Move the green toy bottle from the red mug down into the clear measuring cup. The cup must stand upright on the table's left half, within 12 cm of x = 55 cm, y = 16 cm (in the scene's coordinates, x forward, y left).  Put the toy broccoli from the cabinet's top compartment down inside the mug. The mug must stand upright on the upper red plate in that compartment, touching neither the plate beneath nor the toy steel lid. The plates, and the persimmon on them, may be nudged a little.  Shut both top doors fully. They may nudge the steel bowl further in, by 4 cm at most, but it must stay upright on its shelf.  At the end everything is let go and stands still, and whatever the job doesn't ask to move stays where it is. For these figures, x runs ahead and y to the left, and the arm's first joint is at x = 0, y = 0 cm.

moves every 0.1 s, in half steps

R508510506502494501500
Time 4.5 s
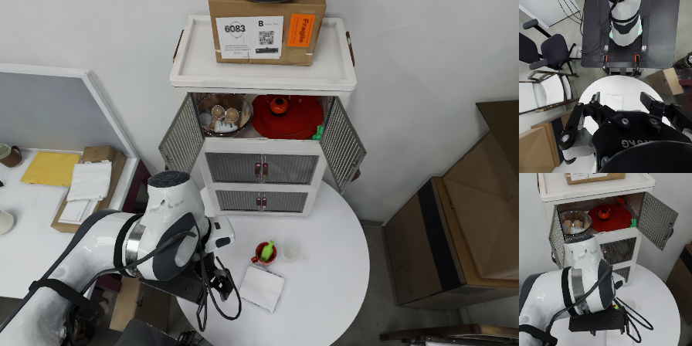C558 R467685278511592462409525532087e430594192

R515522513502486501500
R532546527503472505495
R550566537505460507495
R563580543504452508492
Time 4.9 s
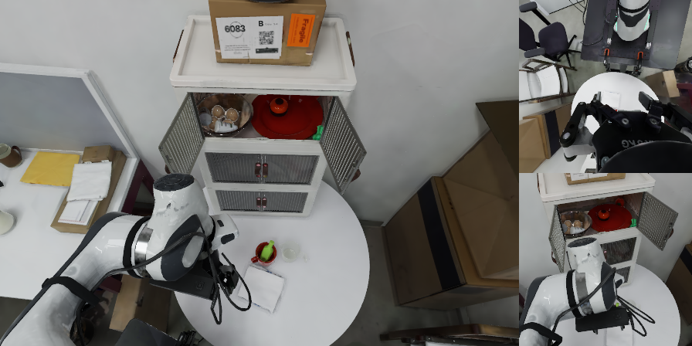C558 R471691282513593466405521521082e432593195

R569588545504448508500
R568588547504448508494
R567586548504446508500
R565584550505446507494
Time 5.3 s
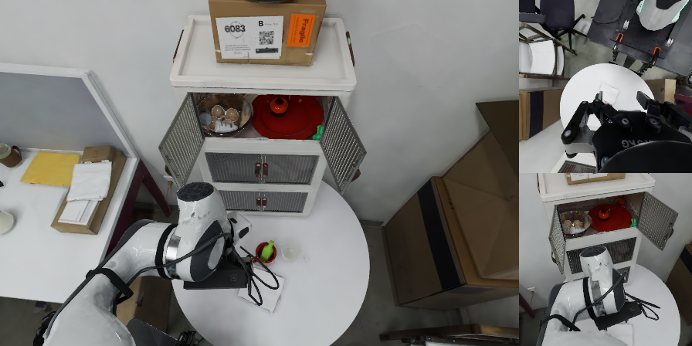C558 R480704289516595472401515496076e437593203

R565582550505446507500
R565582547505446507494
R565582547505446507500
R568582547505446507493
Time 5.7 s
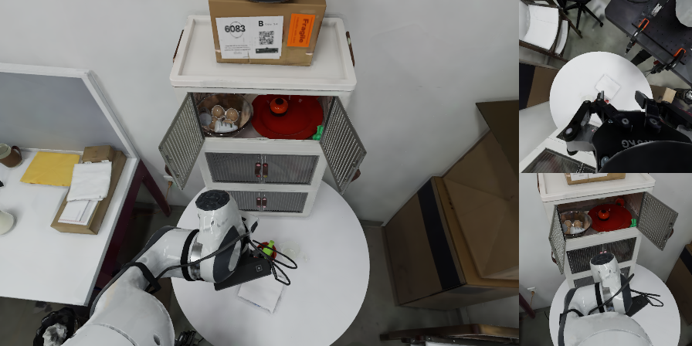C558 R488717297518596480405511470070e442594213

R570582548505446507500
R570582548505446507493
R573580550503446505500
R574580554503446505494
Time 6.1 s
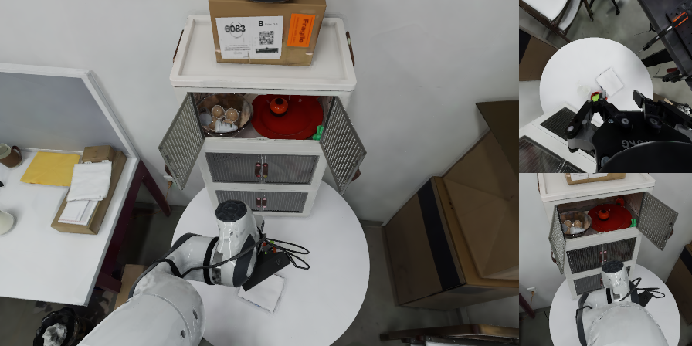C558 R496730303517598488416508446062e448596223

R575580557505448504500
R575582560506448505494
R575582560505446507500
R575582560505446507494
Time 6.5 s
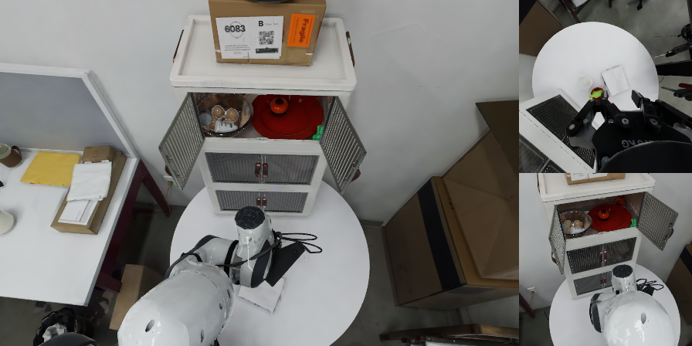C558 R506742310516599495433507426056e456602234

R572584560506448508500
R567584564508448509494
R563586565507450511500
R560586569508450512493
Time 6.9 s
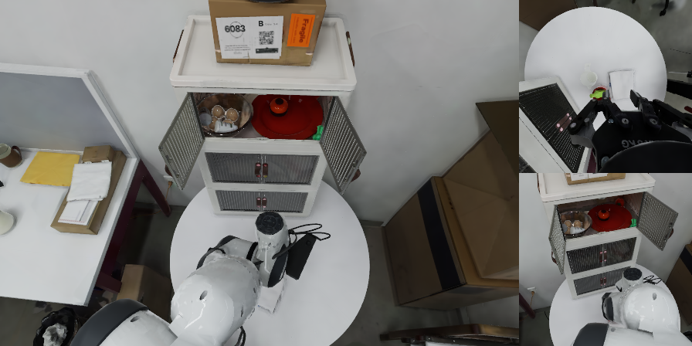C558 R516754316513599500455506411050e466610243

R560586569508450512500
R560592571510450513493
R560598571510452513500
R557608572510456513495
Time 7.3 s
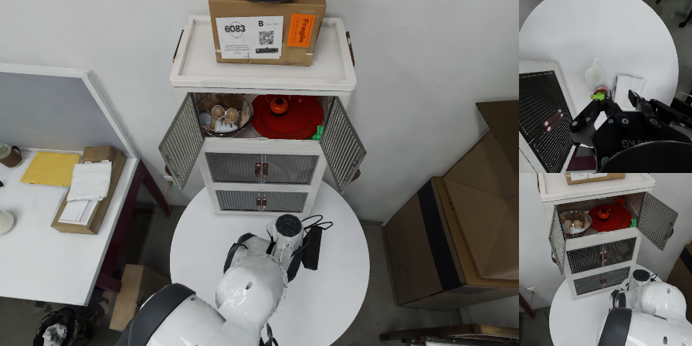C558 R524767323507600504480506402043e479622249

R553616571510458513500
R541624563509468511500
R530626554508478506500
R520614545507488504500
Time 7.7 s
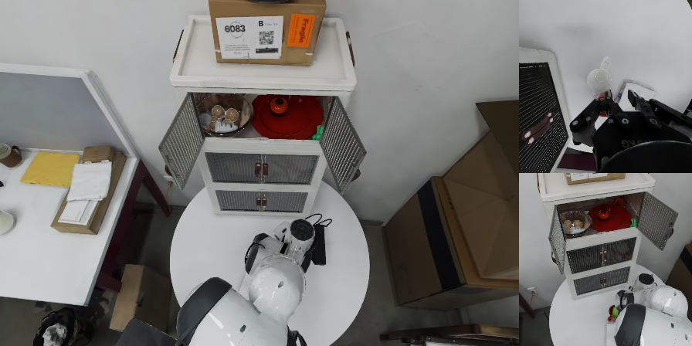C558 R529786329500600507494507400041e489638254

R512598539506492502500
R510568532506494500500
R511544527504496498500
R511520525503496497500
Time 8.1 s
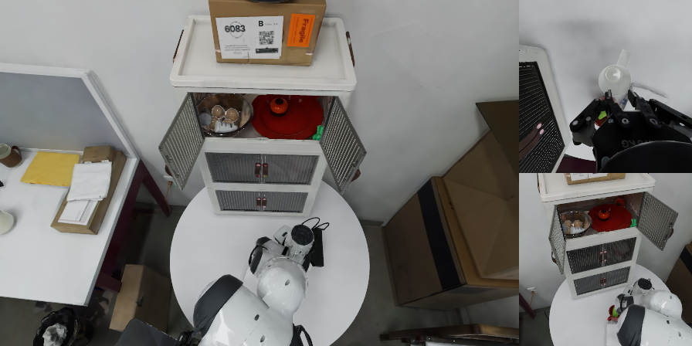C558 R529798331499600508495508400041e492649257

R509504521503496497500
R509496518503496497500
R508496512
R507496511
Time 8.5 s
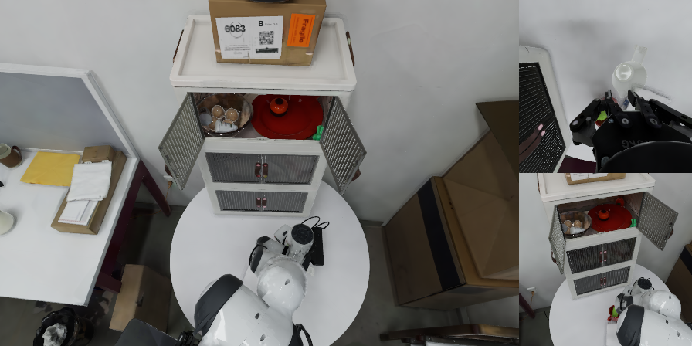C558 R530798332499600509495509400041e492650257

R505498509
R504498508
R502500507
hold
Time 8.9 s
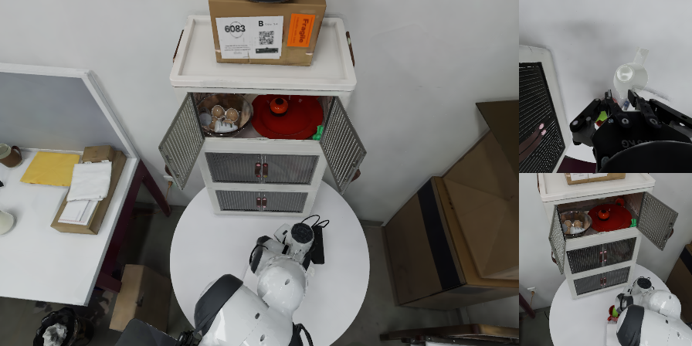C558 R530797333500600509497509400041e492651258

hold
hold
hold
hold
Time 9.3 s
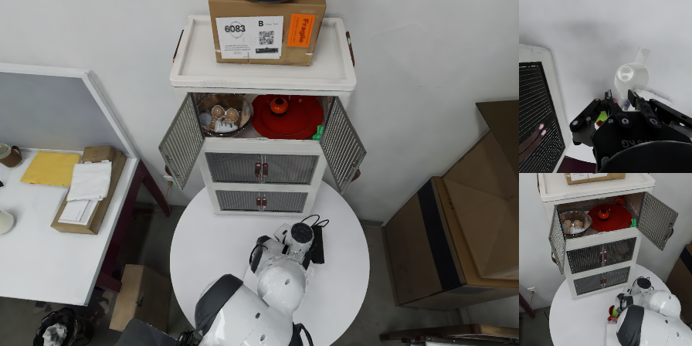C558 R530798333500600509497509400041e492651257

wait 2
R506498484
R510500472500498500500
R524500440500492500500
R532500412500488500500
R530516405502488501500
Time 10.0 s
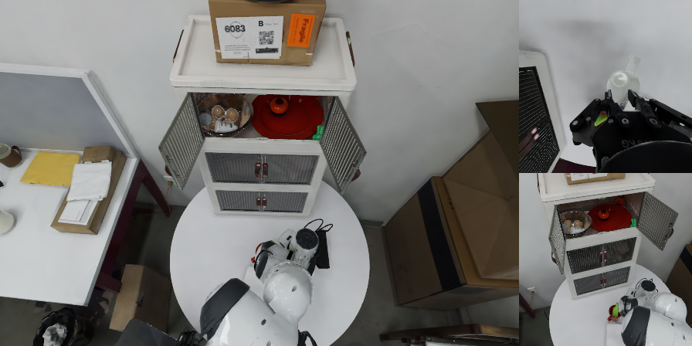C558 R536799327501600509500509400041e495651255

R522526409502490501500
R504540439502492501494
R490552468502494501494
R483550489502496501494
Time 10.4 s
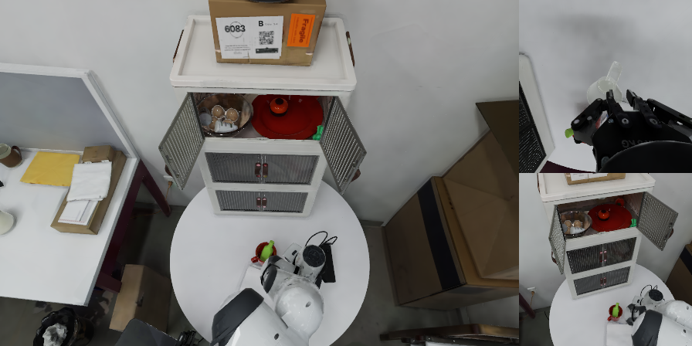C558 R538805317500600509502509400035e499653250

R486542498
R497524503
R505510504
R505502504
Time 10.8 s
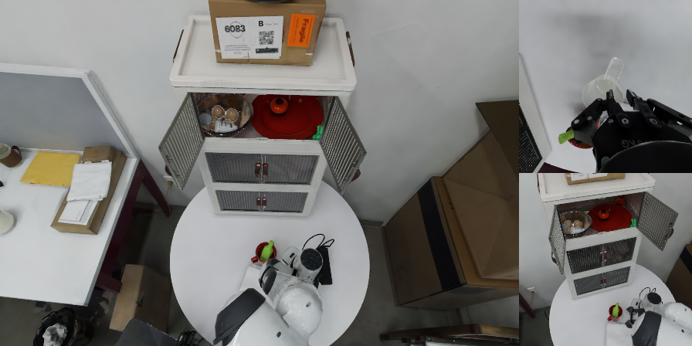C558 R537810317499600510502510401035e500657251

R503498503
hold
hold
hold
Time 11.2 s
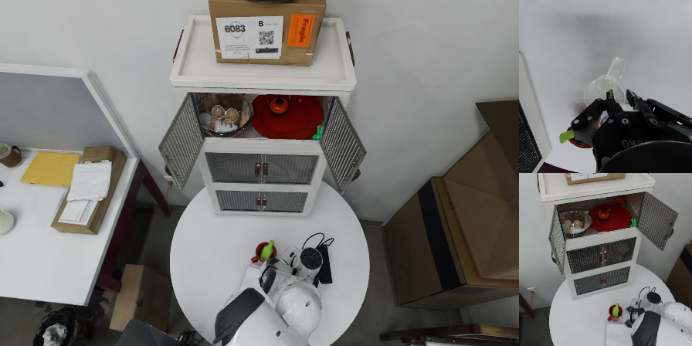C558 R537809318499599510503510401035e500657251

R503500497
R504500495
R504500495
R503498497
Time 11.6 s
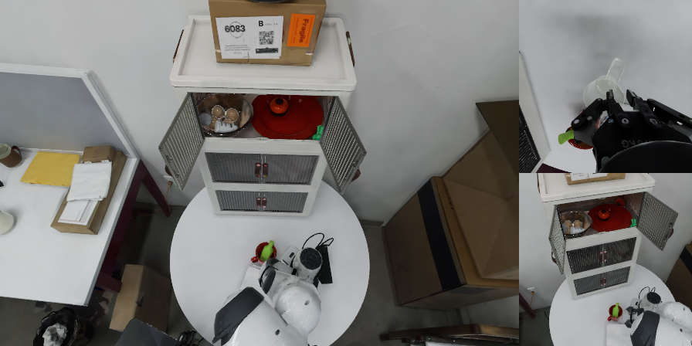C558 R537810317500600510504510401035e500657252

hold
hold
hold
R498498499499500502465
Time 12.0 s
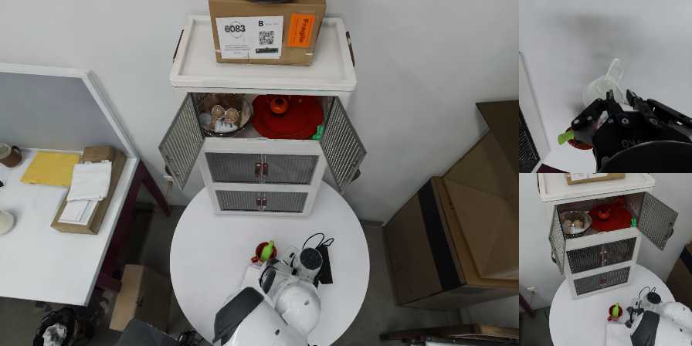C558 R537810317500600510504510401034e500657252

R498498499499500502465
R498498499499500502468
R498498499499500502484
hold
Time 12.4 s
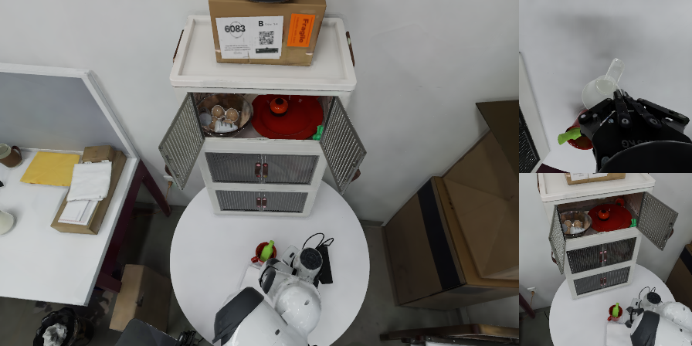C558 R537810317500600510504510401004e500657252

hold
hold
hold
hold
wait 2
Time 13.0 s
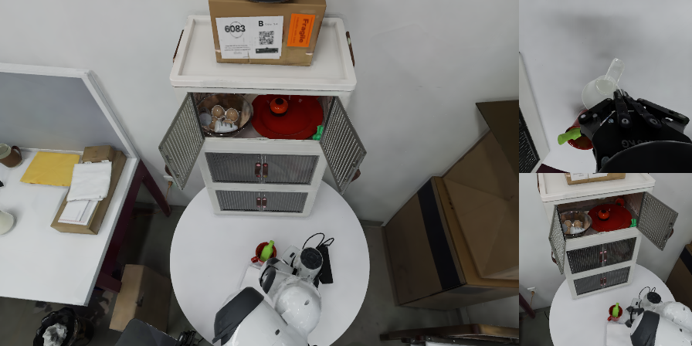C558 R538810317500600509504509401004e500657252

R497484500
R497468500
R484432494
R471400488502498501496
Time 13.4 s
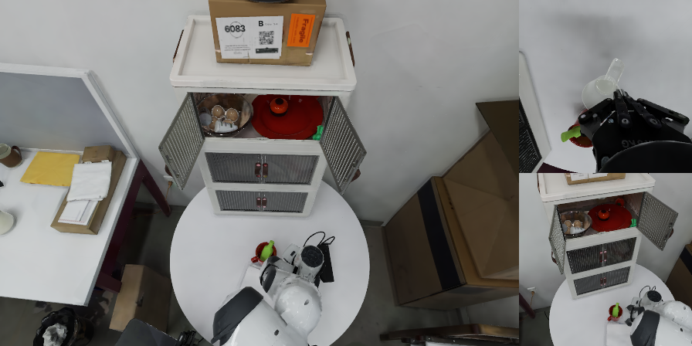C558 R538806318500600509505509401004e499654251

R426402464502494501496
R388416440500490503496
R357440422499486502496
R343460416501484498496
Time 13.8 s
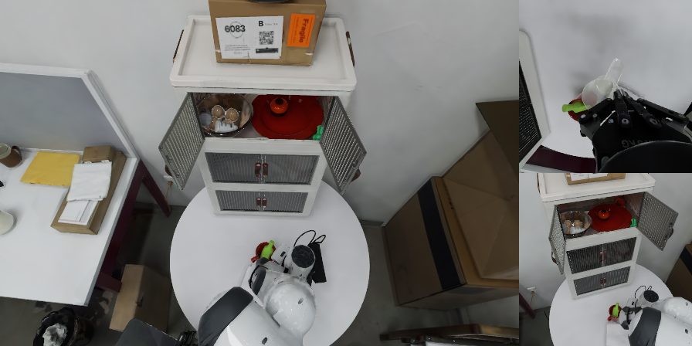C558 R524797313497600508510508401004e494641250

R341470419503482497496
R343474423503484497496
R343472444503484497496
R344470466504484495496
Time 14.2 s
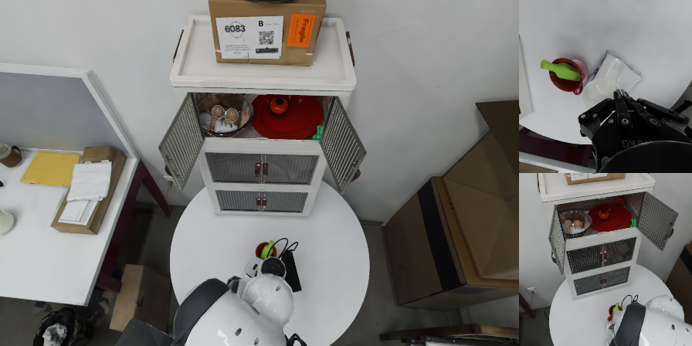C558 R501796304496600507520508402004e486634253

R347472502504482495496
R349474530504482495496
R361478563505482497496
R377482585505484497496
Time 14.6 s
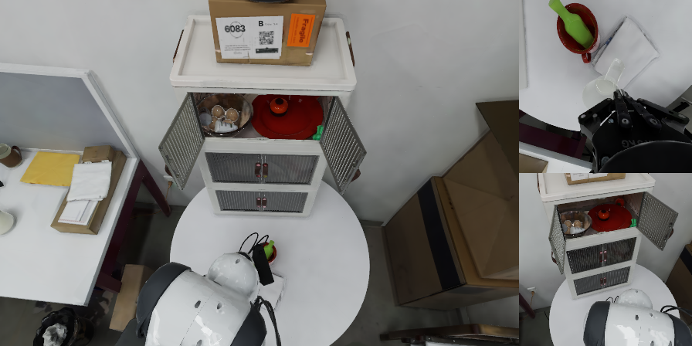C558 R478795309496600507531508405004e473631261

R398486603506486500496
R414492618504486498496
R422498630503488500496
R424508637503488500496
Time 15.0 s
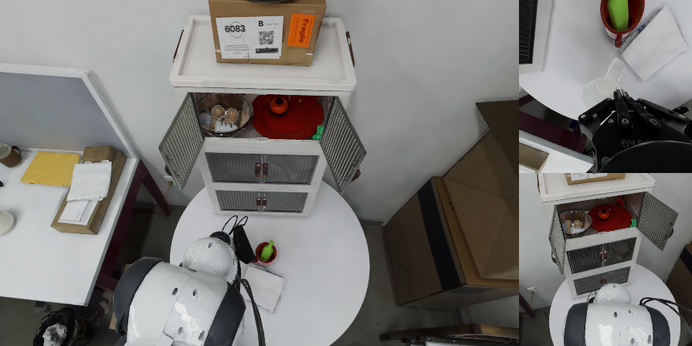C558 R463792325497600507541508409004e464632266

R425526633504490501496
R425542627503492503496
R443568596
R461588572503500503496
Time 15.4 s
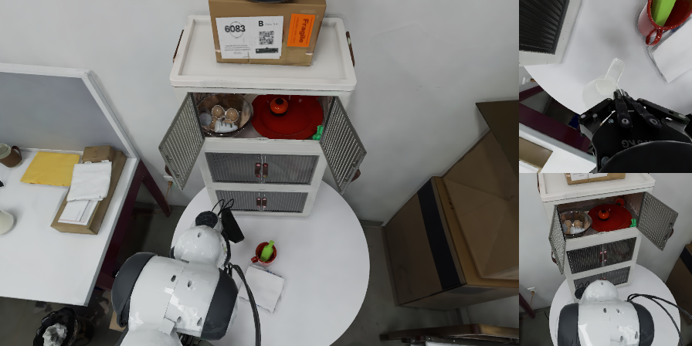C558 R453794341496600507547508412004e461638271

R480596543
R491596526
R500578518503506500496
R503558518506504500496
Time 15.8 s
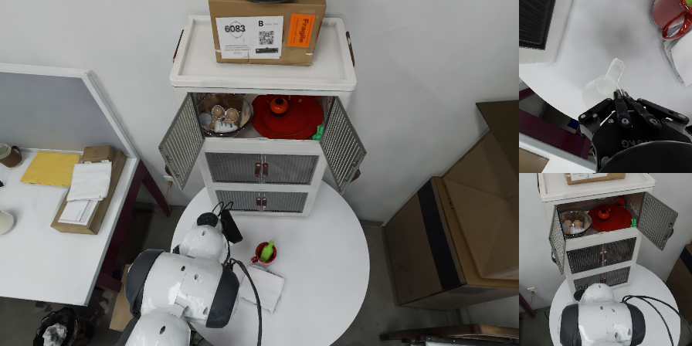C558 R451806343495600505547507412004e461648276

R502536520507504498496
R500520518507504498496
R499512517507504498496
R497510516508504499496
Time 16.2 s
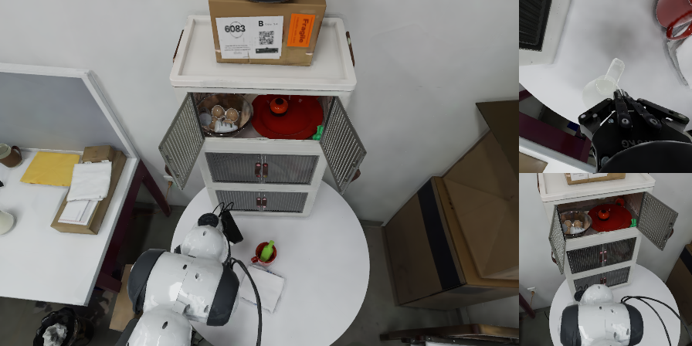C558 R452808344495600505547507412004e461651277

R498512512506504500496
R498512512506504500496
R499512510506502500536
R499510507506502500536
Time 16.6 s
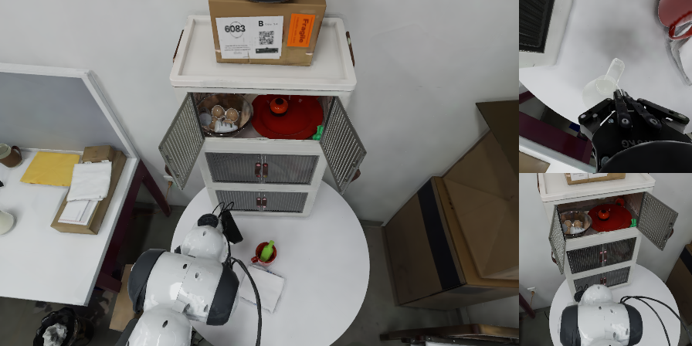C558 R451809345495600507546509411011e460652277

R499508504503500500535
R502504501500500500522
R502500501500500500510
hold
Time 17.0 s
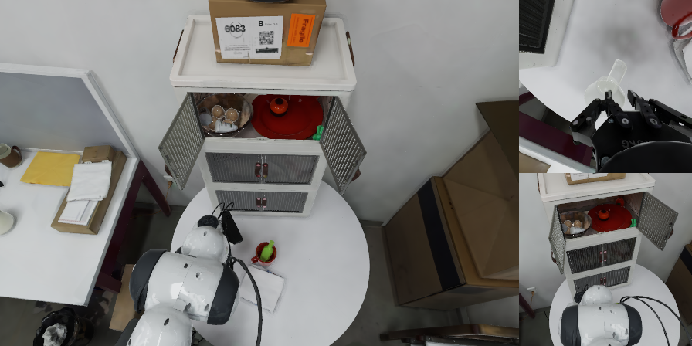C558 R451810345495600509545510411040e461653278

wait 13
R497498497
R497498497
R497498497
R497498497
R497498497
R497498497
R497498497
hold
hold
hold
hold
hold
hold
hold
hold
hold
hold
hold
R501484498
R501470498
R501438498
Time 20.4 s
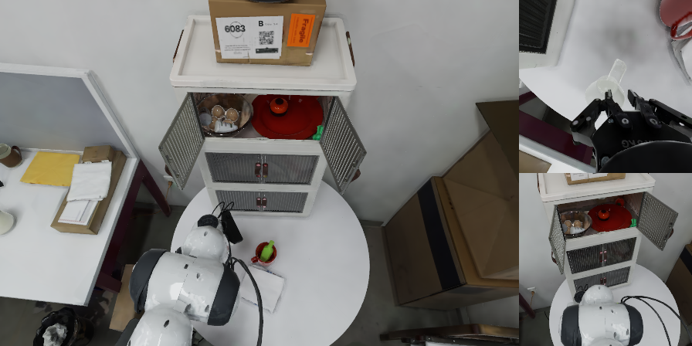C558 R451808345495600509545510411040e461651277

R501410498
R510388498498498499500
R518376494500496497500
R556394492500488494500
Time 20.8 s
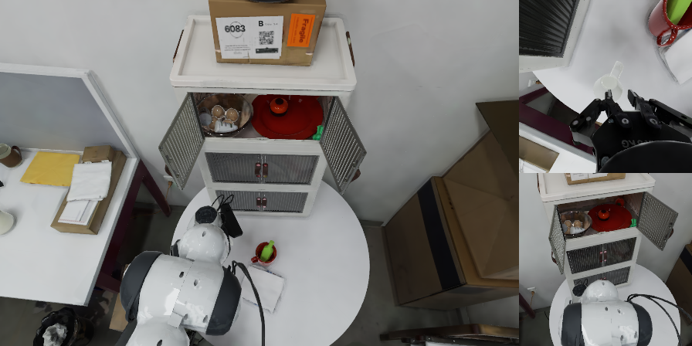C558 R453793347496600508545509411040e463641272

R589418491500480494500
R620454494501472493500
R636484499501468493500
R641502503501468493505
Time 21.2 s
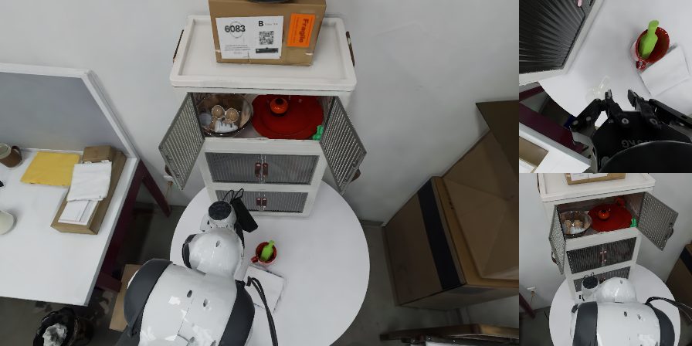C558 R471783344500600508555506417040e470633265

R639510512501466493505
R638510525501466493506
R638514532502466494500
R631522537502468494500
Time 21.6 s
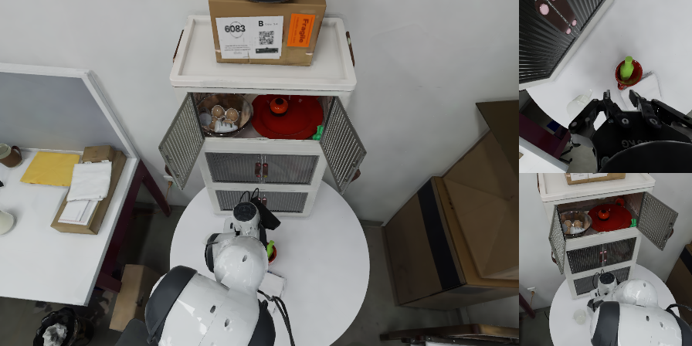C558 R493781342504600507568503426047e478634260

R625528537502470494500
R595546536503474497500
R569560537504480498500
R536566535503486500500
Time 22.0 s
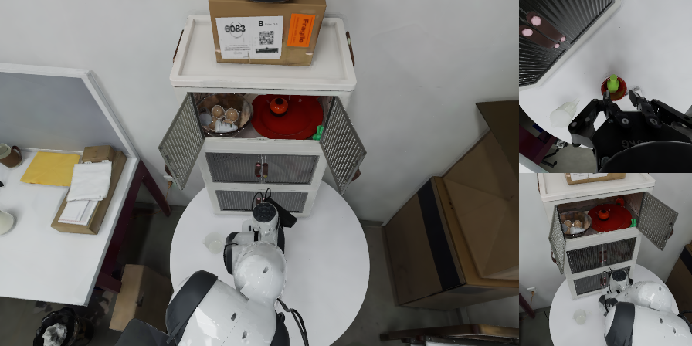C558 R508783343506600507575500433047e484638258

R515564536502490501500
R507550535503492503500
R506538534504492501500
R506528531503494500500
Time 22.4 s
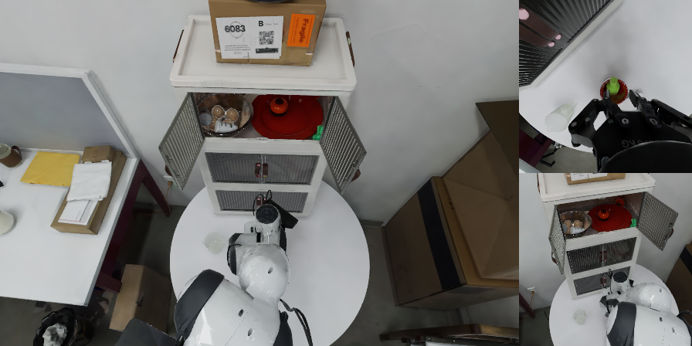C558 R509787343505600507575501434047e486643259

R504524529503494500500
R504522529503494500500
R504524529503494500500
R504522527503494500500
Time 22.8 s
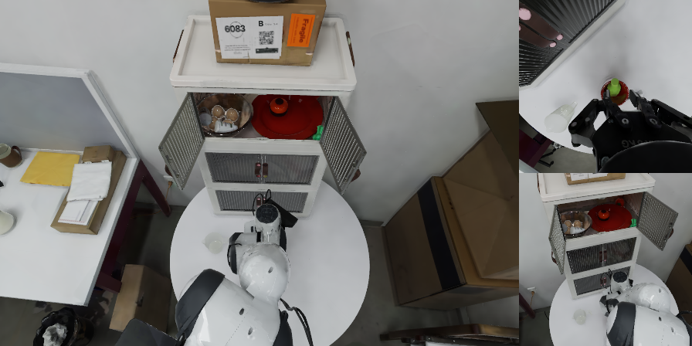C558 R509788345505600508577501436047e486644260

R505518522
R506510515
R506502508
R504496501
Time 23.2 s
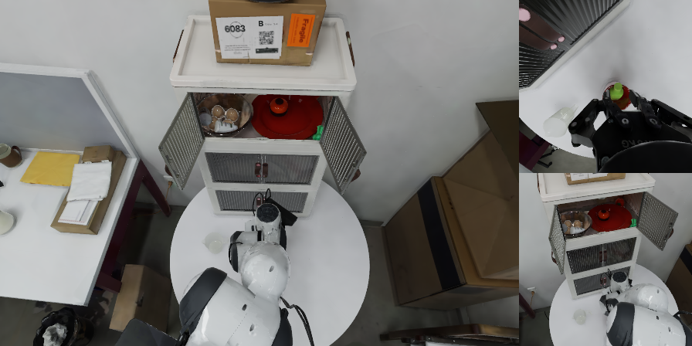C558 R509791347505600508578502437047e487647261

R501492498
R501494496
R500494494
R500494494
R500494494
R500494494
R500494494
R500494494
R500494494
R500494494
R498496493
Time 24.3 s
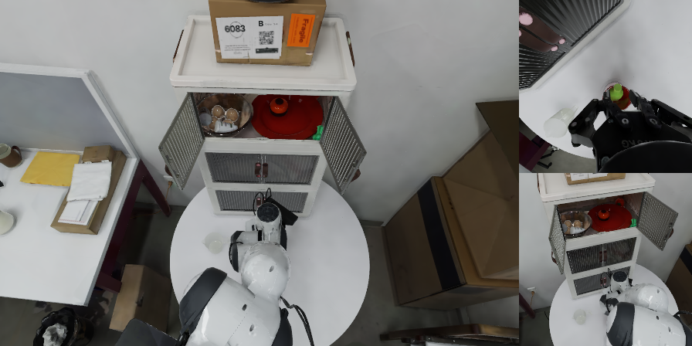C558 R510791348505599509578502437047e487647261

R498496493
R497498495
R497498497
hold
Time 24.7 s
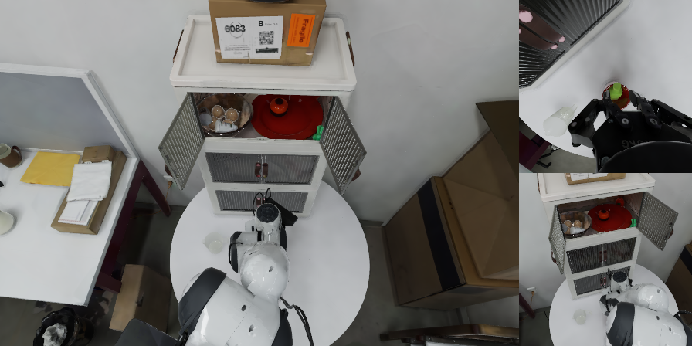C558 R509790347505599509578501437047e486646261

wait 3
R502516501
R503528503498498499500
R505550504498496499495
R504568508500494497495
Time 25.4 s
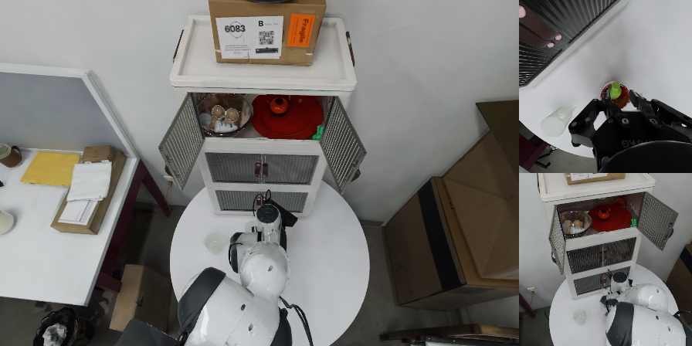C558 R510792346506600508578500437044e486647261

R503572513500492497494
R506570518500492497500
R509554523500494497500
R512538526
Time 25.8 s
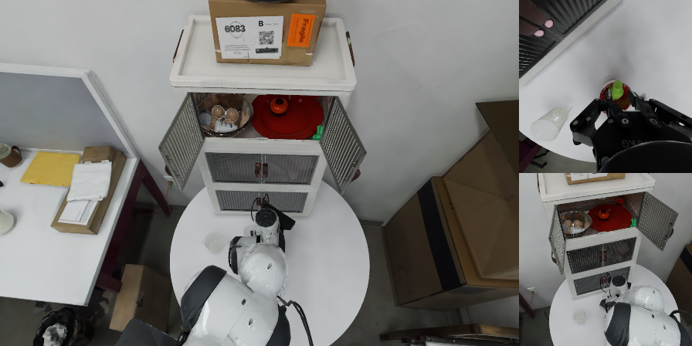C558 R509798345506600507579500439040e486651263

R514528524
R513522522
R513522519
R510520516
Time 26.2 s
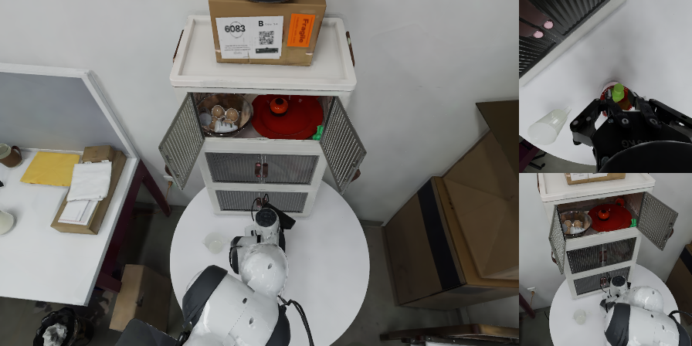C558 R509800346506600507580499440040e486653264

R508516515
R507506511
R505500507
R502494501
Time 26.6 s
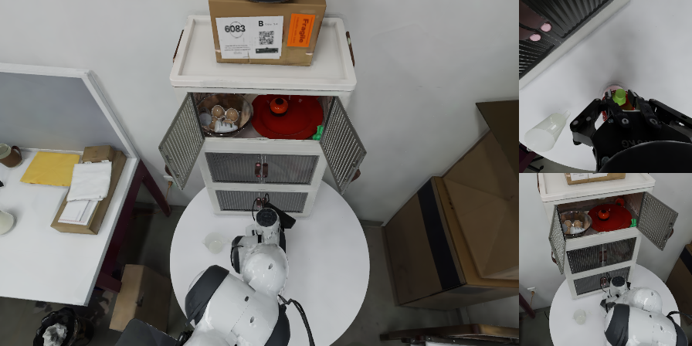C558 R510802348507599508580499440040e487656265

R500492497
R498494496
R497494495
R497494495
R498494496
R498494496
R497494497
R497494497
R497494497
R498494496
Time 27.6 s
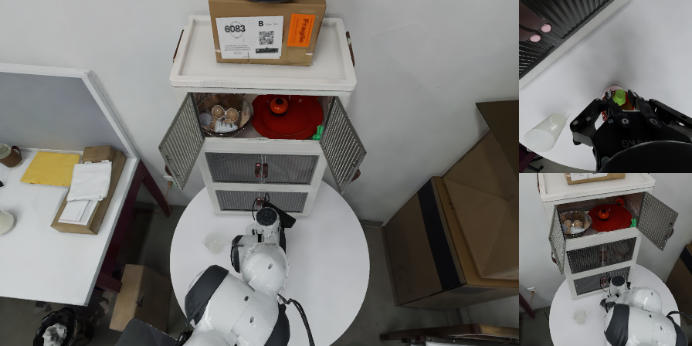C558 R511802348507599507580499440040e486656265

R498494496
R498496496
R497498495
R497498495
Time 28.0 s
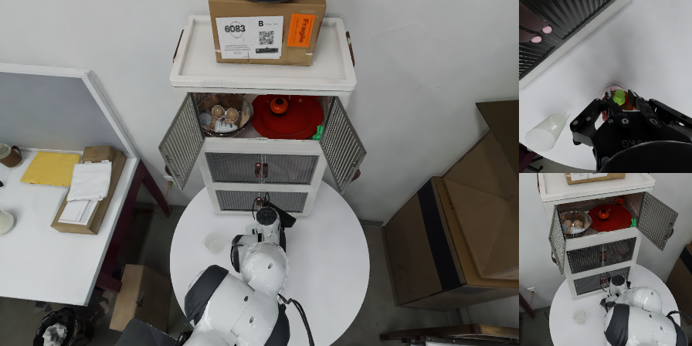C558 R511801348507599507580499440040e486656265

R497500495
R498500496
hold
hold
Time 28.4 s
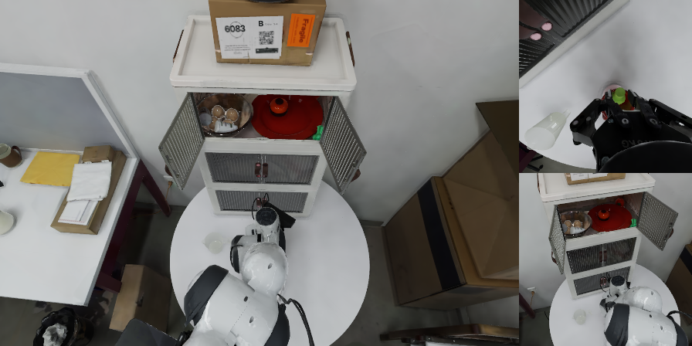C558 R510801347507600507580499440040e486655264

hold
hold
hold
hold
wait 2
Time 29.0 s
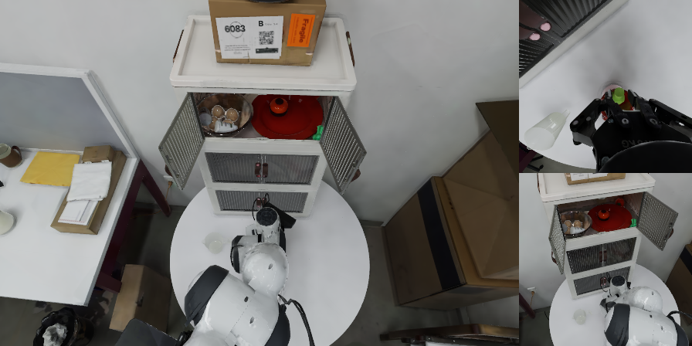C558 R510801347507600507580499440040e487655264

R499500502502500501460
R499500502502500501460
R500500503503500500462
R500500503501500498478
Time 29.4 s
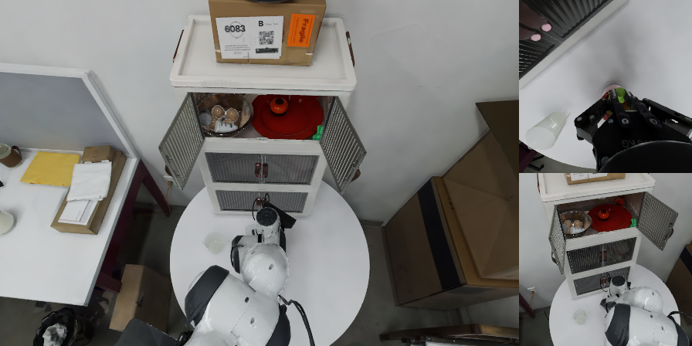C558 R510801347506600507580499440021e487655264

R502500501501500498479
R502500501500500500479
R502500501500500500479
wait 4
R503488503
R505474504
R505450507
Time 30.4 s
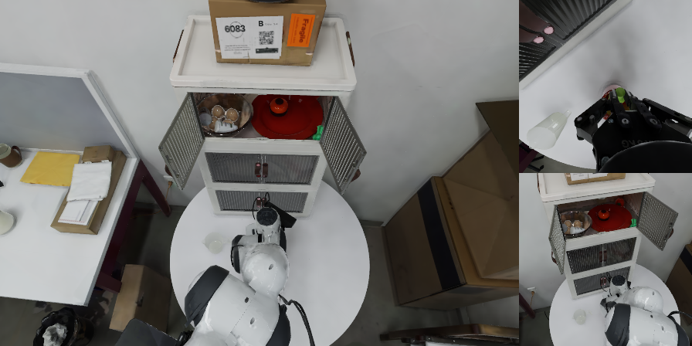C558 R511799348507599508580499440021e487654264

R505430507
R505408504
R503394500
R500384497
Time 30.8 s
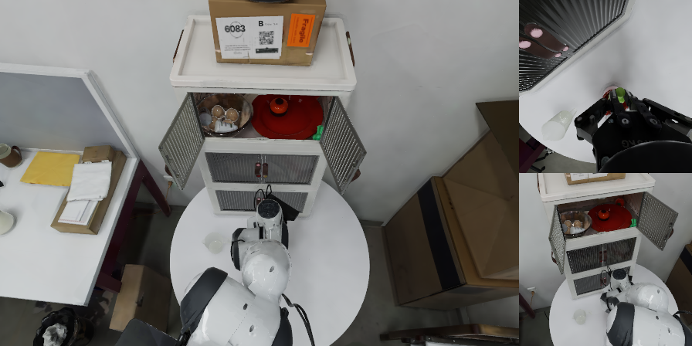C558 R513787351508599510580499440021e486647261

R495378496496500502490
R455396494501506498490
R417416490505510494490
R381452486509518492490
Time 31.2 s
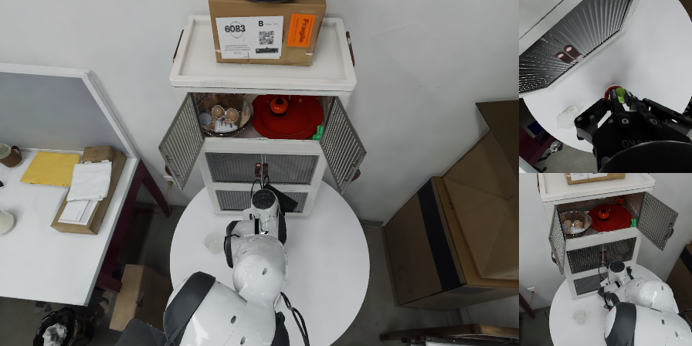C558 R508771353511599512579499439021e482635258

R364476488513520487490
R371492489514520483490
R384496492514520483490
R396492499514518483490
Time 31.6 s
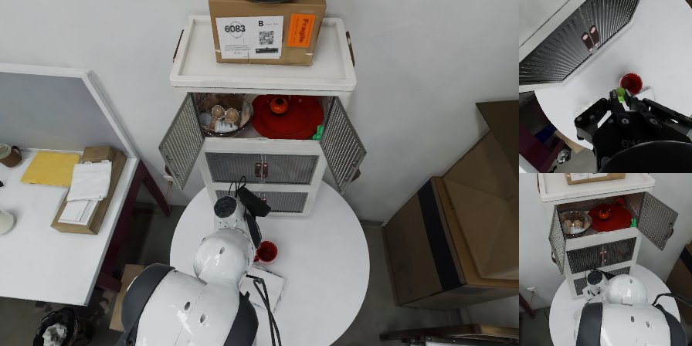C558 R487771352518597518573499432021e468628262

R404488508514518483490
R406486515514518483490
R404486521514518483490
R397486526516518484490
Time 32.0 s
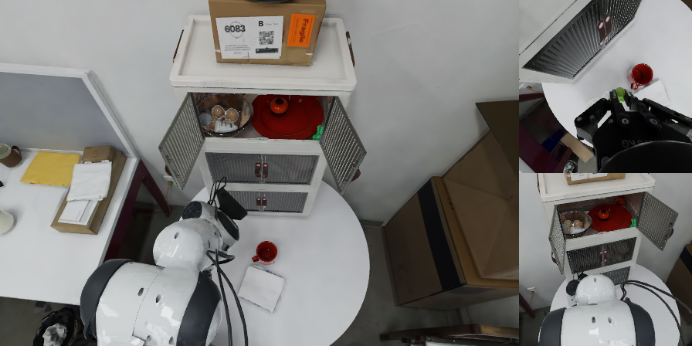C558 R470771353526594523568499427021e454626266

R395488529517518483490
R413494526514516483490
R431500526511514483490
R467506524509510486490
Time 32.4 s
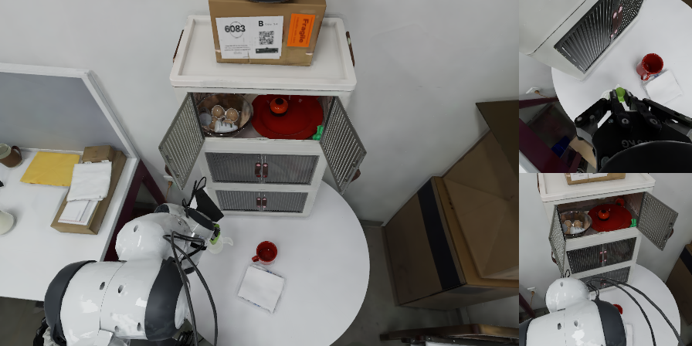C558 R453771354532591526563500422021e442626268

R494514523506506490490
R512514523504504493490
R519514524502504494490
R516512524504504495490
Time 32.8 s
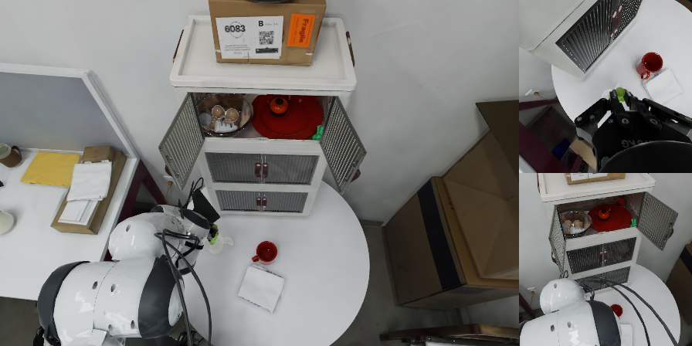C558 R453772354534590526562499421021e439626268

R509510526504502495490
R507510526504502495490
R507510526504502495490
R505510525
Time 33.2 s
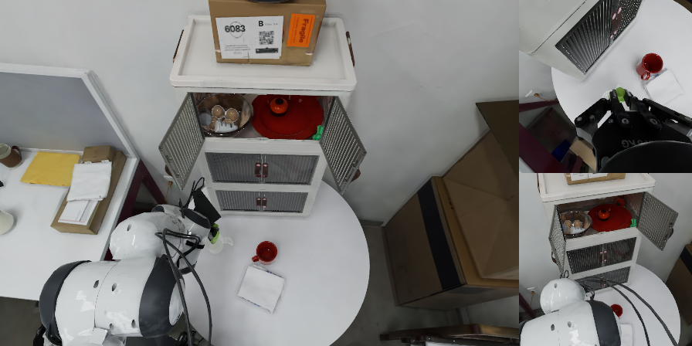C558 R453772355535590527561500421021e439627269

R505508519
R500506513
R499502507
hold
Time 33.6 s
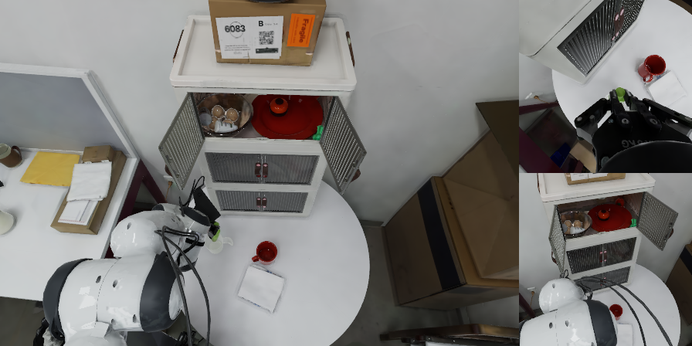C558 R454774358536589528561500421021e438629270

R501496498
R501496496
R502496494
R501496496
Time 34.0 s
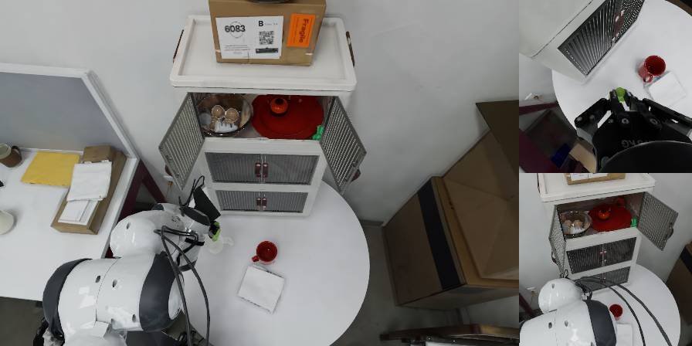C558 R454774358537589528561499421021e438629270

R500496494
R500496494
R500496494
R500496494
R500496494
R500496494
R500496494
R500496494
R500496494
R498496496
R500496497
R500496497
hold
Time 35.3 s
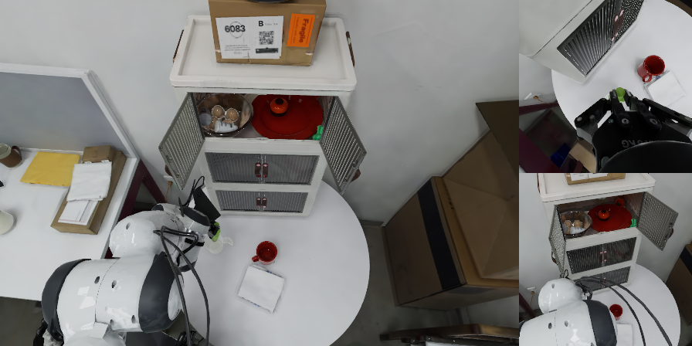C558 R454773357537589527561499421021e438628270

hold
hold
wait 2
R496500499504500495490
R491500495508500491490
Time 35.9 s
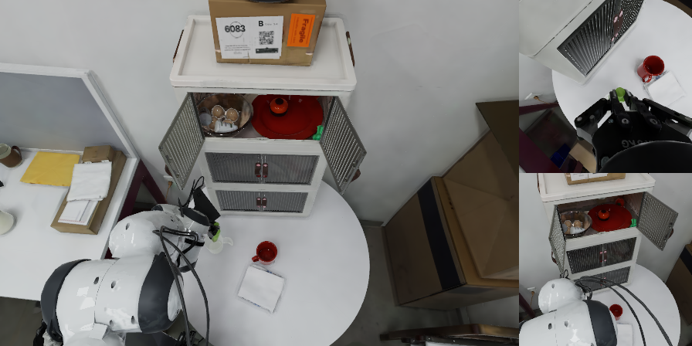C558 R454773357537588528561500421021e438628270

R485512490512500486490
R480524486514500480490
R482552490510500485490
R487578497505500488490
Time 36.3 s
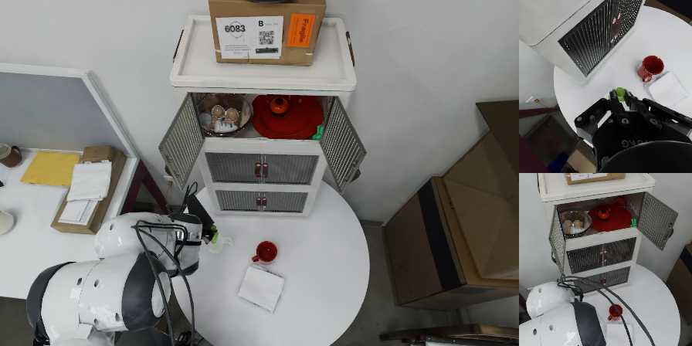C558 R451775354542584534561501421021e432629270

R495600503501500493490
R501614511
R505606522
R502596528
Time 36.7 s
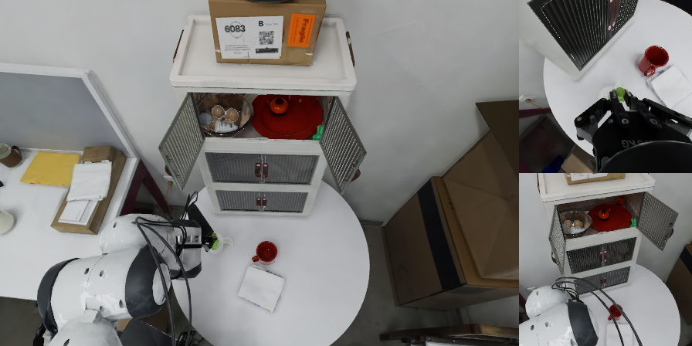C558 R451787351544584532560500420021e430636274

R500576531
R498560530
R497542529
R497530526
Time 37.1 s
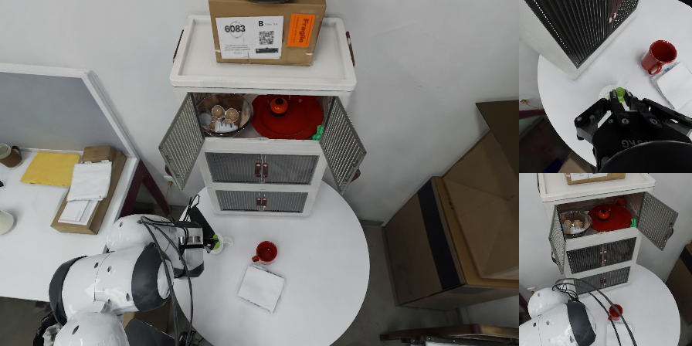C558 R451794352544584533560499420021e429642277

R496522523
R496520520
R497520519
R497520516
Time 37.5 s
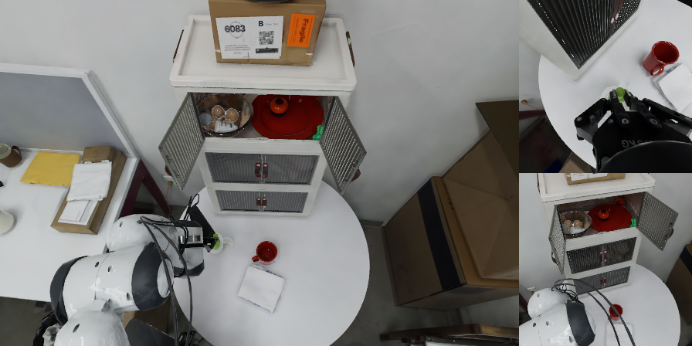C558 R451794353545583533561499420021e429644278

R495518512501498498529
R496512507500498500529
R497506503500500500529
R502498501499500502519
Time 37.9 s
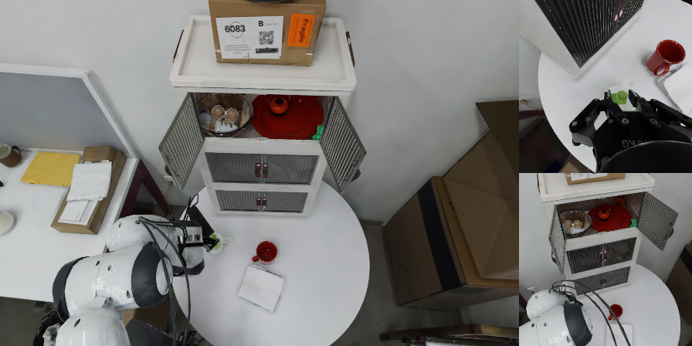C558 R450797355545582534561499421047e427647279

R501494498499502502507
R503494497
R501496496
R501496496
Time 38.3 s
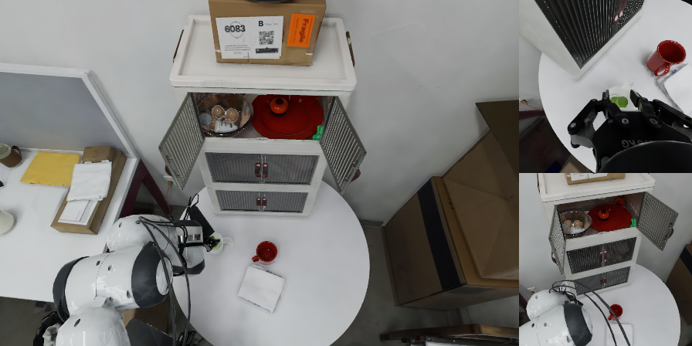C558 R450797355545582534561500421050e427647279

R501496496
R501496496
R500496494
R500496494
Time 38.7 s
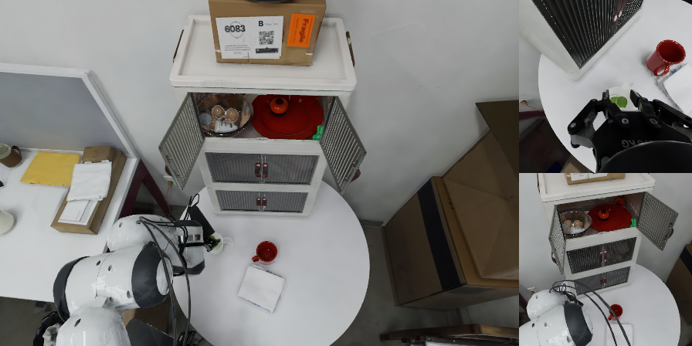C558 R451797355545583534561500421050e428647279

R500496494
R498496496
R498496496
R497496495
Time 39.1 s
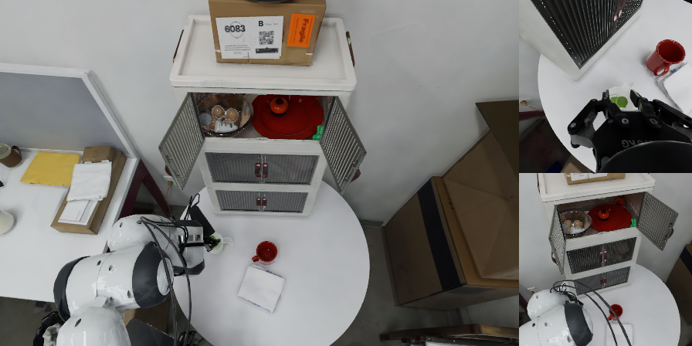C558 R451797355545583534561500420050e428647279

R498496496
R500496494
R501498493
R501498493
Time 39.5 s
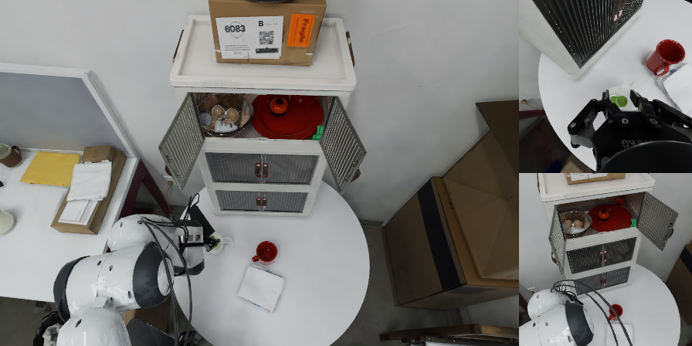C558 R450796355544583534561500421050e428646278

R501498496
hold
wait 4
R502486501
R502472501
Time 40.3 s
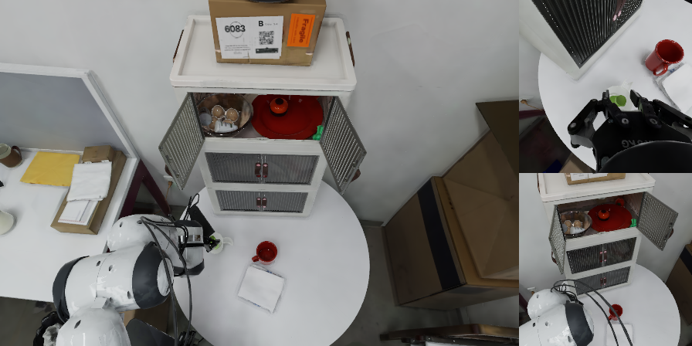C558 R450796355544583533561499421050e428645278

R511436499
R523404498499498502500
R562398492494498508500
R598404486488496514500
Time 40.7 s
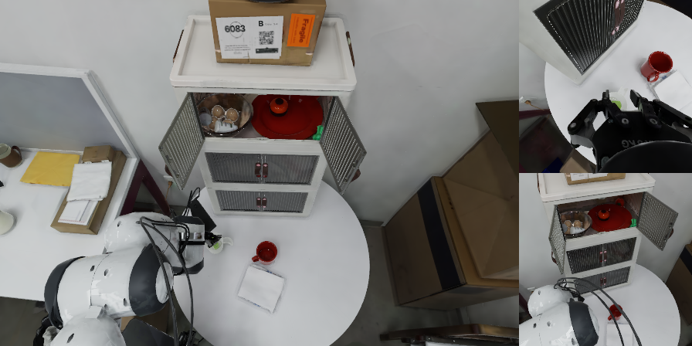C558 R455784356544584533562499421050e433637275

R622426482485496518500
R632446480484494523500
R621460484484494523500
R606468489488494521500
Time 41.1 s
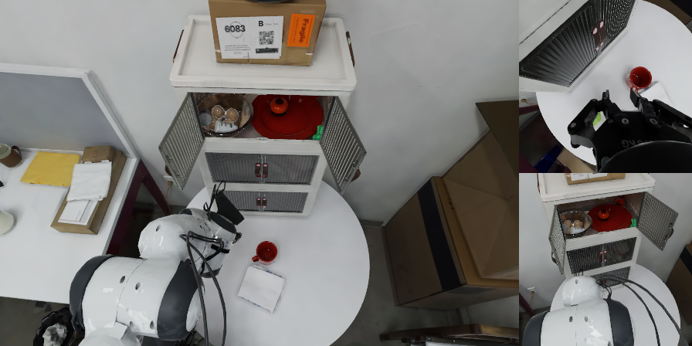C558 R476774353535590525564497423050e449629269

R592470493489494519500
R583472497490494518500
R583464497492494516500
R591458498491496514500
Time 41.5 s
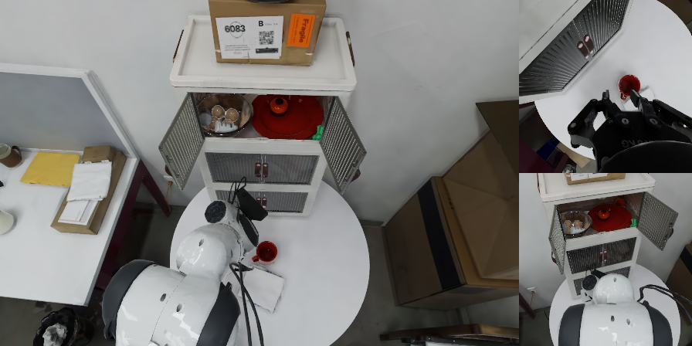C558 R491769351525595521567499426050e464626262

R601440501492498509505
R608426505492498506505
R606406513497498500506
R600394518
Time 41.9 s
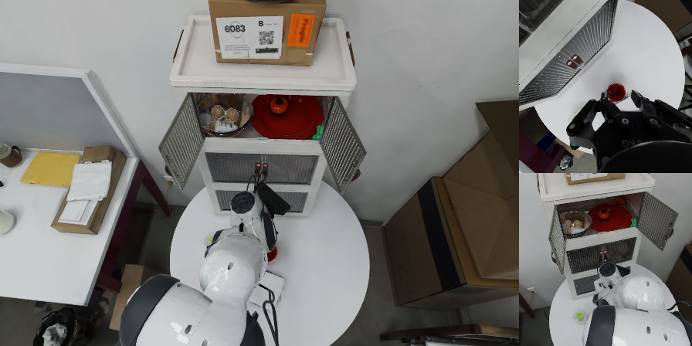C558 R508757350521596518569498427056e473622253

R583380522506502492500
R570372525510502488500
R553362526514504480500
R541356526518504476500
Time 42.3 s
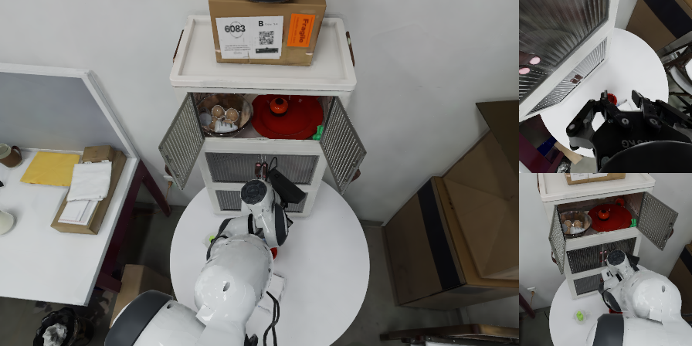C558 R518737353528593523569498428056e472615246

R525352523520506473500
R517350520523506470500
R511348517525508467500
R510346519530510465500
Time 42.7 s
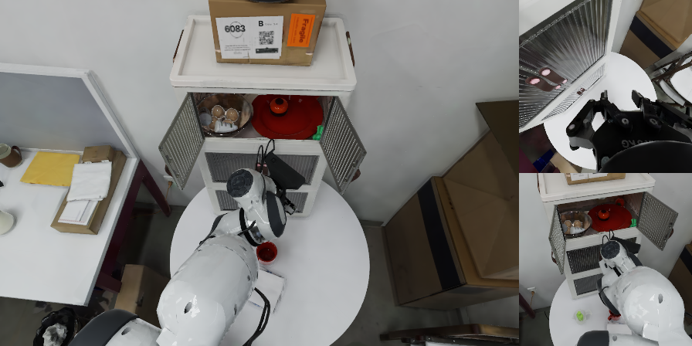C558 R521714357541585532568494427056e464607239

R509346521531508466500
R509346523531508466500
R511346525533506467505
R512348526533508467505
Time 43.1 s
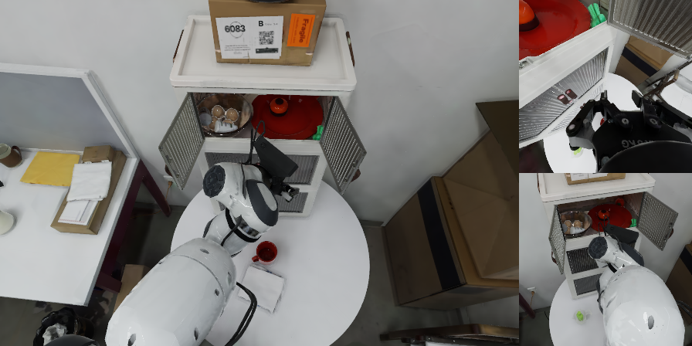C558 R522691360556572542566492425059e456601233

R516360540533508467505
R523372556532510464500
R534404584531510466500
R544432610530512468500
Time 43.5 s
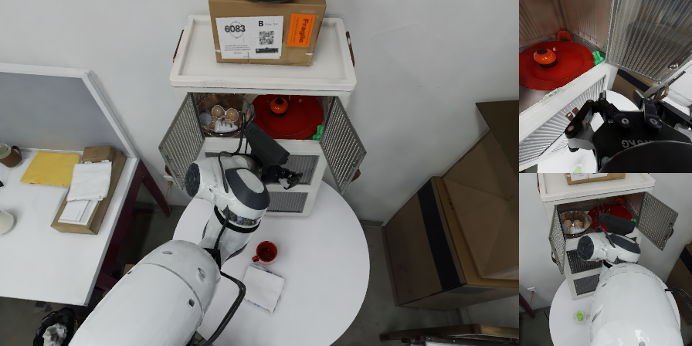C558 R523672364569555548562491422062e452599230

R550468628529510472500
R554496641526508475500
R552516643524506478500
R552522640521506481500
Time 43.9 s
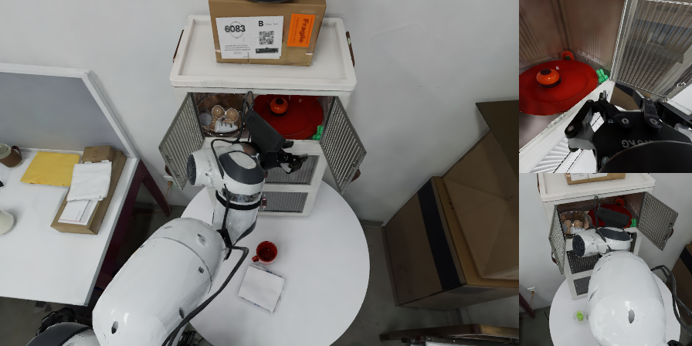C558 R528669376577542548557490418062e455604239

R542516618520504485500
R534508599519504487500
R525502573516502490500
R519498555514500493500
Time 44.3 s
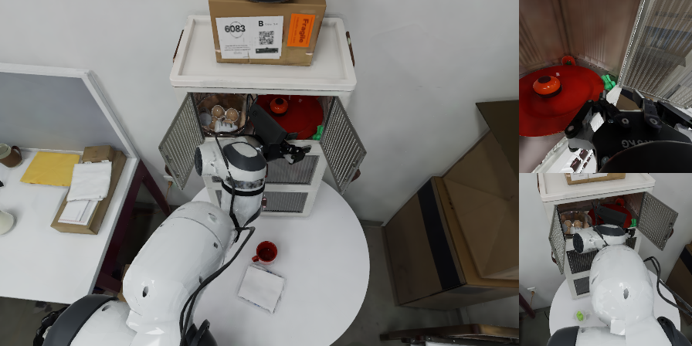C558 R532672385579537548555490417062e458610248

R512496544512500495500
R512496539512498495500
R510500537511498493500
R509502536509498495500
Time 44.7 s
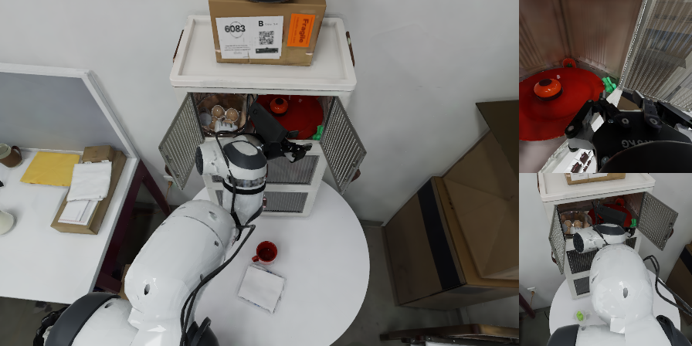C558 R533671386580535549555491417062e458611249

R509504533510500498500
R505502528508500499500
R505496519
R504494508
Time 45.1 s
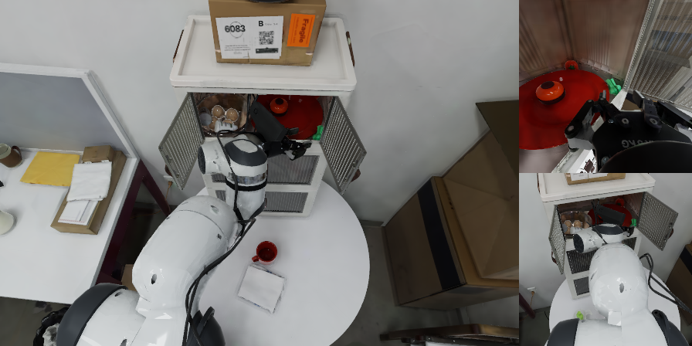C558 R533672391580533550555493417062e459613252

R503492500
R501494496
R500498494
R497500495
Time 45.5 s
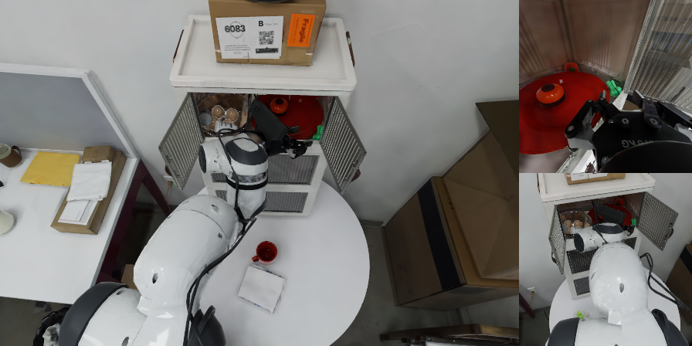C558 R534671391580532550555494417062e459614252

R497500495
R497500495
R497500495
R497500495
R497500495
R497500495
R497500495
R497500495
R497500495
R498500493
R498500493
R500498494
R500498497
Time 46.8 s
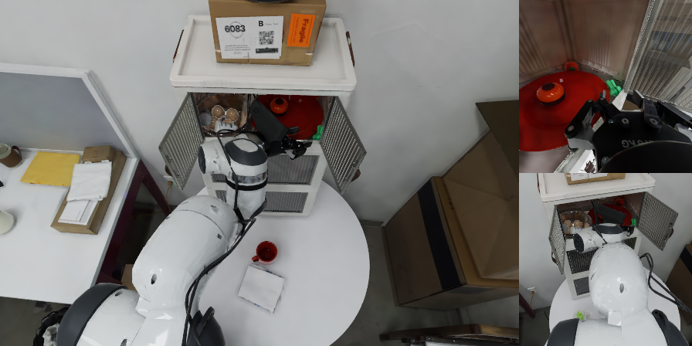C558 R533671391580533550555494417062e459613252

hold
hold
hold
hold
R505502509495500496485
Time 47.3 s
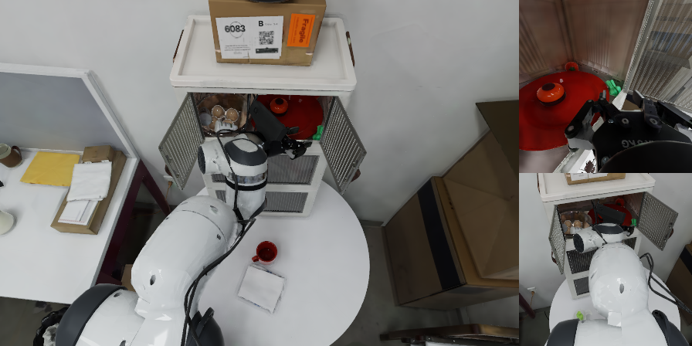C558 R533671390580533550555493417061e459613251

R509504521489500491485
R518504538482498485477
R528506557474498481491
R539508572470500483492
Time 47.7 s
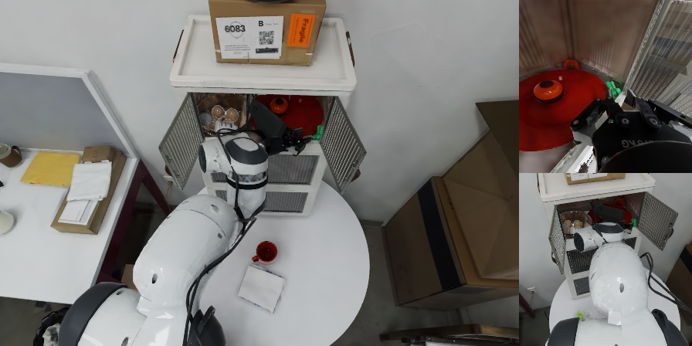C558 R535670392581532550556484419038e459614253

R547514581469504490500
R548520577470506498500
R546524570473506504500
R543526557479506506500
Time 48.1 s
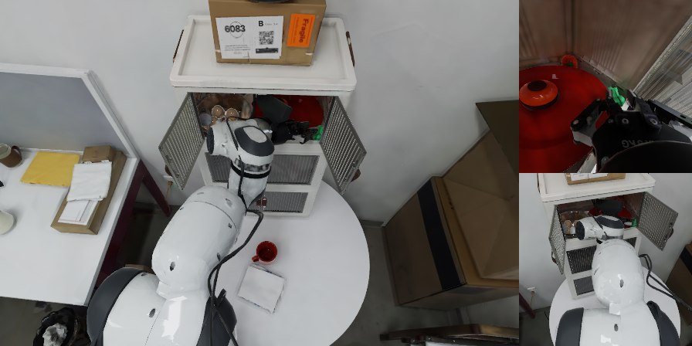C558 R540671399582536544555472421038e462622260

R542528546482504509500
R539530538485504508500
R534530531486504507500
R529530527489504507500
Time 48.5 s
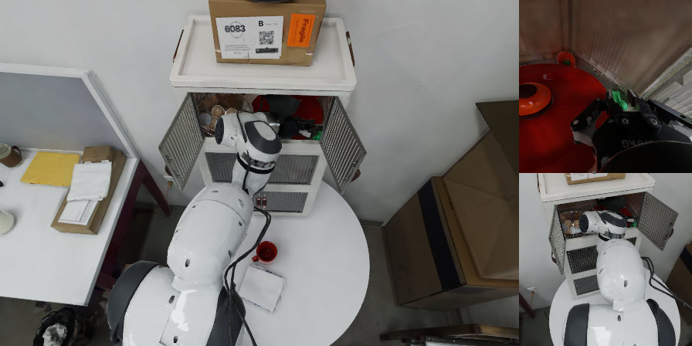C558 R545672402581540542555469422038e465628263

R524532525491504505500
R518530523491504505500
R517530520491504505500
R516530518491504505500
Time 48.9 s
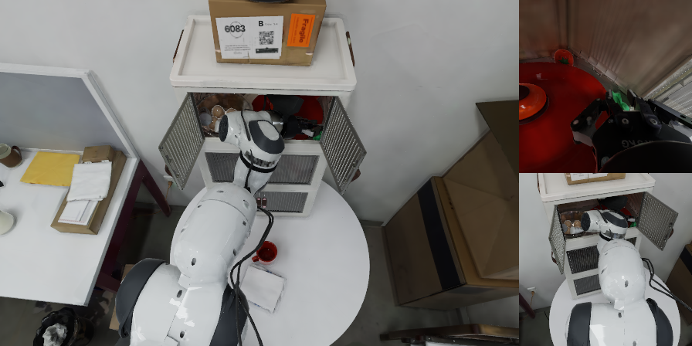C558 R547674403582541540555468423038e466631265

R516530518493504505500
R516532516493504505500
R513528516493502505500
R510526513493502505500
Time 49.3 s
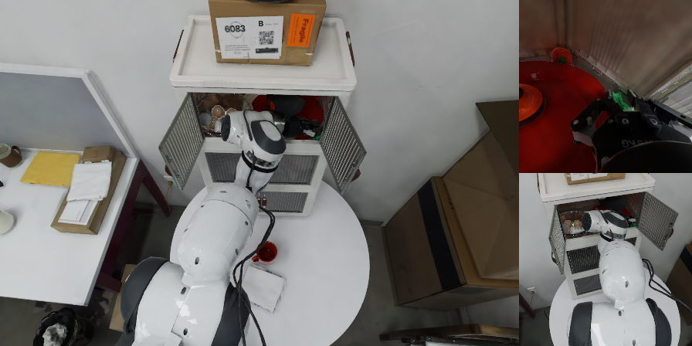C558 R548675404582542540554468422038e467633266

R507522514493502505500
R504522514493502505500
R503522513493502505500
R503522513493502505500
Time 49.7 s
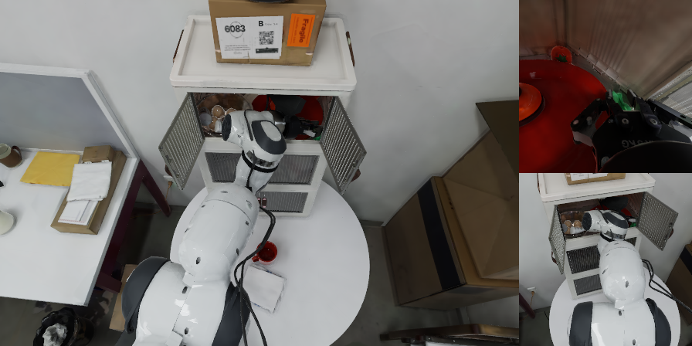C558 R548676404581543539554467423038e467634267

R505516512495502503500
R507504511
R506494508
R505496504
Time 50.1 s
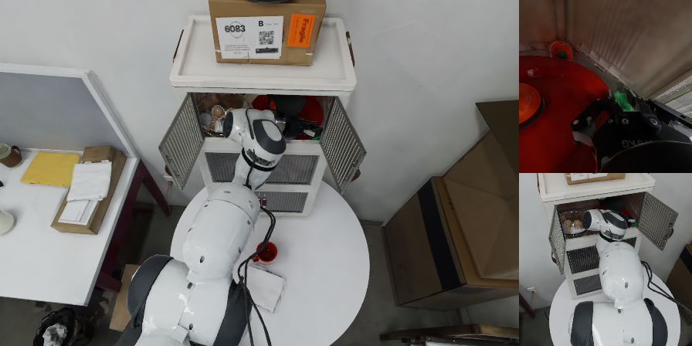C558 R549678406581545538554466423038e468637268

R502496501
R501496498
R500496497
R498496499
R498496499
R500496497
R500496497
R498496499
R498496499
R500496497
R500496497
R498496499
R498496499
R498496499
R497496497
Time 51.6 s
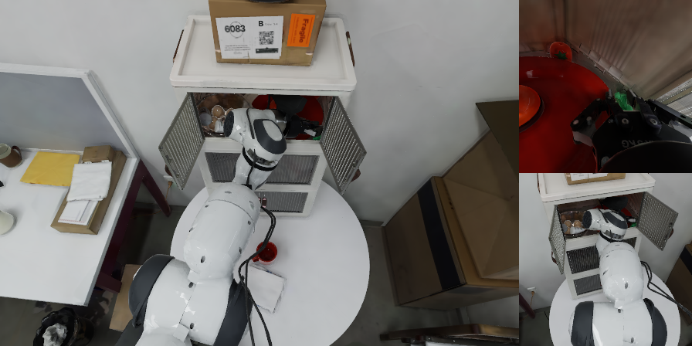C558 R549678406581545538554466423038e468638269

R497496497500500500462
R497496497500500500462
R497496497500500500464
R497500497500500500472
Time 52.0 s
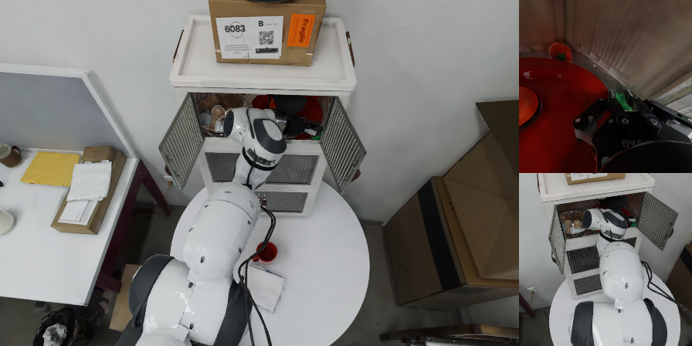C558 R549678406581545537554466423028e468638269

R497502497500500500472
R497502497500500500472
hold
hold
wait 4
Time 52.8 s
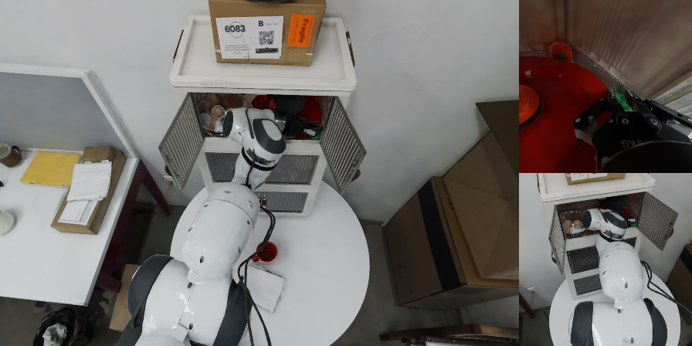C558 R549678406581545537554466423028e468637268

hold
hold
hold
hold
R499492502505498497490
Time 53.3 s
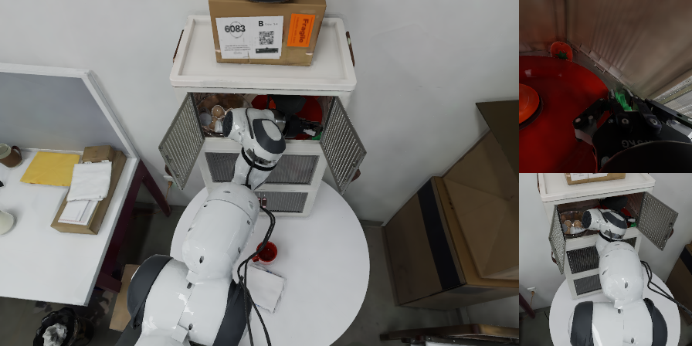C558 R549678405581545537554466423028e467637268

R495486503508496494490
R489476504512492489490
R484468507516488484490
R478462508517484483490
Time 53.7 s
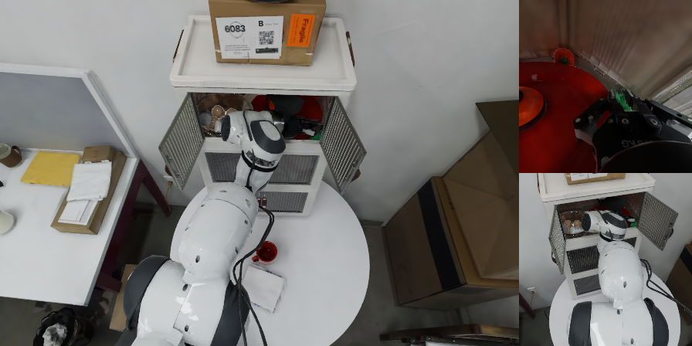C558 R548675406582540542555469422028e467634267

R474460507520484483490
R469458506521482481490
R465458505522480480490
R457458501525478479490
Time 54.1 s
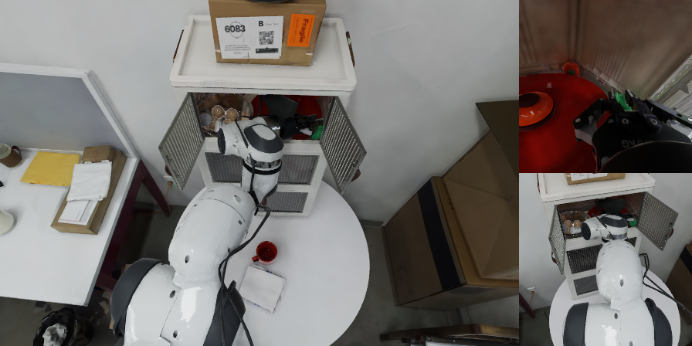C558 R545669406582527551557472423028e464629264

R453458497525478479490
R448460488527478481490
R444460479528478482490
R441466461523482491490
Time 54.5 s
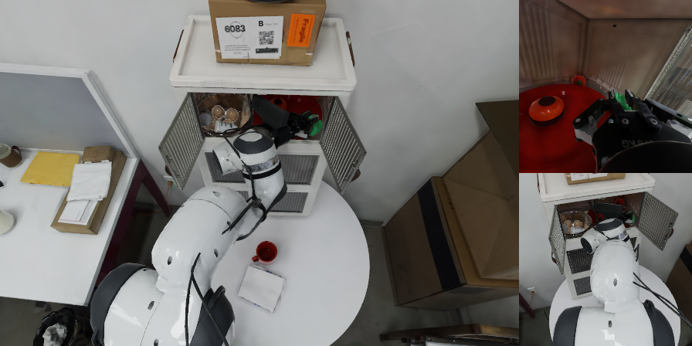C558 R539664404578511561562479425028e461622260

R444470445520488498490
R448476425512494507490
R448480412508498512490
R448488400503500518490
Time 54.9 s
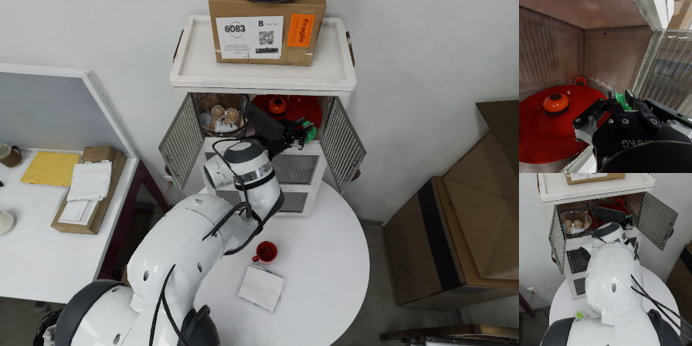C558 R534662394577511563564487424028e457612251

R449494392499500523490
R449504384495500527490
R448510378494500532490
R447536377493504533490
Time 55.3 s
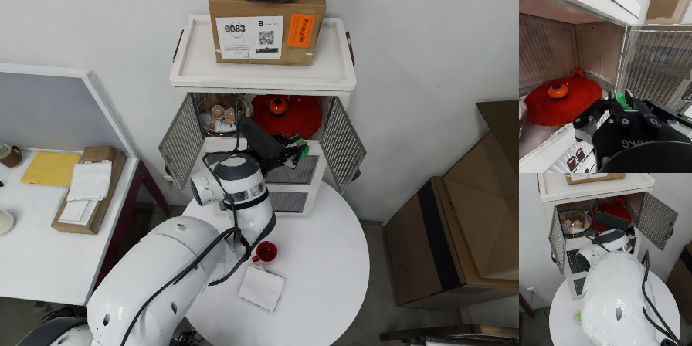C558 R528663376576523561564495423028e452602238

R445560378493506530490
R444590396494508526490
R445610413498510524490
R450624432503510521490
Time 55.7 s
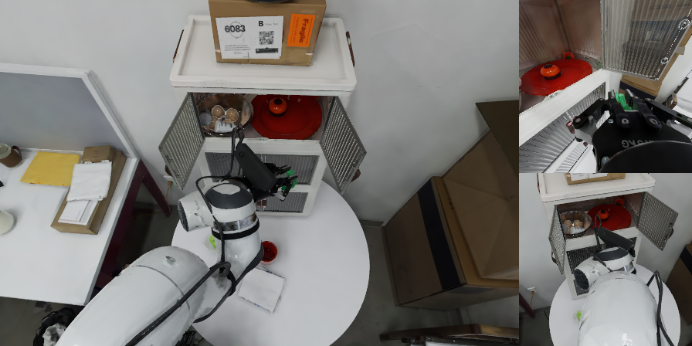C558 R521678358574537556559503420028e449598228

R451626446506512518490
R452622457508510515490
R453620466510508513490
R455622473509506511490
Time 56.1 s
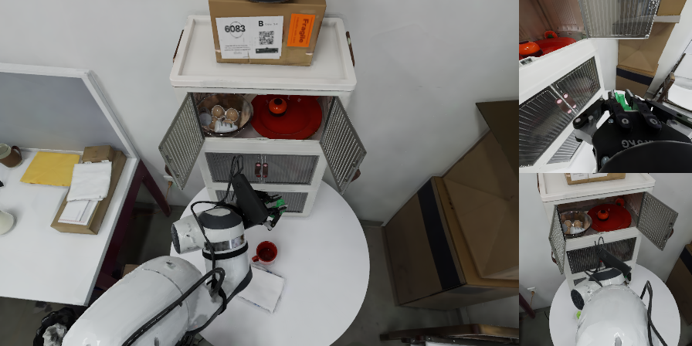C558 R515700345574544550551511415028e448598228

R458626478509506511490
R459632484508506512490
R461634488508506512490
R460636492508504512490
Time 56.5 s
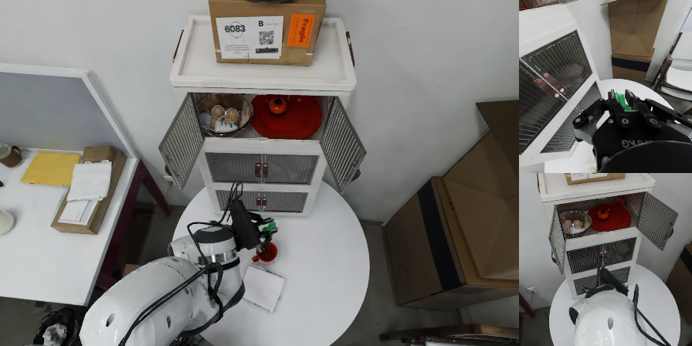C558 R509720335574550546543518411028e449600234

R461638496508504512490
R459640502508502512490
R458642507508502512490
R459644515507500511490
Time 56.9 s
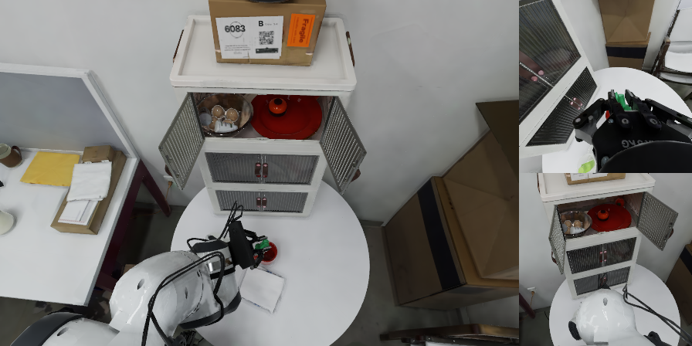C558 R504741328572555542536523409028e452605243

R458646519505498512490
R459648531504494511490
R461650543504492511490
R462652557502490510490
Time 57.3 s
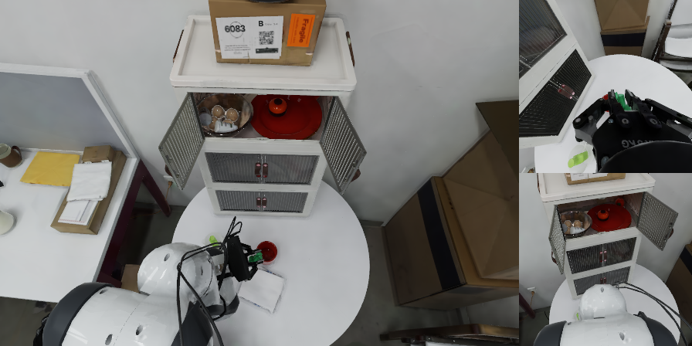C558 R498761323569560540532524409028e455614254

R463654566499490510490
R465642567499490510490
R468628567501490508490
R474598562503490505490
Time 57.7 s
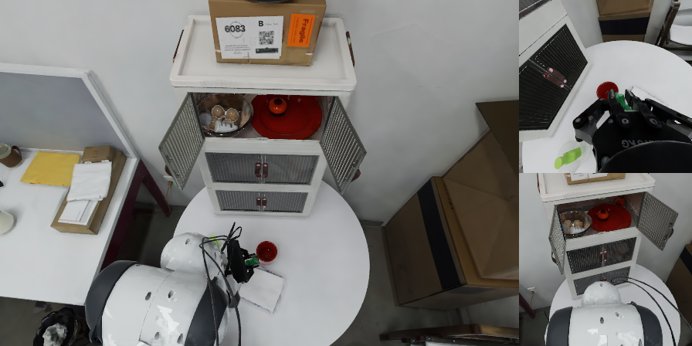C558 R495779325566564539532522408028e458626265

R477574559505490504490
R482548556506490502490
R485530552506490502490
R486520548507492501490
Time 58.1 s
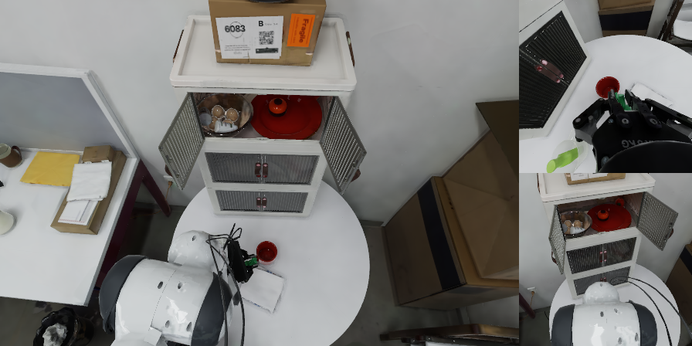C558 R494785326565565539533522408028e459631268

R487516547507492501490
R486516545507492501490
R486516545507492501490
R489518538504494501490
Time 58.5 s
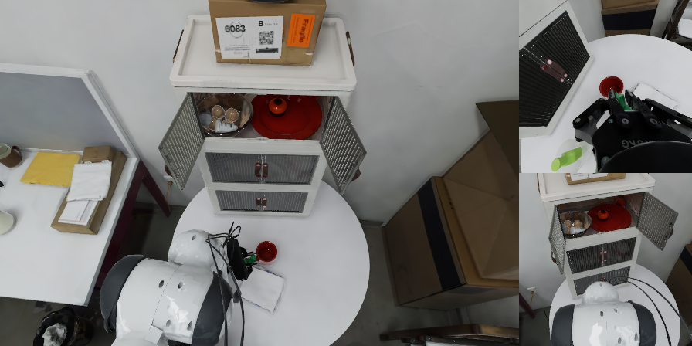C558 R493785329564565541535524409028e459632268

R494516526
R497512513
R500504506
hold
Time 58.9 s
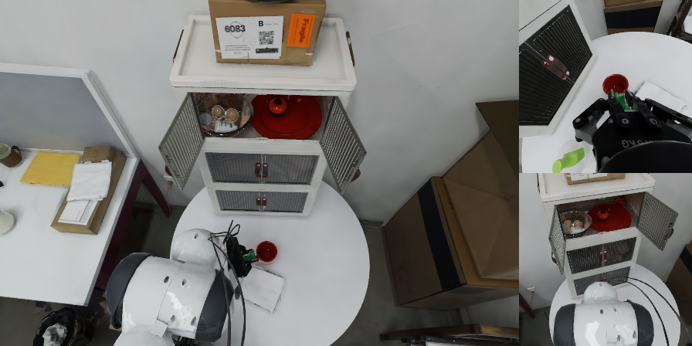C558 R492787332563565543536525410028e460635270

R501494498
R501492496
R501494496
R501494496
R501494496
R501494496
R501494496
R501494496
R501494496
R501494496
R501494496
R501494496
R501494496
R500494497
R500496497
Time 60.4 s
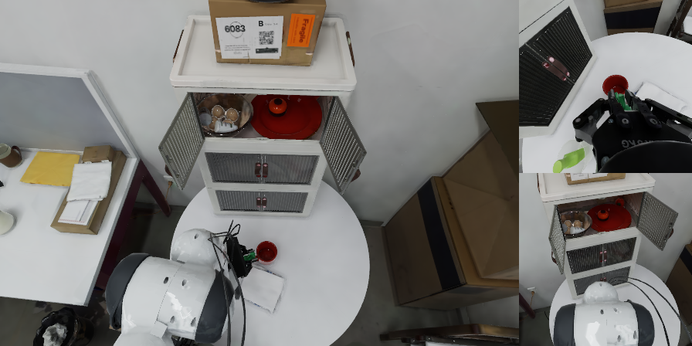C558 R492787332563564543535525410028e460634270

hold
hold
hold
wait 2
R511500509501498498490
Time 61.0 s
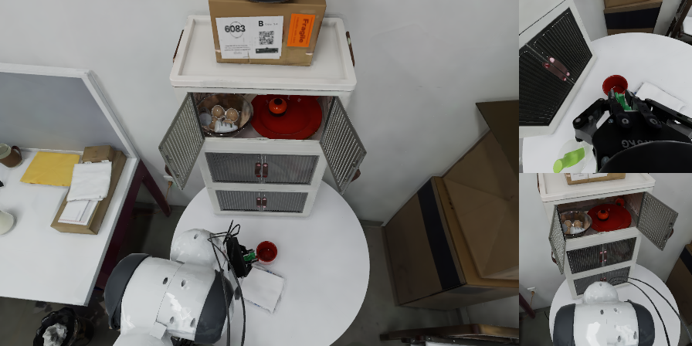C558 R492786332563564543536525410028e460634269

R524500518503498497490
R550496537506498492490
R574494554509496489490
R588498566510496488490
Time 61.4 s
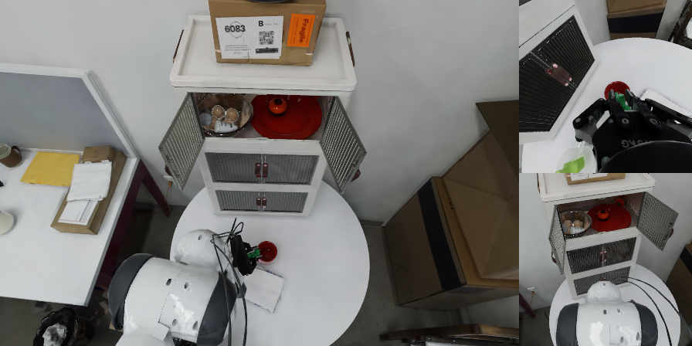C558 R499784336565561546538526411028e462634269

R593508570510496488490
R573538559508498491490
R552568546504498493490
R527590533
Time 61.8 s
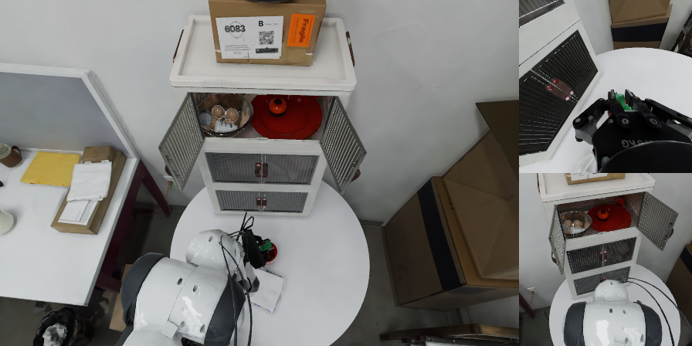C558 R509783342567556549541527413028e465638270

R514598524
R506592521
R506582518
R505574519
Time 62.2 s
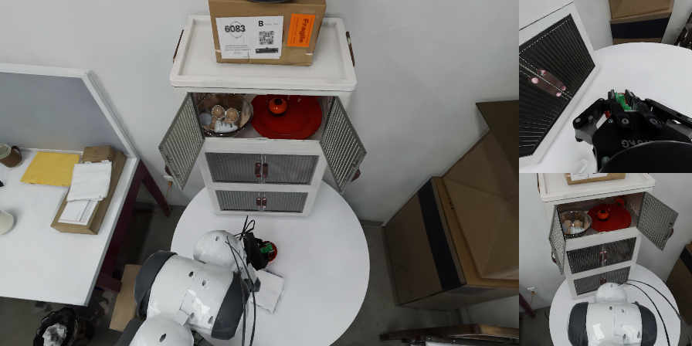C558 R510793342567556548541526413028e466646273

R505568519
R505560519
R504556517
R503546515
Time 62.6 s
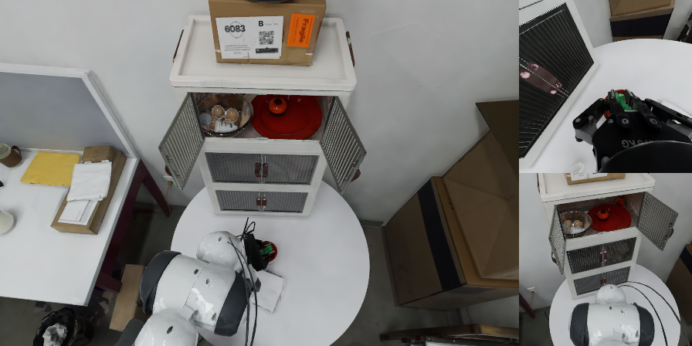C558 R510798343567556548541526413028e467650274

R503538515
R503532515
R501528514
R503526513
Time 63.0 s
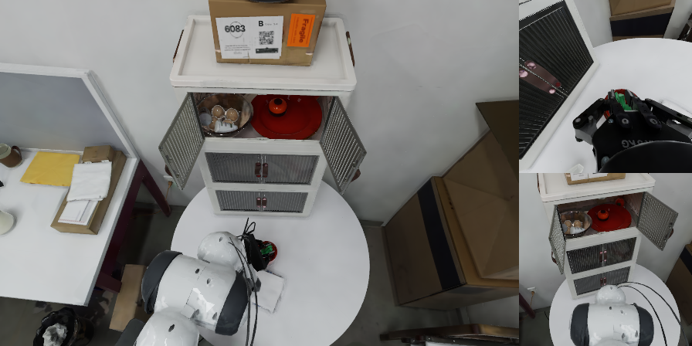C558 R510799343567556548541526413028e467652275

R501528511
R501526511504500498514
R501520508501500498514
R500512506501500498514
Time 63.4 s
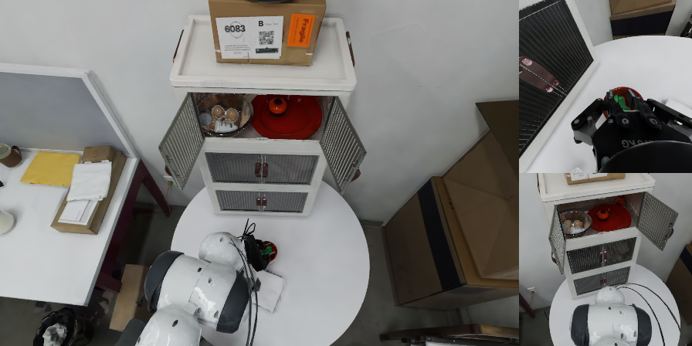C558 R510802344567555549541527413038e467655276

R500502503500500500507
R503494500
R503492497
R501492496
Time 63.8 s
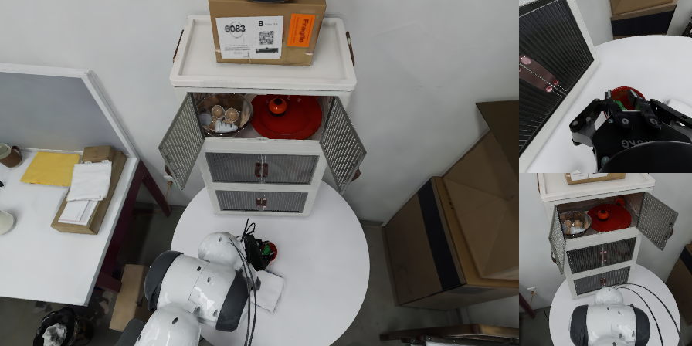C558 R511803345567555549541527413042e466657276

R500492494
R498492496
R498494496
R498494496
R498494496
R498494496
R498494496
R500496494
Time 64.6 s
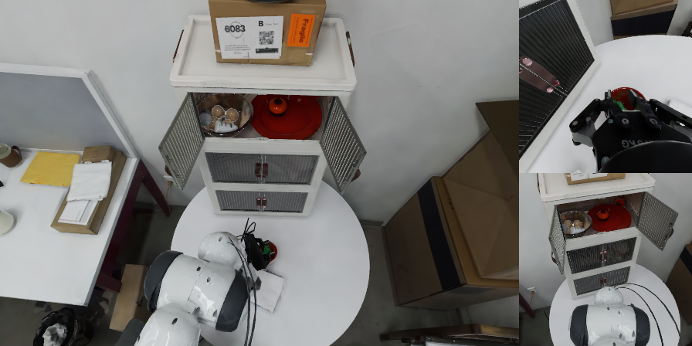C558 R511802345567555550541528413042e466656276

R498498493
R499498492
R500500494
hold
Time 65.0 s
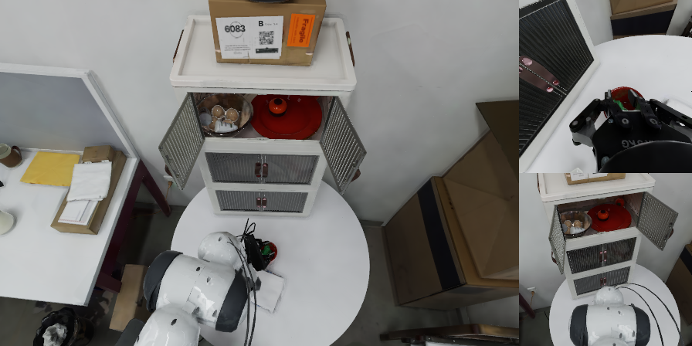C558 R510802345567556549541527413042e466655276

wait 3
R495486496
R491470492
R479446482500500497507
R467426475498498496507
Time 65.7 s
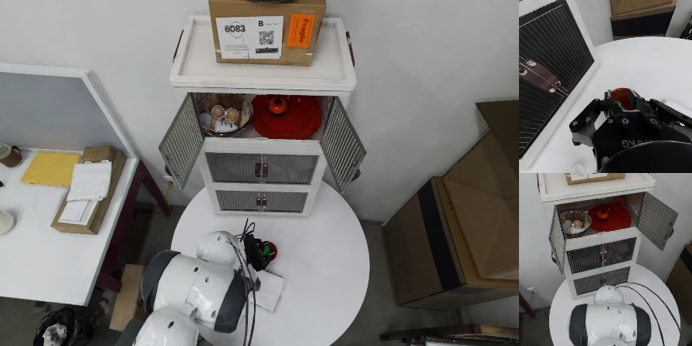C558 R509799343567556549542527413045e465652276

R439438457490490484527
R417456443485484472521
R418496442481480461534
R427530450479476456521
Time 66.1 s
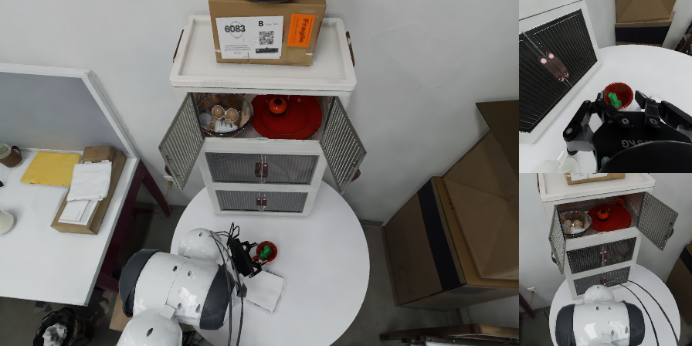C558 R499793336569552551550517415075e458646276

R461558475482480459517
R494580495487484463506
R514580509490490471500
R520574517492494478500
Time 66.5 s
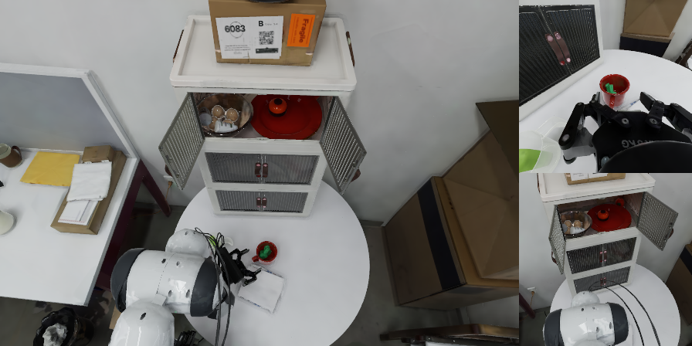C558 R495800332572544554558505419086e452653280

R516556521494498485500
R510538522496498489500
R506524521498498490500
R504518517496498492500
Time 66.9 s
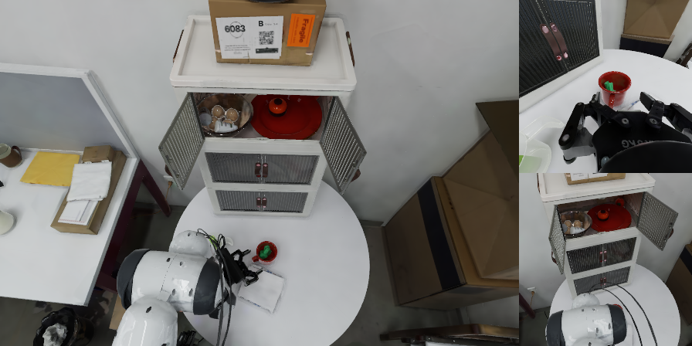C558 R496803333572543554559503419086e452658281

R503518515496498492500
R503518513496498492500
R501518511498500493500
R499518507
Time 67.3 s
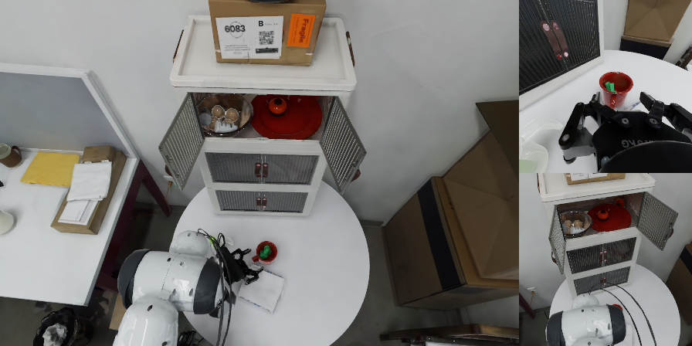C558 R497804334573541554559500419086e452660281

R499512504
R499506502
hold
R501494498
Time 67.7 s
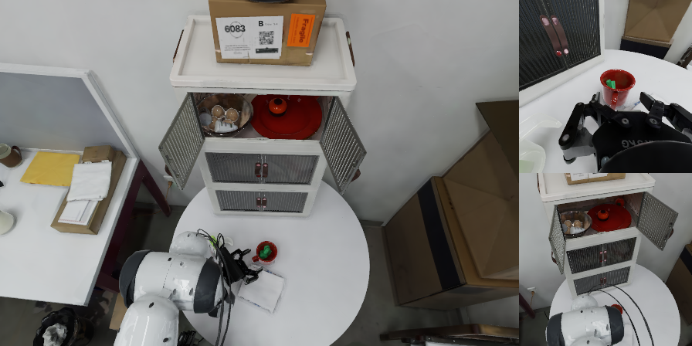C558 R497806335574541554559500419086e451662282

R501492498
R501494498
R501494498
R501494498
R501494498
R501494498
R501494498
R498494499
R498494499
R500496497
R498496496
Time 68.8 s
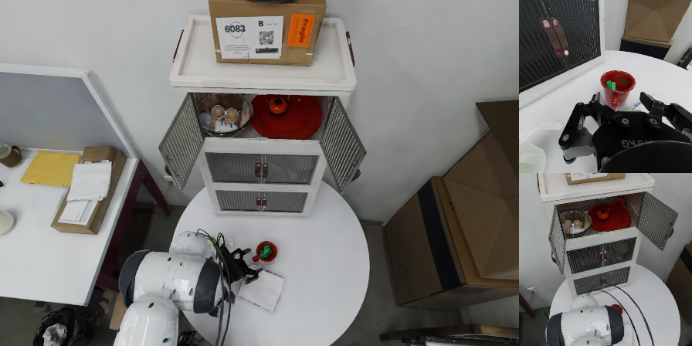C558 R497806335574540554559500419086e451662282

R500498494
R498500493
R500500494
hold
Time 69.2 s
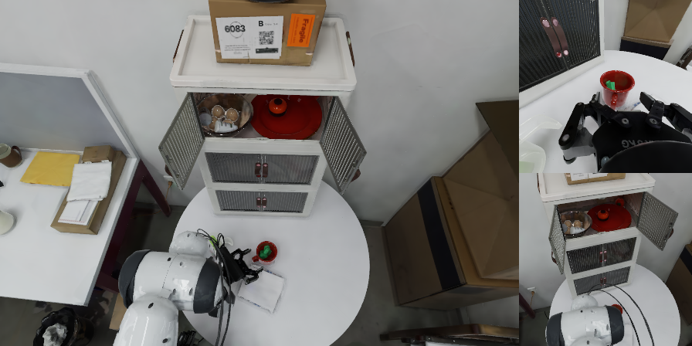C558 R497806335574540554559500419086e451662282

hold
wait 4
R508508506
R517512514
R528520526
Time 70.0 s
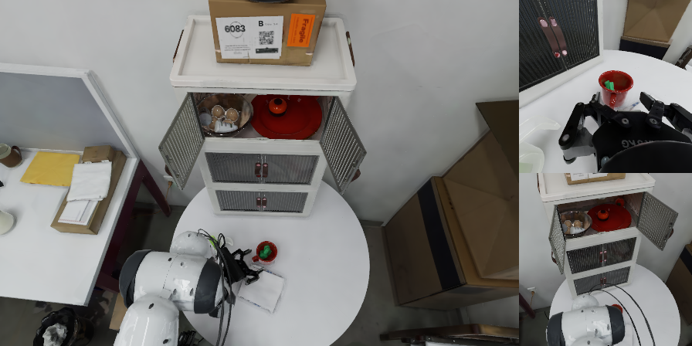C558 R498806334574541553558500419086e452661282

R537526536
R542534546
R545542549
R538548545
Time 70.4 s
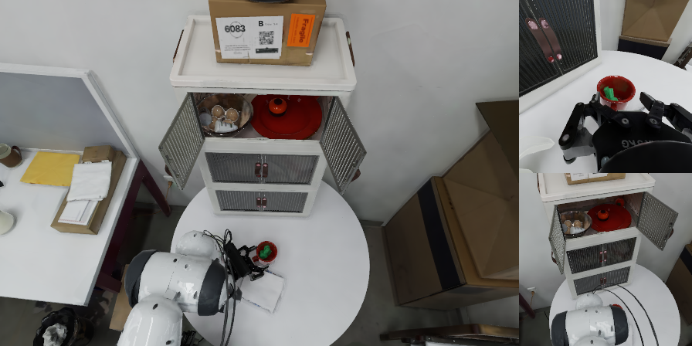C558 R504805338575542551556500417086e454662281

R529550540501494498500
R518546531501492498500
R508542525500490497500
R503536521500490497500
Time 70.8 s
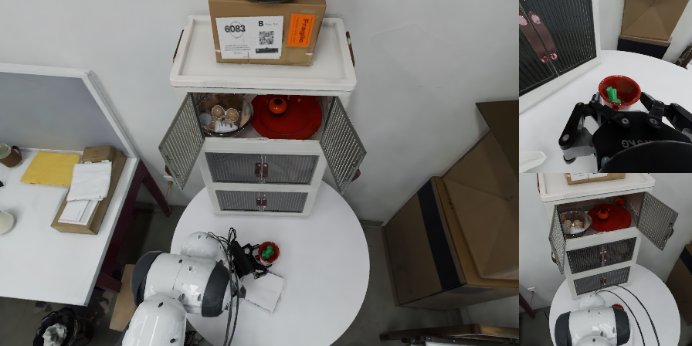C558 R507808340575542551556500417086e456665281

R500532521500490497500
R500530521501490498500
R500528521501490498500
R501526517501494498500
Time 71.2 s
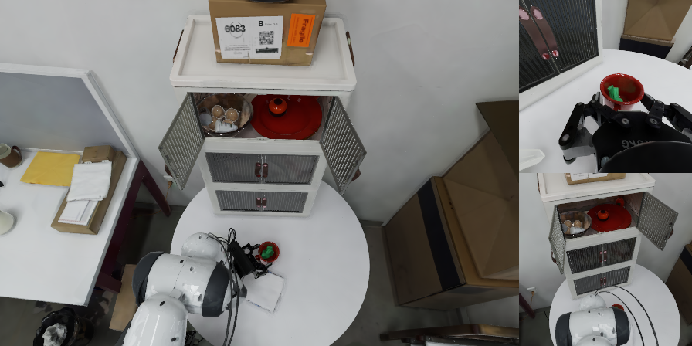C558 R507810341574541553558500419086e456667281

R500520513
R499510510
R499502507
R499496504
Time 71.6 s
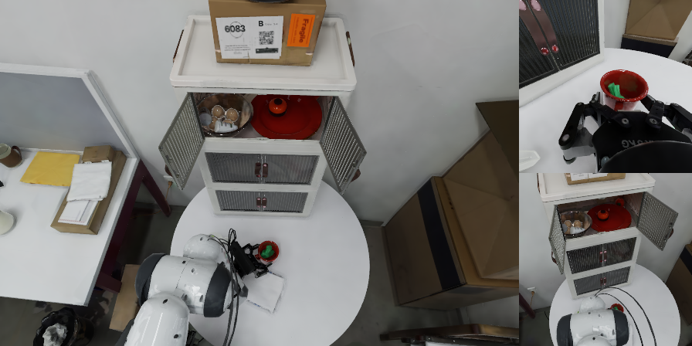C558 R507813342574541554559500419086e456670282

R499492502
R498494499
R498494499
R498494499
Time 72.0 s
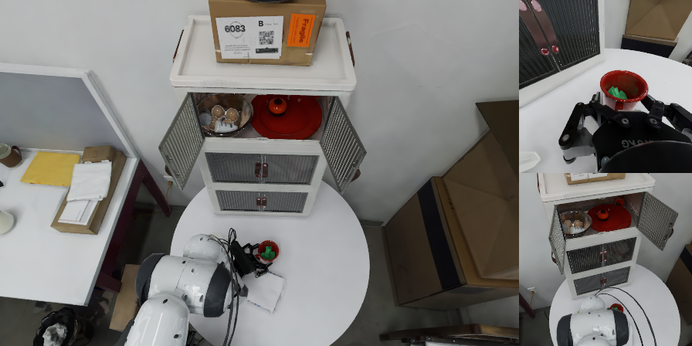C558 R507812343574541554559500419086e456670282

R498494499
R497494497
R497494497
R498494499
R497494497
R497494497
R497494497
R498494496
R498494496
R498496496
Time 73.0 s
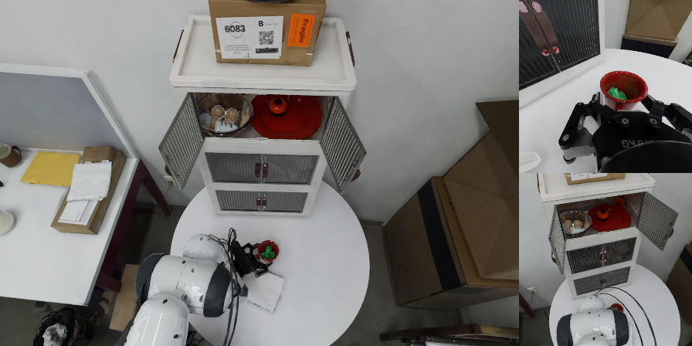C558 R507812343574541554559500419086e456670282

R498498496
R498498496
hold
hold
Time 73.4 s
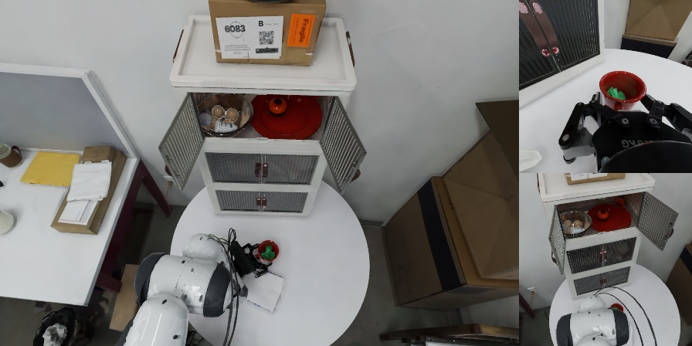C558 R507812342574541554559500419086e456669282

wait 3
R506500502
R509498502
R509498502
R509498502
R509500502500500500460
R508500499500500500460
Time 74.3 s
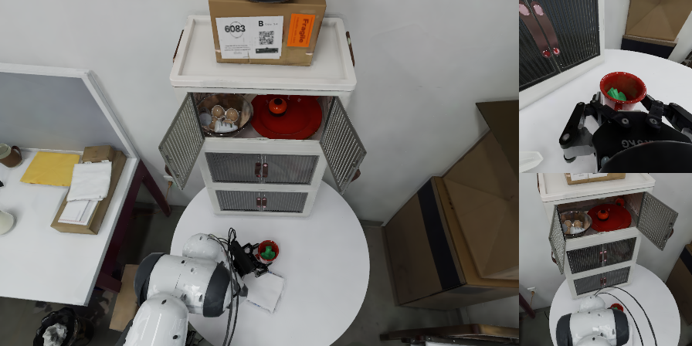C558 R507811343574541554559500419081e456669282

R508500499500500500460
R506502500500500500460
R504502501500500500460
R502502501500500500460
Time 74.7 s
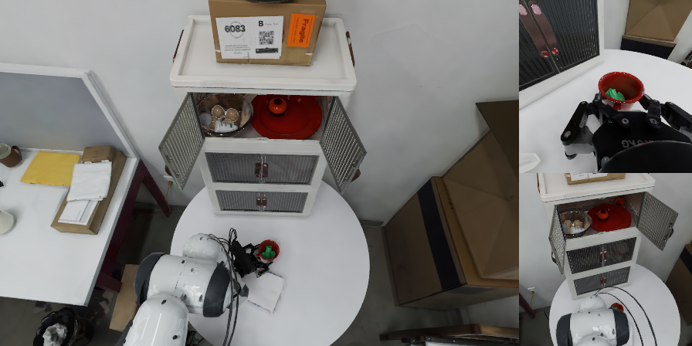C558 R508811342574541554559500419078e456668282

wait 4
R502486501
R502470501
R502432501
R500398500
R501364496
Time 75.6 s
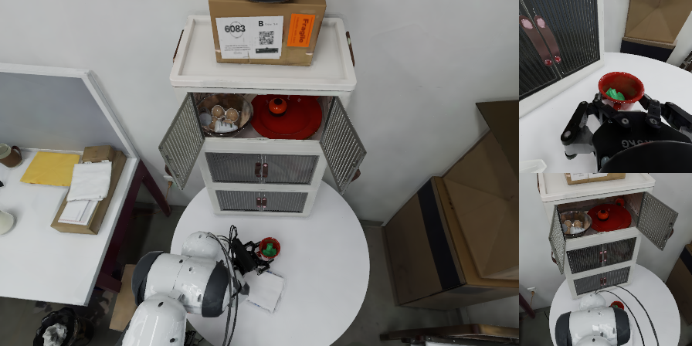C558 R509804344574540554559501419078e456663281

R502344491499498502490
R502330486497496500490
R503324484496494499490
R501322483495492496490
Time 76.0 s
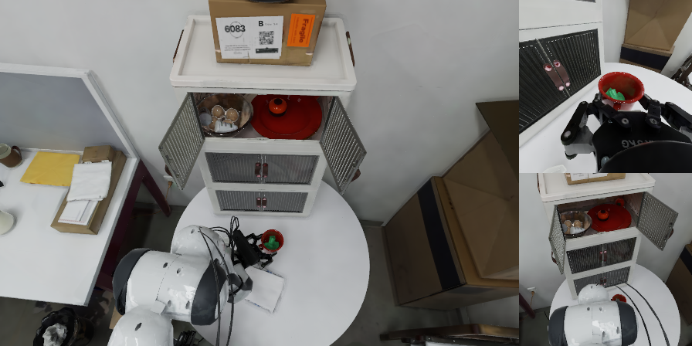C558 R511782344573541555559502419078e455643275

R502324486495492496490
R502324491495494496490
R504326498495494496490
R506326505497494495490
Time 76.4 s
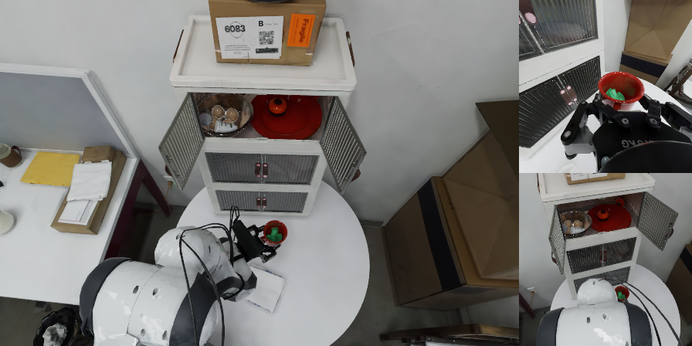C558 R512758344571542556561502421078e454624264

R509326511497494495490
R511328515497496495490
R514330517
R515330520
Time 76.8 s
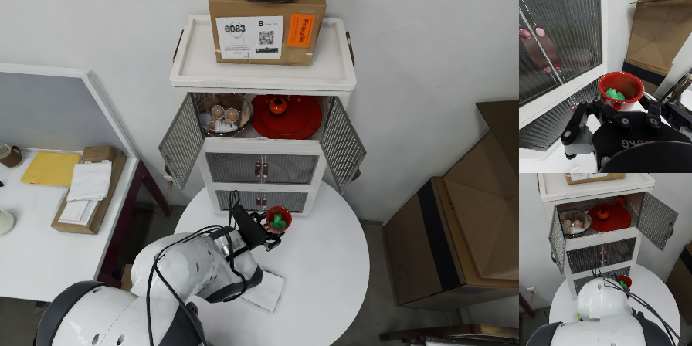C558 R514734348570541559564501423078e452611251

R516332521
R516334524498502496490
R518334528
R519334534
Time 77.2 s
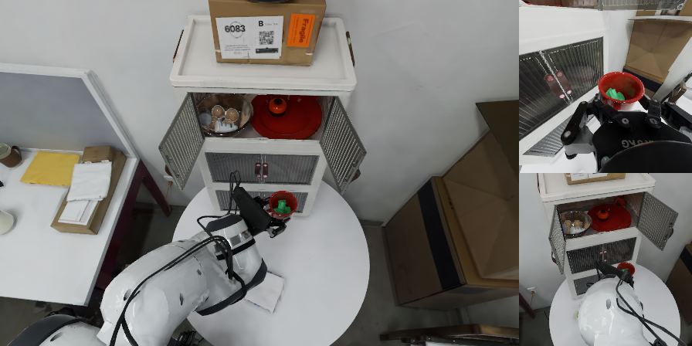C558 R517711351570541559564501423078e450603239

R521334541
R521334546
R523334548498500499490
R521336549
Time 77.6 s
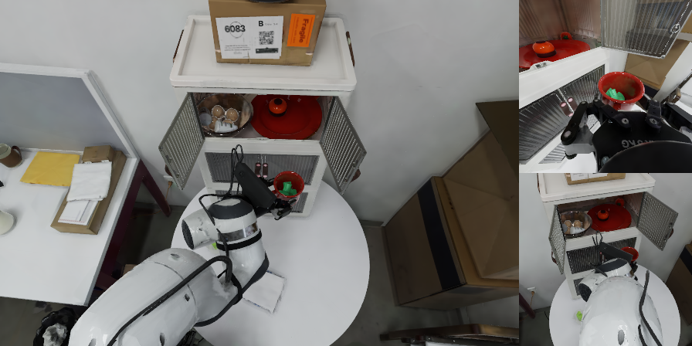C558 R520688355570541558564500423078e449598230

R523336550
R522342558503498497490
R520350566504496495490
R515388591506492492490
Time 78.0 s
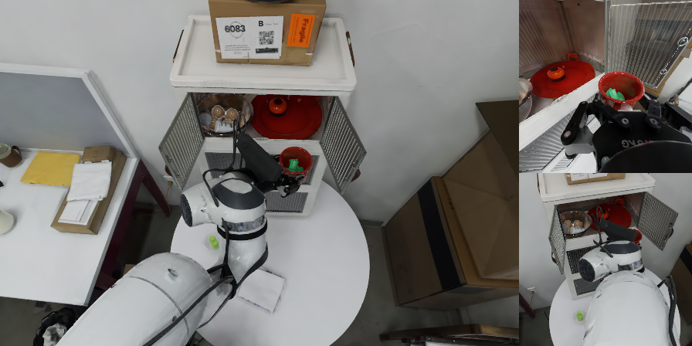C558 R522666362570539560565500424078e448597226

R511422611509490489490
R506462627510484485490
R504490642510480482490
R500508646511476483490
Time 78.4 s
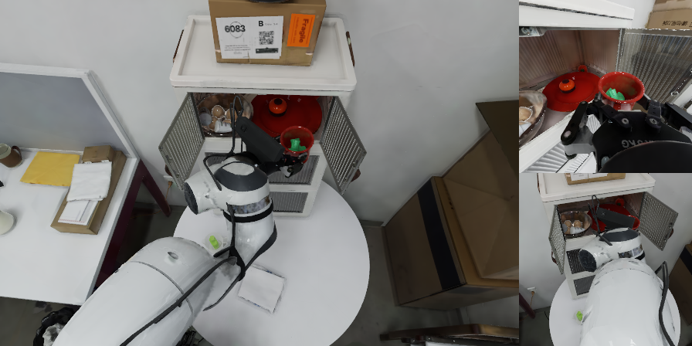C558 R523659373568532567570499429078e450599231

R499512645512476486490
R499508629511480491490
R500502612509482492490
R499500604508482494490
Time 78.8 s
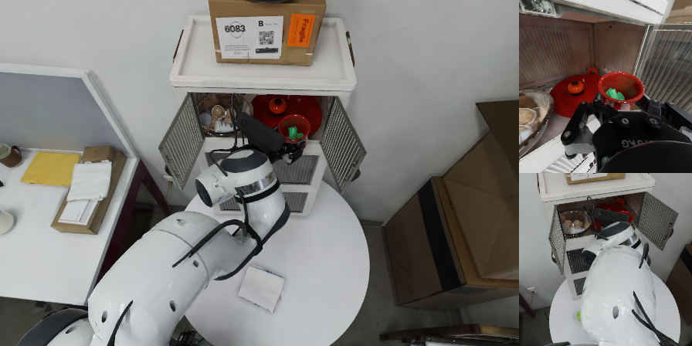C558 R523662386562526574577497436078e453605242

R497502600508482494490
R499506598507482495490
R499512598505480497490
R500518597503482500490
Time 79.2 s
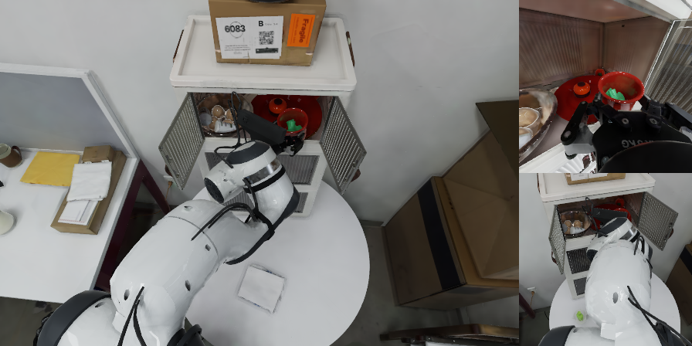C558 R523664395556525579582495443078e456610248

R501520592500482503490
R502520588499484504490
R502522582498484506490
R501528579495486506490
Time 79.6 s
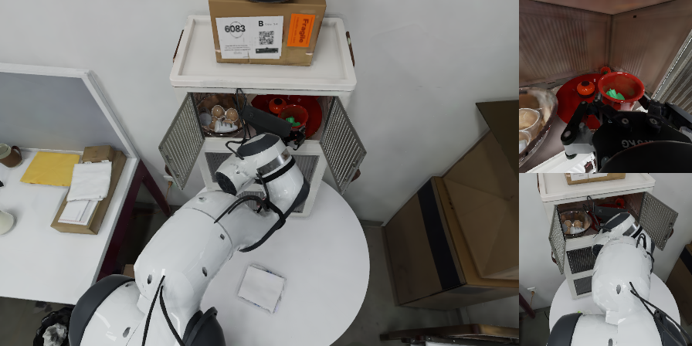C558 R524667401550529582586496449078e460616254

R504526576494488508490
R503520571494490508490
R502514567493490505490
R497516560495490503490
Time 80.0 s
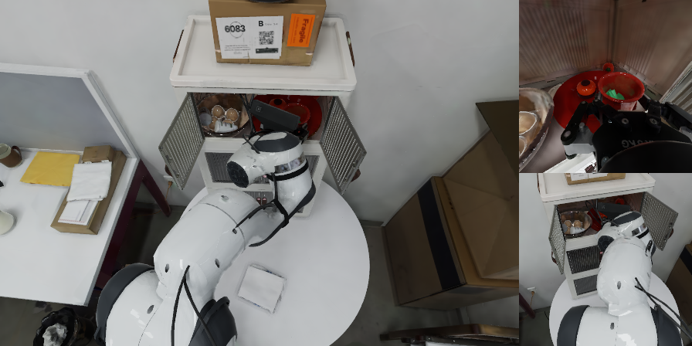C558 R526670406545535582588499452078e463622259

R492516556496492502490
R490518552496492502490
R490520549496494502490
R493522546496494502490
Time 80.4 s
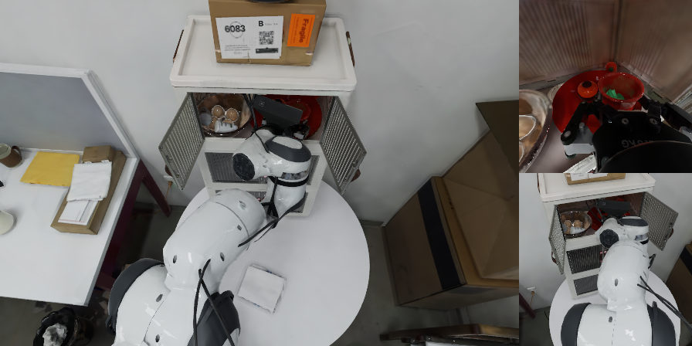C558 R526671411542538582589499455078e464626262

R495526537493494505490
R498528530496496505490
R500530521
R501522517
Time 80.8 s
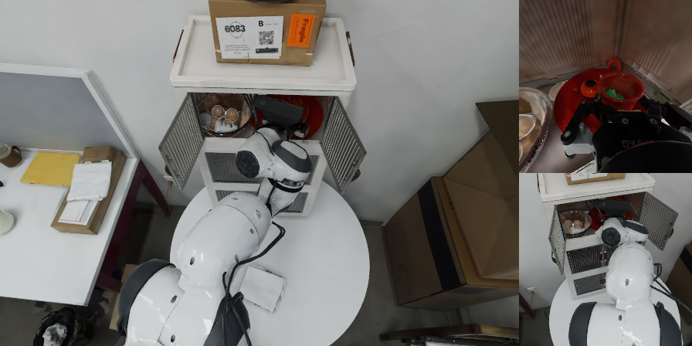C558 R526673413539540583590500457078e467628262

R499518517
R499518517
R499518517
R499518517
R499518517
R499516517499502502514
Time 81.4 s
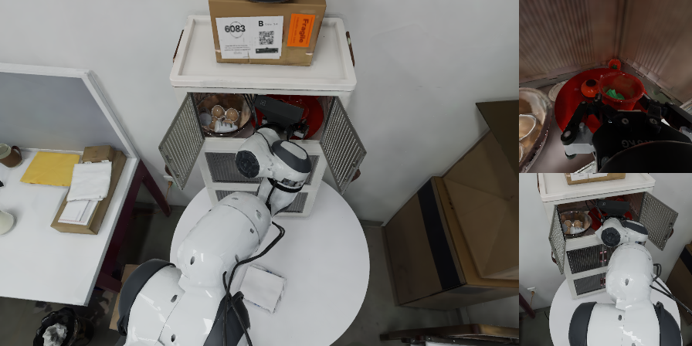C558 R526673413539541583590501457078e467628262

R500514516498502499509
R503510513498502499509
R499508510500500500506
R498494509
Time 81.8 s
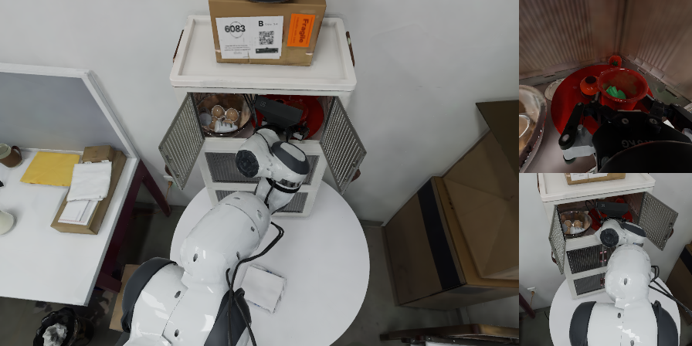C558 R526677415540542582590500456087e468630264

R499484504
R502482501
R501488498
R501496496
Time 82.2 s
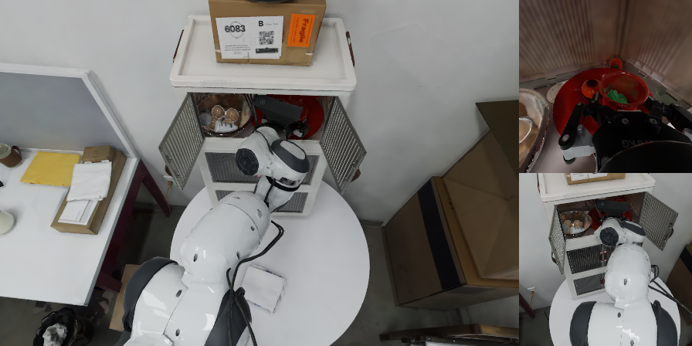C558 R526675416540540582590500456087e468631264

R500500494
R500500494
R498500496
R498500496
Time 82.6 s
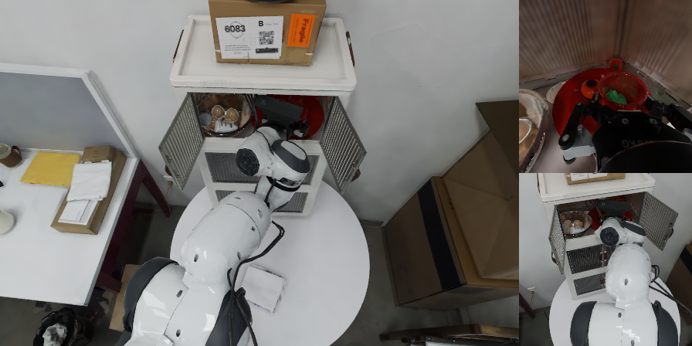C558 R526675415540540582590500456087e468631264

R498500496
R498502496
R498502496
R498502496
R498502496
R498502496
R498502496
R498500496
R498500496
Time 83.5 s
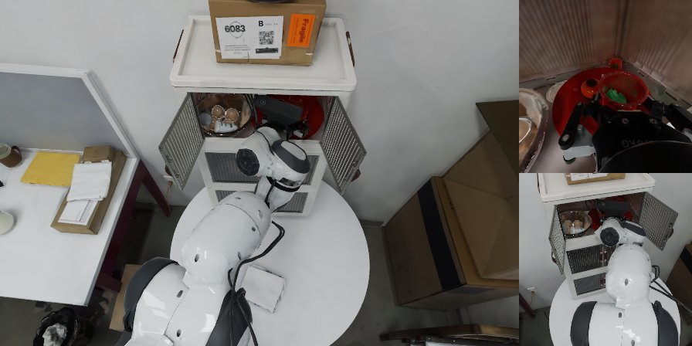C558 R526675415540541582590500456087e468631264

R498498496
R498498496
R498498496
hold
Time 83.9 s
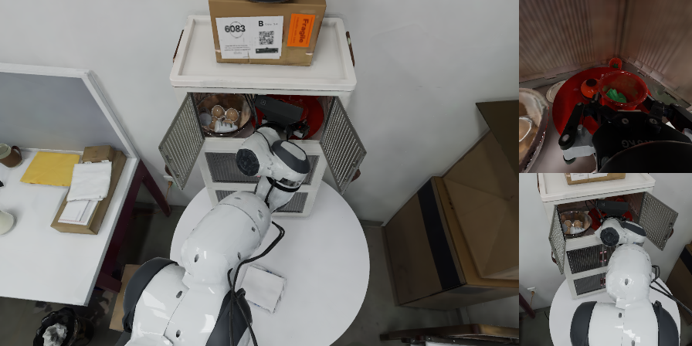C558 R526675415540541582590500456087e468630264

hold
hold
hold
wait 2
R495496493
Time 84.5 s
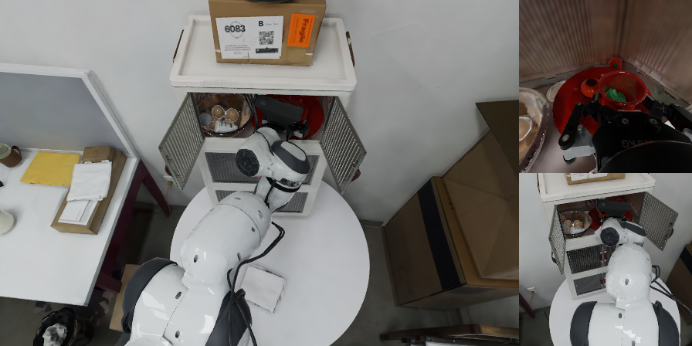C558 R526675415540541582590500457087e468630263

R490494484
R486492473
R483488465
R484488466
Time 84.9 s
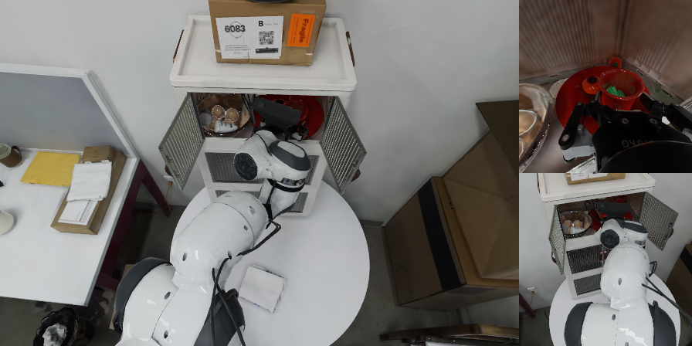C558 R524674411539541583590500457087e465627263

R485488472503502500500
R487492478
R489494485506502500500
R489492491507500498500
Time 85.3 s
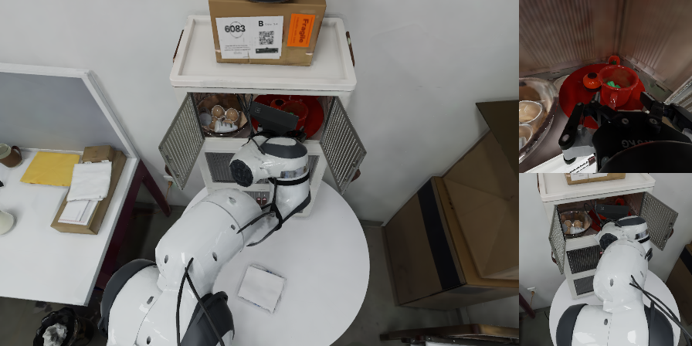C558 R522675406540541582590499457087e462623261

R491486495511502496500
R494476492515504497500
R493472484517506496500
R497462461519516495493
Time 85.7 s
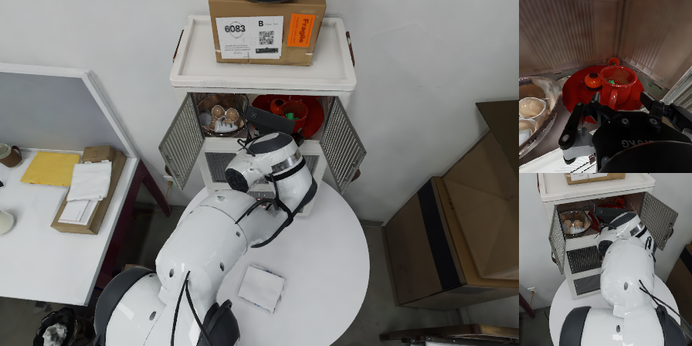C558 R521673404541536584590499456087e463619256

R500452440519526495493
R504440417520538498483
R505434400520544501490
R508436387517548511478
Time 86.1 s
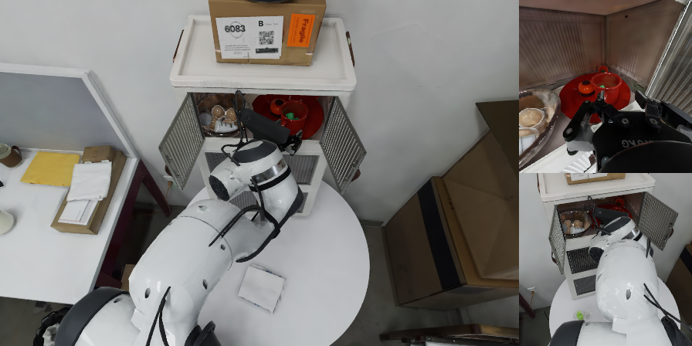C558 R522665394555528579581503442069e458610247

R513442378511550517487
R519452375505548522475
R522458377501546527486
R523464389500542528477
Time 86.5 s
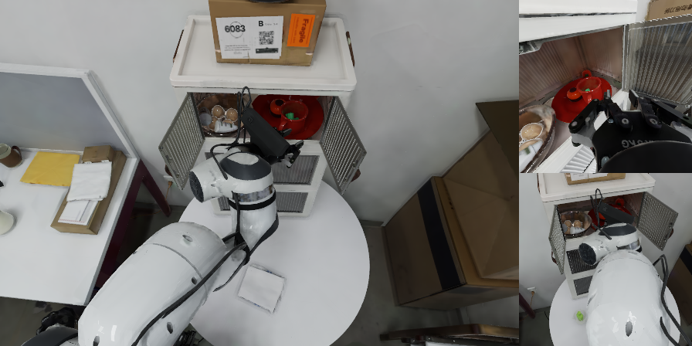C558 R524658377568534565564515425044e452601235

R521468400501538527489
R515476426499528520487
R511482447498520514500
R507490470498514509500
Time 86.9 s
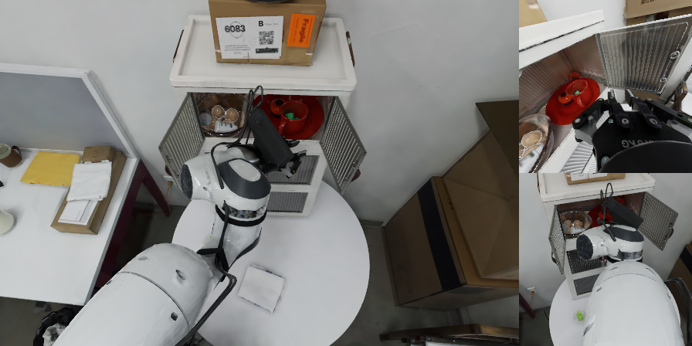C558 R526655366572541556552521417030e449597226

R509492486499508504500
R508494496499506502500
R507492501
R507490504
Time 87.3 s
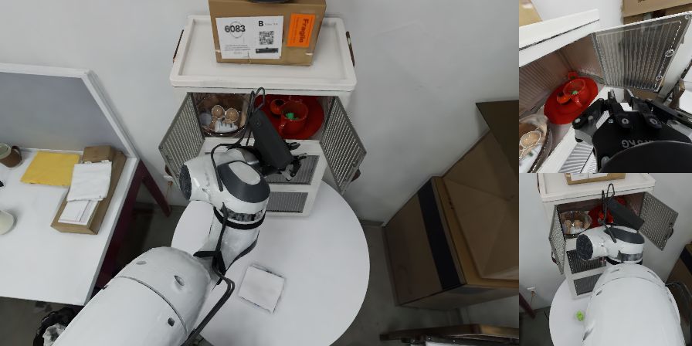C558 R526656364572542555550522416030e449597225

R507490504
R506488505
R504488508
R501490508
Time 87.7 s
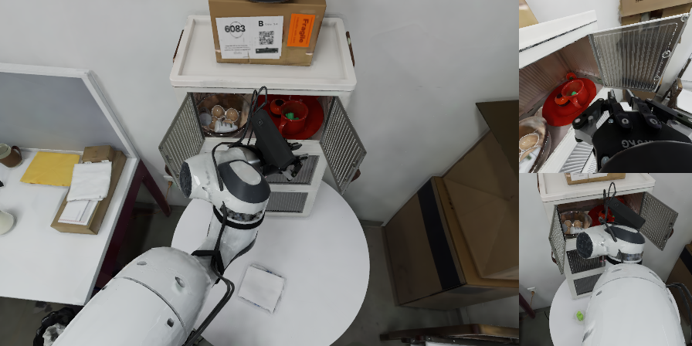C558 R527655364573543553549521415030e449597225

R499492510
R499498507
R500500506
R502504504
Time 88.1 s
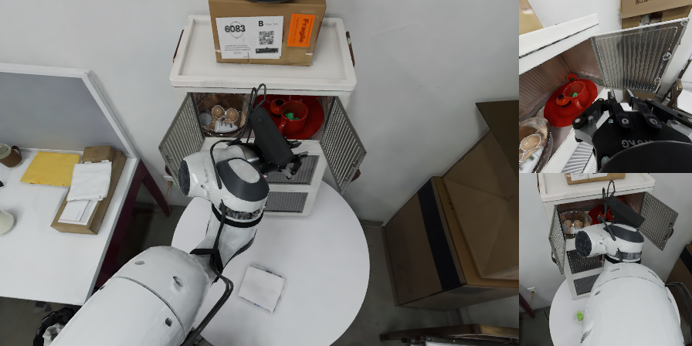C558 R526654364573542553549522415030e448597225

R502504504
R502504504
R502504504
R502504504
R502504504
R503504503
R503504503
R503504503
R503502503
hold
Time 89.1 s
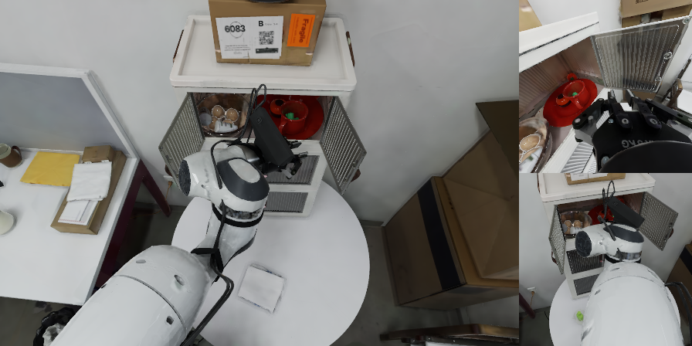C558 R527655365573543553549521415030e449597226

hold
hold
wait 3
R506496487500502506500
R512492473499504510500
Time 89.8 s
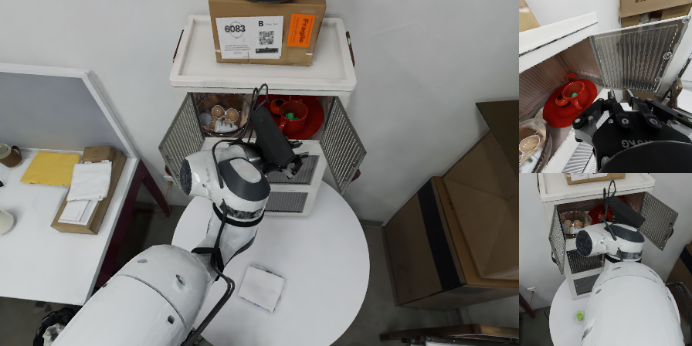C558 R527655364573544552548522415030e449597225

R529482438499508520491
R540472406500510528491
R547460378501512533485
R548456358502512535493
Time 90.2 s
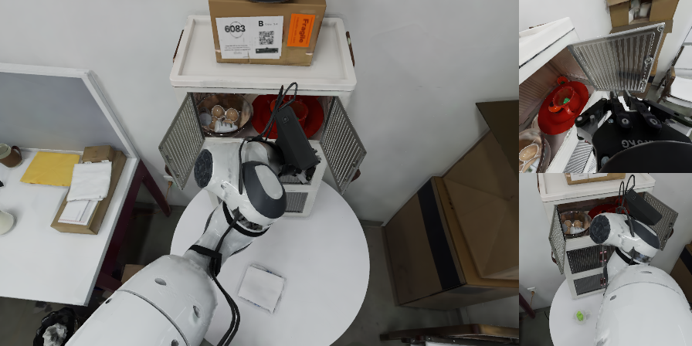C558 R536652355570555546538527411017e449596221

R542460347502514538486
R537464343501514540493
R550470356502514541488
R565474369502516541495
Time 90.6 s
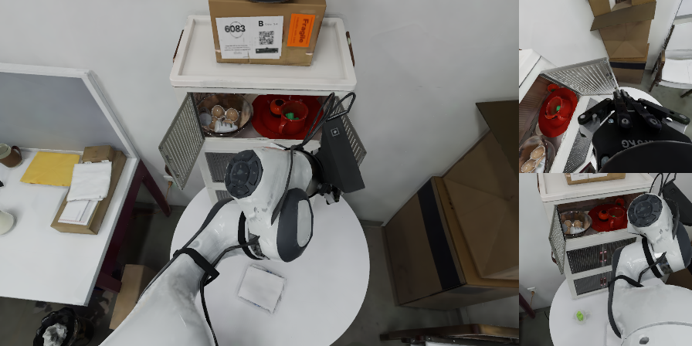C558 R547645335560568542524534409004e447594212

R585480417503516534493
R602484463502514528500
R611486507504512524500
R621492539503510518500
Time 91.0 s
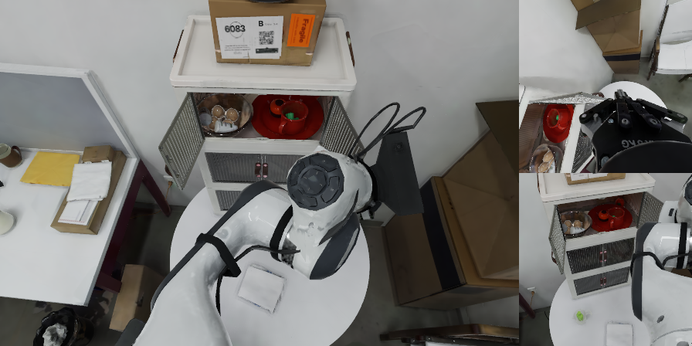C558 R561642326551576540512540409000e450595214

R611496572501504514500
R598498592501500511500
R560498613499492507500
R528494625497486503500
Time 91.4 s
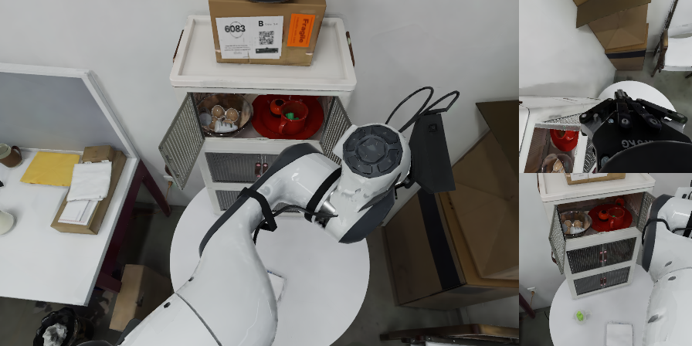C558 R573642339546579542511542410000e459601229

R494492628497480500500
R474490627500476500500
R443488583501478498500
R420488540501482498500
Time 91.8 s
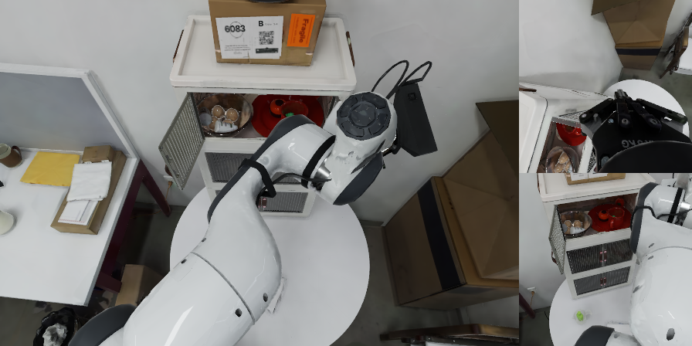C558 R568643357540579547522541412000e463606238

R393488497503486497500
R374486470504488495500
R353490460506486492500
R340494457508484491500
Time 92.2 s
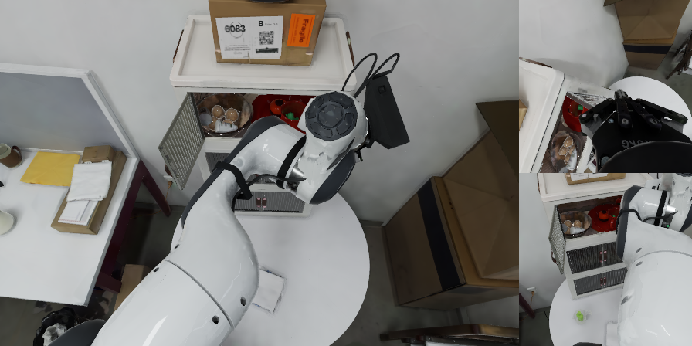C558 R553641361538576553530544415000e458602233

R336500475511484491500
R339504490513484490500
R351508513516484490500
R362508531516484490500
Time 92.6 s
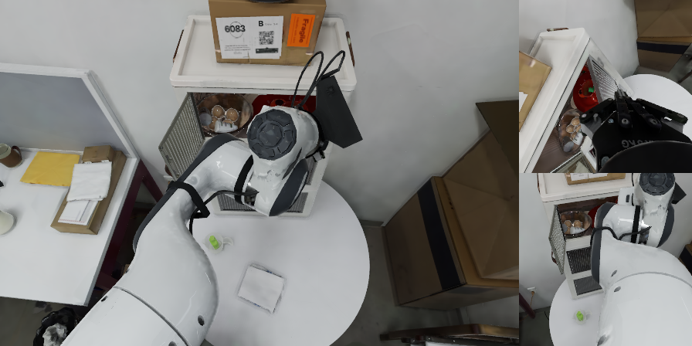C558 R530640365535570562542548423000e450597225

R384508549515484492500
R400504560512486492500
R425500565511488493500
R444500570509490495500
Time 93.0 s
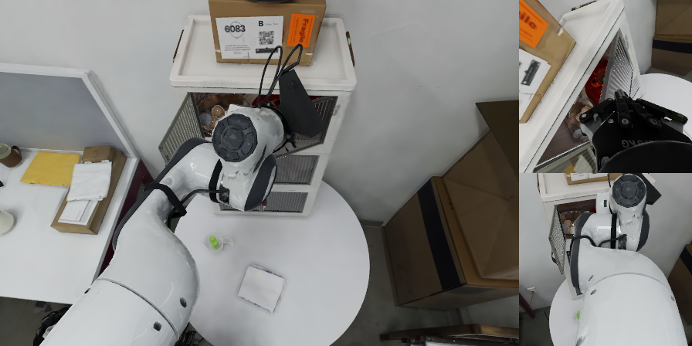C558 R514641375530565569550551430000e448597226

R465500570509494495500
R479498571508496496500
R491496560505498497500
R497494550
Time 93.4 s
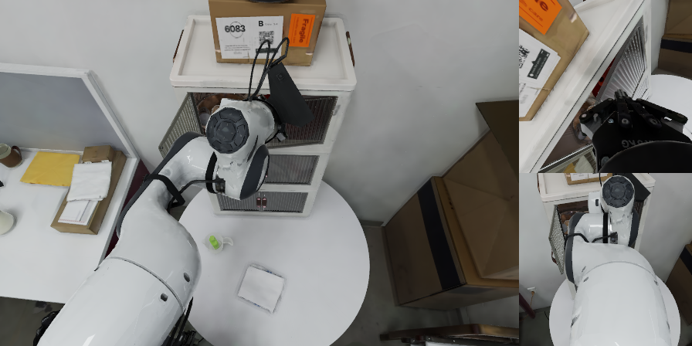C558 R510642384528563572553552433000e449599231

R501492540
R500490534
R498490530
R497492529
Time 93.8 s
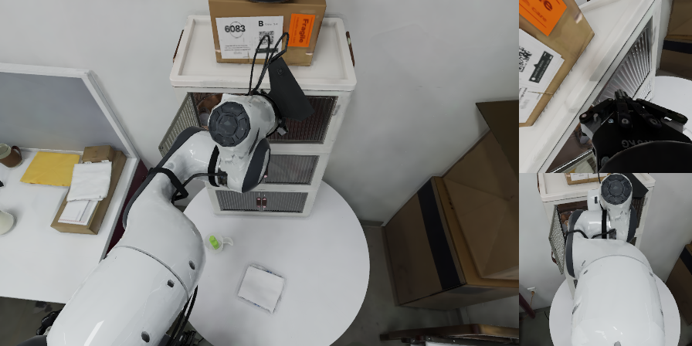C558 R511641388528562573554552434000e450600234

R496494520
R497496513
R497496510
R497496510
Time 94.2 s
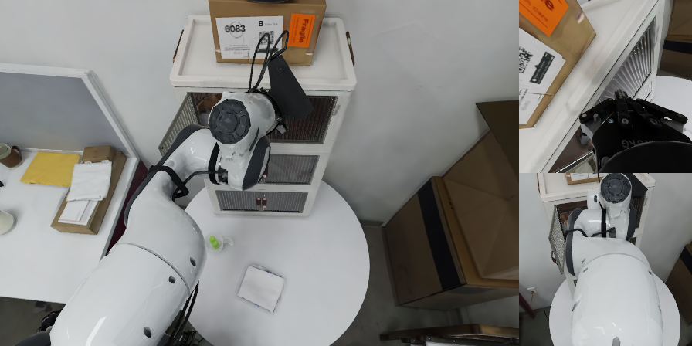C558 R511641389528563573554552434000e450601235

R497496510
R497496510
R497496510
R497496510
R490496497
R484496482
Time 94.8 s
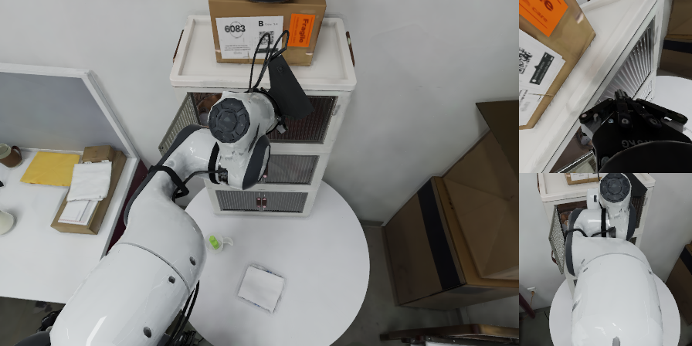C558 R511641389528563572553552434000e450601235

R465496442496500502500
R445496404492500504500
R422498362489498504500
R408500329485498506500
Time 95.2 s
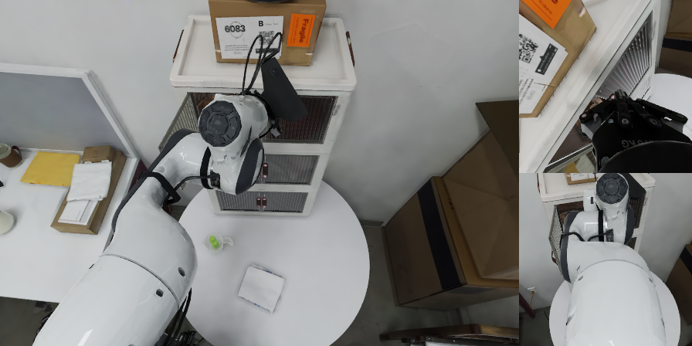C558 R505640383527565571554551433000e448598229

R393506314485496506500
R384510312486494504500
R373518321487492503500
R369524330490490502500
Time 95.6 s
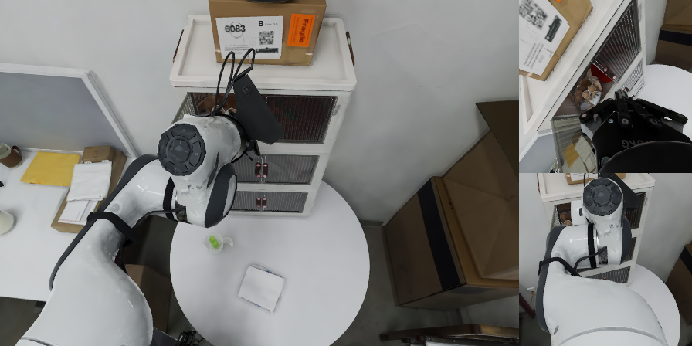C558 R490639364523569569556549433000e441593209

R366526339490488502500
R367528344492488501500
R366526349493488502500
R367526350494488500500
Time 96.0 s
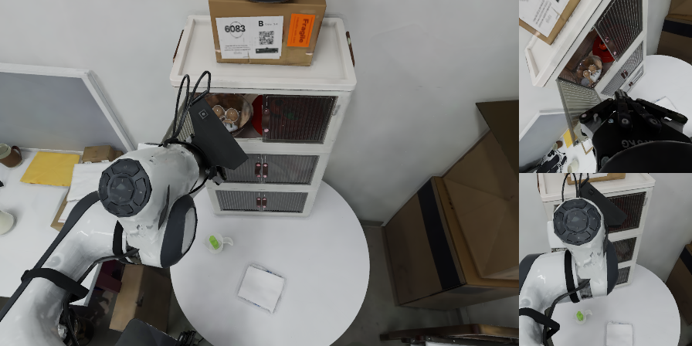C558 R470640348517572568561547436000e435594191

R366524364494486500500
R364522376494484500500
R361518410492478501500
R363514440490474502500
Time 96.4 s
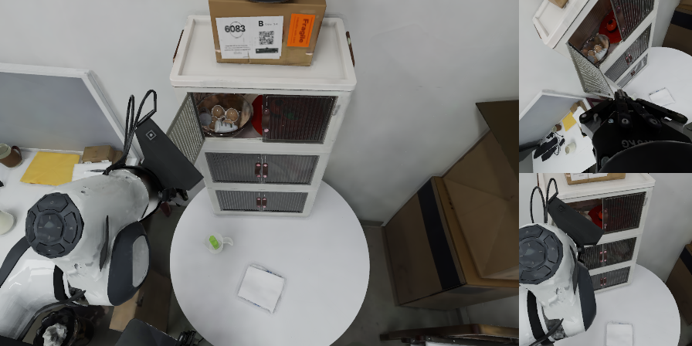C558 R449641336510574567568544441000e433597177

R364510472490470502500
R367506493489468504500
R384502526489470504500
R398500556489470504500
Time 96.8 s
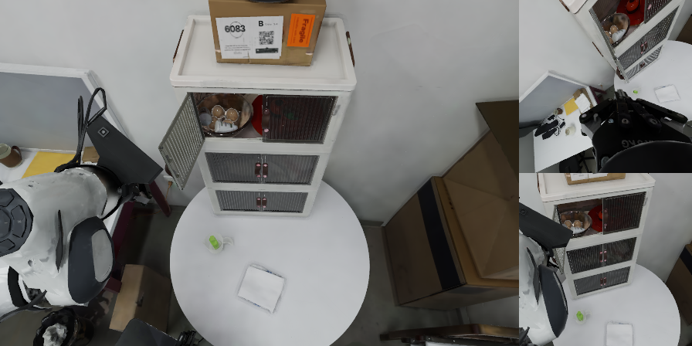C558 R429640336500576565576542450000e436597177

R443504593489480504500
R479512618490490502500
R513514631492498504500
R535514633493502502500
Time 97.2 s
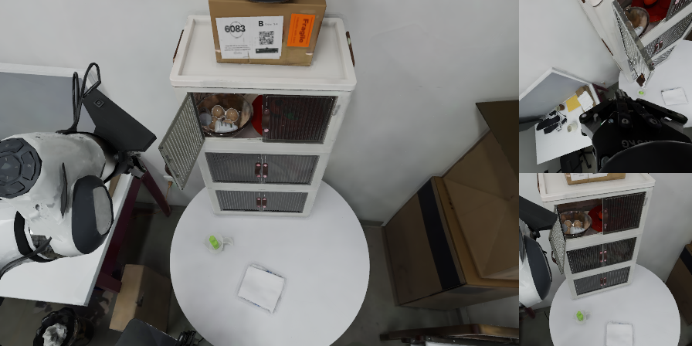C558 R424640351497578562577541452000e437593193

R574510596497510500500
R604504556500516500500
R629500508503520500500
R640494476507522498500
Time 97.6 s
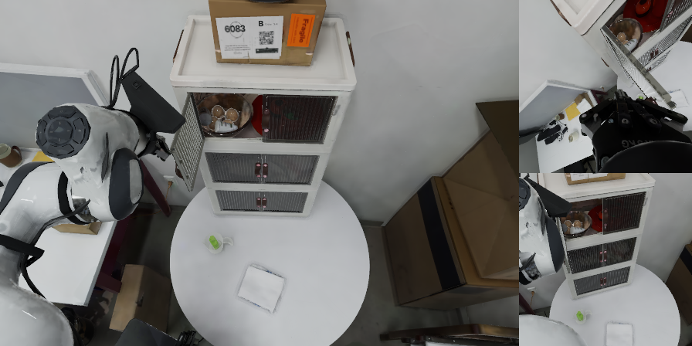C558 R438642362501579562572542445000e437593205

R644494472511522496500
R644496472515522494500
R640502482518522494500
R637506492519522493500
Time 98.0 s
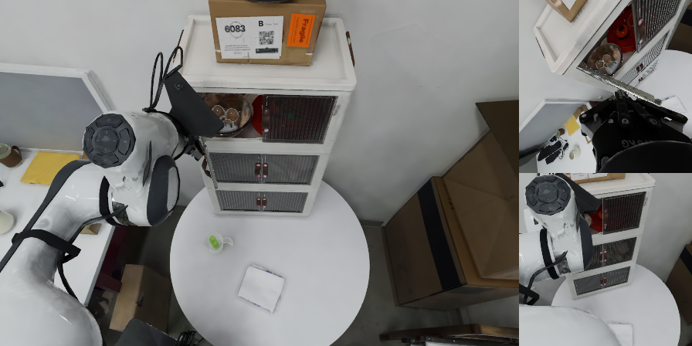C558 R460640363509574567566546440000e439593205

R627508513519520493500
R621510536518520494500
R608514561517516496500
R598512582515514497500
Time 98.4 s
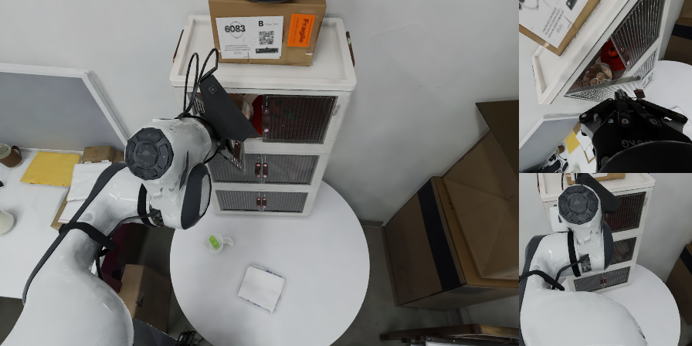C558 R477640369517567572562550439000e441593210

R580508591514510496500
R569504592511508496500
R551500582510506498500
R542496572508504499500
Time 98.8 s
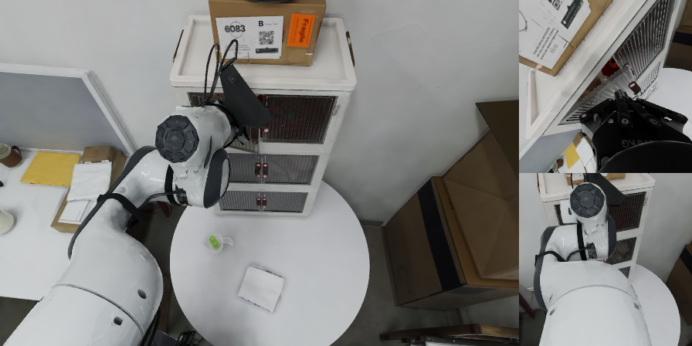C558 R486641382521564574561551439000e443596223

R529494553507504501500
R520494538504502501500
R515494528
R514494524
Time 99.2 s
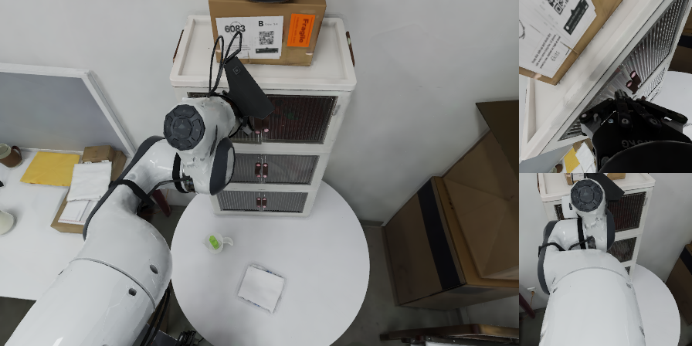C558 R488641388522562575561551440000e445598229

R512494520
R510498516
R509498511
R509498511
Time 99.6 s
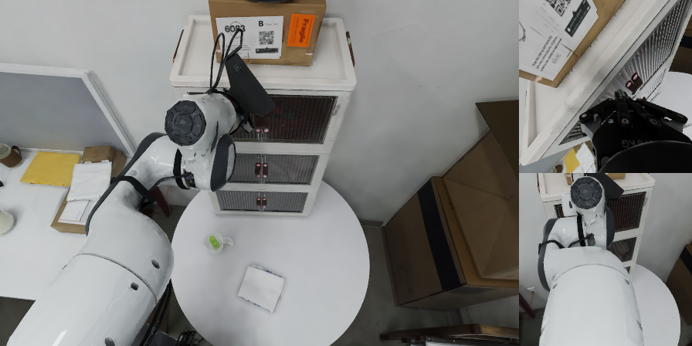C558 R488641389522563575561551439000e445598231

R509498511
R509498511
R509498511
R509498511
R509498511
R509498511
R508498499
R509498486
R506498455503502503514
R506498424503502503508
R504496402503502503526
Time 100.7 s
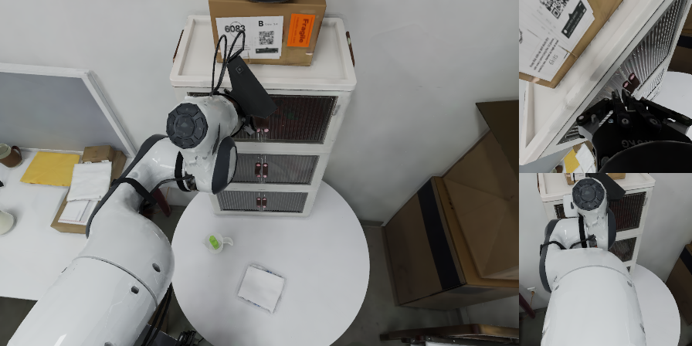C558 R489641387522563575561551439011e445597229

R496494387503500503514
R491494377503500503536
R489496373502498501523
R490500372502498501537
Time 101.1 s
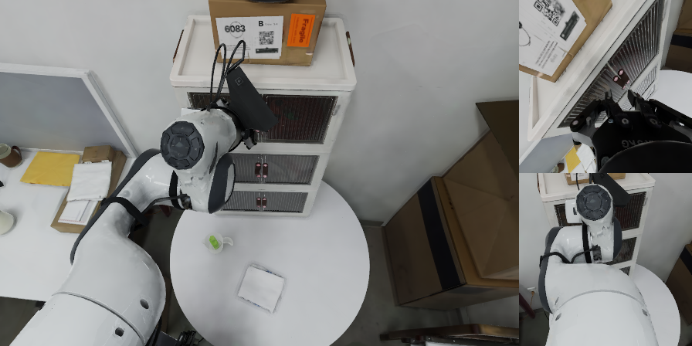C558 R489639376522562575560552439043e443595219

R492502373500498500525
R494504380500498500536
R493506384500498500525
R494506401500498500520
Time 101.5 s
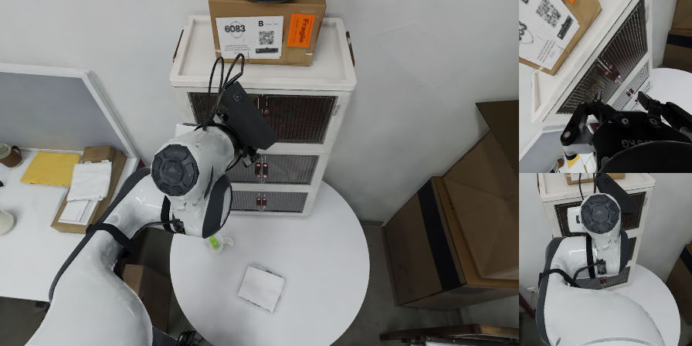C558 R489638365522562575559553439081e441593208

R495508415501498498508
R496508434501496498505
R497510448
R496510458
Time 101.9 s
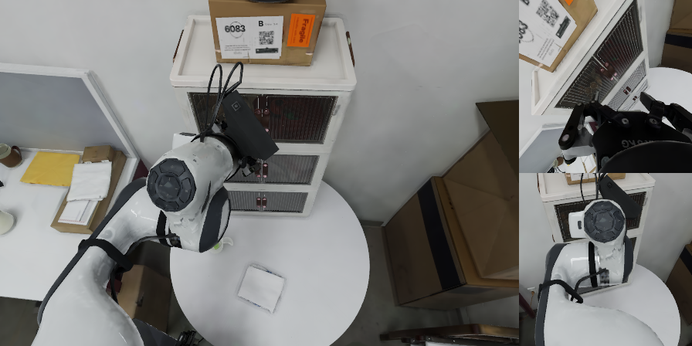C558 R489638360522562575559552439087e441593203

R497508463
R495506465
R495506465
R494508466
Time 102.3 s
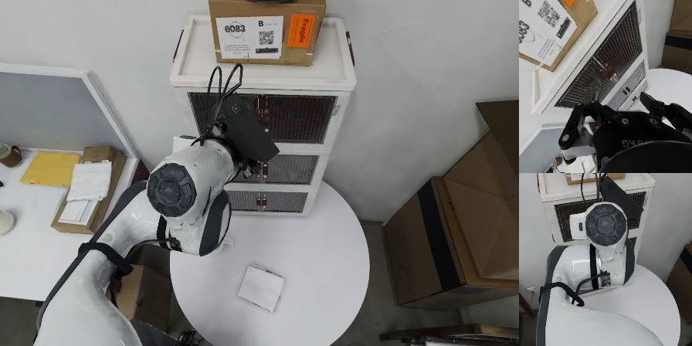C558 R489638358523561576560552440087e440593202

R492510472
R491510482
R495508493
R497504503
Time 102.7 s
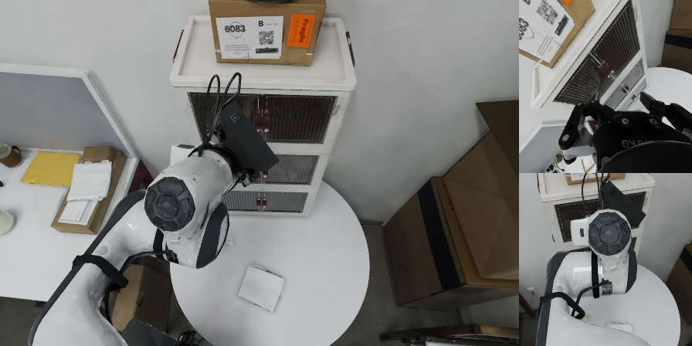C558 R488639355522561576560553440087e440593198

R499502507
R501500508
R504500508
R504500508
R504500508
R504500508
R504500508
R504500508
R504500508
R504500508
R504498508
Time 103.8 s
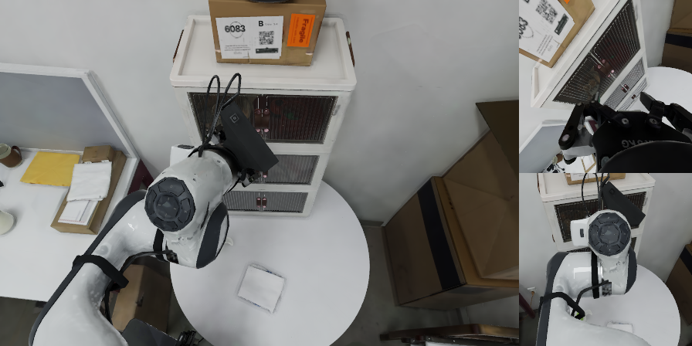C558 R488640355521562576560553440087e440593198

R502498507
R502498504
hold
hold
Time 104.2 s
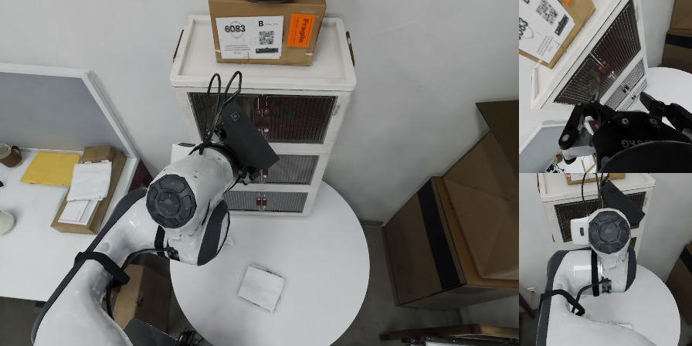C558 R488639356522562576560553440087e440593199

hold
hold
hold
hold
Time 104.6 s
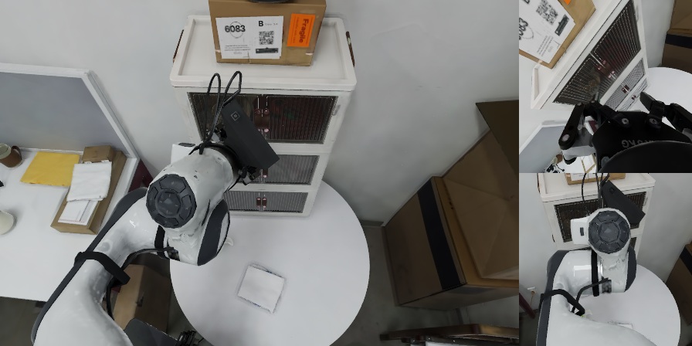C558 R488639356522561576560553440087e440593199

hold
hold
hold
hold
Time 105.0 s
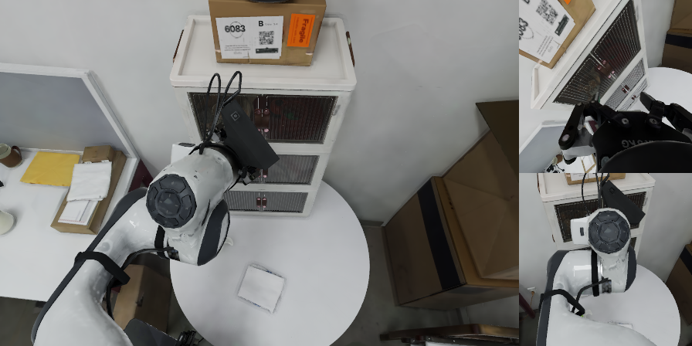C558 R488639356522561576560553440087e440593199

hold
hold
hold
hold
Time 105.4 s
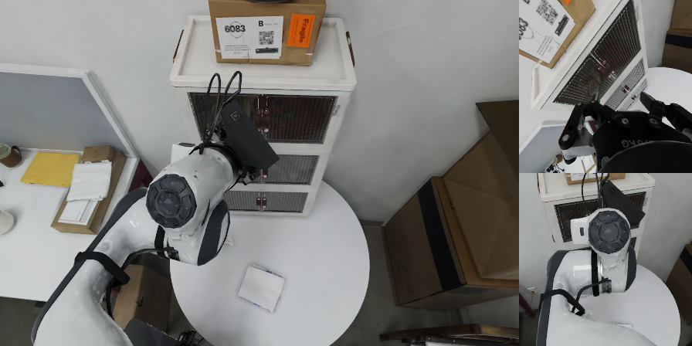C558 R488639356522561576560553440087e440593199

done
